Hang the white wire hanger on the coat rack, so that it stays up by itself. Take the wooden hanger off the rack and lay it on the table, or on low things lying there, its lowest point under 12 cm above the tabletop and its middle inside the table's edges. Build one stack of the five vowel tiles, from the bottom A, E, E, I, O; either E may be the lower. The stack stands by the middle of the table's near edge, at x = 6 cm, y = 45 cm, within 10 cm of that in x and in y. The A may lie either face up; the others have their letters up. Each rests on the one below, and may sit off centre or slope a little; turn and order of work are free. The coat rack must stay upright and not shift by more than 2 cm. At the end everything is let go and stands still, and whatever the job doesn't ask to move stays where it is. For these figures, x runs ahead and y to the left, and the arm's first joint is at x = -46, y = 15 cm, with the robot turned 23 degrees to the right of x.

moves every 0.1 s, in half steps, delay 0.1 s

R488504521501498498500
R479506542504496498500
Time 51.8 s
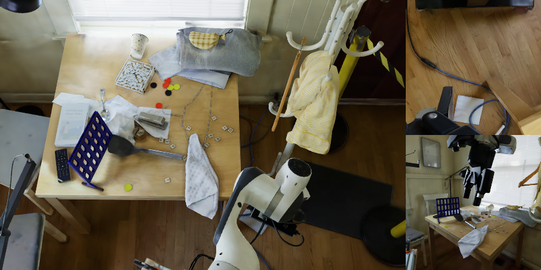C563 R553855348484597482410493542088e497775263

R466510569506492499493
R455514585507492497493
R451514595507492500495
R452514598507494500495
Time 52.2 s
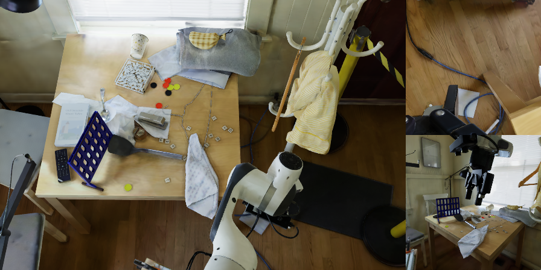C563 R549856356487598484408494538081e498774264

R453510599507494500495
R455508600507494500495
R466504580506496499500
R466504580506496499495
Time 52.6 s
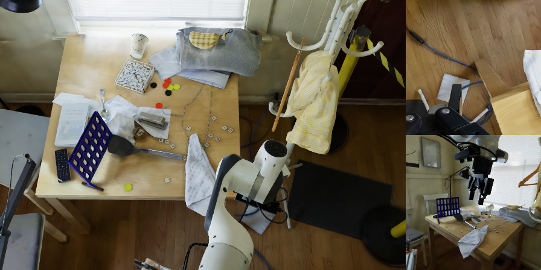C563 R542859368490599486406495533076e500773270

R462504585507496500495
R457506594507496500500
R462504578506496502500
R463504581506496502495
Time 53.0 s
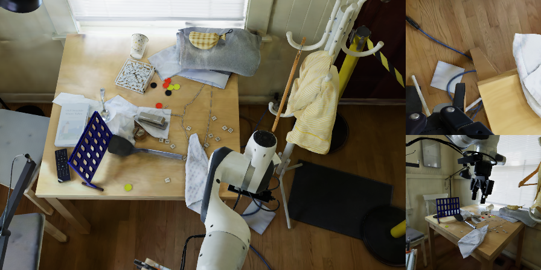C563 R537861379492599489404495529071e502772275

R461506587506496502495
R456506595507496500500
R461504580
R460506581504496501495
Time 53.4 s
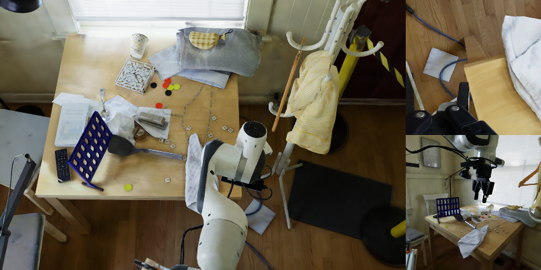C563 R531862391494599492403496524066e504771283

R459506586506496502495
R456506595506494502500
R461506580506496502500
R461506584506496502495
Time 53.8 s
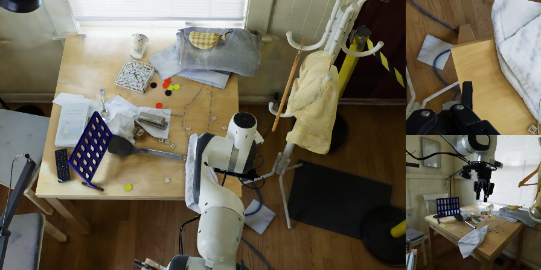C563 R527864400495600494402497521061e505771289

R458508588506496502495
R456508595506494502500
R463506581504496501500
R462506583504496501495
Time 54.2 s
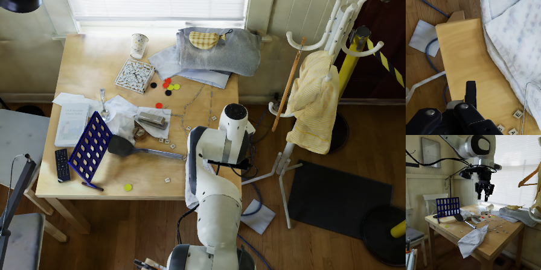C563 R520866412496600497401496516056e507771298

R463508588506494499495
R460508596507494497500
R468506580504496498500
R469508583505494496495
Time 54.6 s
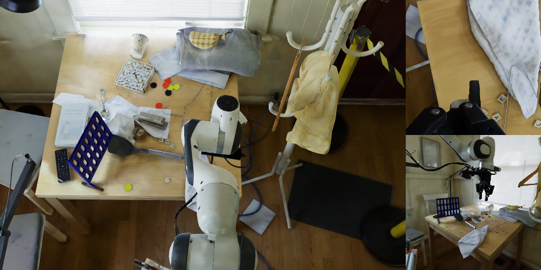C563 R515867422495600500401495513051e508773305

R471508586506494494495
R467508596506492494500
R473508580504494493500
R471508584504494493495
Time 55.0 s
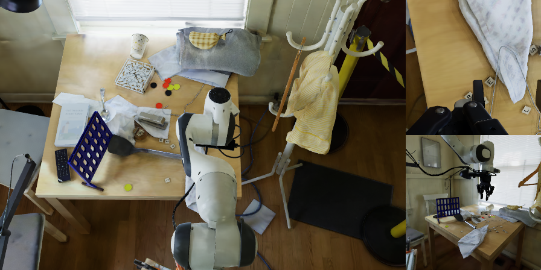C563 R509869432496600502400496509046e509775313

R470510588506494494495
R468508591506494494500
R472508582505496496500
R476508575505496496500
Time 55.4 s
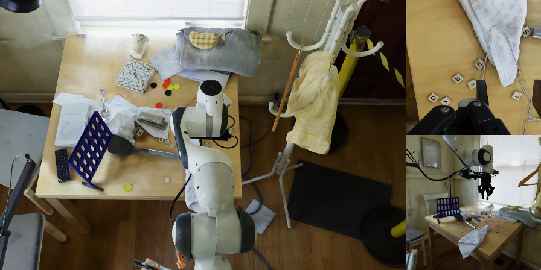C563 R504870442497600505400497504041e509778321

R482506567505496496500
R484502559503498495500
R487500552503498495500
R488500543
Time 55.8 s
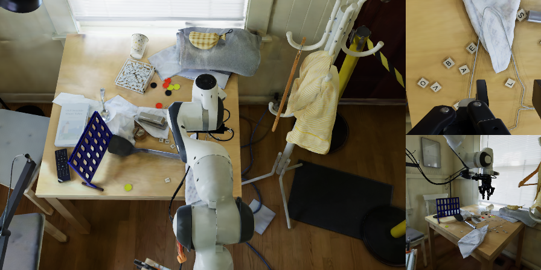C563 R500872451498600507400498502041e509782328

R491498535
R493498532502500497500
R494498530
R496498528502500497500
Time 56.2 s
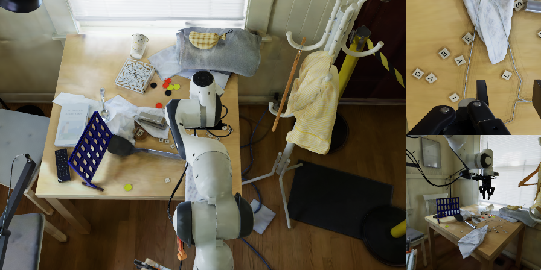C563 R499872454498600508400498501041e509784331

R495498526
R497498519
R499498516
R501496513
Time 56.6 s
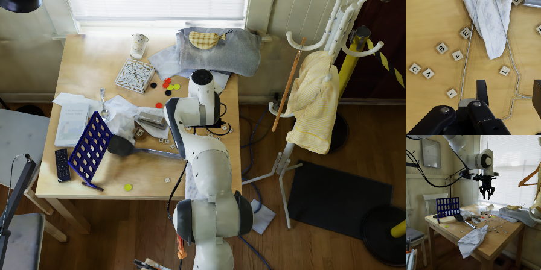C563 R498873456498600508400498500041e509785333

R502496511
R503496509
R502496508
R500498507
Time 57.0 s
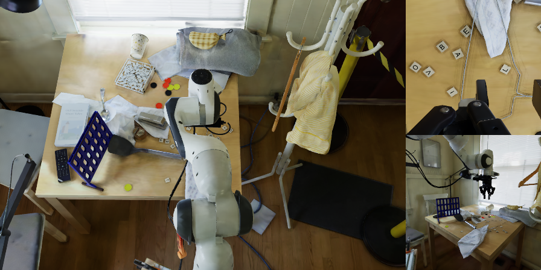C563 R498872457498600509400498500041e509785333

R499498504
hold
hold
R501500496
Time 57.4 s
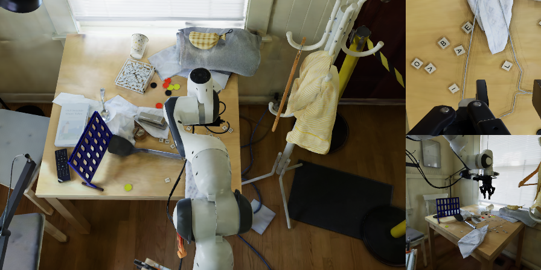C563 R498872458499600509400499501041e508786334

R501500496
hold
hold
hold
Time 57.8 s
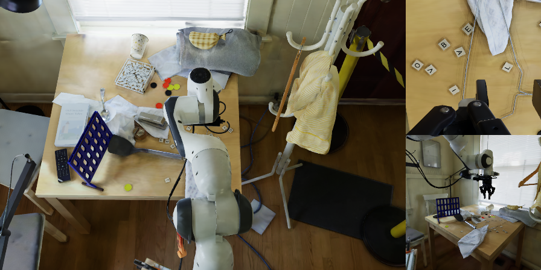C563 R498872458500600509400500501041e508786334

hold
R495518511504500498500
R486538524508500498500
R478560540513500499500
R473578552517502499500
R472590553519502501500
R473592554519502501500
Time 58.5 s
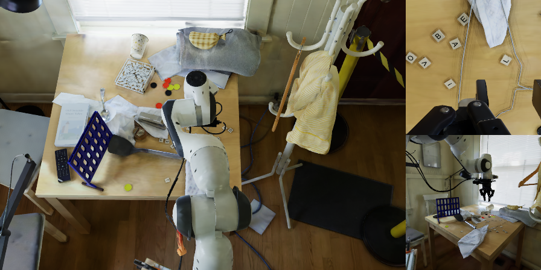C563 R495879463500599513400500501041e508788337

R473588554522502500500
R475584555522504500500
R484562542517504499500
R485562540517504499500
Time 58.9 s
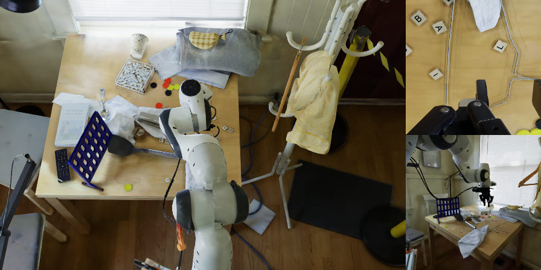C563 R490893470500598521400500502041e507794344

R486562546518504498500
R483570554520504499500
R486560543517502499500
R485562548517502499500
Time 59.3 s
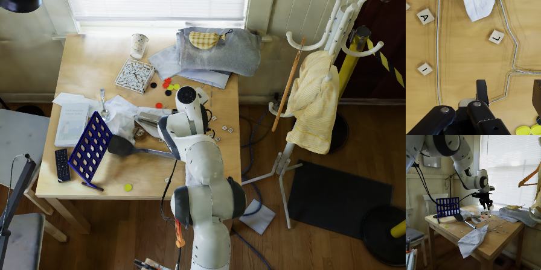C563 R487902476501596528400500504041e505798348

R485564555518502498500
R483568561520504499500
R484558552517502499500
R482562555517502499500
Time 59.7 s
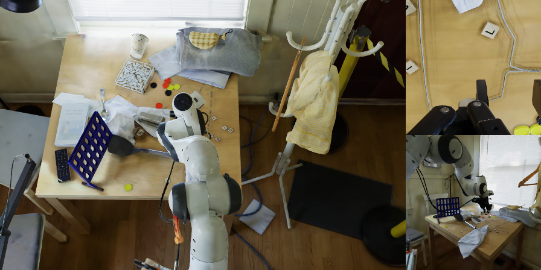C563 R484912481501594534400500505041e503805353

R484564559520502499500
R483564561520504499500
R485558555520502499500
R487550552517502499500
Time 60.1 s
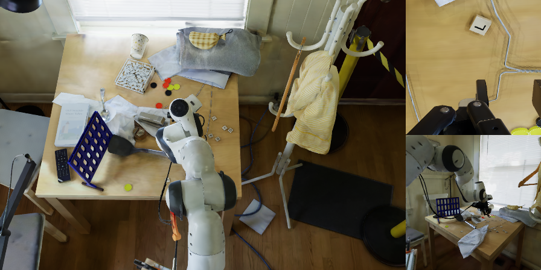C563 R480922487502592540400499506041e500813358

R491540547516502498500
R496530543516502498500
R497524537513502499500
R498518532513502499500
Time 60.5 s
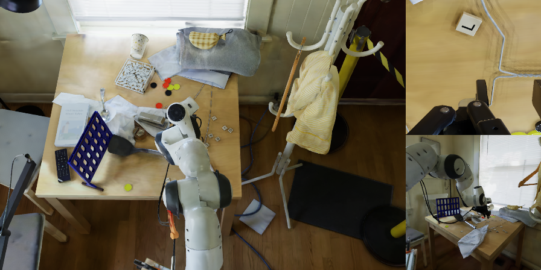C563 R478929492502589545400499507041e497820361

R500514529511502498500
R501512527510500499500
R502512526510500499500
R503512524510500499500
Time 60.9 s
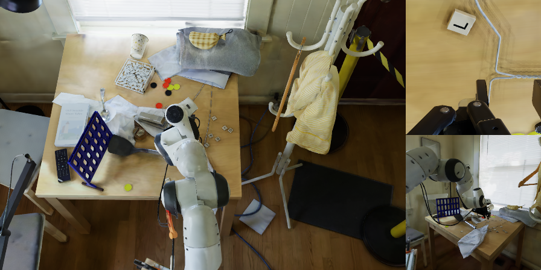C563 R476931494503588547400499507041e496824363

R504512522510500499500
R503508517508500498500
R504502515508500498500
R506498513507500500500
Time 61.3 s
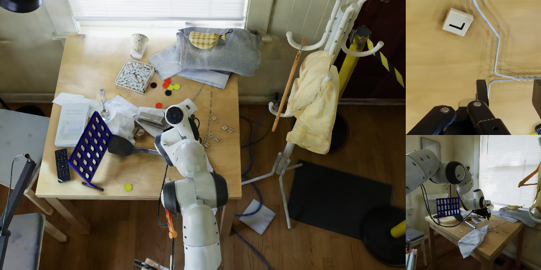C563 R476934496502588548400499507041e495827364

R507496512507500500500
R508496510506502499500
R509496508
R507498507
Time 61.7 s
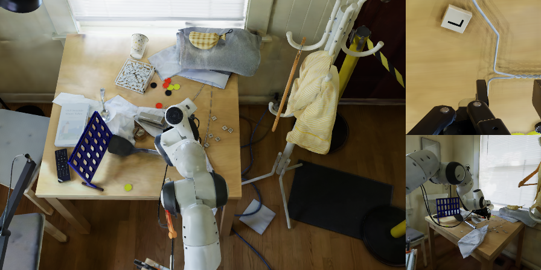C563 R476933496503587549400499507041e495827364

R504498505
hold
hold
hold
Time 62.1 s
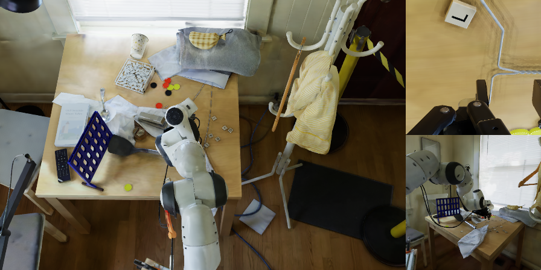C563 R477933497503586550400499508041e495828364

hold
R502514494497498501500
R502528489
R502528489
R505532489496498499500
R505530489
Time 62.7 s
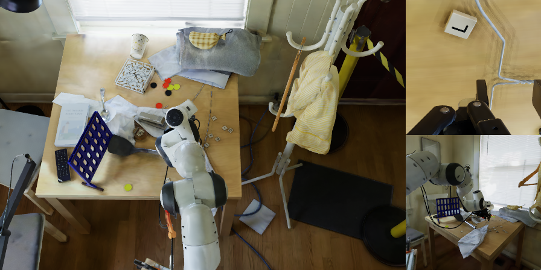C563 R477937496503587549400500508041e495829364

R506524492496498499500
R504520493
R503518495
R503518495
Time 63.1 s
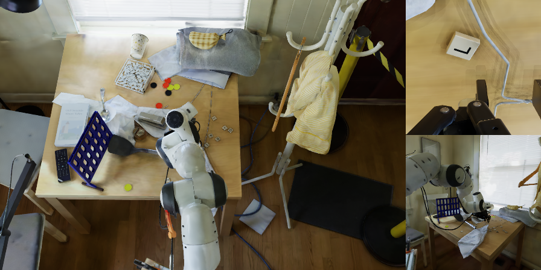C563 R477940495504588548400500508041e494831365

R504516498497496501500
R504516498
R504514498
R504510498
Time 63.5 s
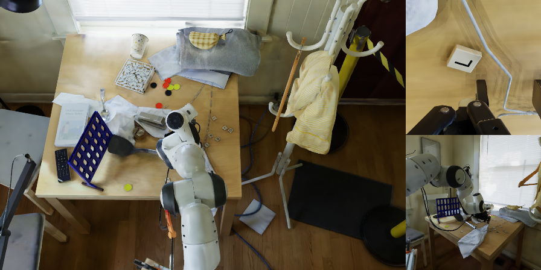C563 R477942494504588547400500508041e494831365

R503506499
R503504499
R503504499
R503504499
R503504499
R503504499
R501504498
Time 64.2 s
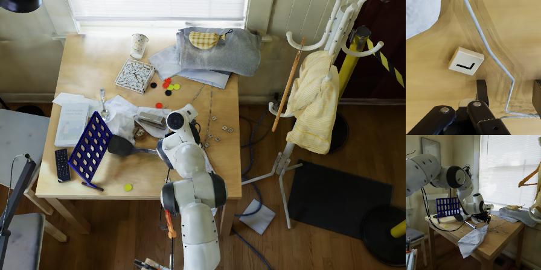C563 R478943494504588548400500507041e495832365

R499504497
R499504497
R498504496
R498504496
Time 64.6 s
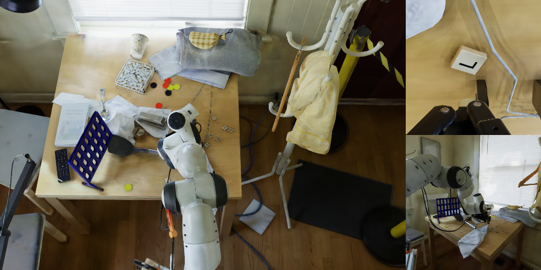C563 R478943494503588547400500506041e496832365

R498504496
R498504496498502499460
R498504496498502499460
R498504496497502501463
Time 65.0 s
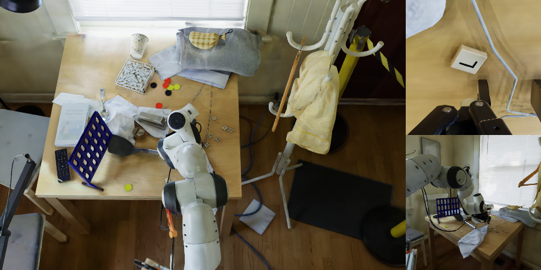C563 R478943494503588548400500506033e496832365

R498506496497502501473
R496508495497502501482
R496508495497502501491
R499506494
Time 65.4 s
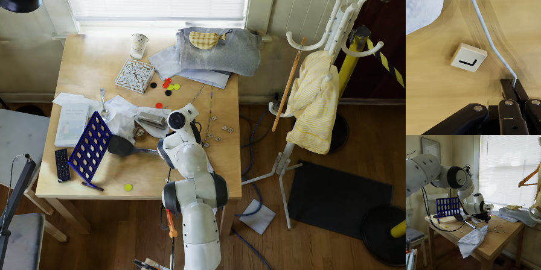C563 R478943495503588548400500506004e496832365

R499506494
R499506494
R499506494
R499506494
R499506494
R499506494
R499498487
R499488480
R497472464
R497454450
R496416430
R497380418
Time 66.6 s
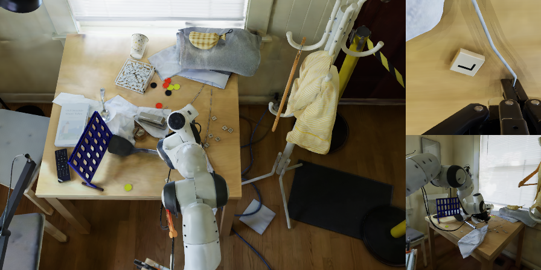C563 R477942492502588547400500505003e496827364

R501352402494514506498
R506374415495516504498
R511374397490522508498
R513386384483532511498
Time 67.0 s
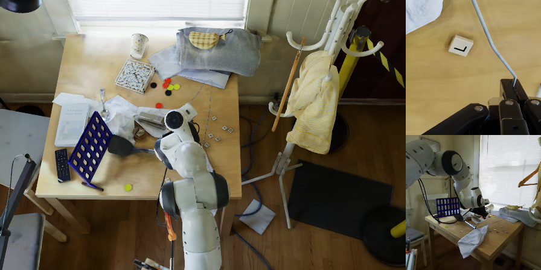C563 R476926484502589545400498509003e496813357

R515386370479540517498
R509408393484534513498
R522402387487532520498
R537400380491534525498
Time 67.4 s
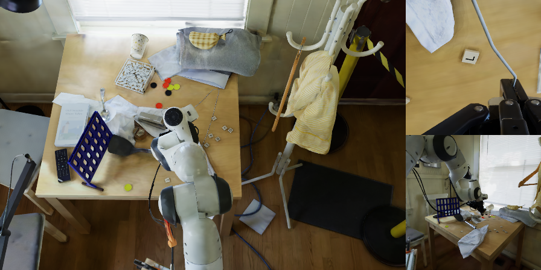C563 R477916474502592538403493523003e497801349

R564398372495534533498
R558414395498524525498
R571412394504520527498
R571422405511514527498
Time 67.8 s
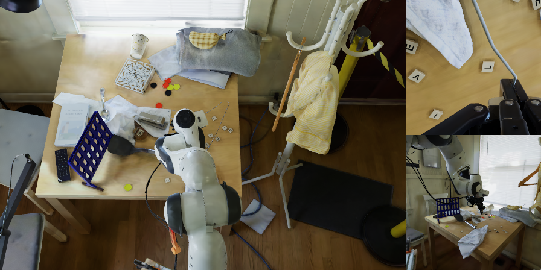C563 R483906462495594535409481537003e502790339

R574428410517512528498
R584430414519510525498
R566444431516506516498
R568446435517504514498
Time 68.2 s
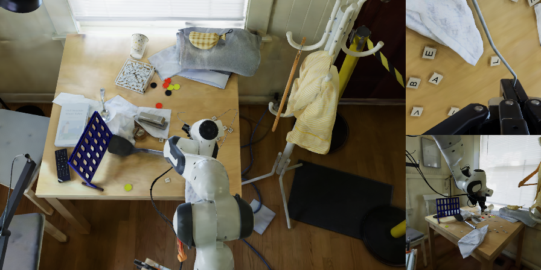C563 R494898452481589541416464541003e510782328

R570446439521504516498
R580444438524506518498
R572454447519504511498
R576456447519504511498
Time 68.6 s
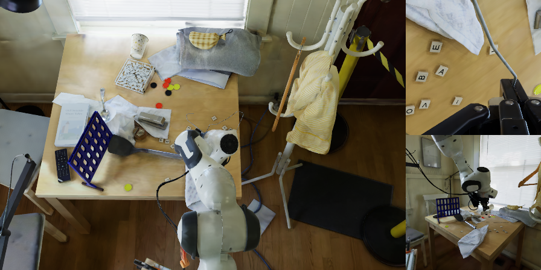C563 R503893446473582550422451538003e512778320

R575460449519504515498
R579460450521504519498
R593462451524504521498
R599466456527504525498
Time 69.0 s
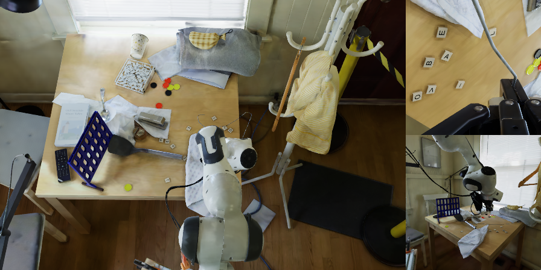C563 R512890442466575557427441535003e514776316

R590472459524504521498
R592482467525504524498
R593492473527506525498
R579496478523506523498
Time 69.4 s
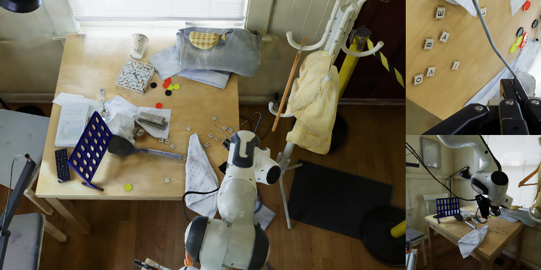C563 R526888439456560566438426526003e518776314

R584512489525506524498
R585522499525506527498
R579522507522506524498
R584532518524506526498
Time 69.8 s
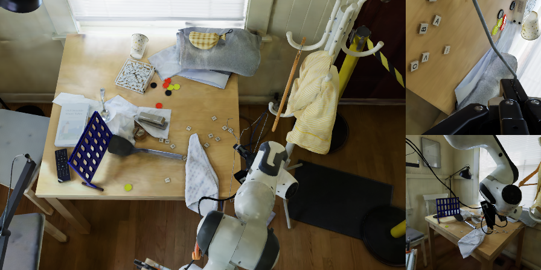C563 R537890437449546573449416517003e527779316

R586538526524506526498
R584540529524506526498
R586548533524506526498
R589552536524506528498
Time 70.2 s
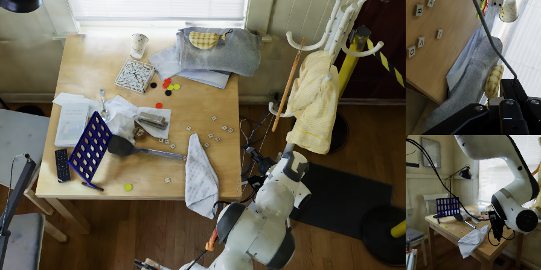C563 R547896440445530578461408508003e540788322

R588552537523506527498
R590554538524506528498
R586552536524506526498
R580546534522506524498
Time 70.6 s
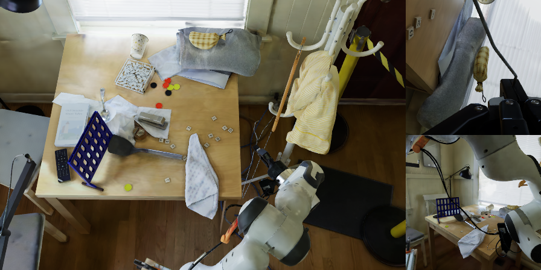C563 R558903444443513581474403498003e554801328

R565538529517504518498
R555530525514504514498
R546522521511502512498
R541516518509502511498
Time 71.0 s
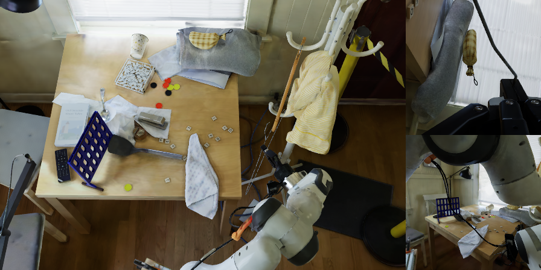C563 R565909447444502583483402491003e562813331

R537512513508502510498
R532510509506500509498
R529508507504500508498
R526506505503500507498
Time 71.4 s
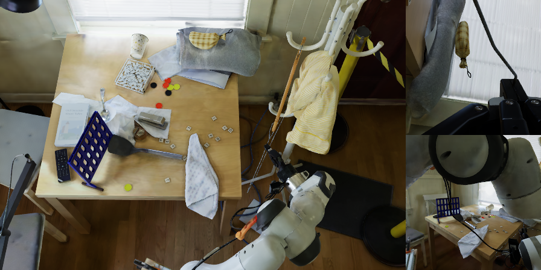C563 R569912450445495583487402485003e566820332

R524506504502500508498
R524506504502500508498
R519504501500500507498
R514500500498498506498
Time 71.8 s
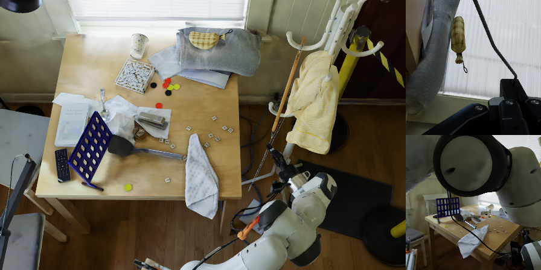C563 R572913451446491583488402482003e567825333

R511498498
R508494498
R507494497
R505494496495498504498
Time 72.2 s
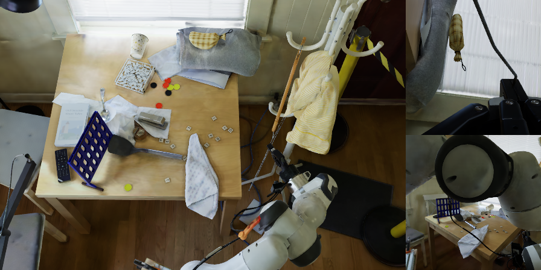C563 R573914451446490583490402481003e568827333

R503496495
R502498494
R499498494
R497498498
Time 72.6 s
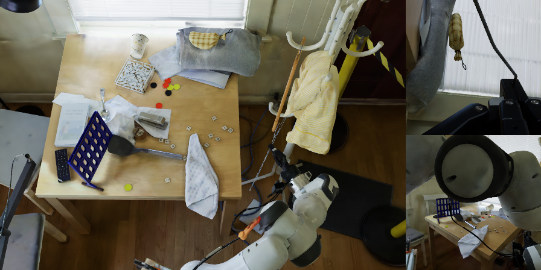C563 R574913451446490583492402483003e568827333

R494498498
R493496500
R496498499
hold
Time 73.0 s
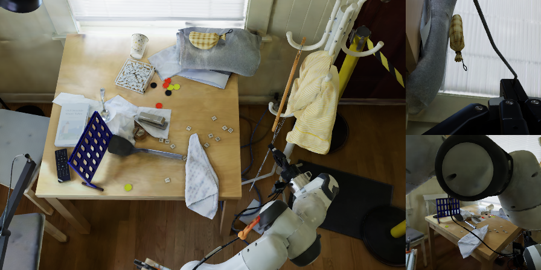C563 R573913451445490583491402483003e568826333

hold
R499502494
R498502496
R498502496
hold
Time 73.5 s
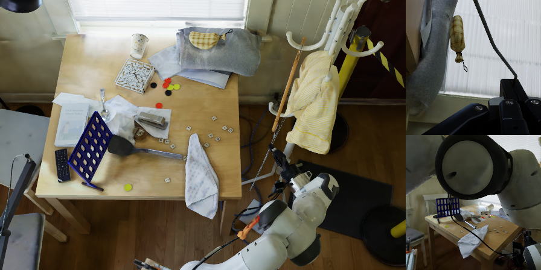C563 R573913451445491583491402483003e567826333

hold
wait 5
R510500521
R517500543
R527500568
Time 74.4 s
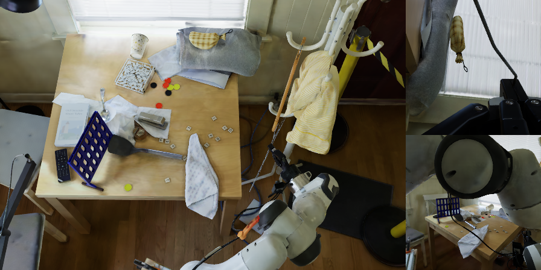C563 R574913451445491583491402483003e567826333

R533504592
R533516602
R533528602
R527532578
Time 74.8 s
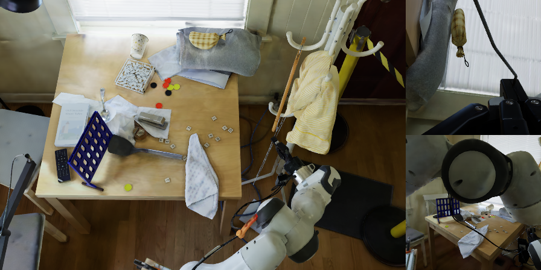C563 R577911461445493583489402484003e566830337

R525546560
R522552546
R520548535
R515546532
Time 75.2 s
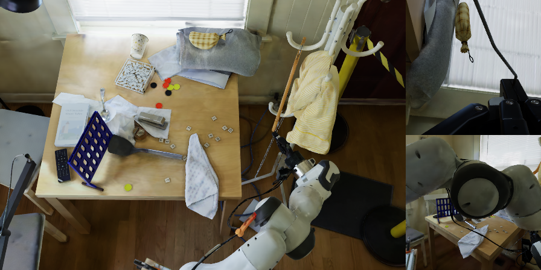C563 R579914466445492583490402484003e566837340

R513544528
R509540526
R506534523
R506532521
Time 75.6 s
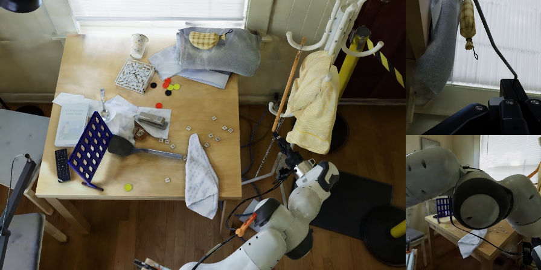C563 R581919468446491583490402484003e566843341

R506532521
R507534519
R505536518
R505534518
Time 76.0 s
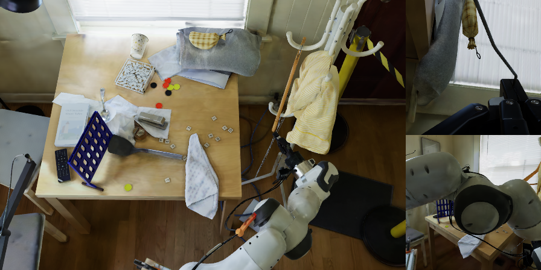C563 R581921469446491583490402483003e566846341

R503528517
R503524514
R501520513
R501518513
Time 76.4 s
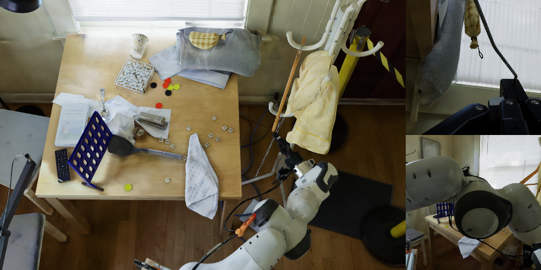C563 R581923469446491583490402483003e566848342

R501516513
R502514511
R504510508
R502508504
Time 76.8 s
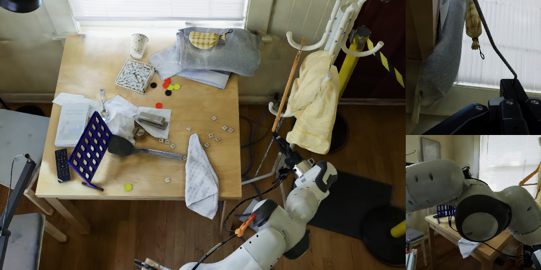C563 R581924471445491583491402483003e566850342

R503506499
R499506497
R498504496
R499504494
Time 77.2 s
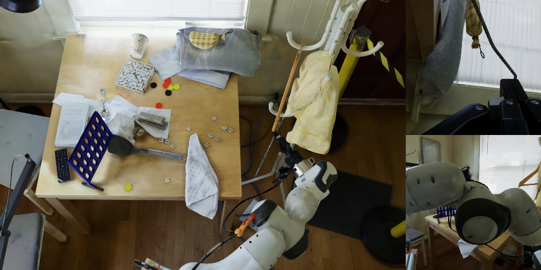C563 R582924472445491583491402483003e565852343

R499504494
R499504494498500499536
R499504494498500499536
R499502497500500500533
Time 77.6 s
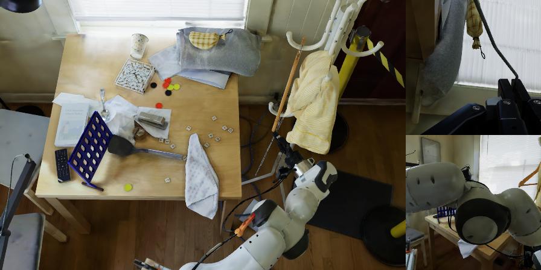C563 R582925471445491583491402484015e565852343

R500496500500500500524
R501488503503500499515
R502484504503500499506
R502484504
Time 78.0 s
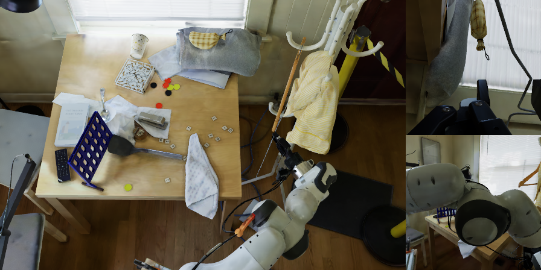C563 R581927470445492583491402484039e565853343

R501484503
R501486503
R499490502
R497494501
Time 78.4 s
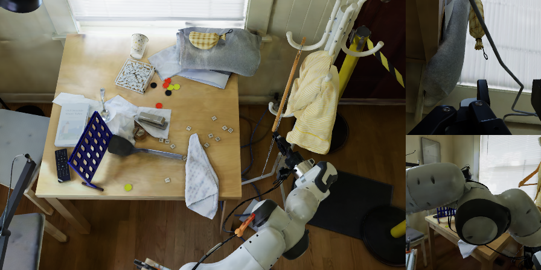C563 R582925471445492583490402484039e565852343

R497498501
hold
R512502479
R525504459
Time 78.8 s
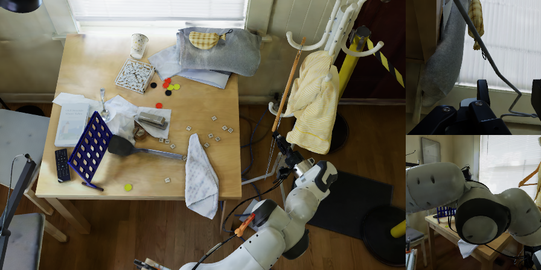C563 R582925471445491583491402483039e566852342

R542508434
R552510415
R545508422
R533492418
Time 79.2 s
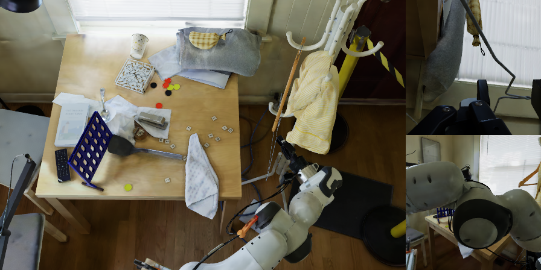C563 R589926463446490583492402483039e569851339

R520476417
R508470419
R491438410
R473412403
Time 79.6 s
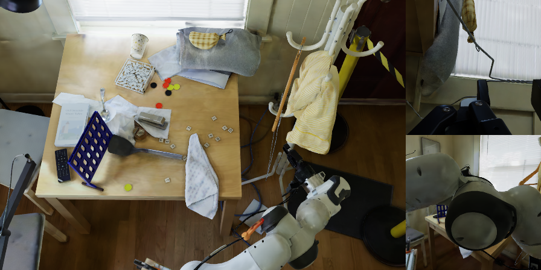C563 R592923454446489583493402482039e572846334

R449390396493500493500
R431380391491500489500
R412396405485498483500
R402416420478498478500
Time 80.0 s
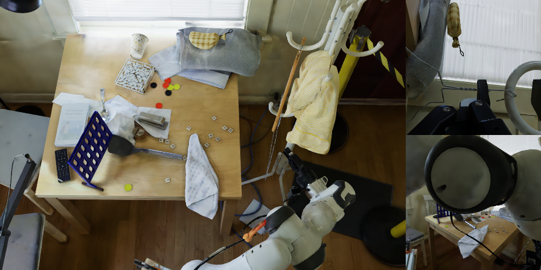C563 R588909443445490583492402482039e571827329

R397440434475498476500
R420464451478500478500
R417476462476498474500
R416484468474498471500
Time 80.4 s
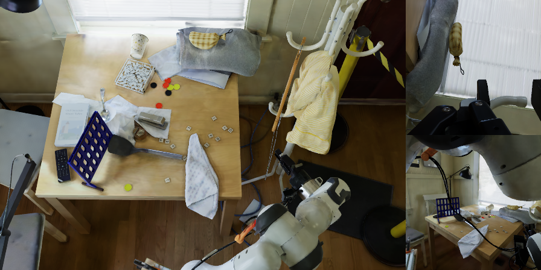C563 R576898436443501582484402490039e562806324

R412486473473498468500
R404480474472496467500
R402476473470496466500
R405474473472496467500
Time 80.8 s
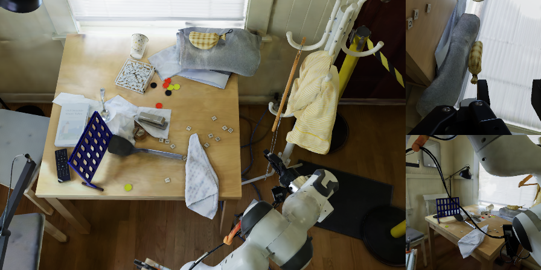C563 R564896434442517580472404501039e550794322

R405474473470496466500
R407474474469496467500
R416478475471496468500
R415480479470494466500
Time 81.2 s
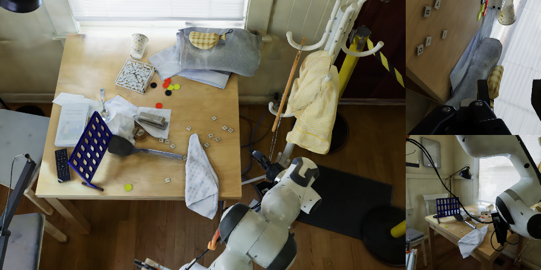C563 R549893432444536574458410512039e536783318

R415484484470492463500
R434488487475494469500
R435492497476490467500
R438498502474486463500
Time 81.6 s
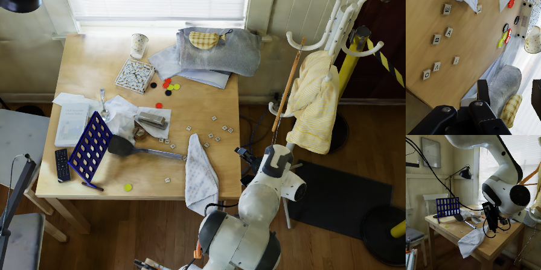C563 R535890431448556565442421520039e523777314

R441510516475480459500
R442516529476476457500
R456524545480472458500
R470530559483470460500
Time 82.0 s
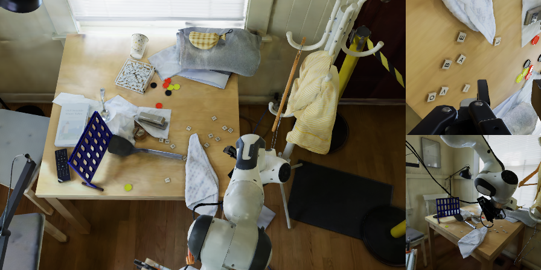C563 R526892432452572551426436521039e518776313

R483542573487468462500
R490552583487466465500
R492558588489466466500
R492560591489466466500
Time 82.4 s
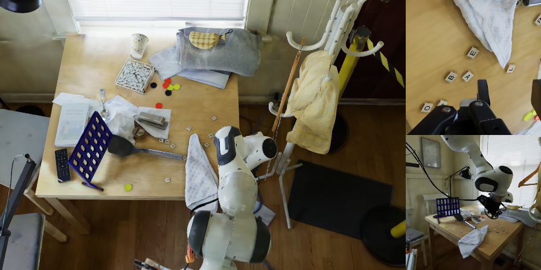C563 R521896437460584536412454510039e518779319

R493560594489464466500
R492560595489464466500
R488564598488464468500
R486570597487466469500
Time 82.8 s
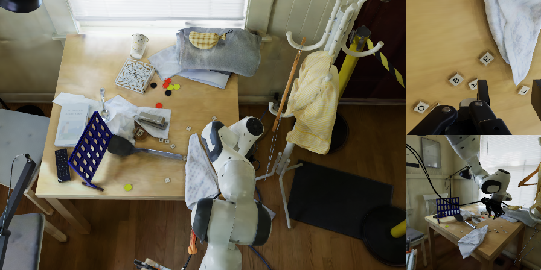C563 R518904447471593523404471494039e520785331

R493556579491474477500
R493562579492478480500
R494566578490478479500
R494570580488476478500
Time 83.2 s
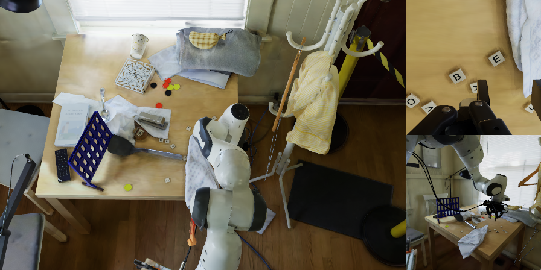C563 R515913456480597515403483481039e519794342

R488576586490478479500
R487582588492480480500
R488582583493482481500
R492570574494486484500
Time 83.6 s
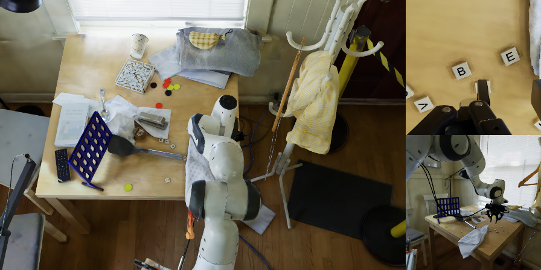C563 R513924465489599508405492468039e516806353

R494560566494488487500
R499550559496490488500
R502542552498492489500
R502536544498494492500
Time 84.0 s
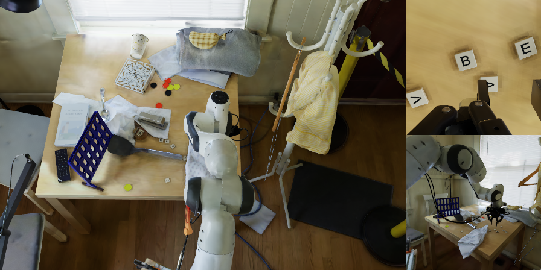C563 R511931471494600505407496463039e514816359

R501532539498496492500
R499528533497496493500
R501524532497496493500
R500524529499496494500
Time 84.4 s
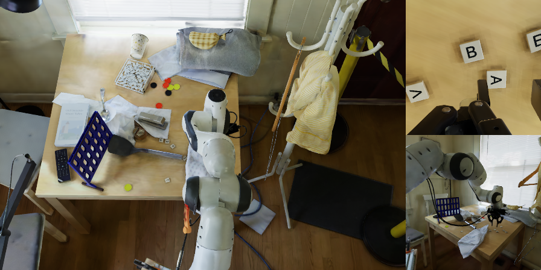C563 R511934474496600504408498461039e513821362

R500524529500496493500
R501522524499496494500
R501518520499498494500
R502512518
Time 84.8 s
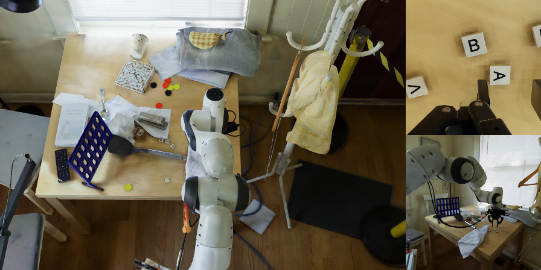C563 R510936476497600504408499460039e512824363

R504510515
R504508512
R504508512
R502508511
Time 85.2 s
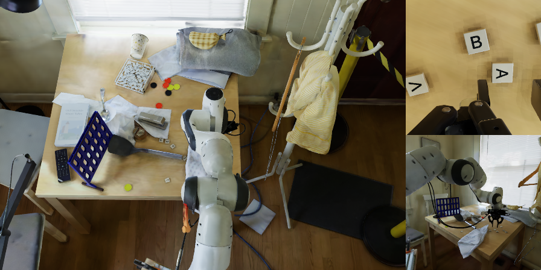C563 R510937477498600503409500459039e511826364

R502506508
R499504504
hold
hold
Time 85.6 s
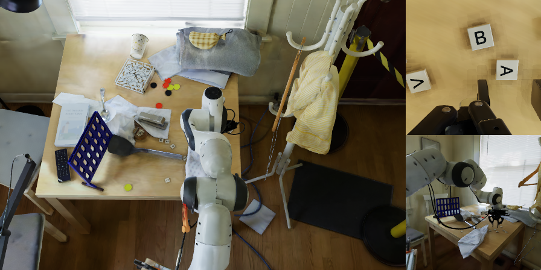C563 R510938478499600503409501459039e511828365

hold
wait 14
R502508494
R506514492498498499500
R506520492497498498500
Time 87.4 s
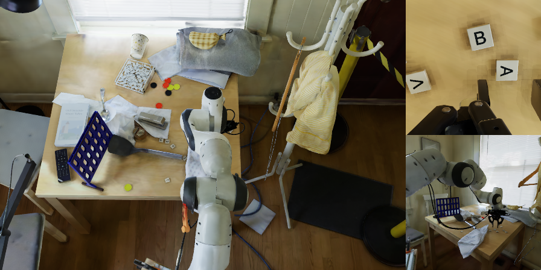C563 R510938478499600503409501459039e511828365

R506522494
R505522496
R504524498497498501500
R503524499
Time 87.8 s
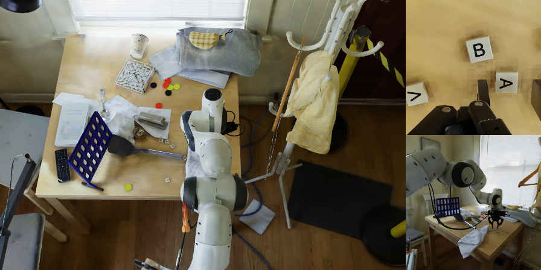C563 R511940476500600501409500459039e511828365

R502524501
R502522504
R503518507
R502514508
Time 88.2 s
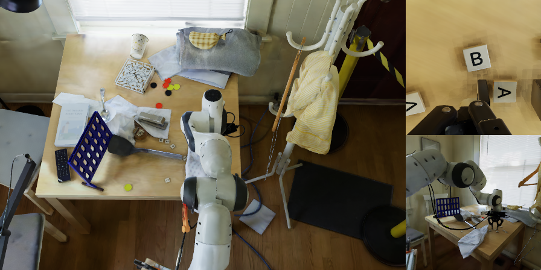C563 R511942475500600500409500459039e511829365

R503512509
R503512509
R502512508
R501512510
R502508511
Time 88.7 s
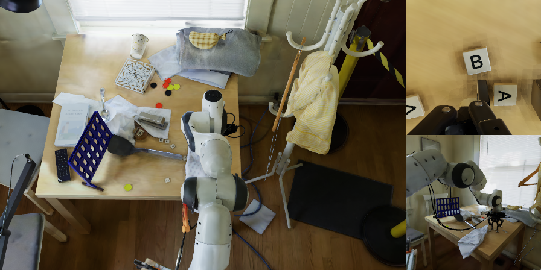C563 R511943474500600499409500459039e511829365

R501506513
R501502513
R499500512
R498500506
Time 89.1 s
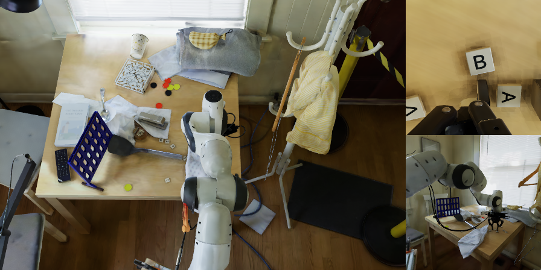C563 R512944475500600500409500459039e511830365

R498500503
hold
hold
hold
R497498498500500500468
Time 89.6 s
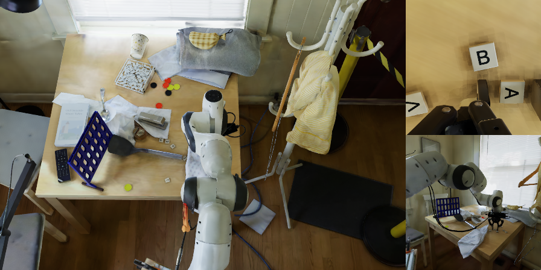C563 R512944476500600501409500458039e511831365

R497498498498500499468
R497500498498500499471
R499502497498502499480
R501502496498502499489
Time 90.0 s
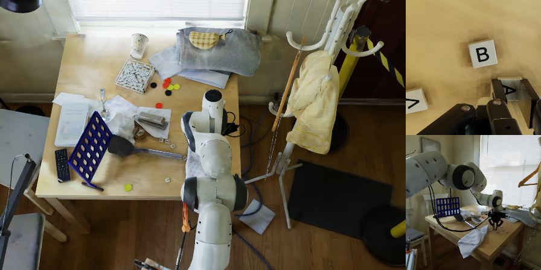C563 R511943476500600501409500458017e511831365

R501502496498502499490
R501502496498502499490
R501502496
R501502496
R501502496
R501502496
R501478496
R501454496
R489412488
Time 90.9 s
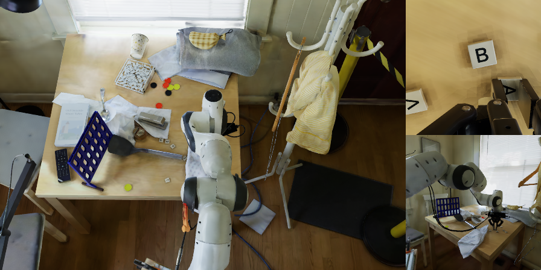C563 R511943476500600501409500459017e511830365

R476372482
R455380463500502500490
R435406442500504500490
R423438424499506502490
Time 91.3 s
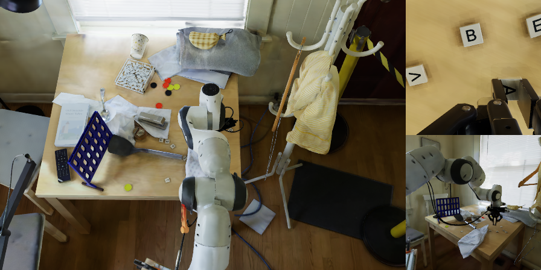C563 R508931476501600501409501459017e509824363

R439466430
R439478433
R438484434503506502490
R430484432505506503490
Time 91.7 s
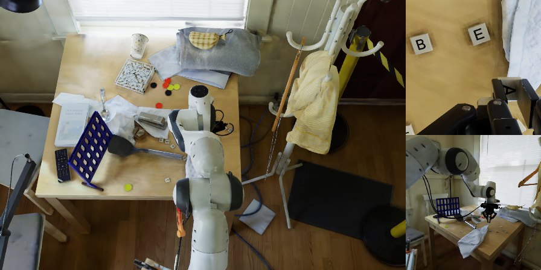C563 R497927468501600499408500461017e506814359

R441482441505506503490
R437478439506504502490
R436476438506506502490
R427476432506506502490
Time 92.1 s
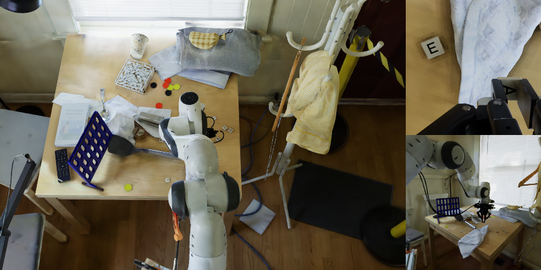C563 R488928461500600499407500464017e502809356

R440478443506504502490
R438478442506504502490
R439478440506506502490
R432480436506506502490
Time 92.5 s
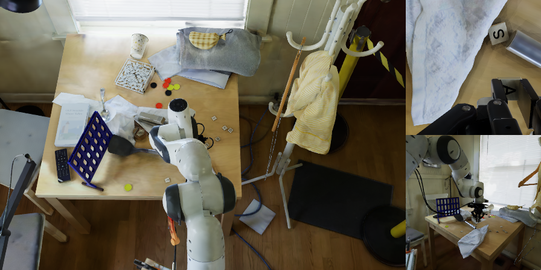C563 R476927453500600500406500467017e498803352

R444480443506504502490
R440478443506504502490
R438478442506504502490
R431478437506506502490
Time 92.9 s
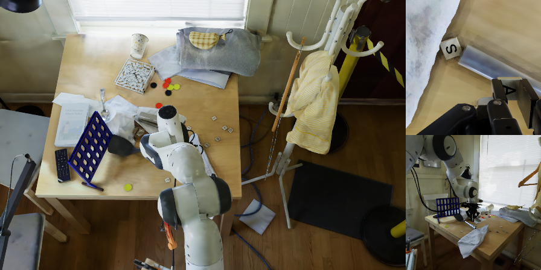C563 R466927446500600500405500469017e495800348

R445478446506504502490
R443482445506504502490
R441484444506504502490
R436486438506506502490
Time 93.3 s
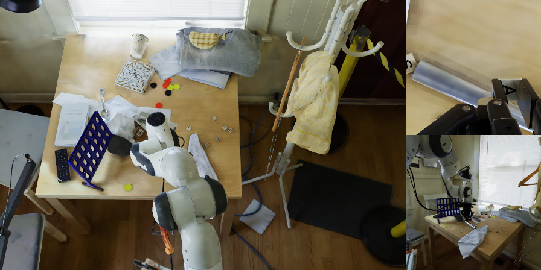C563 R457927439500600501404500472017e492798346

R450486449506504502490
R455502448
R461516450504502501490
R468520454
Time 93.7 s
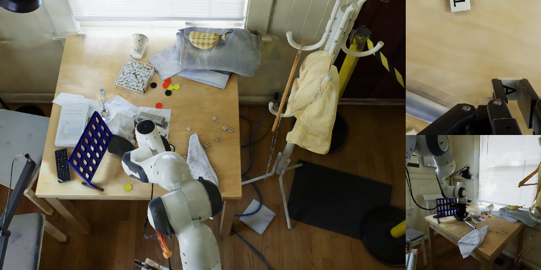C563 R448929432500600501404500474017e489796344

R473528458502502501490
R480530469
R486532478502500501490
R489530483
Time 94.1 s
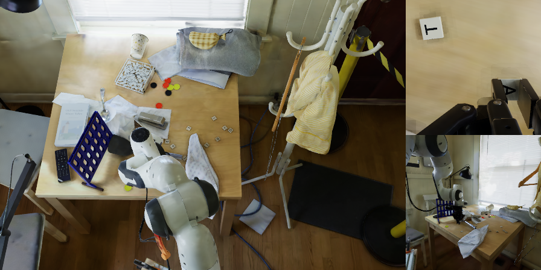C563 R444934426500600500403500475017e487796343

R492520490
R492516494
R494512498
R494512498503500502490
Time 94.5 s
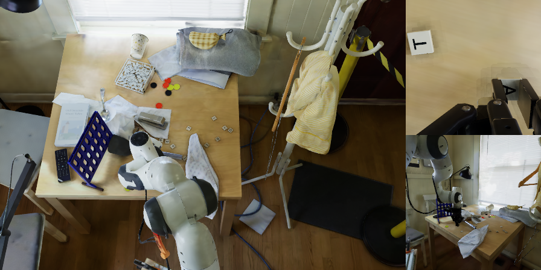C563 R443939424501600499403500474017e485798345

R494512498
R494512501
R495512504
R495508504
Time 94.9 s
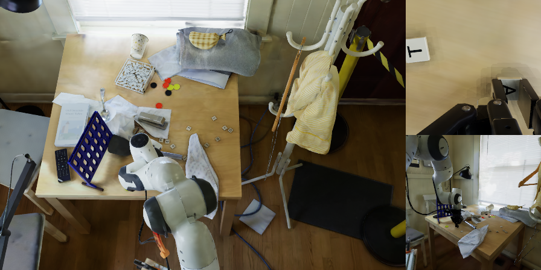C563 R443941423501600498403500475017e485800346

R496502507
R496496507
R494494508
R494492508
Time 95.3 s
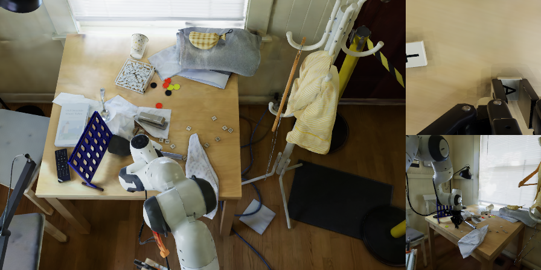C563 R443943423501600498403500475017e485800346

R494492508
R497494505
R499494502
R501496498
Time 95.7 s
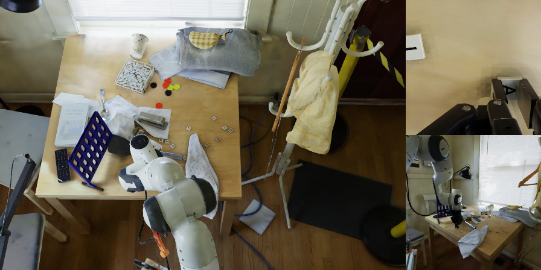C563 R443942424500600500403500475017e485800346

R502496497
R502496497
R503496495
R503496495
R502496497
R502496497
R501496498
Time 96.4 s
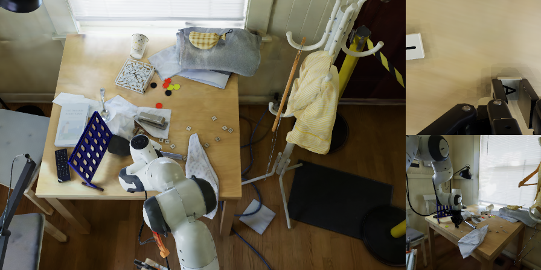C563 R442942424500600500403500474017e485800346

hold
hold
hold
hold
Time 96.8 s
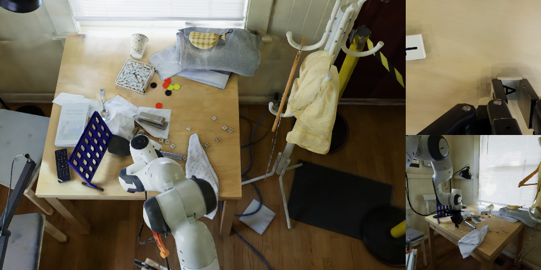C563 R443942424500600500403500474017e485800346

R500502500500500500522
R500502500500500500522
R502502501500500500521
R501502503500500500512
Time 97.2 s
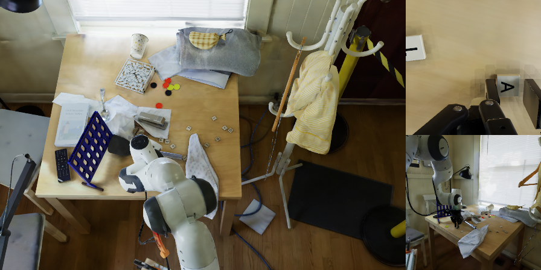C563 R443942423500600500403500474035e485800346

R501502503
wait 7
R496484509502500501500
R492468519506500502500
R492448530508500503500
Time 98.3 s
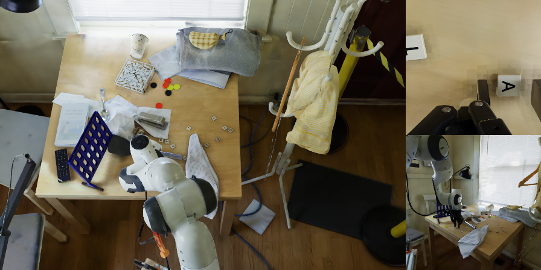C563 R443941424500600501403500475039e485799345

R492432538511500502500
R510420557506500502500
R526414573504502501500
R541432583498508499500
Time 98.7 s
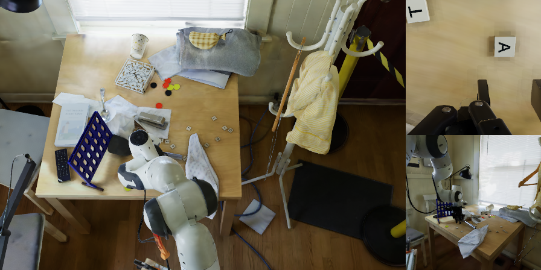C563 R442933431498600506403500475039e486797344

R548452587496512499500
R544472585493514500500
R537492585492518502493
R530506588491520503493
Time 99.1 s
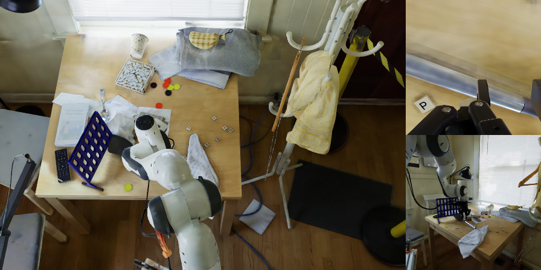C563 R450924443500600508402502482038e489798345

R526514587489524505495
R523530588491524506500
R518540584491522506500
R514544577491520506500
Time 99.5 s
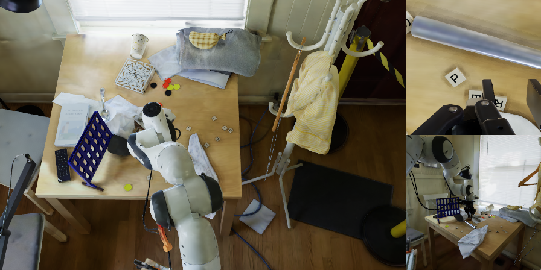C563 R456924455501600507400502492032e490804351

R508540560491516506500
R501542546493510507500
R497540534494506506500
R495538526494506506500
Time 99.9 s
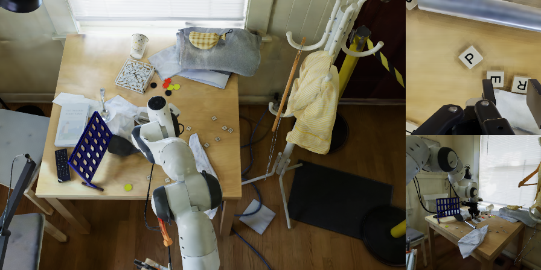C563 R460929464502600506400502498032e489813356

R495534518494504506500
R494528516494504506500
R496526514494504506500
R497524512493504507500
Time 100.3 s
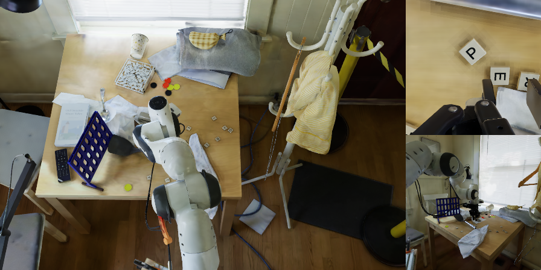C563 R460934467502600506400502499032e489818359

R498522511493504507500
R496522509493504507500
R496518507493502507500
R493514503493502507500
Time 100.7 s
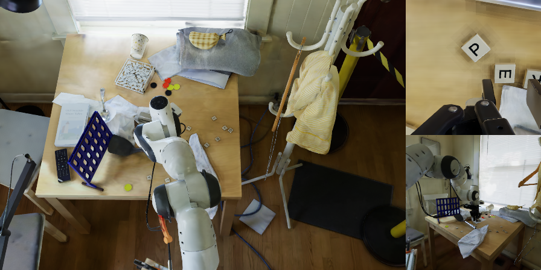C563 R461936468502600506400502500032e489820360

R490510501494502506500
R491506499494502506500
R491506499494502506500
R491506496494502506500
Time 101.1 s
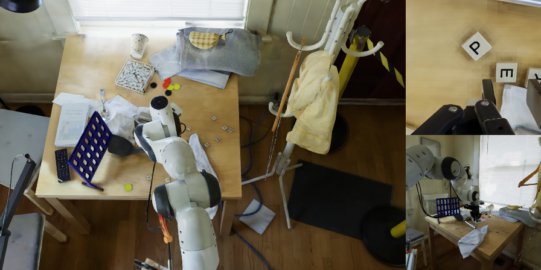C563 R461937469502600506400502500032e489821360

R492506497494500506500
R494504498495498504500
R497502501
hold
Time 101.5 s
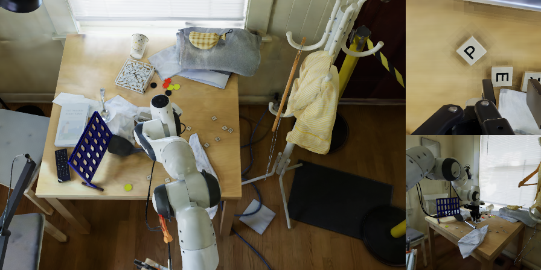C563 R460937468500600503400500501032e489822361

hold
hold
hold
hold
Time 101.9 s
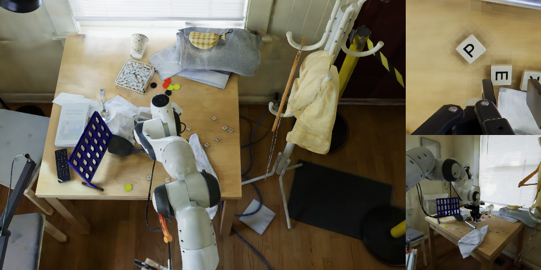C563 R460937469500600503400500500032e489823361

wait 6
R502510497
R506518494498498499500
R506524494
R507526493497496498500
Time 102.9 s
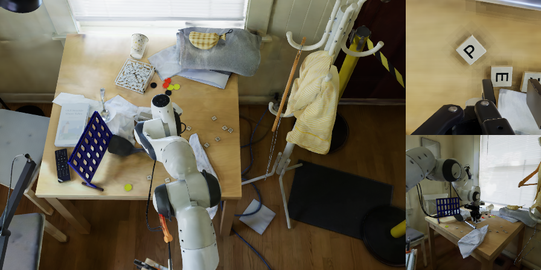C563 R460938468499600502400499500032e489824361

R506526494
R505524496
R503516499
R503514499498498499500
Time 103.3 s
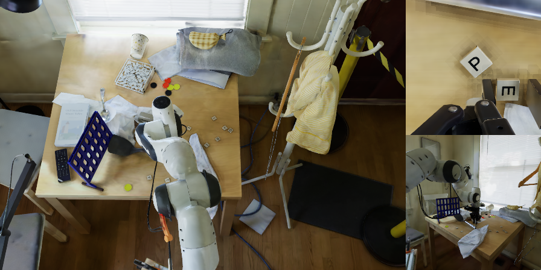C563 R461941467500600501400500499032e489825362

R502514501
R502512501
R502508504
R502508504
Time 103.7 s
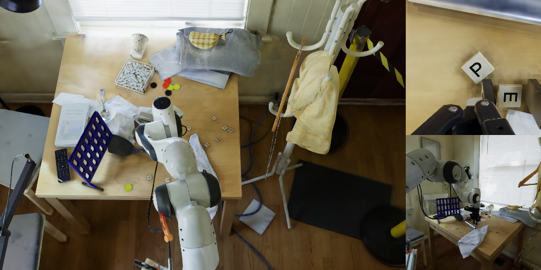C563 R461943466500600500400500498032e490825362

R502508504
R502508504
R502508504
R502508504
R501508503
R501506503
R501504503
R499498504
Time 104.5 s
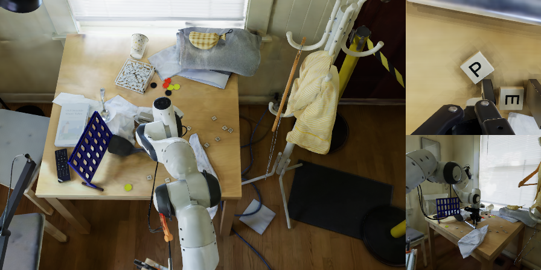C563 R461944466500600500400500498032e490826362

hold
hold
hold
hold
R500498500500500500475
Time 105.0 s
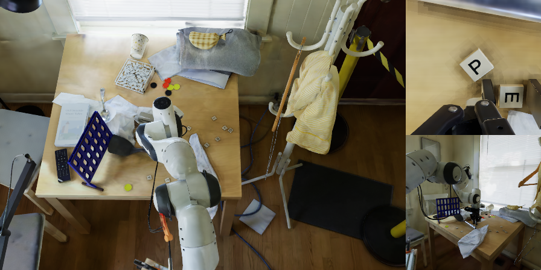C563 R461944467500600500400500498032e489826363

R500498500500500500475
R500500500500500500478
R501500498500500500487
R501500498500500500490
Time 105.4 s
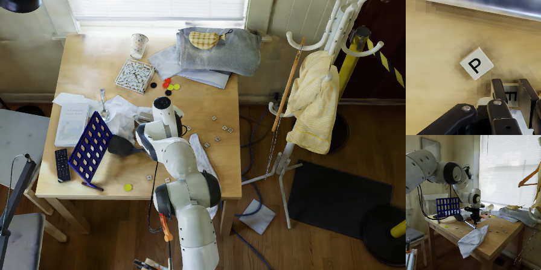C563 R461943467500600500400500498017e490826363

R501500498500500500490
R501500498500500500490
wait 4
R501480498
R501462498
R497426493
R497392486500498500490
R487390458500494500490
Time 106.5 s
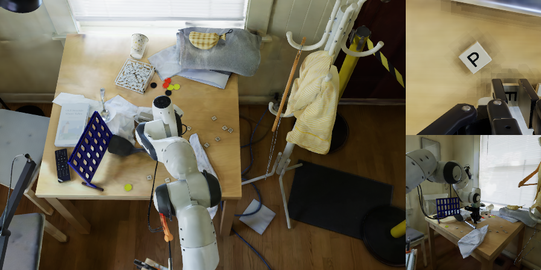C563 R461940468499600501400499498017e490824362

R478402428498490499490
R478426411498488499490
R473454396499484497490
R474472391501484498490
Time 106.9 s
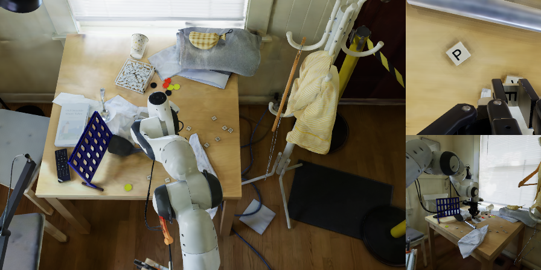C563 R456928463498600501400499494017e490814357

R474484391502484497490
R472486390504484498490
R472484390504482498490
R476482395506484499490
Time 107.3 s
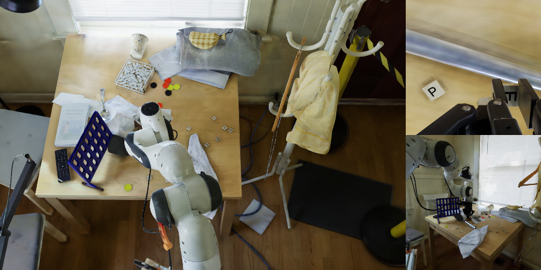C563 R449927448499600501401499484017e489804351

R478492396506484499490
R481500403506488499490
R484506412503490499490
R491504431503492499490
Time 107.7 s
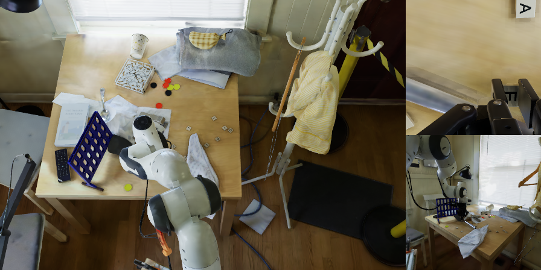C563 R445929437499600502403499477017e488799346

R496508449
R501510462
R503510471
R502508475
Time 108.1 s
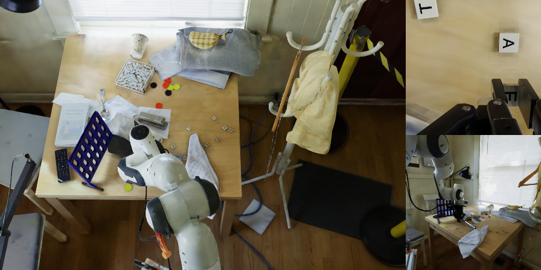C563 R442932430498600502404499474017e487797344

R502506479
R501506484
R500506486506504499490
R502506487506504499490
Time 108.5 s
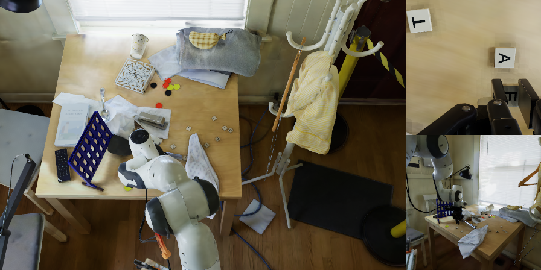C563 R442935427498600502404499472017e487797344

R501506488504506498490
R503502492503506499490
R505500496503506499490
R506498499503506499490
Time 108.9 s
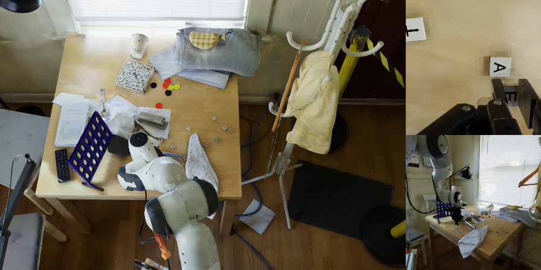C563 R441936425498600502404499472017e487797344

R506498502503506499490
R506496502504506498490
R506496502504506498490
R506496502504504498490
R506496499
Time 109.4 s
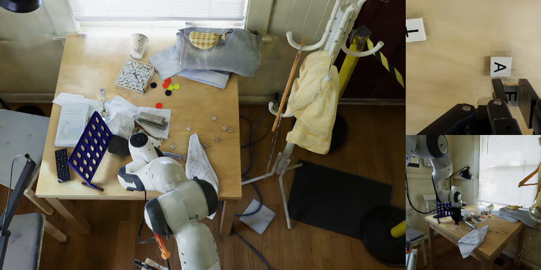C563 R441936425498600503404499473017e486797344

R504496498
R504494498
R502494497
R502492497
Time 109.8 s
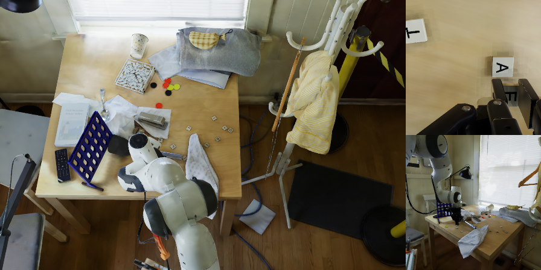C563 R442937425499600504403500474017e486797343

R501494498
hold
hold
hold
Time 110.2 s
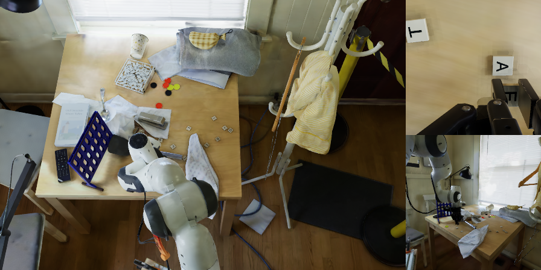C563 R442936425499600504403500474017e486796343

hold
R503512495497500501490
R504520491
R505524489496500499490
R502522494
R499522497
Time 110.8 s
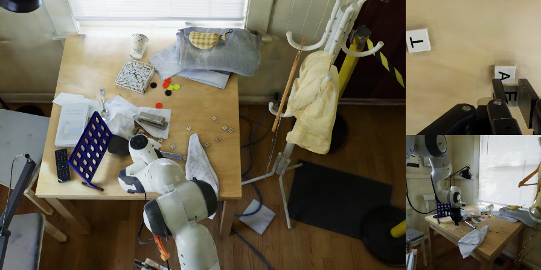C563 R443937423500600503403501474017e486796343

R498524499497500501490
R499526497
R499528497496500499490
R498528499
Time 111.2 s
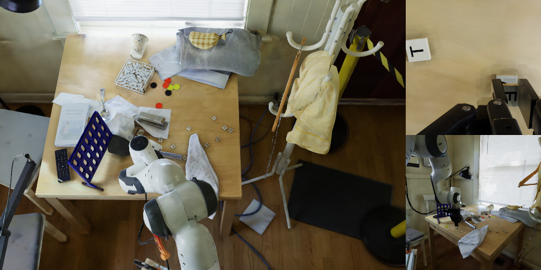C563 R443939422500600502403501474017e486797343

R499524502
R497520505
R496514507
R494512508
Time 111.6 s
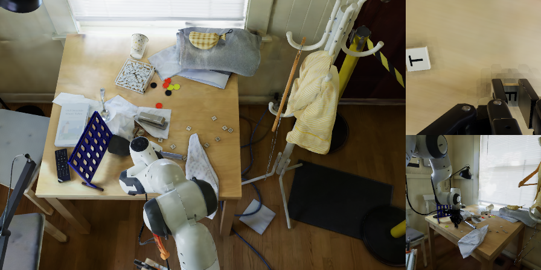C563 R444940421501600500403501474017e486797344

R494512508
R494512508
R494510508
R495508511
R496506509
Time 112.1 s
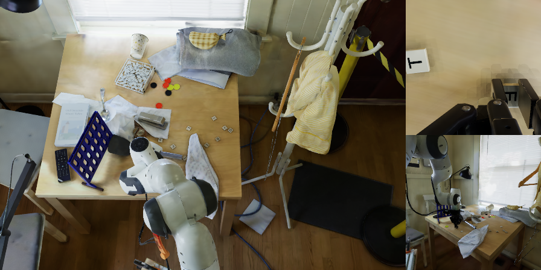C563 R444941421501600500403501474017e485798344

R496502507
R498500503
hold
hold
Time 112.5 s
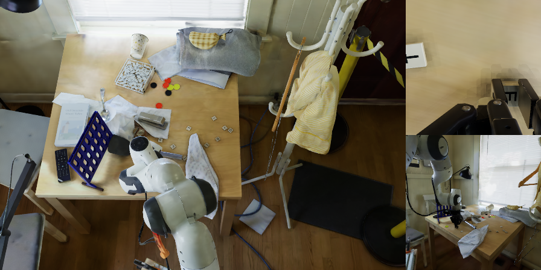C563 R443942422500600500403501474017e485799345

hold
R501498498499500502522
R501498498499500502522
R501498498499500502521
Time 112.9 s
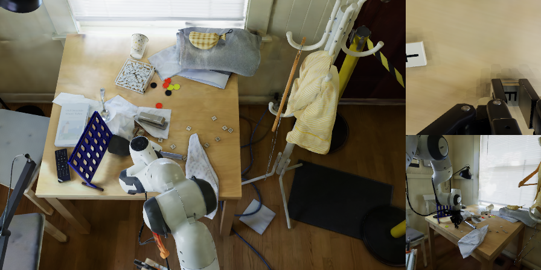C563 R443942422500600500403501474026e485799345

R499498497499500502512
hold
hold
R498498496
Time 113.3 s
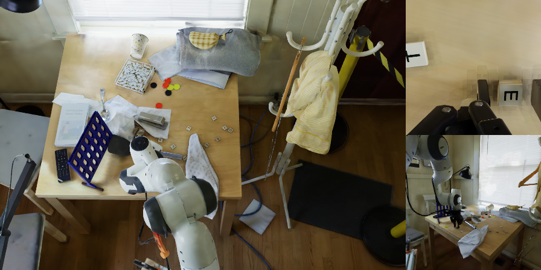C563 R443942422500600500403500475039e485799345

hold
hold
hold
hold
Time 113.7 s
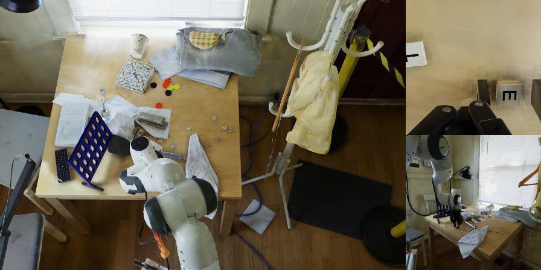C563 R443942422500600500403500474039e486799345

hold
R497480508502500501500
R493462517506500502500
R501438532509500504500
R507420541512500503500
R532422546508506503500
R554430546503510502500
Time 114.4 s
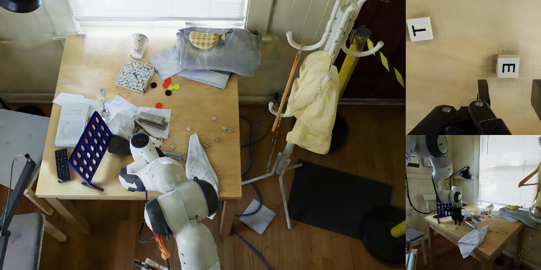C563 R443933428498600506403500474039e488796343

R570442542500514500500
R558460529498510499500
R559476530496522499500
R564488533496532499500
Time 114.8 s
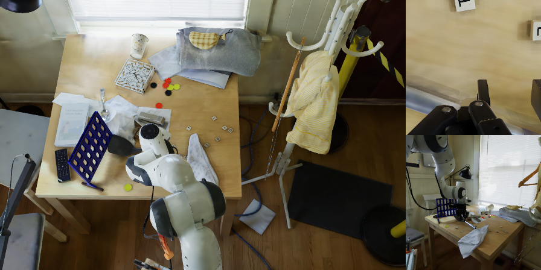C563 R452927434497600507402499480039e491793341

R555494529496532499500
R564496538496540499500
R568500543496546499500
R554502538496540499500
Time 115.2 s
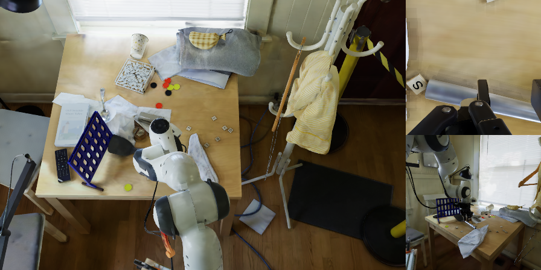C563 R461925438497600507400497495039e494793342

R558506543496542499500
R563508547496546499500
R551508539497540498500
R559508544494542498500
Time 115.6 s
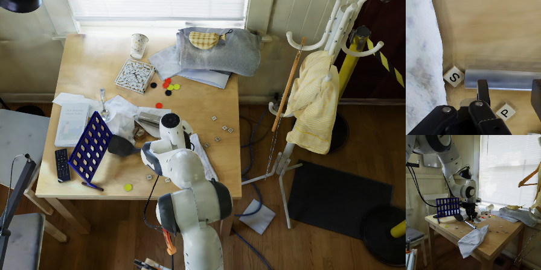C563 R471924443497600507401497514039e496794343

R564508548494548498500
R552508542496540499500
R557508548496542499500
R563510549496546499500
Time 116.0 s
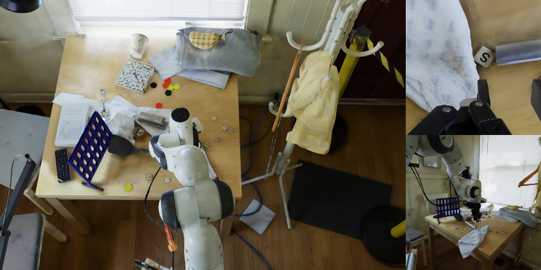C563 R480924449498600506406496533039e497796346

R552508542496540499500
R560508547496544499500
R565510551496548499500
R553508543496540499500
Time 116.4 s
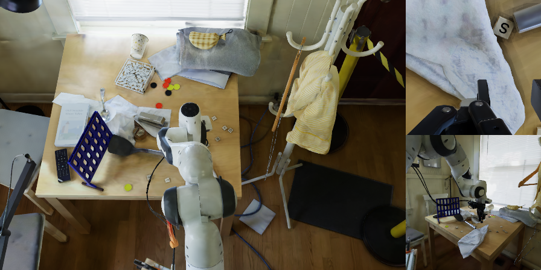C563 R489924454498600506414495550039e499799348

R557520545496538499500
R558530546494536498500
R558538546494536498500
R542532538495528497500
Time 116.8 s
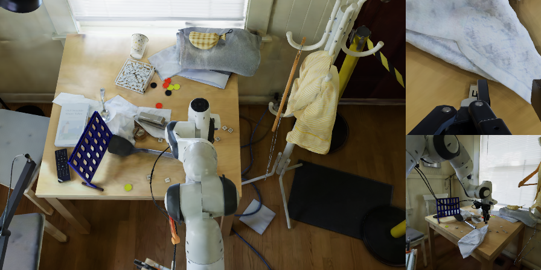C563 R498925459498600505424495565039e501803352

R531538533497520498500
R519540525497512498500
R516542523497510498500
R516540520497508498500
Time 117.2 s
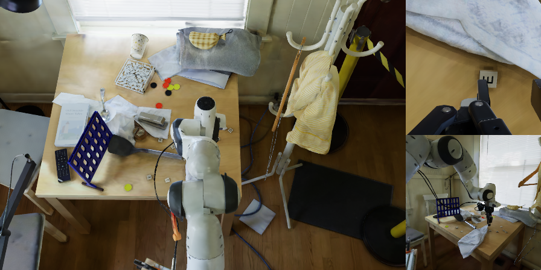C563 R503930463498600505429496570039e502808355

R516534520497508498500
R514530519499508497500
R512526518499506497500
R511524517499506497500
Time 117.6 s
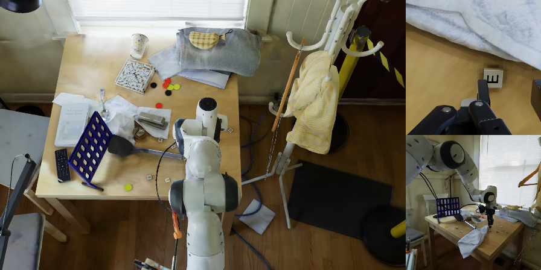C563 R504934464498600504430496571039e503811357

R511524517499506497500
R511522517499506497500
R509518516499506497500
R507514514499506497500
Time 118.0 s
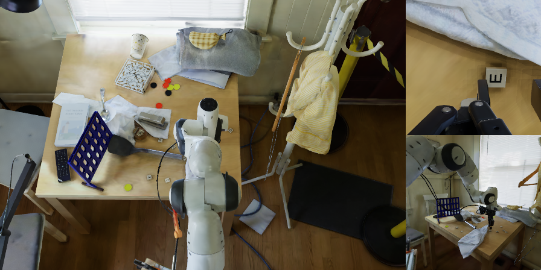C563 R506936465499600504430496571039e503813358

R504510512
R505508511
R503508509
R503508509
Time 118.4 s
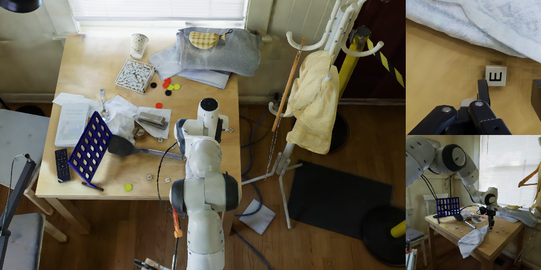C563 R506937465499600504430496572039e503814359

R503508507
R502506504
hold
hold
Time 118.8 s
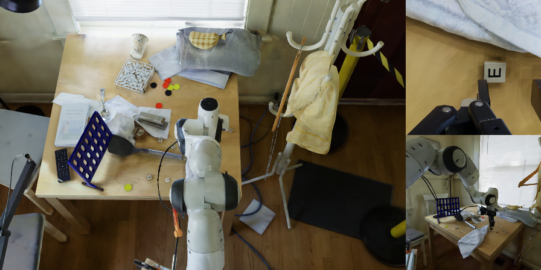C563 R507938467500600504432497573039e503815360

R497496498
R499496497
hold
R502498497
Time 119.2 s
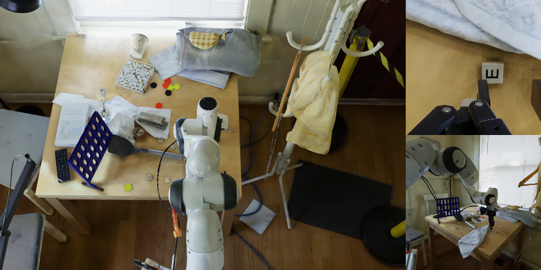C563 R506938467500600504432497573039e502816360

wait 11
R500508493
R501514488497498501500
R502520487
R501522488
R499522490497498501500
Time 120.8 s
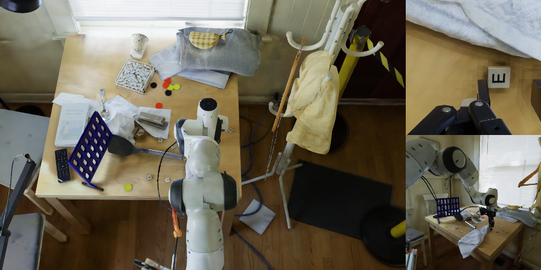C563 R506939465500600502432499573039e502816360

R500522493
R501522496
R499524497497498501500
R500520500
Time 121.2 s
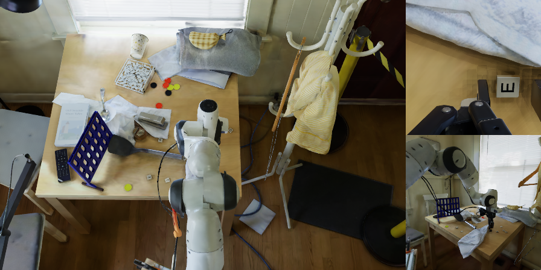C563 R507941463500600501432500573039e502816360

R499516504
R500512507
R500510507
R500510507
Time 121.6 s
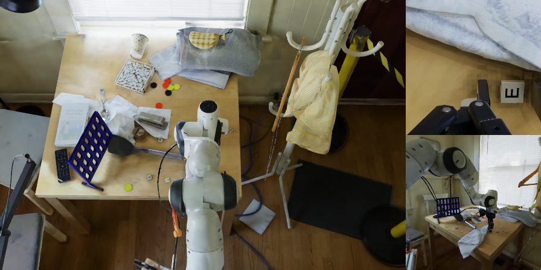C563 R507942462500600500432500573039e502816360

R500510507
R499510509
R499508509
R499506509
R500502507
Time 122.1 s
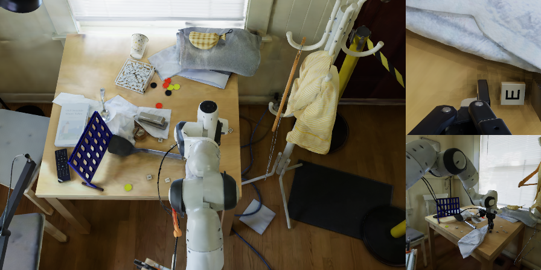C563 R507943463500600500432501573039e502817360

R499500504
hold
hold
hold
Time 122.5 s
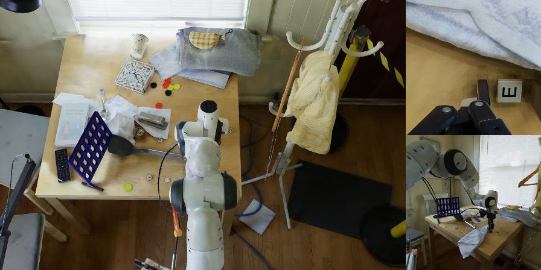C563 R507944464500600500431500573039e503818361

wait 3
R501498498500500500468
R501498498500500500468
R501500498500500500471
R499500497500500500480
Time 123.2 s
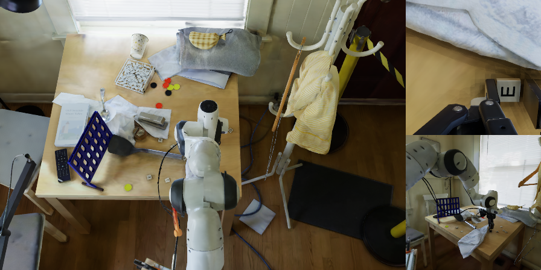C563 R507943464500600500432500573017e503818361

R499502497500500500490
R499502497500500500490
R499502497500500500490
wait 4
R499478497
R499454497
R489410491500496500490
R479372484500490500490
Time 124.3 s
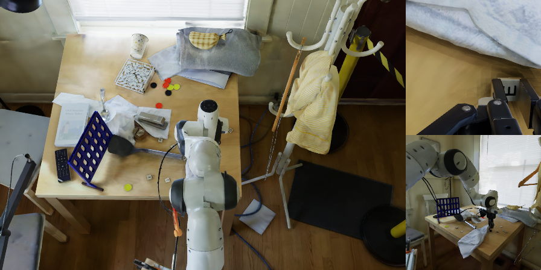C563 R506941464500600500431499573017e502816360

R456380466501478498490
R438404449499466497490
R438442442501466496490
R434470437499462494490
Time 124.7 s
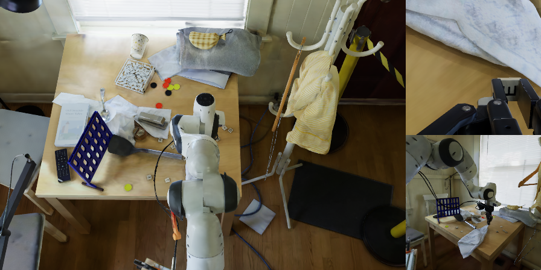C563 R499928462497600501424497565017e501808355

R436484438502460494490
R447488450504464493490
R446488452506462492490
R441484451507458493490
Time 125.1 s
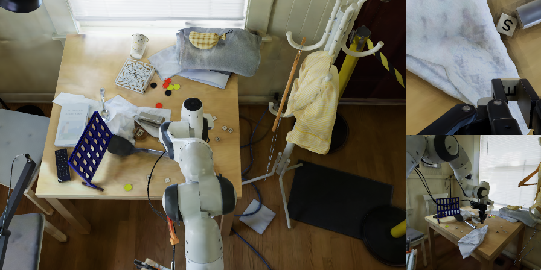C563 R488927454497600499414498550017e499803351

R448482458506462494490
R443480455506462494490
R441480456508460496490
R449482461509464494490
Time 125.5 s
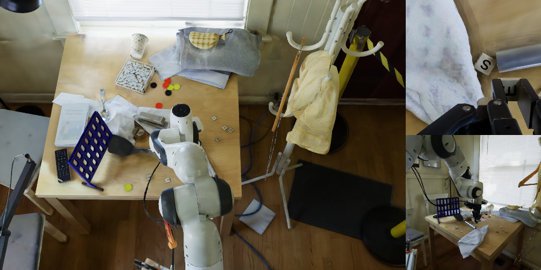C563 R476927447497600499405498530017e496799348

R444482458509460494490
R441484456509458494490
R448482463508462496490
R445482461508462496490
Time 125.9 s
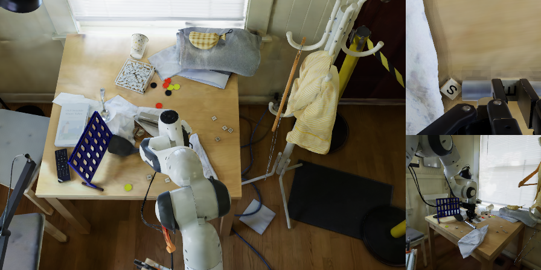C563 R467927441498600500401498514017e494797345

R440482460508460496490
R448482466508464496490
R442490464508462496490
R442496464508464496490
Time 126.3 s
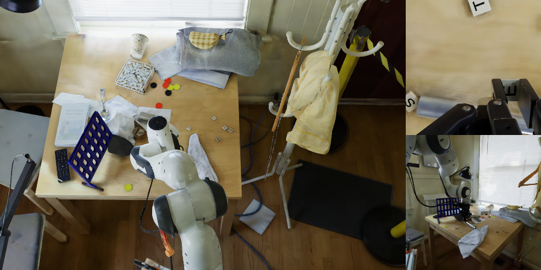C563 R455927434497600500400497493017e492795343

R444500465509466497490
R461498476509474497490
R474504485509482497490
R484508492508488496490
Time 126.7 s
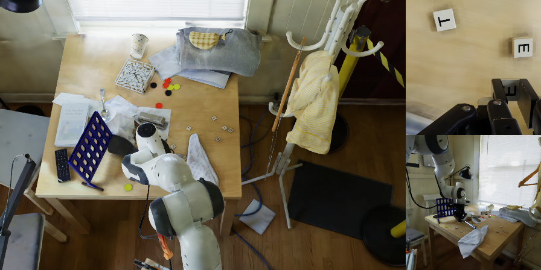C563 R446929428497600500402497479017e490794342

R488512497508492496490
R487514498508494496490
R486516503508496496490
R488516504507496497490
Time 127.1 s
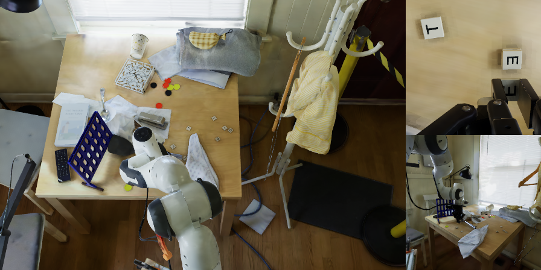C563 R445931426498600500403498476017e489795342

R490514508507498497490
R492512509508498498490
R491512511508498498490
R492510509508500496490
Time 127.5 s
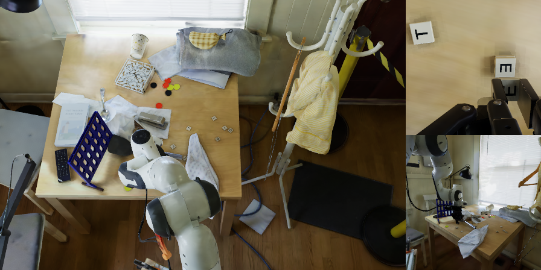C563 R443934425497600501403498475017e488796343

R493506510507500497490
R495500511507500497490
R497498515507502497490
R499496516508502496490
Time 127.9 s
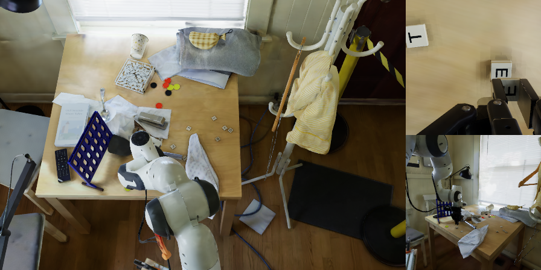C563 R442935424498600500404498474017e487796343

R499496516508502496490
R499496516507502497490
R500496514507502497490
R502498511
R503498509
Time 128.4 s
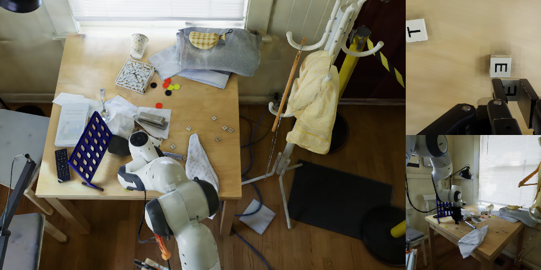C563 R442935426499600503403499474017e487796343

R502500504
hold
hold
hold
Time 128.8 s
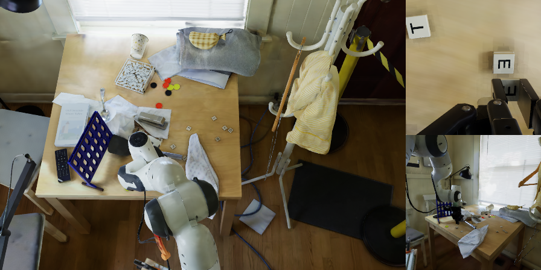C563 R442935426499600504403500475017e486796343

R501508496
R502516494496500499490
R502522489
R501520491
R501520491
R503518492496500499490
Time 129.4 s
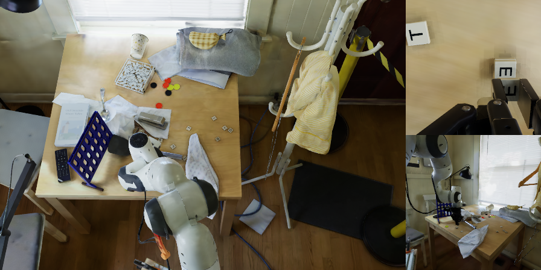C563 R442937425500600502403500475017e486797344

R503516492
R503516492
R500516493
R501512496
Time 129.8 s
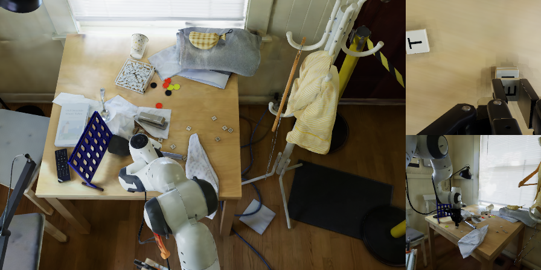C563 R443939424500600501403500475017e486798344

R501508496
R499506497
R499504497
hold
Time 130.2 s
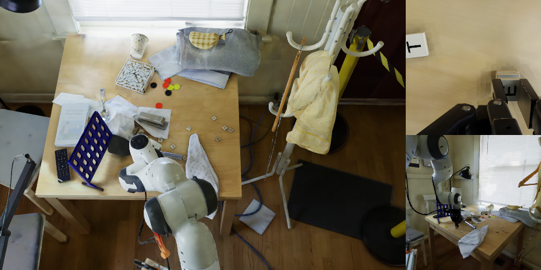C563 R443940423500600501403500475017e486798345

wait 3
R499502497497500501522
R498500499497500501522
R500500500497500501521
R500498500498500499512
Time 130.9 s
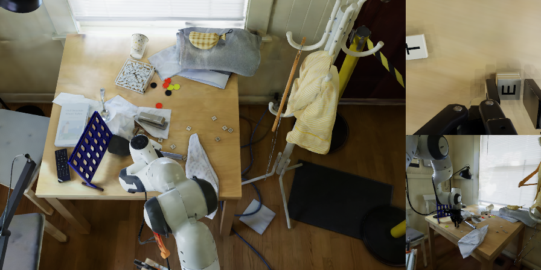C563 R443940423500600501403500475031e486799345

hold
hold
hold
hold
hold
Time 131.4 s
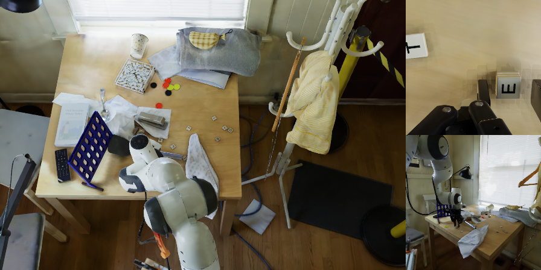C563 R443940423500600501403500475038e486799345

hold
hold
hold
R494482508503500502500
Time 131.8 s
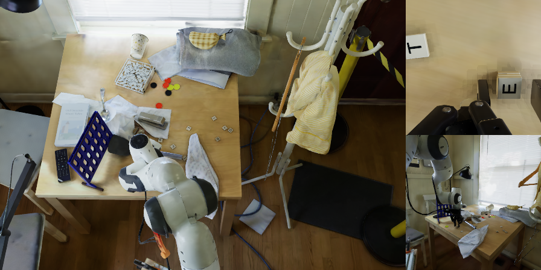C563 R443940424500600500403501475038e486798345

R492462519507500504500
R497440534509500504500
R505420542511500505500
R529422551509498504500
R553432554506496502500
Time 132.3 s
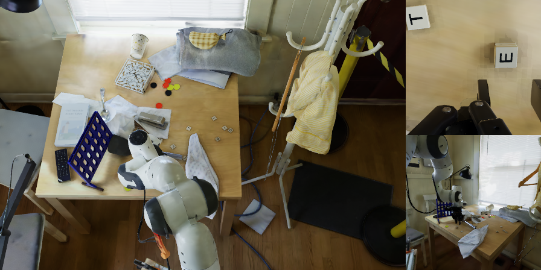C563 R442932430499600505403500475038e487797344

R570444557503494502500
R559462542503494502500
R558476543504492505500
R555486547506490506500
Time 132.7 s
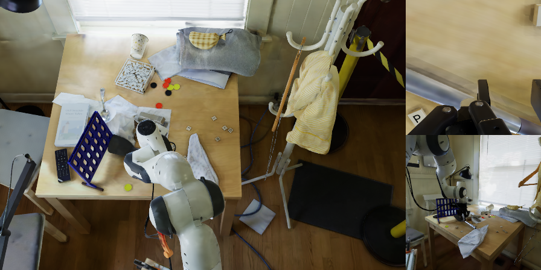C563 R451927438499600508403501474038e491796344

R560488554507488507500
R547492548506490506500
R547498556507490507500
R547502560509490508500
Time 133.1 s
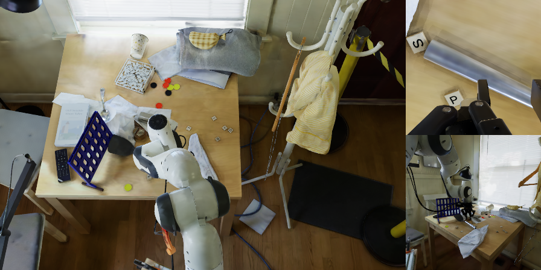C563 R461925445499599510405502470038e495796345

R550504569511488509500
R539504560511490509500
R544504563512490511500
R545502566512488511500
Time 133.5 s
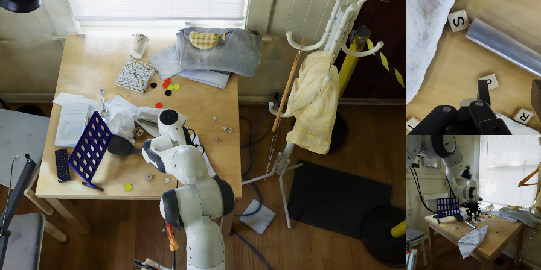C563 R470925454497599514406502466038e499799348

R552502573512486511500
R542500564511490509500
R544502568512490511500
R544502570512488511500
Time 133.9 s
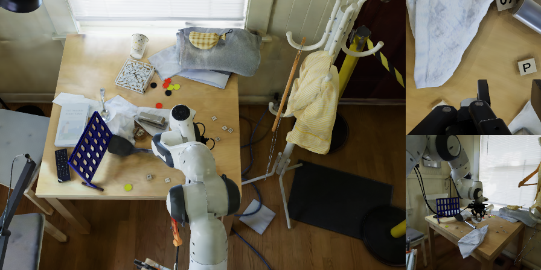C563 R479925462495598517408502462038e503802351

R551502578514488512500
R542502567512490511500
R547502570513490509500
R548502573513488509500
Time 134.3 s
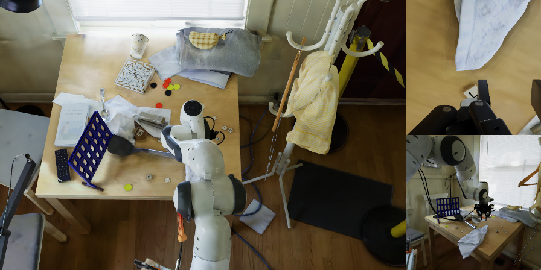C563 R486925469492598520409501458038e508806354

R552500580515488510500
R543500569513490509500
R547500570513490509500
R550500572513488509500
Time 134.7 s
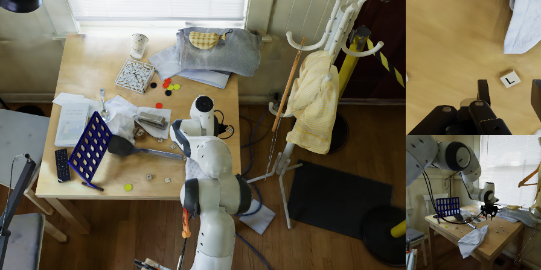C563 R495925478490597524411502454038e512811357

R554500577512486511500
R547500567511490509500
R548510568511490509500
R549516571511490509500
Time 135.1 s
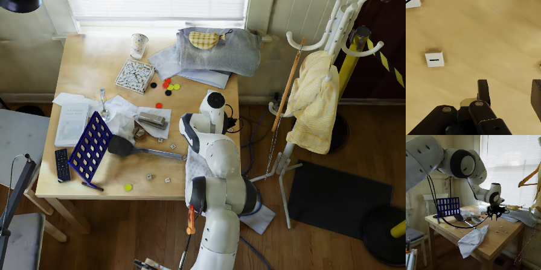C563 R504925488487595528414503450038e517819360

R548522573511490509500
R543520565509490508500
R534528557507494507500
R522530546507494507500
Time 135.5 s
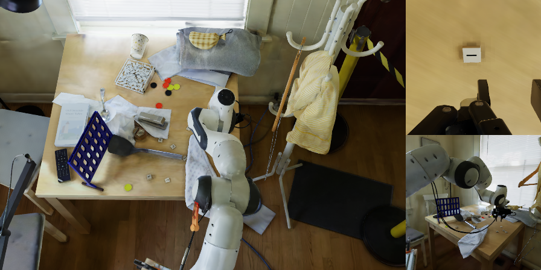C563 R511928494485594530415503447038e520827363

R514530541506496506500
R509526533506496506500
R509520530506498506500
R508516527506498506500
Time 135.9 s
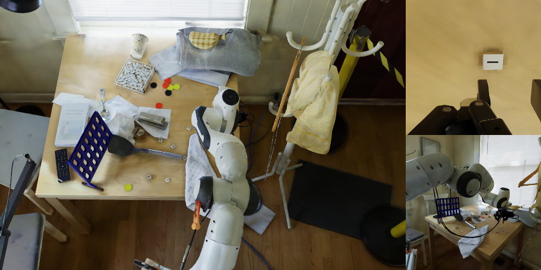C563 R514934498484594531416503446038e521836365

R506512523504498505500
R504510522505496503500
R506510521505496503500
R504508519505496503500
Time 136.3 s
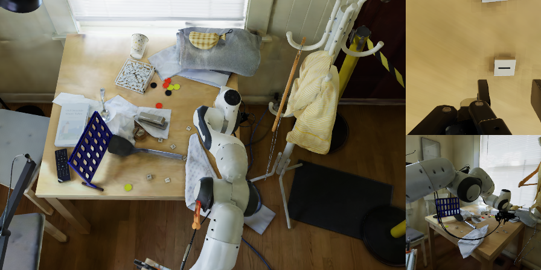C563 R515936499483594531416503446038e521840366

R501504517505498503500
R500500514505498503500
R497498512505498503500
R497496512504498505500
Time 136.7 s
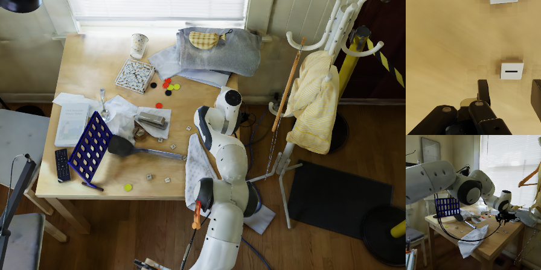C563 R516937500483593531416503446038e521843366

R496494509504498505500
R496494509504498505500
R497496508
R499498504
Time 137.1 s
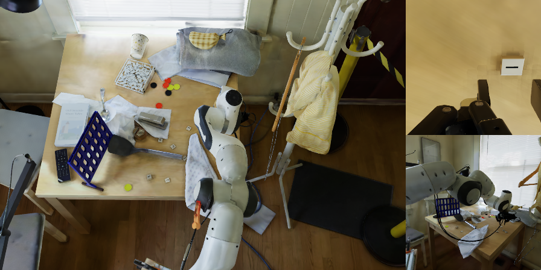C563 R516937501481593532416502446038e521843367

hold
hold
hold
hold
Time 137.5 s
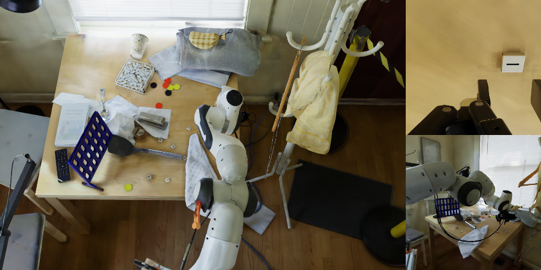C563 R515937502481593533416502445038e521844367

hold
R501510498498498499500
R499518497
R498524496497496501500
R497520498
R497518498
R497516498496498499500
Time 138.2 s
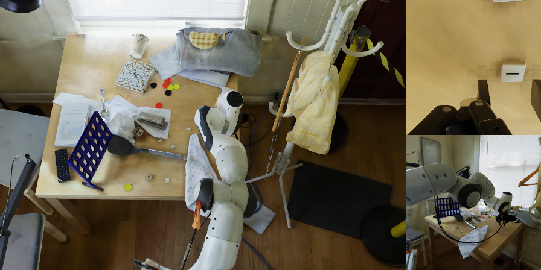C563 R515940501480593532417501444038e521846367

R496514495
R496514495
R496514495
R495510497
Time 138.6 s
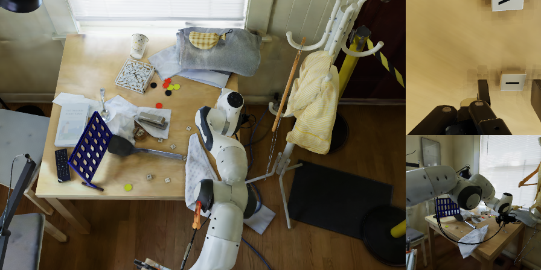C563 R515942501479593531417500444038e521848367

R497506498
R496502499
hold
hold
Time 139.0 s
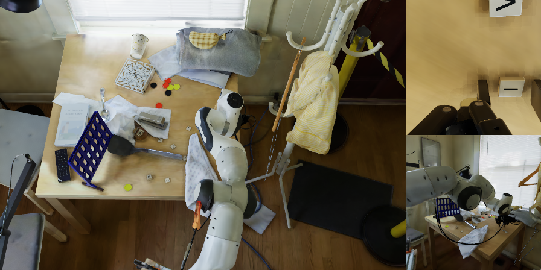C563 R515943500479593530417500444038e521848367

R497500501498498499468
R498500499498498499468
R500502500498498499471
R501502498498500499481
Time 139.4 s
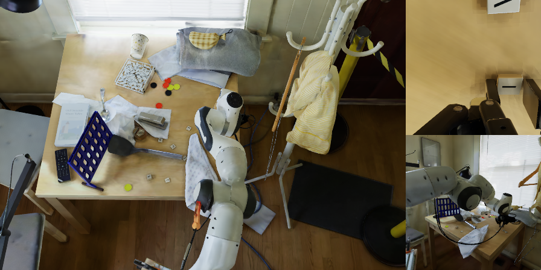C563 R514943500479593530418500443022e520849367

R501502498498500499490
R503502499498500499490
R503502499498500499490
hold
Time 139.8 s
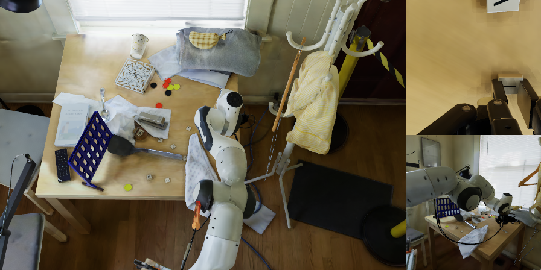C563 R514943500479593529418499443017e520849367

hold
hold
hold
R503480499
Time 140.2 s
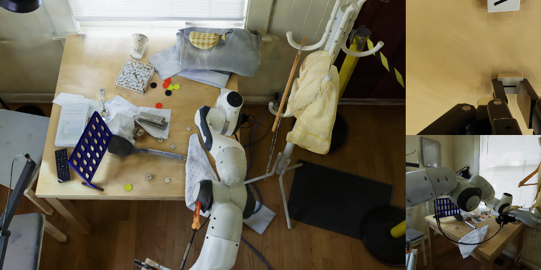C563 R514943501479593529418499443017e520849367

R503456499
R492416487
R481382475500504500490
R460392449498506499490
R445416424497510501490
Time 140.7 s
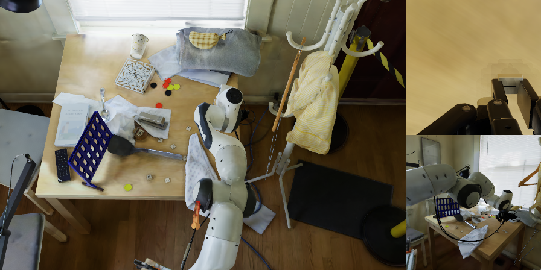C563 R513934502479593531418501443017e520844367

R435446403496512502490
R452474410496510502490
R451486405496512502490
R447488402497512501490
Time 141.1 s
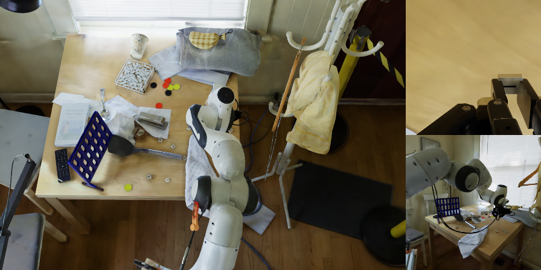C563 R505926496480593531416501445017e519828364

R439488397499514502490
R451484412499512502490
R449482408500512500490
R448480405500514500490
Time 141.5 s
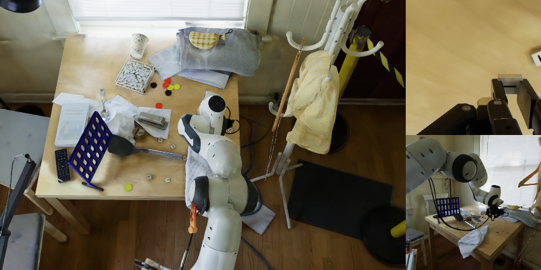C563 R496927487480593532414499448017e517819360

R440480400500516500490
R452482413500512500490
R449480411500512500490
R450480409502514501490
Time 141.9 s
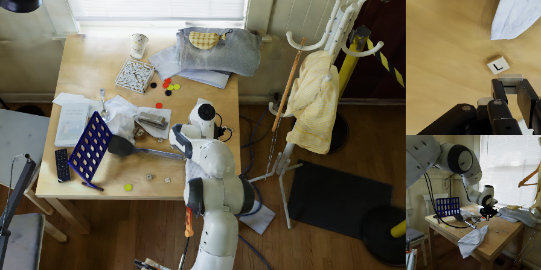C563 R488927479482593532412499452017e514811357

R443480402502516501490
R454482414502512501490
R452480410500512500490
R450480409502514501490
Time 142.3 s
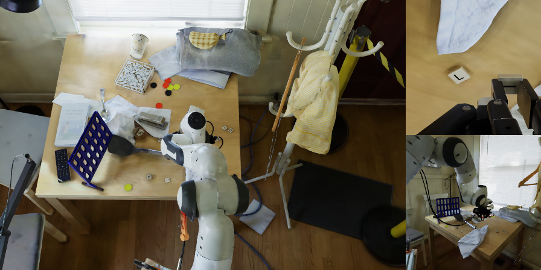C563 R479927470483593533410499456017e509806354

R443480402502514501490
R454482414502512501490
R451480412502512501490
R452480410502514501490
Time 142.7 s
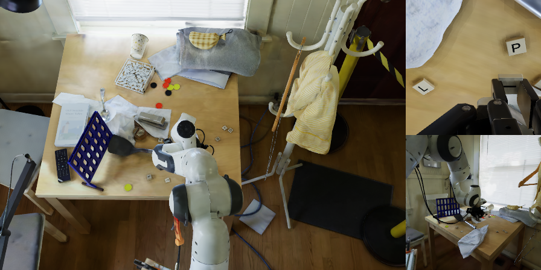C563 R471927462484593534409499460017e503801350

R445482403502514501490
R456482415502512501490
R452482413502512501490
R454480411502512504490
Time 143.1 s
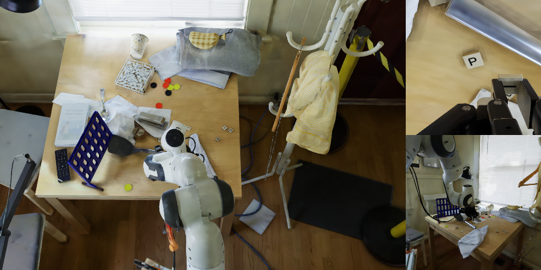C563 R462927453486593535407500464017e497797346

R446482404502514504490
R458482415502512504490
R457488413502512501490
R455490412502512501490
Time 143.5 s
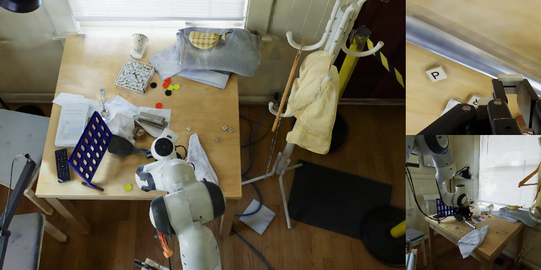C563 R453927444487593536405499468017e489794341

R454494411502512504490
R457494416502510504490
R470502427502508504490
R482508437501506503490
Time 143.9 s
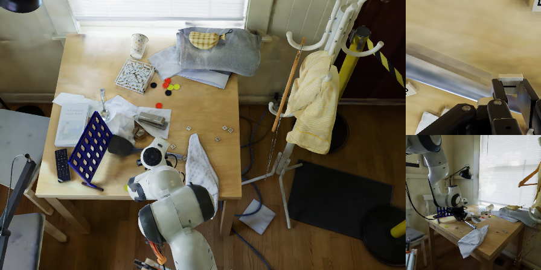C563 R446928437489592537404500472017e483793338

R489510445501504503490
R492512451
R493510457502504504490
R494512462502504504490
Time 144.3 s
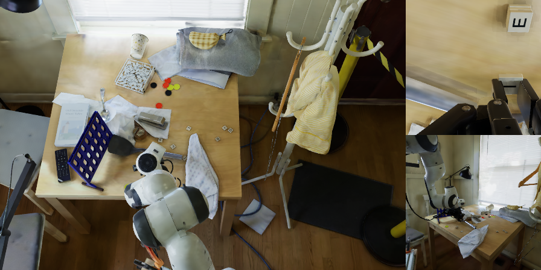C563 R443929432489592537404500472017e479793336

R493512464499504504490
R493514464499504504490
R494514465499504504490
R495512468501504506490
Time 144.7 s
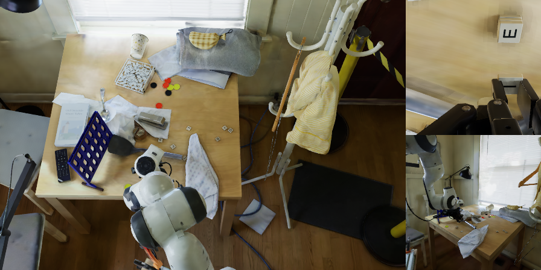C563 R441931430490592537404500472017e478793335

R497508469502504504490
R499504473501504503490
R502502475
R502500475499504504490
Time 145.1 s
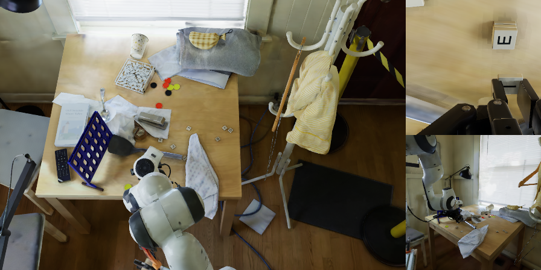C563 R440932429490592537404500472017e476794335

R504500476499504504490
R504500476499504504490
R503498478
R501496481
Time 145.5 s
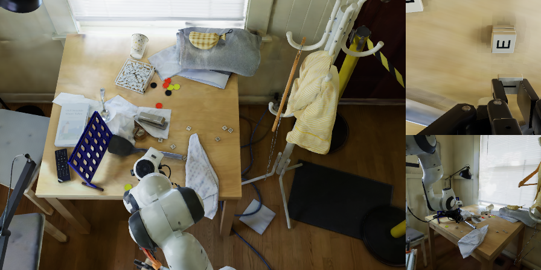C563 R441933428489592538404500474017e476794335

R500494486
R497492491
R496492495
R498494499
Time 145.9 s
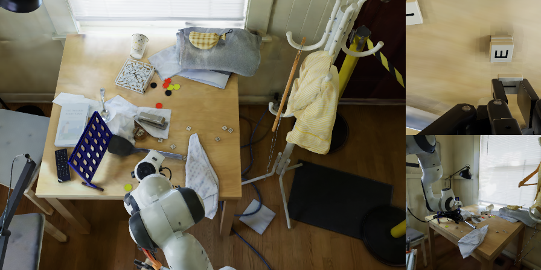C563 R441933426489592538403499474017e477793335

hold
hold
R503504502
R502504501
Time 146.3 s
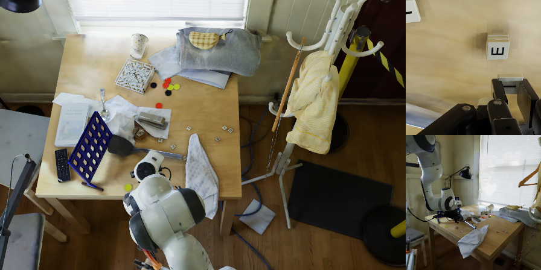C563 R441932426488592538403498474017e477792334

hold
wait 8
R503512499
R506518499498500496490
R507524497
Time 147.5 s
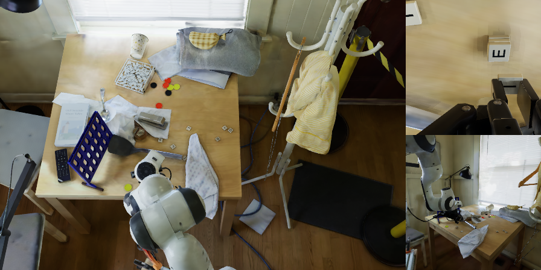C563 R441933426489592537403498474017e477793335

R506520499
R504518501
R503516502499500497490
R503514502
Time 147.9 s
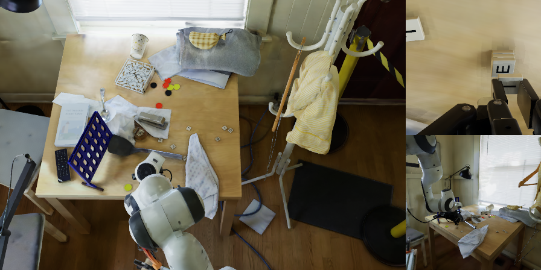C563 R442936424490593535403499474017e476794335

R503514502
R503514502499500497490
R502510504
R501506506
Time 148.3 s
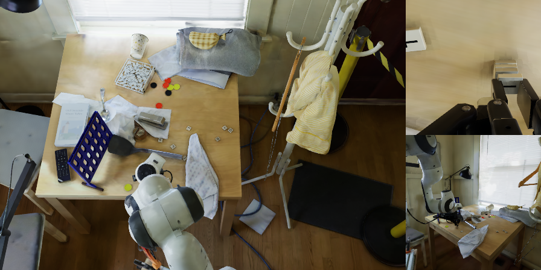C563 R443938423491593534403500474017e476794336

R500502507
R499502509
R499500509
R500502507
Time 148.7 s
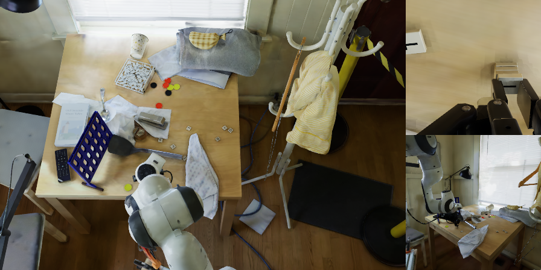C563 R443938423491593534403500474017e476795336

R501502506
hold
hold
hold
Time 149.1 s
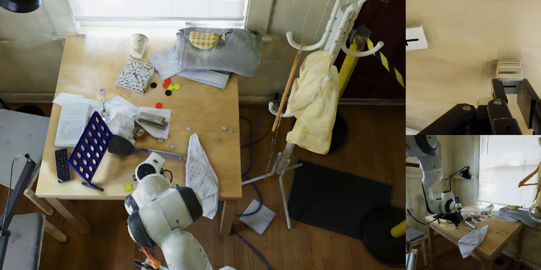C563 R443938424491593535403500474017e475795336

hold
R501498498499500502522
R501498498499500502522
R501498498499500502521
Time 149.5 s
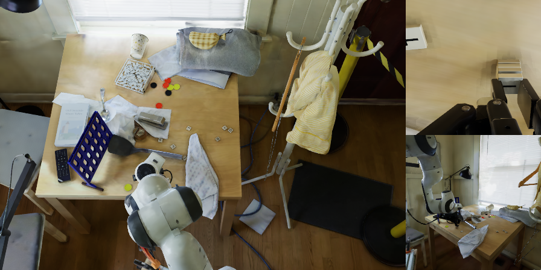C563 R443938424491593535403501474022e475795336

R501498498499500502512
hold
hold
R497498498
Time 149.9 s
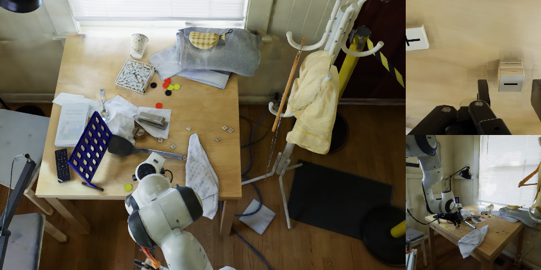C563 R443939425491593535403500475039e475795337

R497498498
R498496499
hold
hold
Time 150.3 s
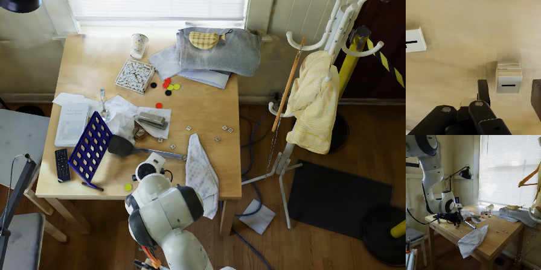C563 R443939424490593534403500475039e476795337

hold
R496478507503500502500
R488462514505500503500
R492442526508500506500
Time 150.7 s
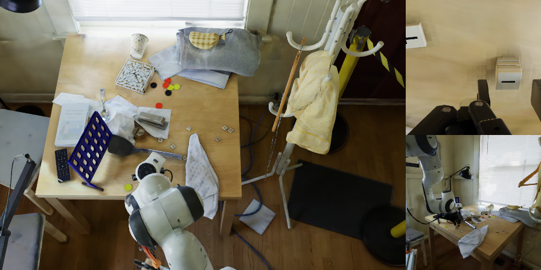C563 R442937425490593535403499474039e476795337

R501430534508500506500
R531440540505498503500
R558454543
R577466547498494499500
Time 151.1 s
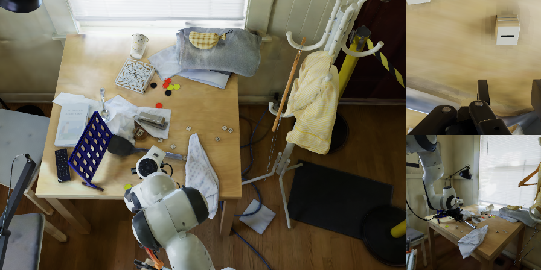C563 R444928431487591539404498474039e481791335

R562482534
R559492534498490496500
R558498536496486495500
R564502541494484494500
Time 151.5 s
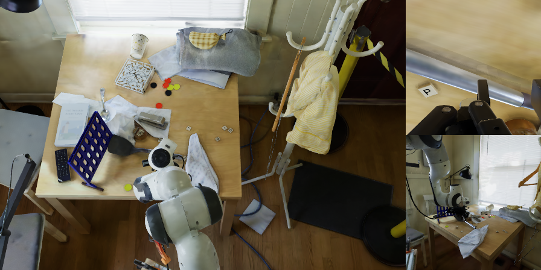C563 R454925436487592537404498472039e489790337

R555504537496488495500
R559506542494486494500
R560510543494484494500
R568512550494482494500
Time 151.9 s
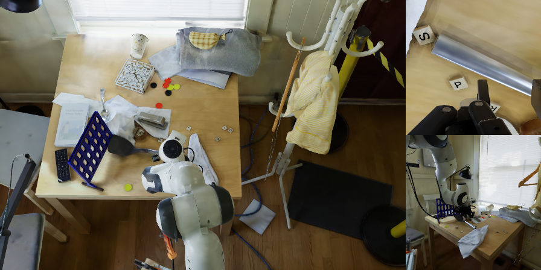C563 R464923441487593534406499466039e497790339

R555516544496486495500
R557520548496486495500
R558522551494484494500
R564522555493482493500
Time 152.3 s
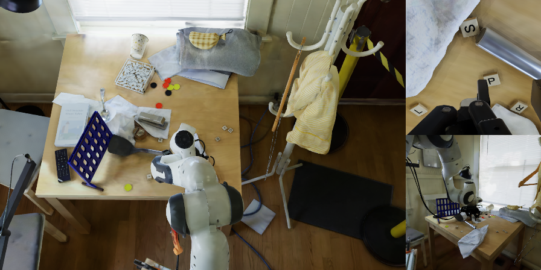C563 R474922447487594530409501459039e504791341

R553520547496486495500
R558522551496486495500
R561522553494484494500
R569522558493482493500
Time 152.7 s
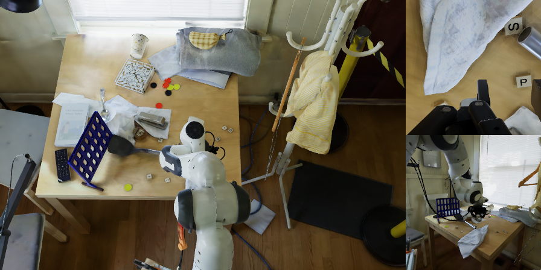C563 R485922453487596526413502451039e509794344

R555522551494488494500
R558524553496488495500
R560526554494486494500
R571526559494482494500
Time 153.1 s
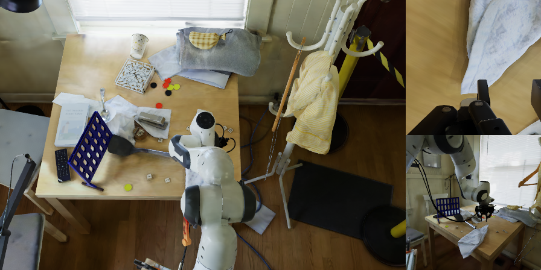C563 R494922459488597523416502446039e513797346

R559524552496486495500
R563526554494486494500
R566528556496486492500
R571526562494484491500
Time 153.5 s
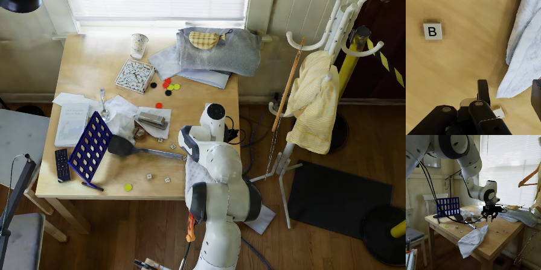C563 R504922464488597519420502440039e518801349

R558526553496488492500
R563528557496488492500
R569530558496486492500
R578530564494484491500
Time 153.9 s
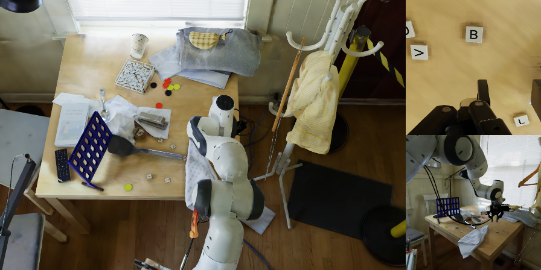C563 R513921470489598516425502434039e521807353

R566530556496488492500
R568542557496490492500
R568554557496490492500
R569560558497488491500
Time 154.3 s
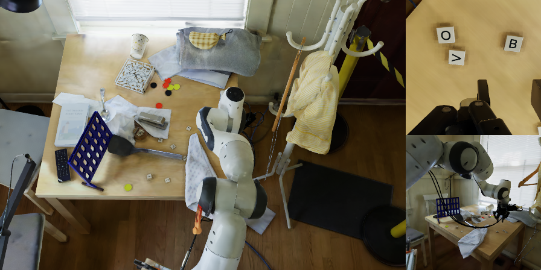C563 R523922476489599512430501429039e524814357

R563560554497490491500
R551566546498494492500
R539566538498498492500
R531566533499498490500
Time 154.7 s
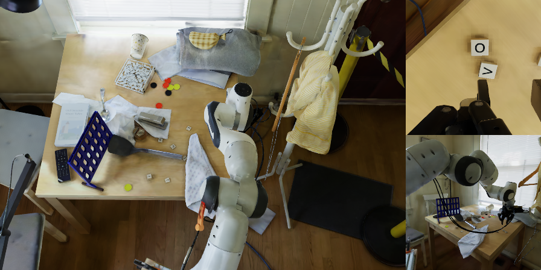C563 R531927482489599510433500425039e526825361

R527560528499500490500
R522556524499500490500
R520550521499500490500
R518546519499500490500
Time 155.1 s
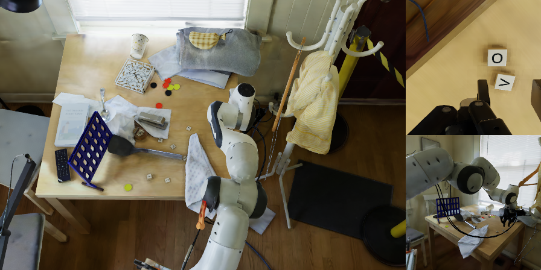C563 R533931483489599510433500425039e527831363

R518546517499500490500
R516546516499500490500
R514544514499500490500
R511540512499500490500
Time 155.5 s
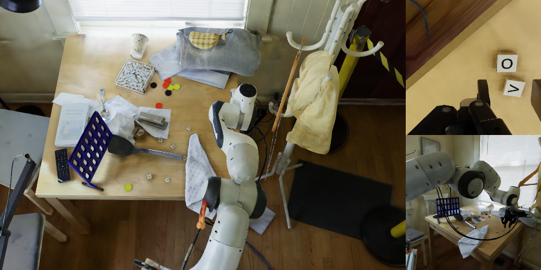C563 R535933485488599510434500425039e527835364

R509534511501500488500
R506530509501500488500
R507528507501500488500
R504526508499500490500
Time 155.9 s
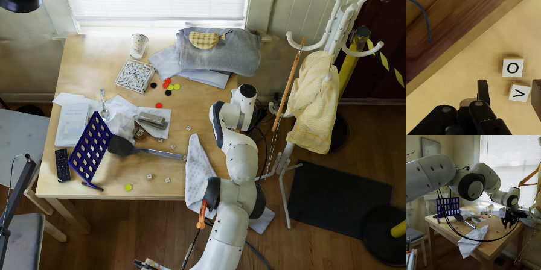C563 R535935485490599510434501425039e527837364

R503520507502502494500
R503512507
R504504505
R505496503
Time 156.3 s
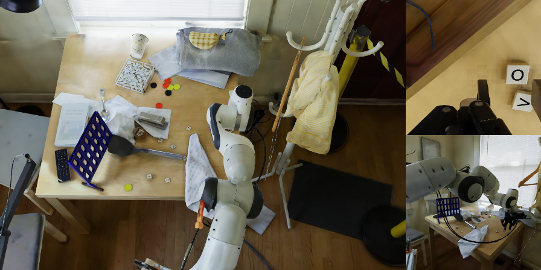C563 R535938486493599509435503424039e525840365

R504494501
R501496498
hold
R499498494
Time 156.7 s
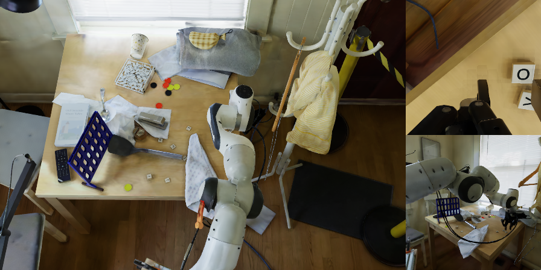C563 R536938487494599511434504425039e525840365

R499500494
R499500494
R499500494
R498500496
R496498495
R495498497
R497496498
R497496498
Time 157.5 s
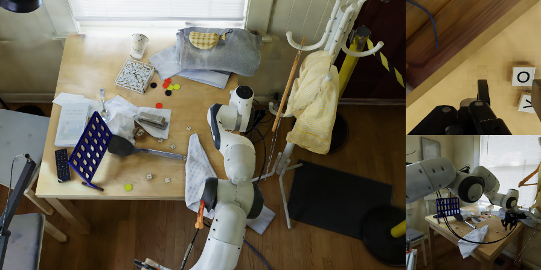C563 R536938486494599510434504425039e525840365

R498496499
R498496499
hold
hold
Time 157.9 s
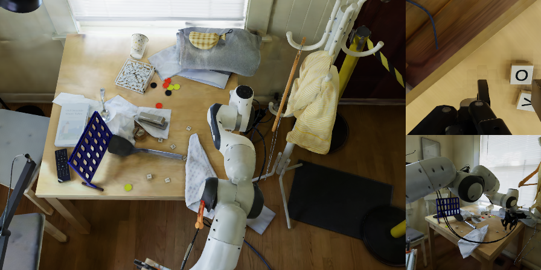C563 R536938486493599510434503425039e525839365

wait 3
R496510495497502501500
R494518491
R492522490496504502500
R494524491496506502500
R494522494497506501500
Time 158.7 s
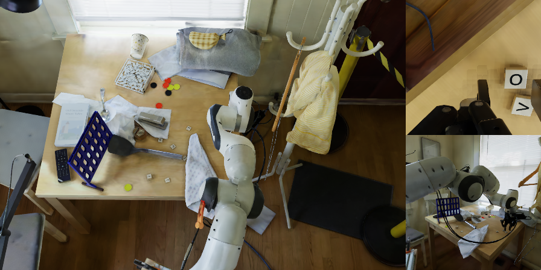C563 R535940485493599509433502426039e525839365

R496522495497506501500
R497520498
R498520499
R500520500
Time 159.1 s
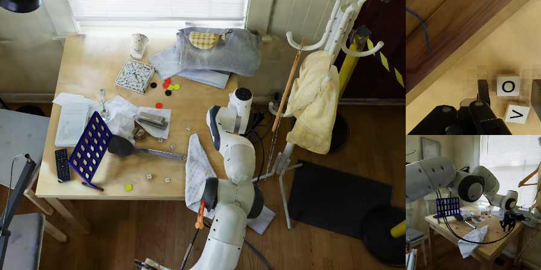C563 R535941483493599507432500426039e525839365

R501518503
R501514506
R503512507
R503510507
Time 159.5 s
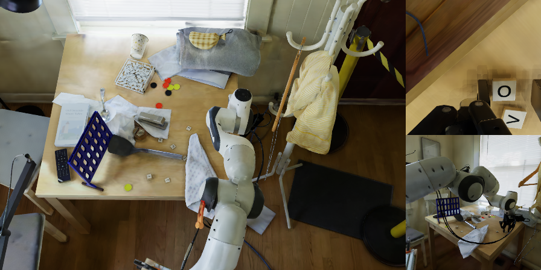C563 R534942482492599507432500427039e525839365

R503510507
R503510507
R503508507
R504506505
R503502507
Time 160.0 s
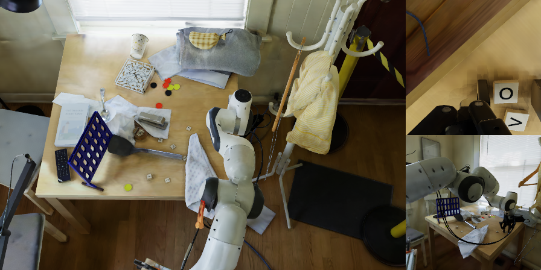C563 R534943483492599507431500427039e525840365

R501502506
R501502506
R499502504
hold
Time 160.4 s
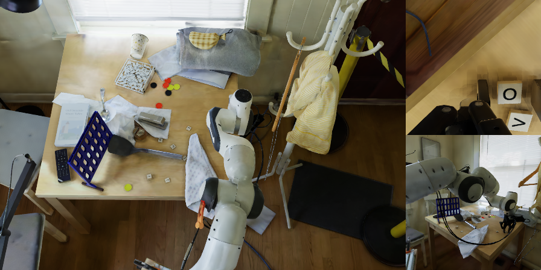C563 R535943483493599508431501427039e525840365

hold
R496502499
R497502498
R497502498
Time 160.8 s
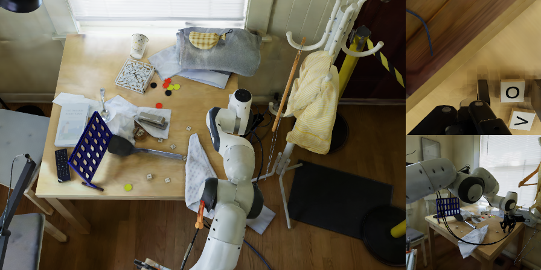C563 R535943484493599508431501427039e525841365

R497502498
R497502498499500502468
R497502498498500503468
R498502496498500503471
R501504496499500502480
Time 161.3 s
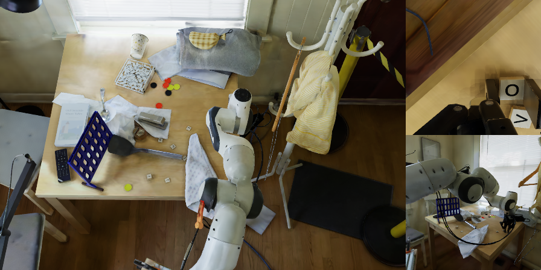C563 R534943484493599508431501427017e525841365

R501504496499498502490
R501504496499498502490
R501504496499498502490
R501504496
R501504496
R501504496
R501504496
R501480496
R501456496
R489416488499502502490
R476376479
R450380459497508501490
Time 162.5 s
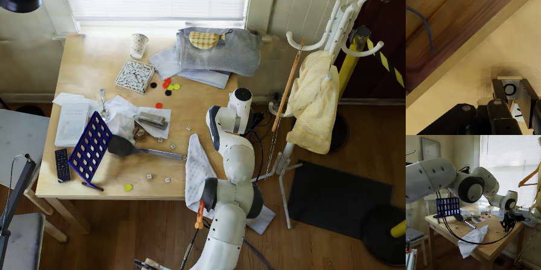C563 R534940485493599509431502428017e525839365

R426402438496512502490
R409432420494514501490
R426458427496510502490
R429472423497510501490
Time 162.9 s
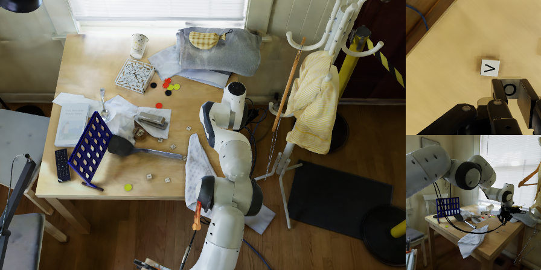C563 R525928482493599509427501432017e522827362

R430478422499512502490
R422478419500514500490
R434476427500512500490
R429474426500512500490
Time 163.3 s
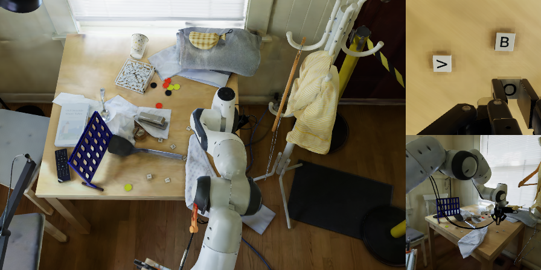C563 R515929475493599508423500436017e519818359

R429472423503514499490
R422472419503514499490
R435472428501512498490
R435472425501512498490
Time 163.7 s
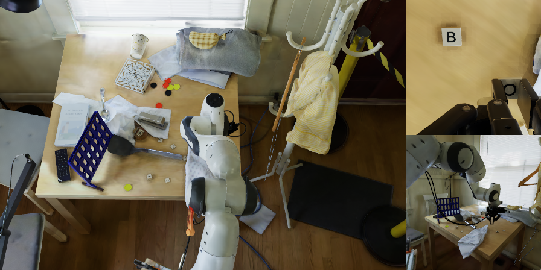C563 R504929469493599509419499442017e516811357

R433472424501512498490
R428474421503514499490
R440476428503510499490
R438474427503512499490
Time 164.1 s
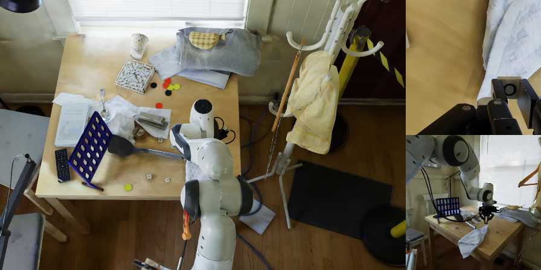C563 R492928461493599510415499448017e511805353

R436474426501512498490
R427474422501514498490
R440474431502512497490
R437476429504512498490
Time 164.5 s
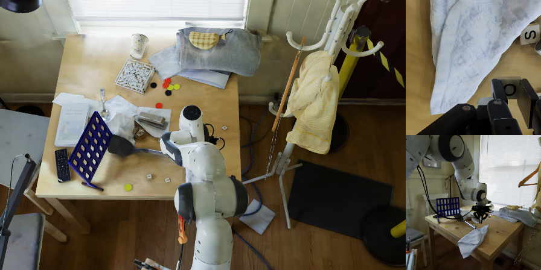C563 R482928455493599510411499454017e507801350

R437476429504512498490
R431476423504514498490
R445476432504510498490
R441476429504510498490
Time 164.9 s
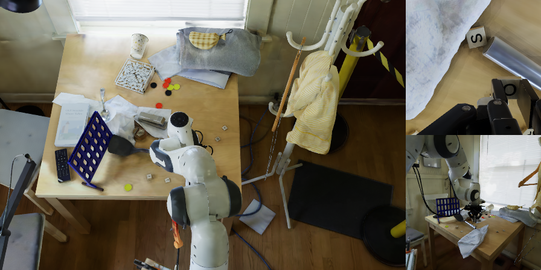C563 R471928448493599511408498460017e502798348

R440476428504510498490
R435478425502512497490
R446478433502510497490
R445480432502508497490
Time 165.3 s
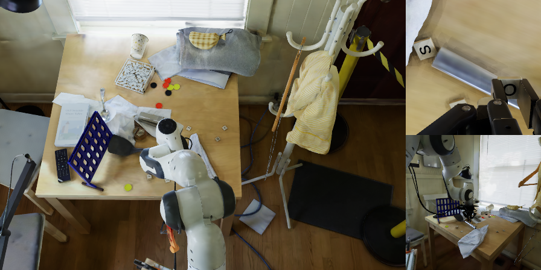C563 R462928442494599511406498466017e497796345

R445482432505510496490
R443486431505510496490
R451486436505508496490
R461494443505504496490
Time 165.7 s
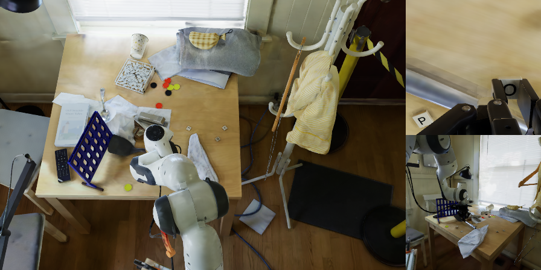C563 R451928436494599512404497472017e493794343

R475498452505500496490
R485502458503498495490
R490502462503498495490
R491500467505498496490
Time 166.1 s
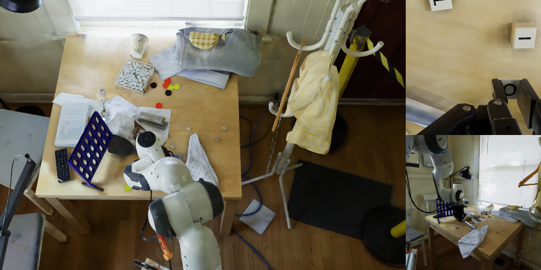C563 R445930431495599512403498475017e489794342

R490502472505498496490
R490502472
R490502472
R489504473
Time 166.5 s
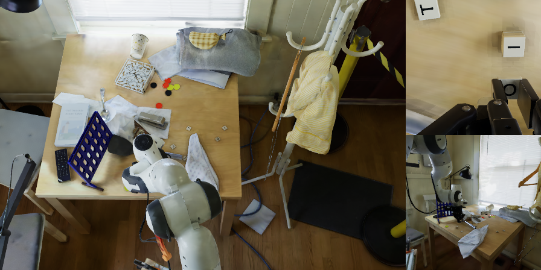C563 R443932429495599512403498476017e488794341

R492502476
R497500479
R501496481
R504494483
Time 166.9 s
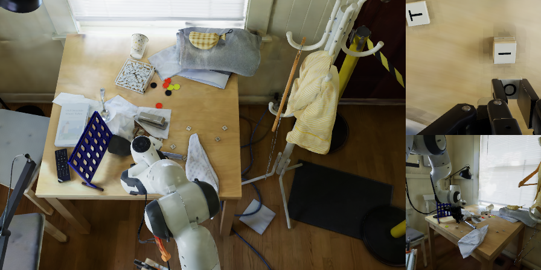C563 R442933428495599512403498476017e487794341

R504492483
R504492483
R503490485
R502488489
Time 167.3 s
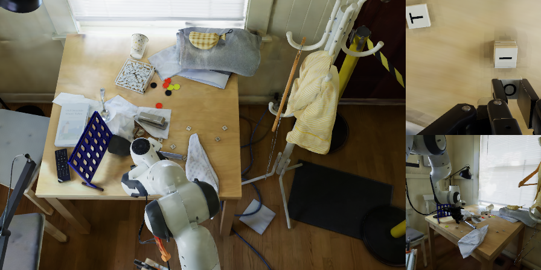C563 R442934427496599514403500475017e487794341

R502488494
R501492496
R499496497
hold
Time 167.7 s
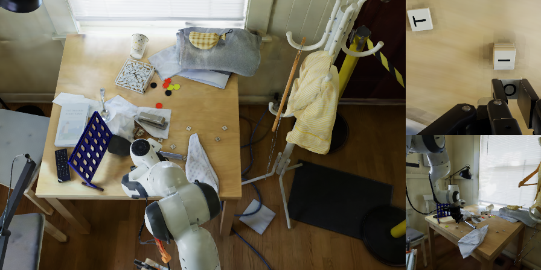C563 R442932426496599514403500474017e487793340

hold
R499504502
R499504502
R499504502
R499504502
R499504502
R499504502
R499504502
R499504502
R498504503
R498502503
R498502503
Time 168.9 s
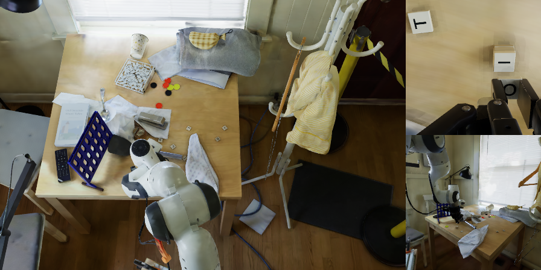C563 R442932426496599514403500474017e487793340

R498500503
R497500505
R499508502497500501490
R499514497
R503520492494500498490
R503516492
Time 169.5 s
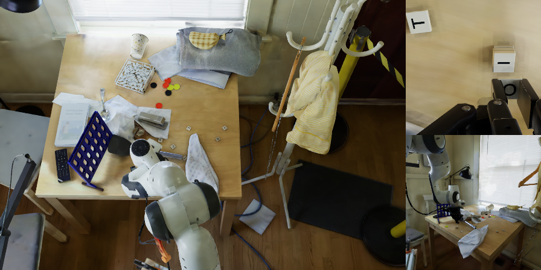C563 R442933426496599514403500474017e487793340

R503516492
R502514494
R502512494496500499490
R502512494
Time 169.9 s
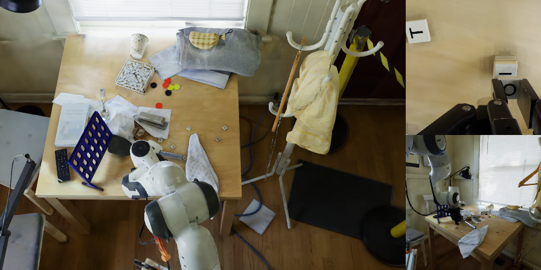C563 R442936425497599512403500474017e487795341

R503512492
R503508495
R503504495
hold
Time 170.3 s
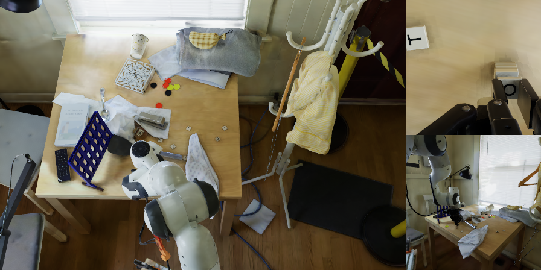C563 R443937424497599511403500474017e487795342

hold
hold
R501498498497500501522
R501498498497500501522
R501498498498500499521
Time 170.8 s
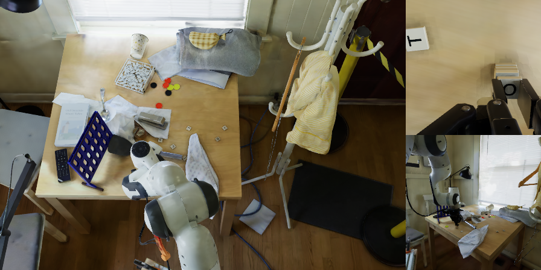C563 R443937424497599511403500474022e487795342

R501498498498500499512
hold
hold
hold
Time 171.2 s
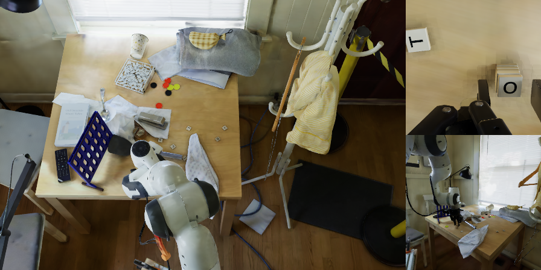C563 R443937424498599510403500474038e487795342

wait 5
R496480509503500502500
R492462519508500503500
R498438528510502499500
R506418531513504494500
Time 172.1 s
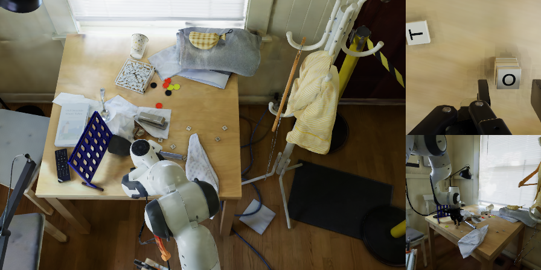C563 R442935425497599511403500474038e487795341

R531406526516510479505
R556400521516516465505
R572396515518520455508
R579396515518524452505
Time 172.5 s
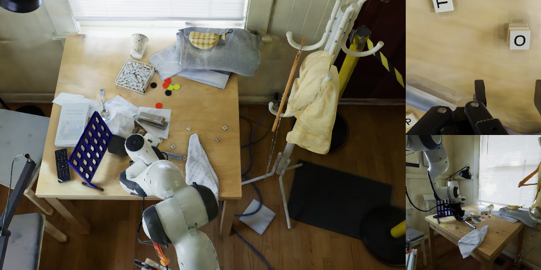C563 R446923430507598517403511478044e486790336

R581396516519524450509
R584398518519524450500
R585400521520524448508
R583400524520524448500
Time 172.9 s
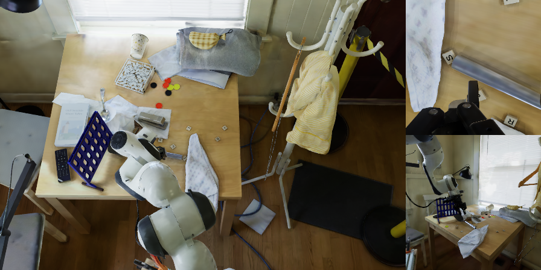C563 R457908431533592521407536491052e484786329

R582402526522522450508
R579402526522522450500
R578402528522522450508
R578402528522520450500
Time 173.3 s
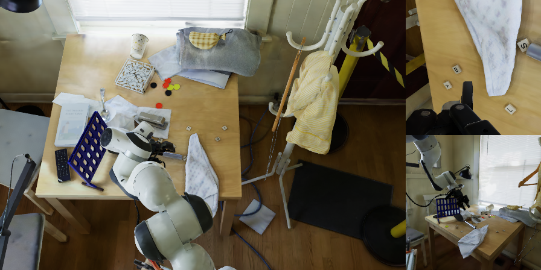C563 R469893433558579522419558505061e482785326

R575404531520520448507
R574406533520520448500
R572410536521520447507
R570410539521520447500
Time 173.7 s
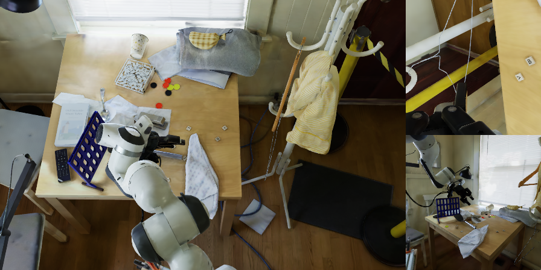C563 R481878434577560519437576518069e479785326

R570410539521520447508
R569410541521518447500
R567408540519518446508
R567408540519518446500
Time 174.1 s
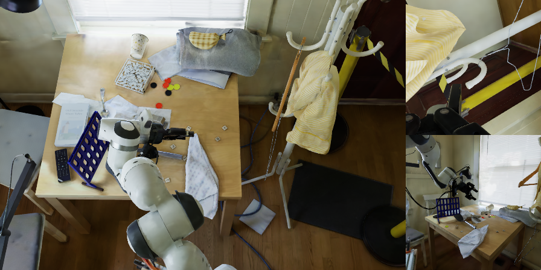C563 R492863436592538513460587529077e476789329

R565406539521518444508
R564406541521518444500
R560410540519516446506
R555414539517516449500
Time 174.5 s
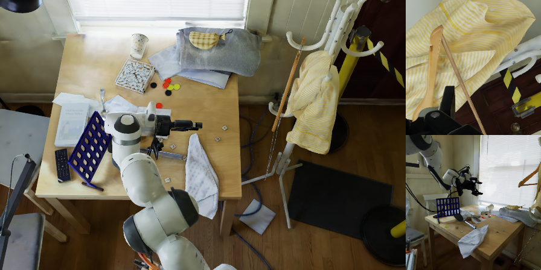C563 R503849438599513503487591539086e472794333

R534442532513508463500
R514468529509502475500
R501488524507498486500
R496492521504496491500
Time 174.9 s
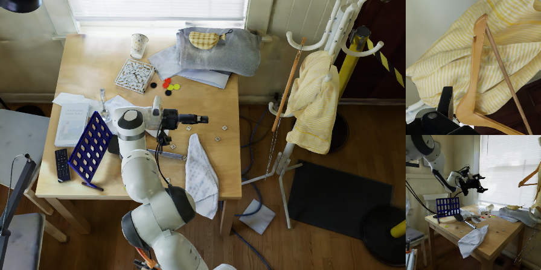C563 R509841440600497497504590543088e470799337

R496494521504496493500
R498494521504494493500
R501498517503496495500
R501502513
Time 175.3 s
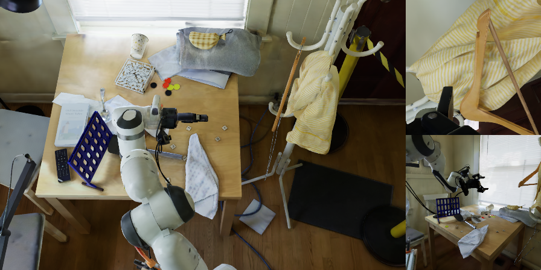C563 R509840442600495497506589545088e469800338

R501504510
R500502507
R499502504
hold
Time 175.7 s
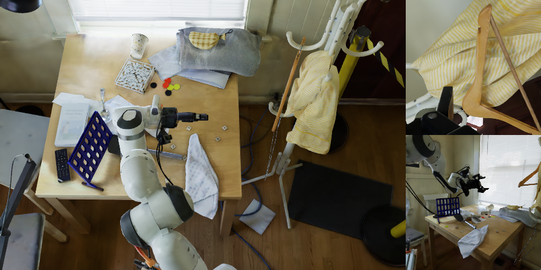C563 R509840443600493498508589545088e469801338

hold
hold
hold
hold
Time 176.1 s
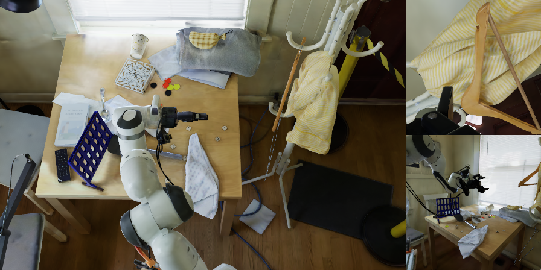C563 R509840443600493498507589546088e469801338

hold
R523496501499498497500
R544490506
R572486512500496493489
R590484512500494493489
R599484511500494493492
R601484507500492493493
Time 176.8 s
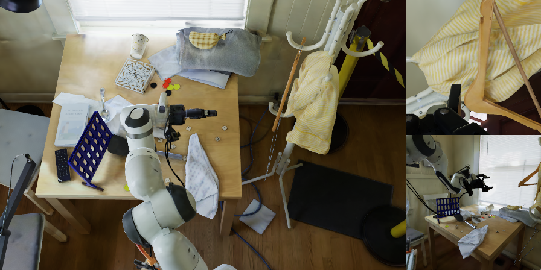C563 R519837447599488500511588546077e472800339

R599482506499492494493
R598484505499492494492
R571490502499494497500
R571490502499494497492
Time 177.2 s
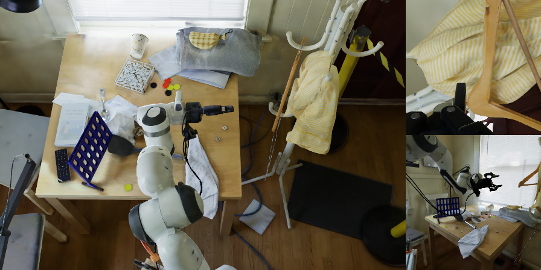C563 R534834449599484502513587547070e476797339

R573488506501492496492
R584486508500492493492
R570490503501494496500
R574490501499494497495
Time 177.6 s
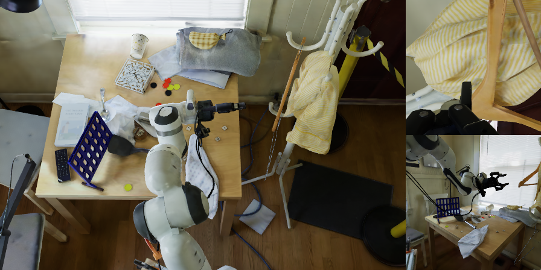C563 R543832451598480504515587548062e479796339

R577488503499494497495
R576486505499492497500
R586484505499494497500
R584486503
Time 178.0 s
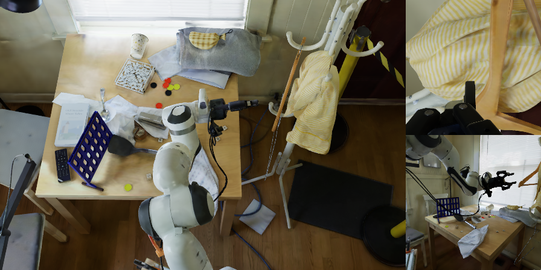C563 R554829453597477506517586548057e483795340

R567490501
R558492500
R546492499
R542492499
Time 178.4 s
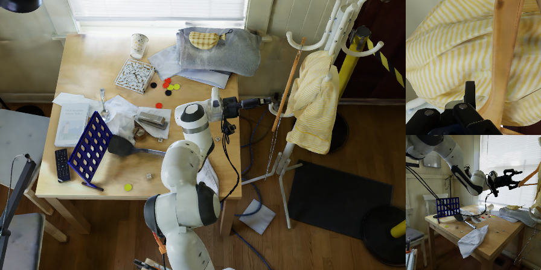C563 R565827454597476507518586548057e487794341

R534494499502496501500
R530494498
R527496499
R526498498
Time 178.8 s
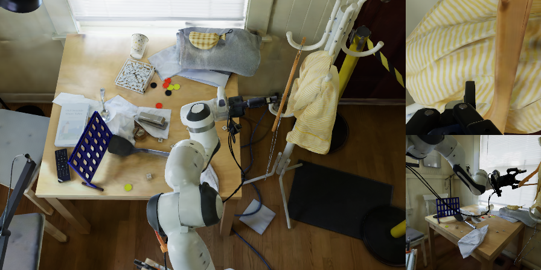C563 R569826454597476507518586548057e488794341

R524498499
R524496499
R524496499
R520496499
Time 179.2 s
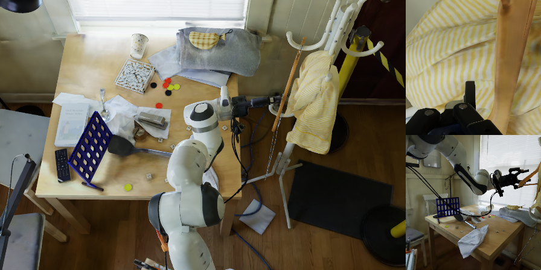C563 R572826454597476507518586549057e489794341

R516496498
R510498499
R506498499
R506500499
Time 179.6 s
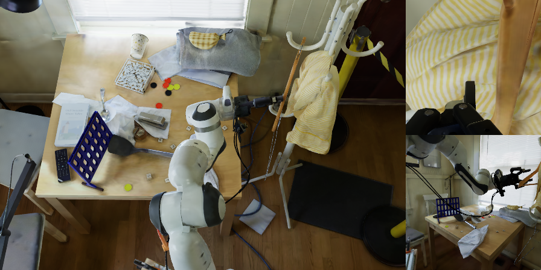C563 R574825454597476507518586549057e490793341

R506500499
R504500498
R504502498
R501504496
R498504496
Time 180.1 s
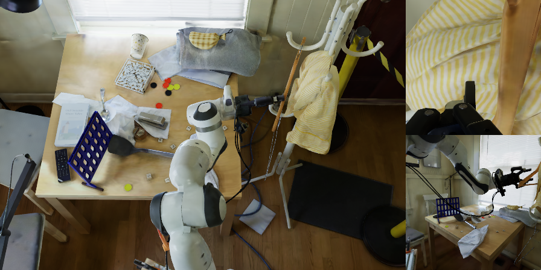C563 R575825455597476508517586549057e491793341

R497504498
hold
hold
hold
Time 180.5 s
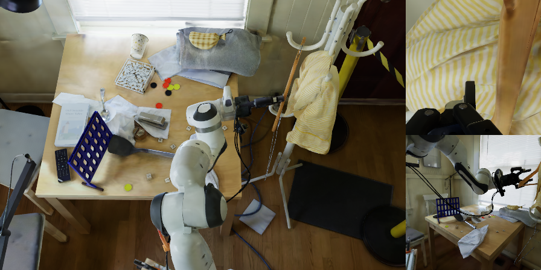C563 R574825454597477509516586549057e491792340

hold
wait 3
R500498500498500499460
R500498500498500499460
R500500500500500500460
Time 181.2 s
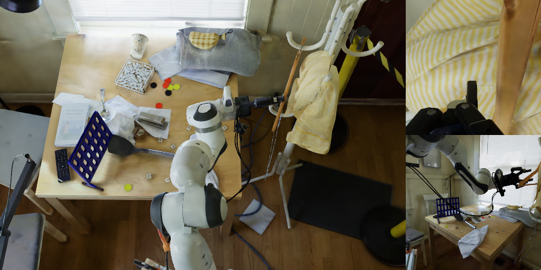C563 R575825454597477509516586549049e491792340

R500500500500500500460
R500500500500500500466
R500500500500500500475
R500500500500500500482
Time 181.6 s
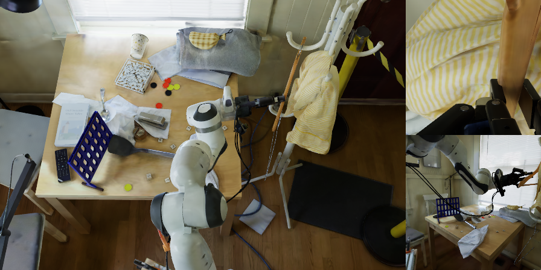C563 R575825454597477509516586549019e491792340

R500500500500500500483
R500500500500500500483
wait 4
R498490496
R498480492
R494470484
R491462477
R483458467
R479458459
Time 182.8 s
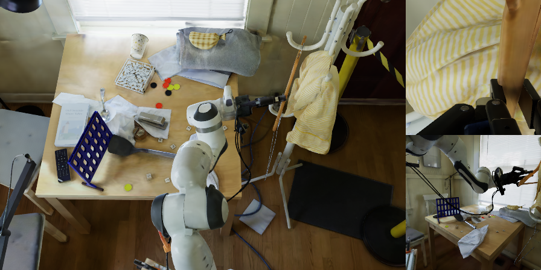C563 R575822453597477509516585550019e492790338

R469464446
R463472437
R453482430
R449490432
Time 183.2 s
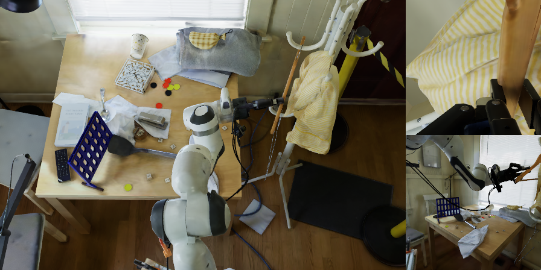C563 R570818446597477509516585550019e493785332

R453494440
R455496456
R460494471
R465494481
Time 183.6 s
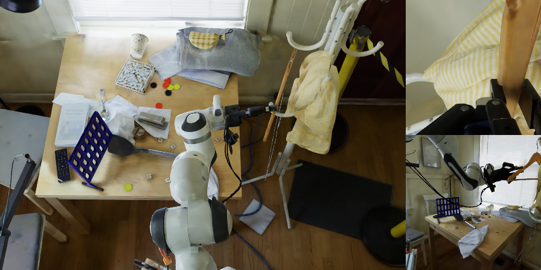C563 R564818440597478509515586549019e493782326

R468494486
R474494488
R477494487
R479494488
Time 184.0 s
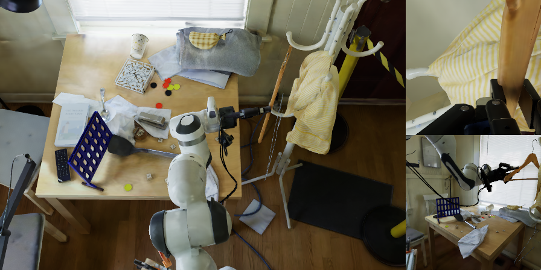C563 R560819439597477510515586549019e493781325

R480496487
R480496487
R487496487
R492498487
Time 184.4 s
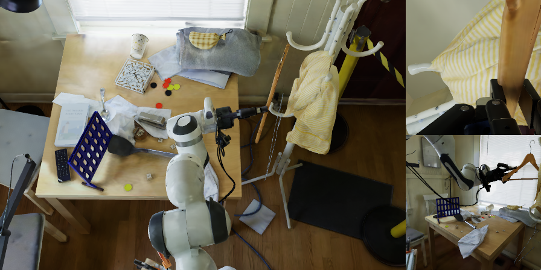C563 R557818439597476511516586549019e492781325

R497498486502506501490
R497498486502506501490
R497498486502506501490
R497498486502506501490
R498500489
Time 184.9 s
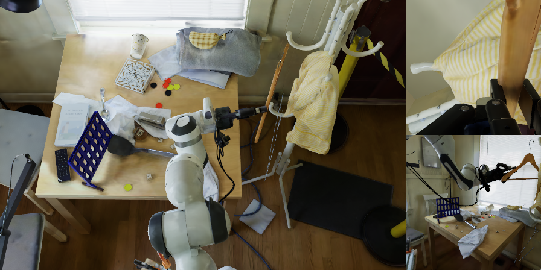C563 R556818439597476510516586549019e492781325

R498500492
hold
hold
R503498502
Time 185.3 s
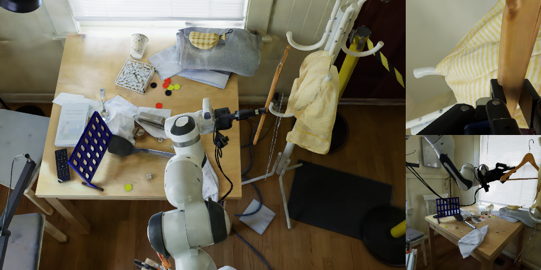C563 R556818438597477509516586549018e492781324

R503498502
R502498504
hold
R499500504
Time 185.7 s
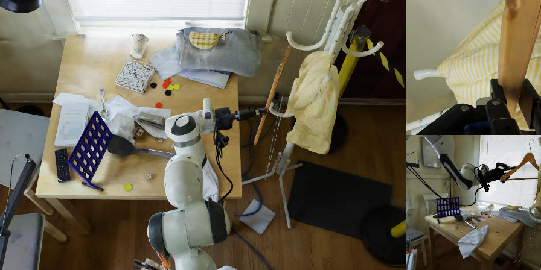C563 R556818437597477508516585549018e491781325

R499500504
R499500504
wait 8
R481514511
R462526518
R442542526499500502490
R428554532498498503490
R422560534499498504490
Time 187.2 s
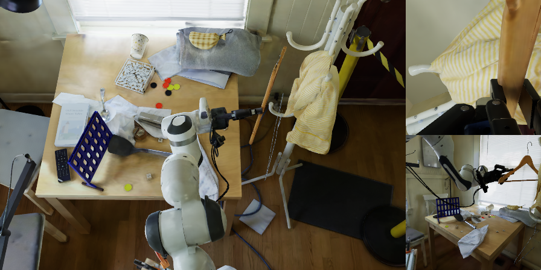C563 R552822439597478509515586549018e489783326

R445544525
R456550523501496510490
R464558522501494517490
R462572525501490524490
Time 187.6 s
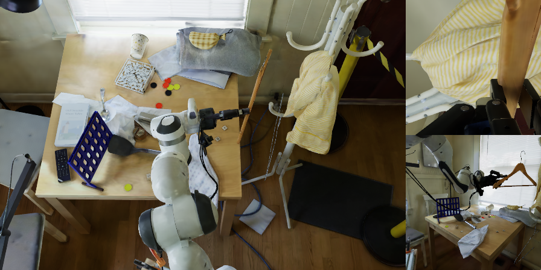C563 R541831444598483512509588547018e484787330

R469584525502486533490
R477592523502484540490
R492570516502488533490
R499570512503488536490
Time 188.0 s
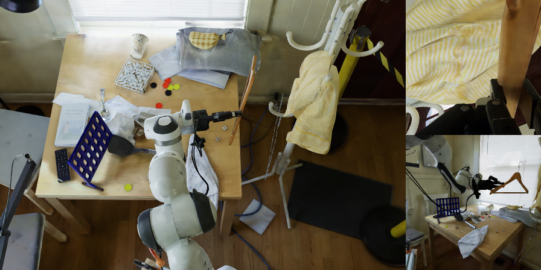C563 R536844449598500520491589545018e484787331

R499576509502486540490
R499560502503488536490
R497568498503486538490
R493576496503484543490
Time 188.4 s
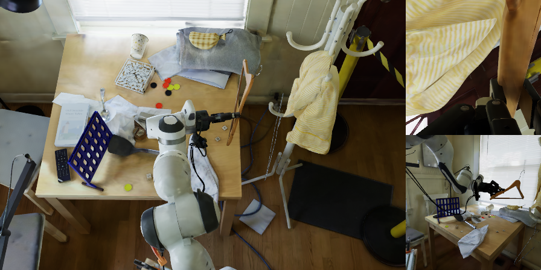C563 R536853453596514525476587544018e486787331

R494564491501486534490
R495570489501486539490
R491578492500486543490
R493564488501488534490
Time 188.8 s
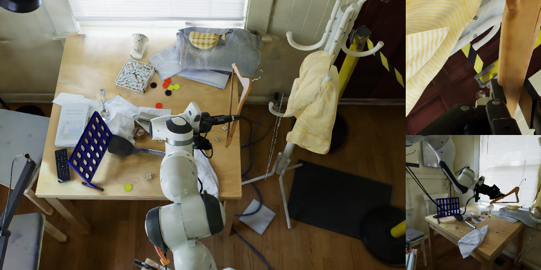C563 R535863456589531533457581540018e490785330

R493568488500488536490
R489578491499486540490
R489564488498488535490
R491570489499488538490
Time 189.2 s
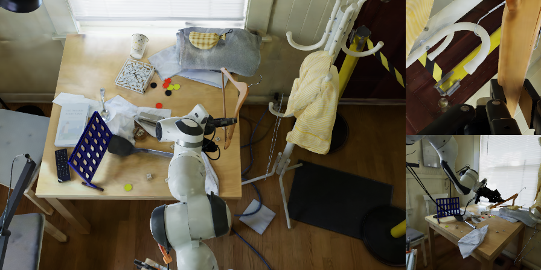C563 R533875458578548540438571535018e494784330

R488578489497486541490
R487562487497488534490
R491570489496486535490
R486580493495484540490
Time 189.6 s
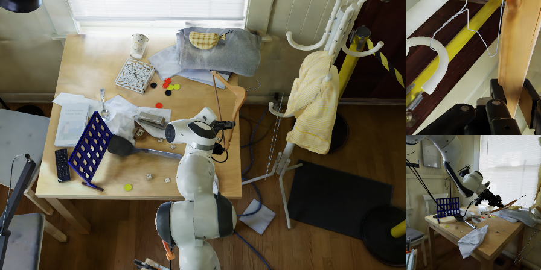C563 R532884460567560544426560531018e497784331

R487568491495488533490
R490578493494486534490
R485588497493484539490
R485574497493486532490
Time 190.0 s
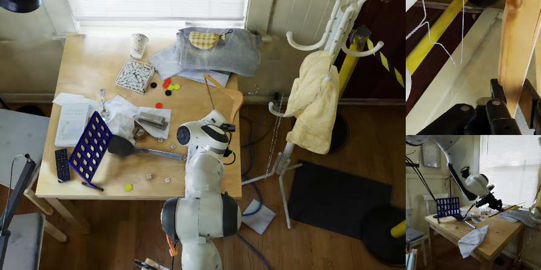C563 R531893461551571548414546524018e501786334

R487582498494486534490
R484588502493484539490
R483572501493486532490
R486580503494484534490
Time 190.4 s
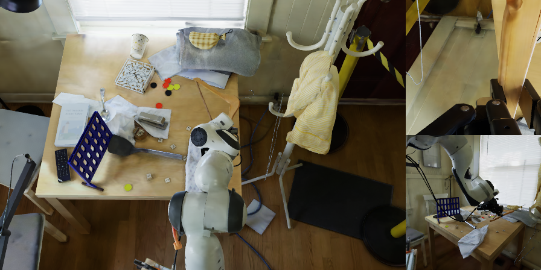C563 R529904463534579550406530516018e505789338

R482586505496482538490
R482570505496486531490
R487578506497488529490
R487584508497488529490
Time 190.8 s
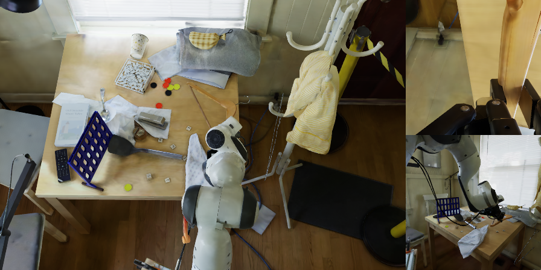C563 R529915464517585550401514509018e515794344

R482582509498488528490
R487584508498490521490
R493580507500494514490
R491572506501496510490
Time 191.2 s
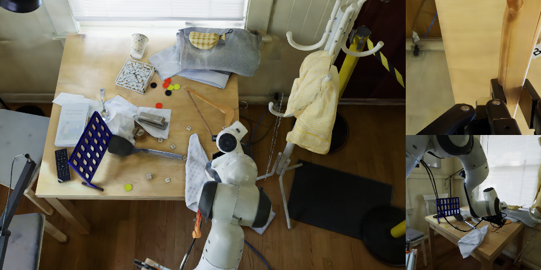C563 R529926465505587550400504504018e525801348

R487556506500496507490
R488546504
R492536502
R494530501
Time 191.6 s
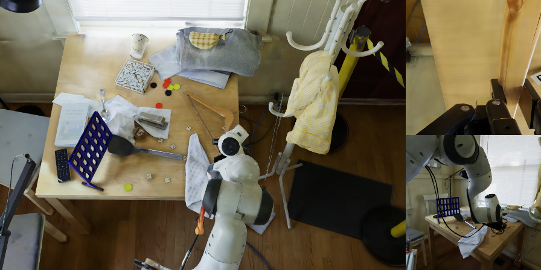C563 R529935465502587550400501503018e527808352

R494526498
R492524497
R491518496
R488518497
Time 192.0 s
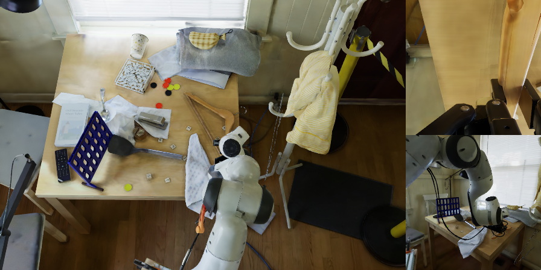C563 R530939466502587550400500503018e528811354

R488518497
R488520497
R488516497
R488512497
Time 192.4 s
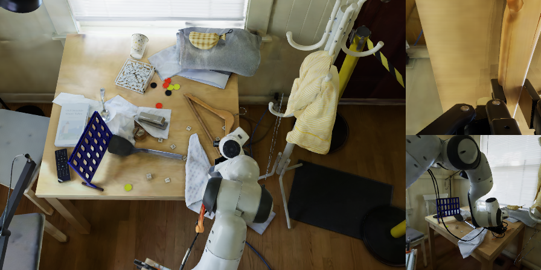C563 R530940466502586550400501502018e527812354

R489506495
R489506495
R490504493
R493504493
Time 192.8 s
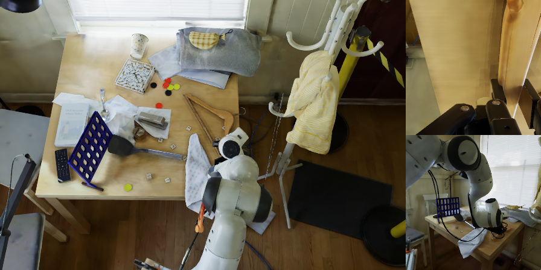C563 R529941466501586550400500502018e527813355

R497504493
R499502494
R500502493
R500502493
R500502493
R500502493
R499502494
R501500496
R501500496
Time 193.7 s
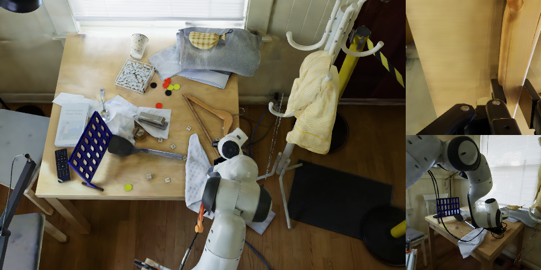C563 R528942466501586550400500502018e527813355

R501500496
R501500496
R501500496
R501500496
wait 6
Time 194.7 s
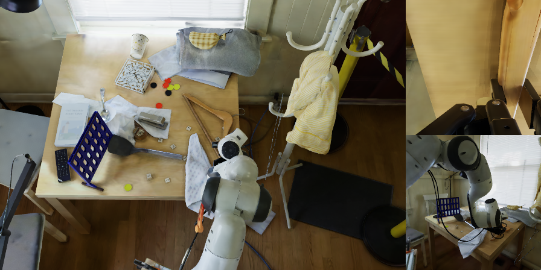C563 R528942465501587550400500502018e527812355

hold
R502498501500502500527
R502498501500502500527
R502498501500502500527
R501496503500500500518
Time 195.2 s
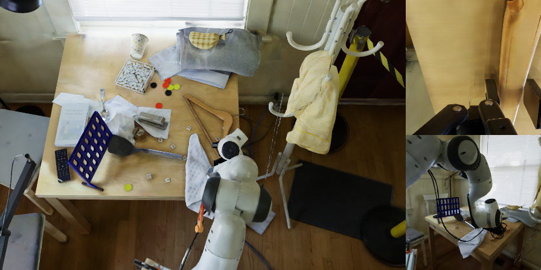C563 R529942465501587550400500503036e527812355

R499496504500500500510
R499496504
R498496506
R497498505
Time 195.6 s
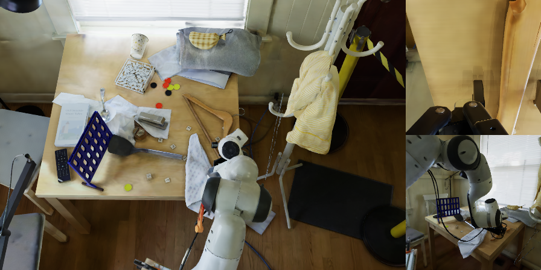C563 R529942465501587550400500503045e527812355

R497500505
R498500503
hold
hold
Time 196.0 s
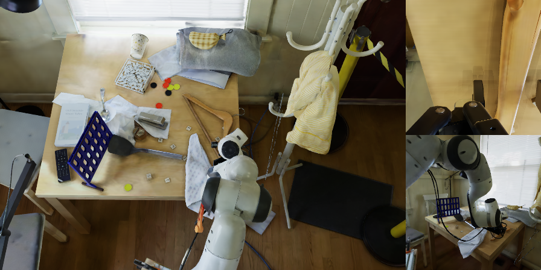C563 R528942465501587549400500503045e527812355

R501482498
R502462494
R499434483501500498506
R497412469499498497506
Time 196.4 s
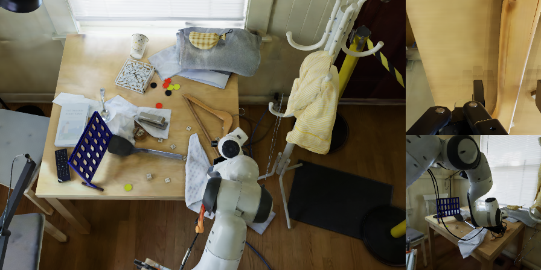C563 R529939466501587550400499503046e527810353

R491390446498498499524
R487378429497498498520
R488376417497496498535
R488380413497496498526
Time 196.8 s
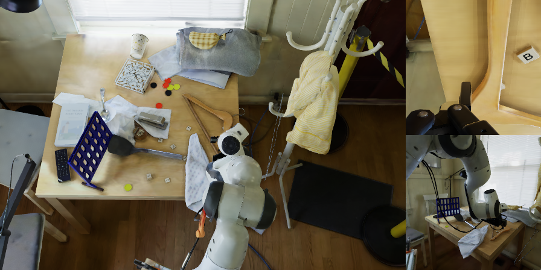C563 R527924463501586551400499504067e528800346

R491420427497496498517
R496456445498496496508
R498486463
R498502477
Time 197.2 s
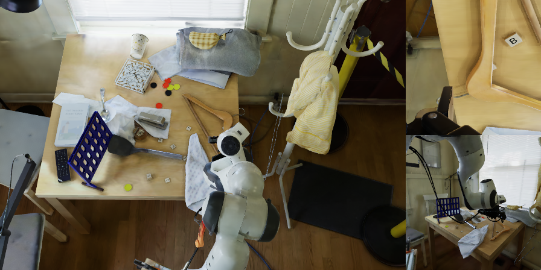C563 R526911455502586550400500504088e527790335

R499504487
R500502493
R502498497
R503496499
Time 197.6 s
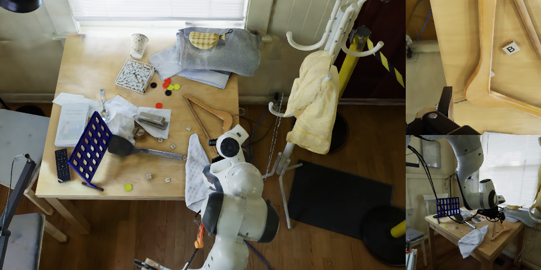C563 R526912453501587549400500503088e527789334

R503496499
R502496501
hold
hold
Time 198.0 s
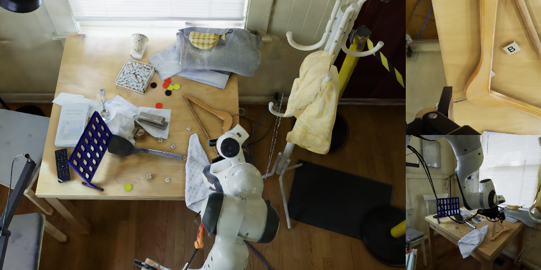C563 R526911453501587550400500502088e527789334

hold
hold
hold
hold
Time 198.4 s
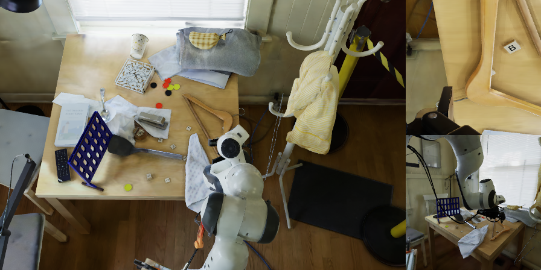C563 R526911453501587550400500502088e527789334

hold
hold
hold
hold
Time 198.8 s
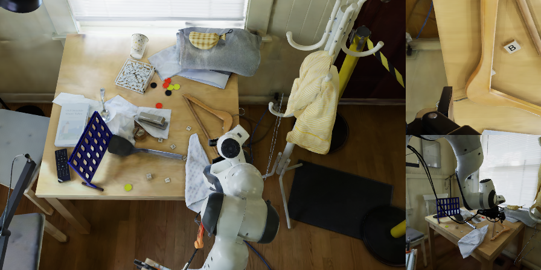C563 R526911453501587550400500502088e527789334

hold
hold
hold
hold
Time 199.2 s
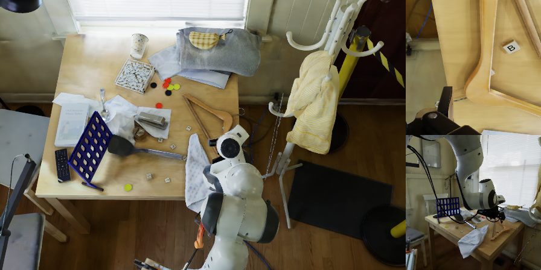C563 R526911453501587550400500502088e527789334

hold
hold
hold
hold
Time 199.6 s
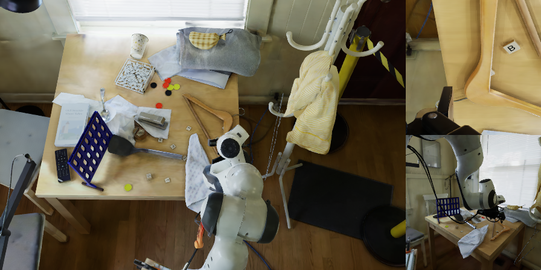C563 R526911453501587550400500502088e527789334

done
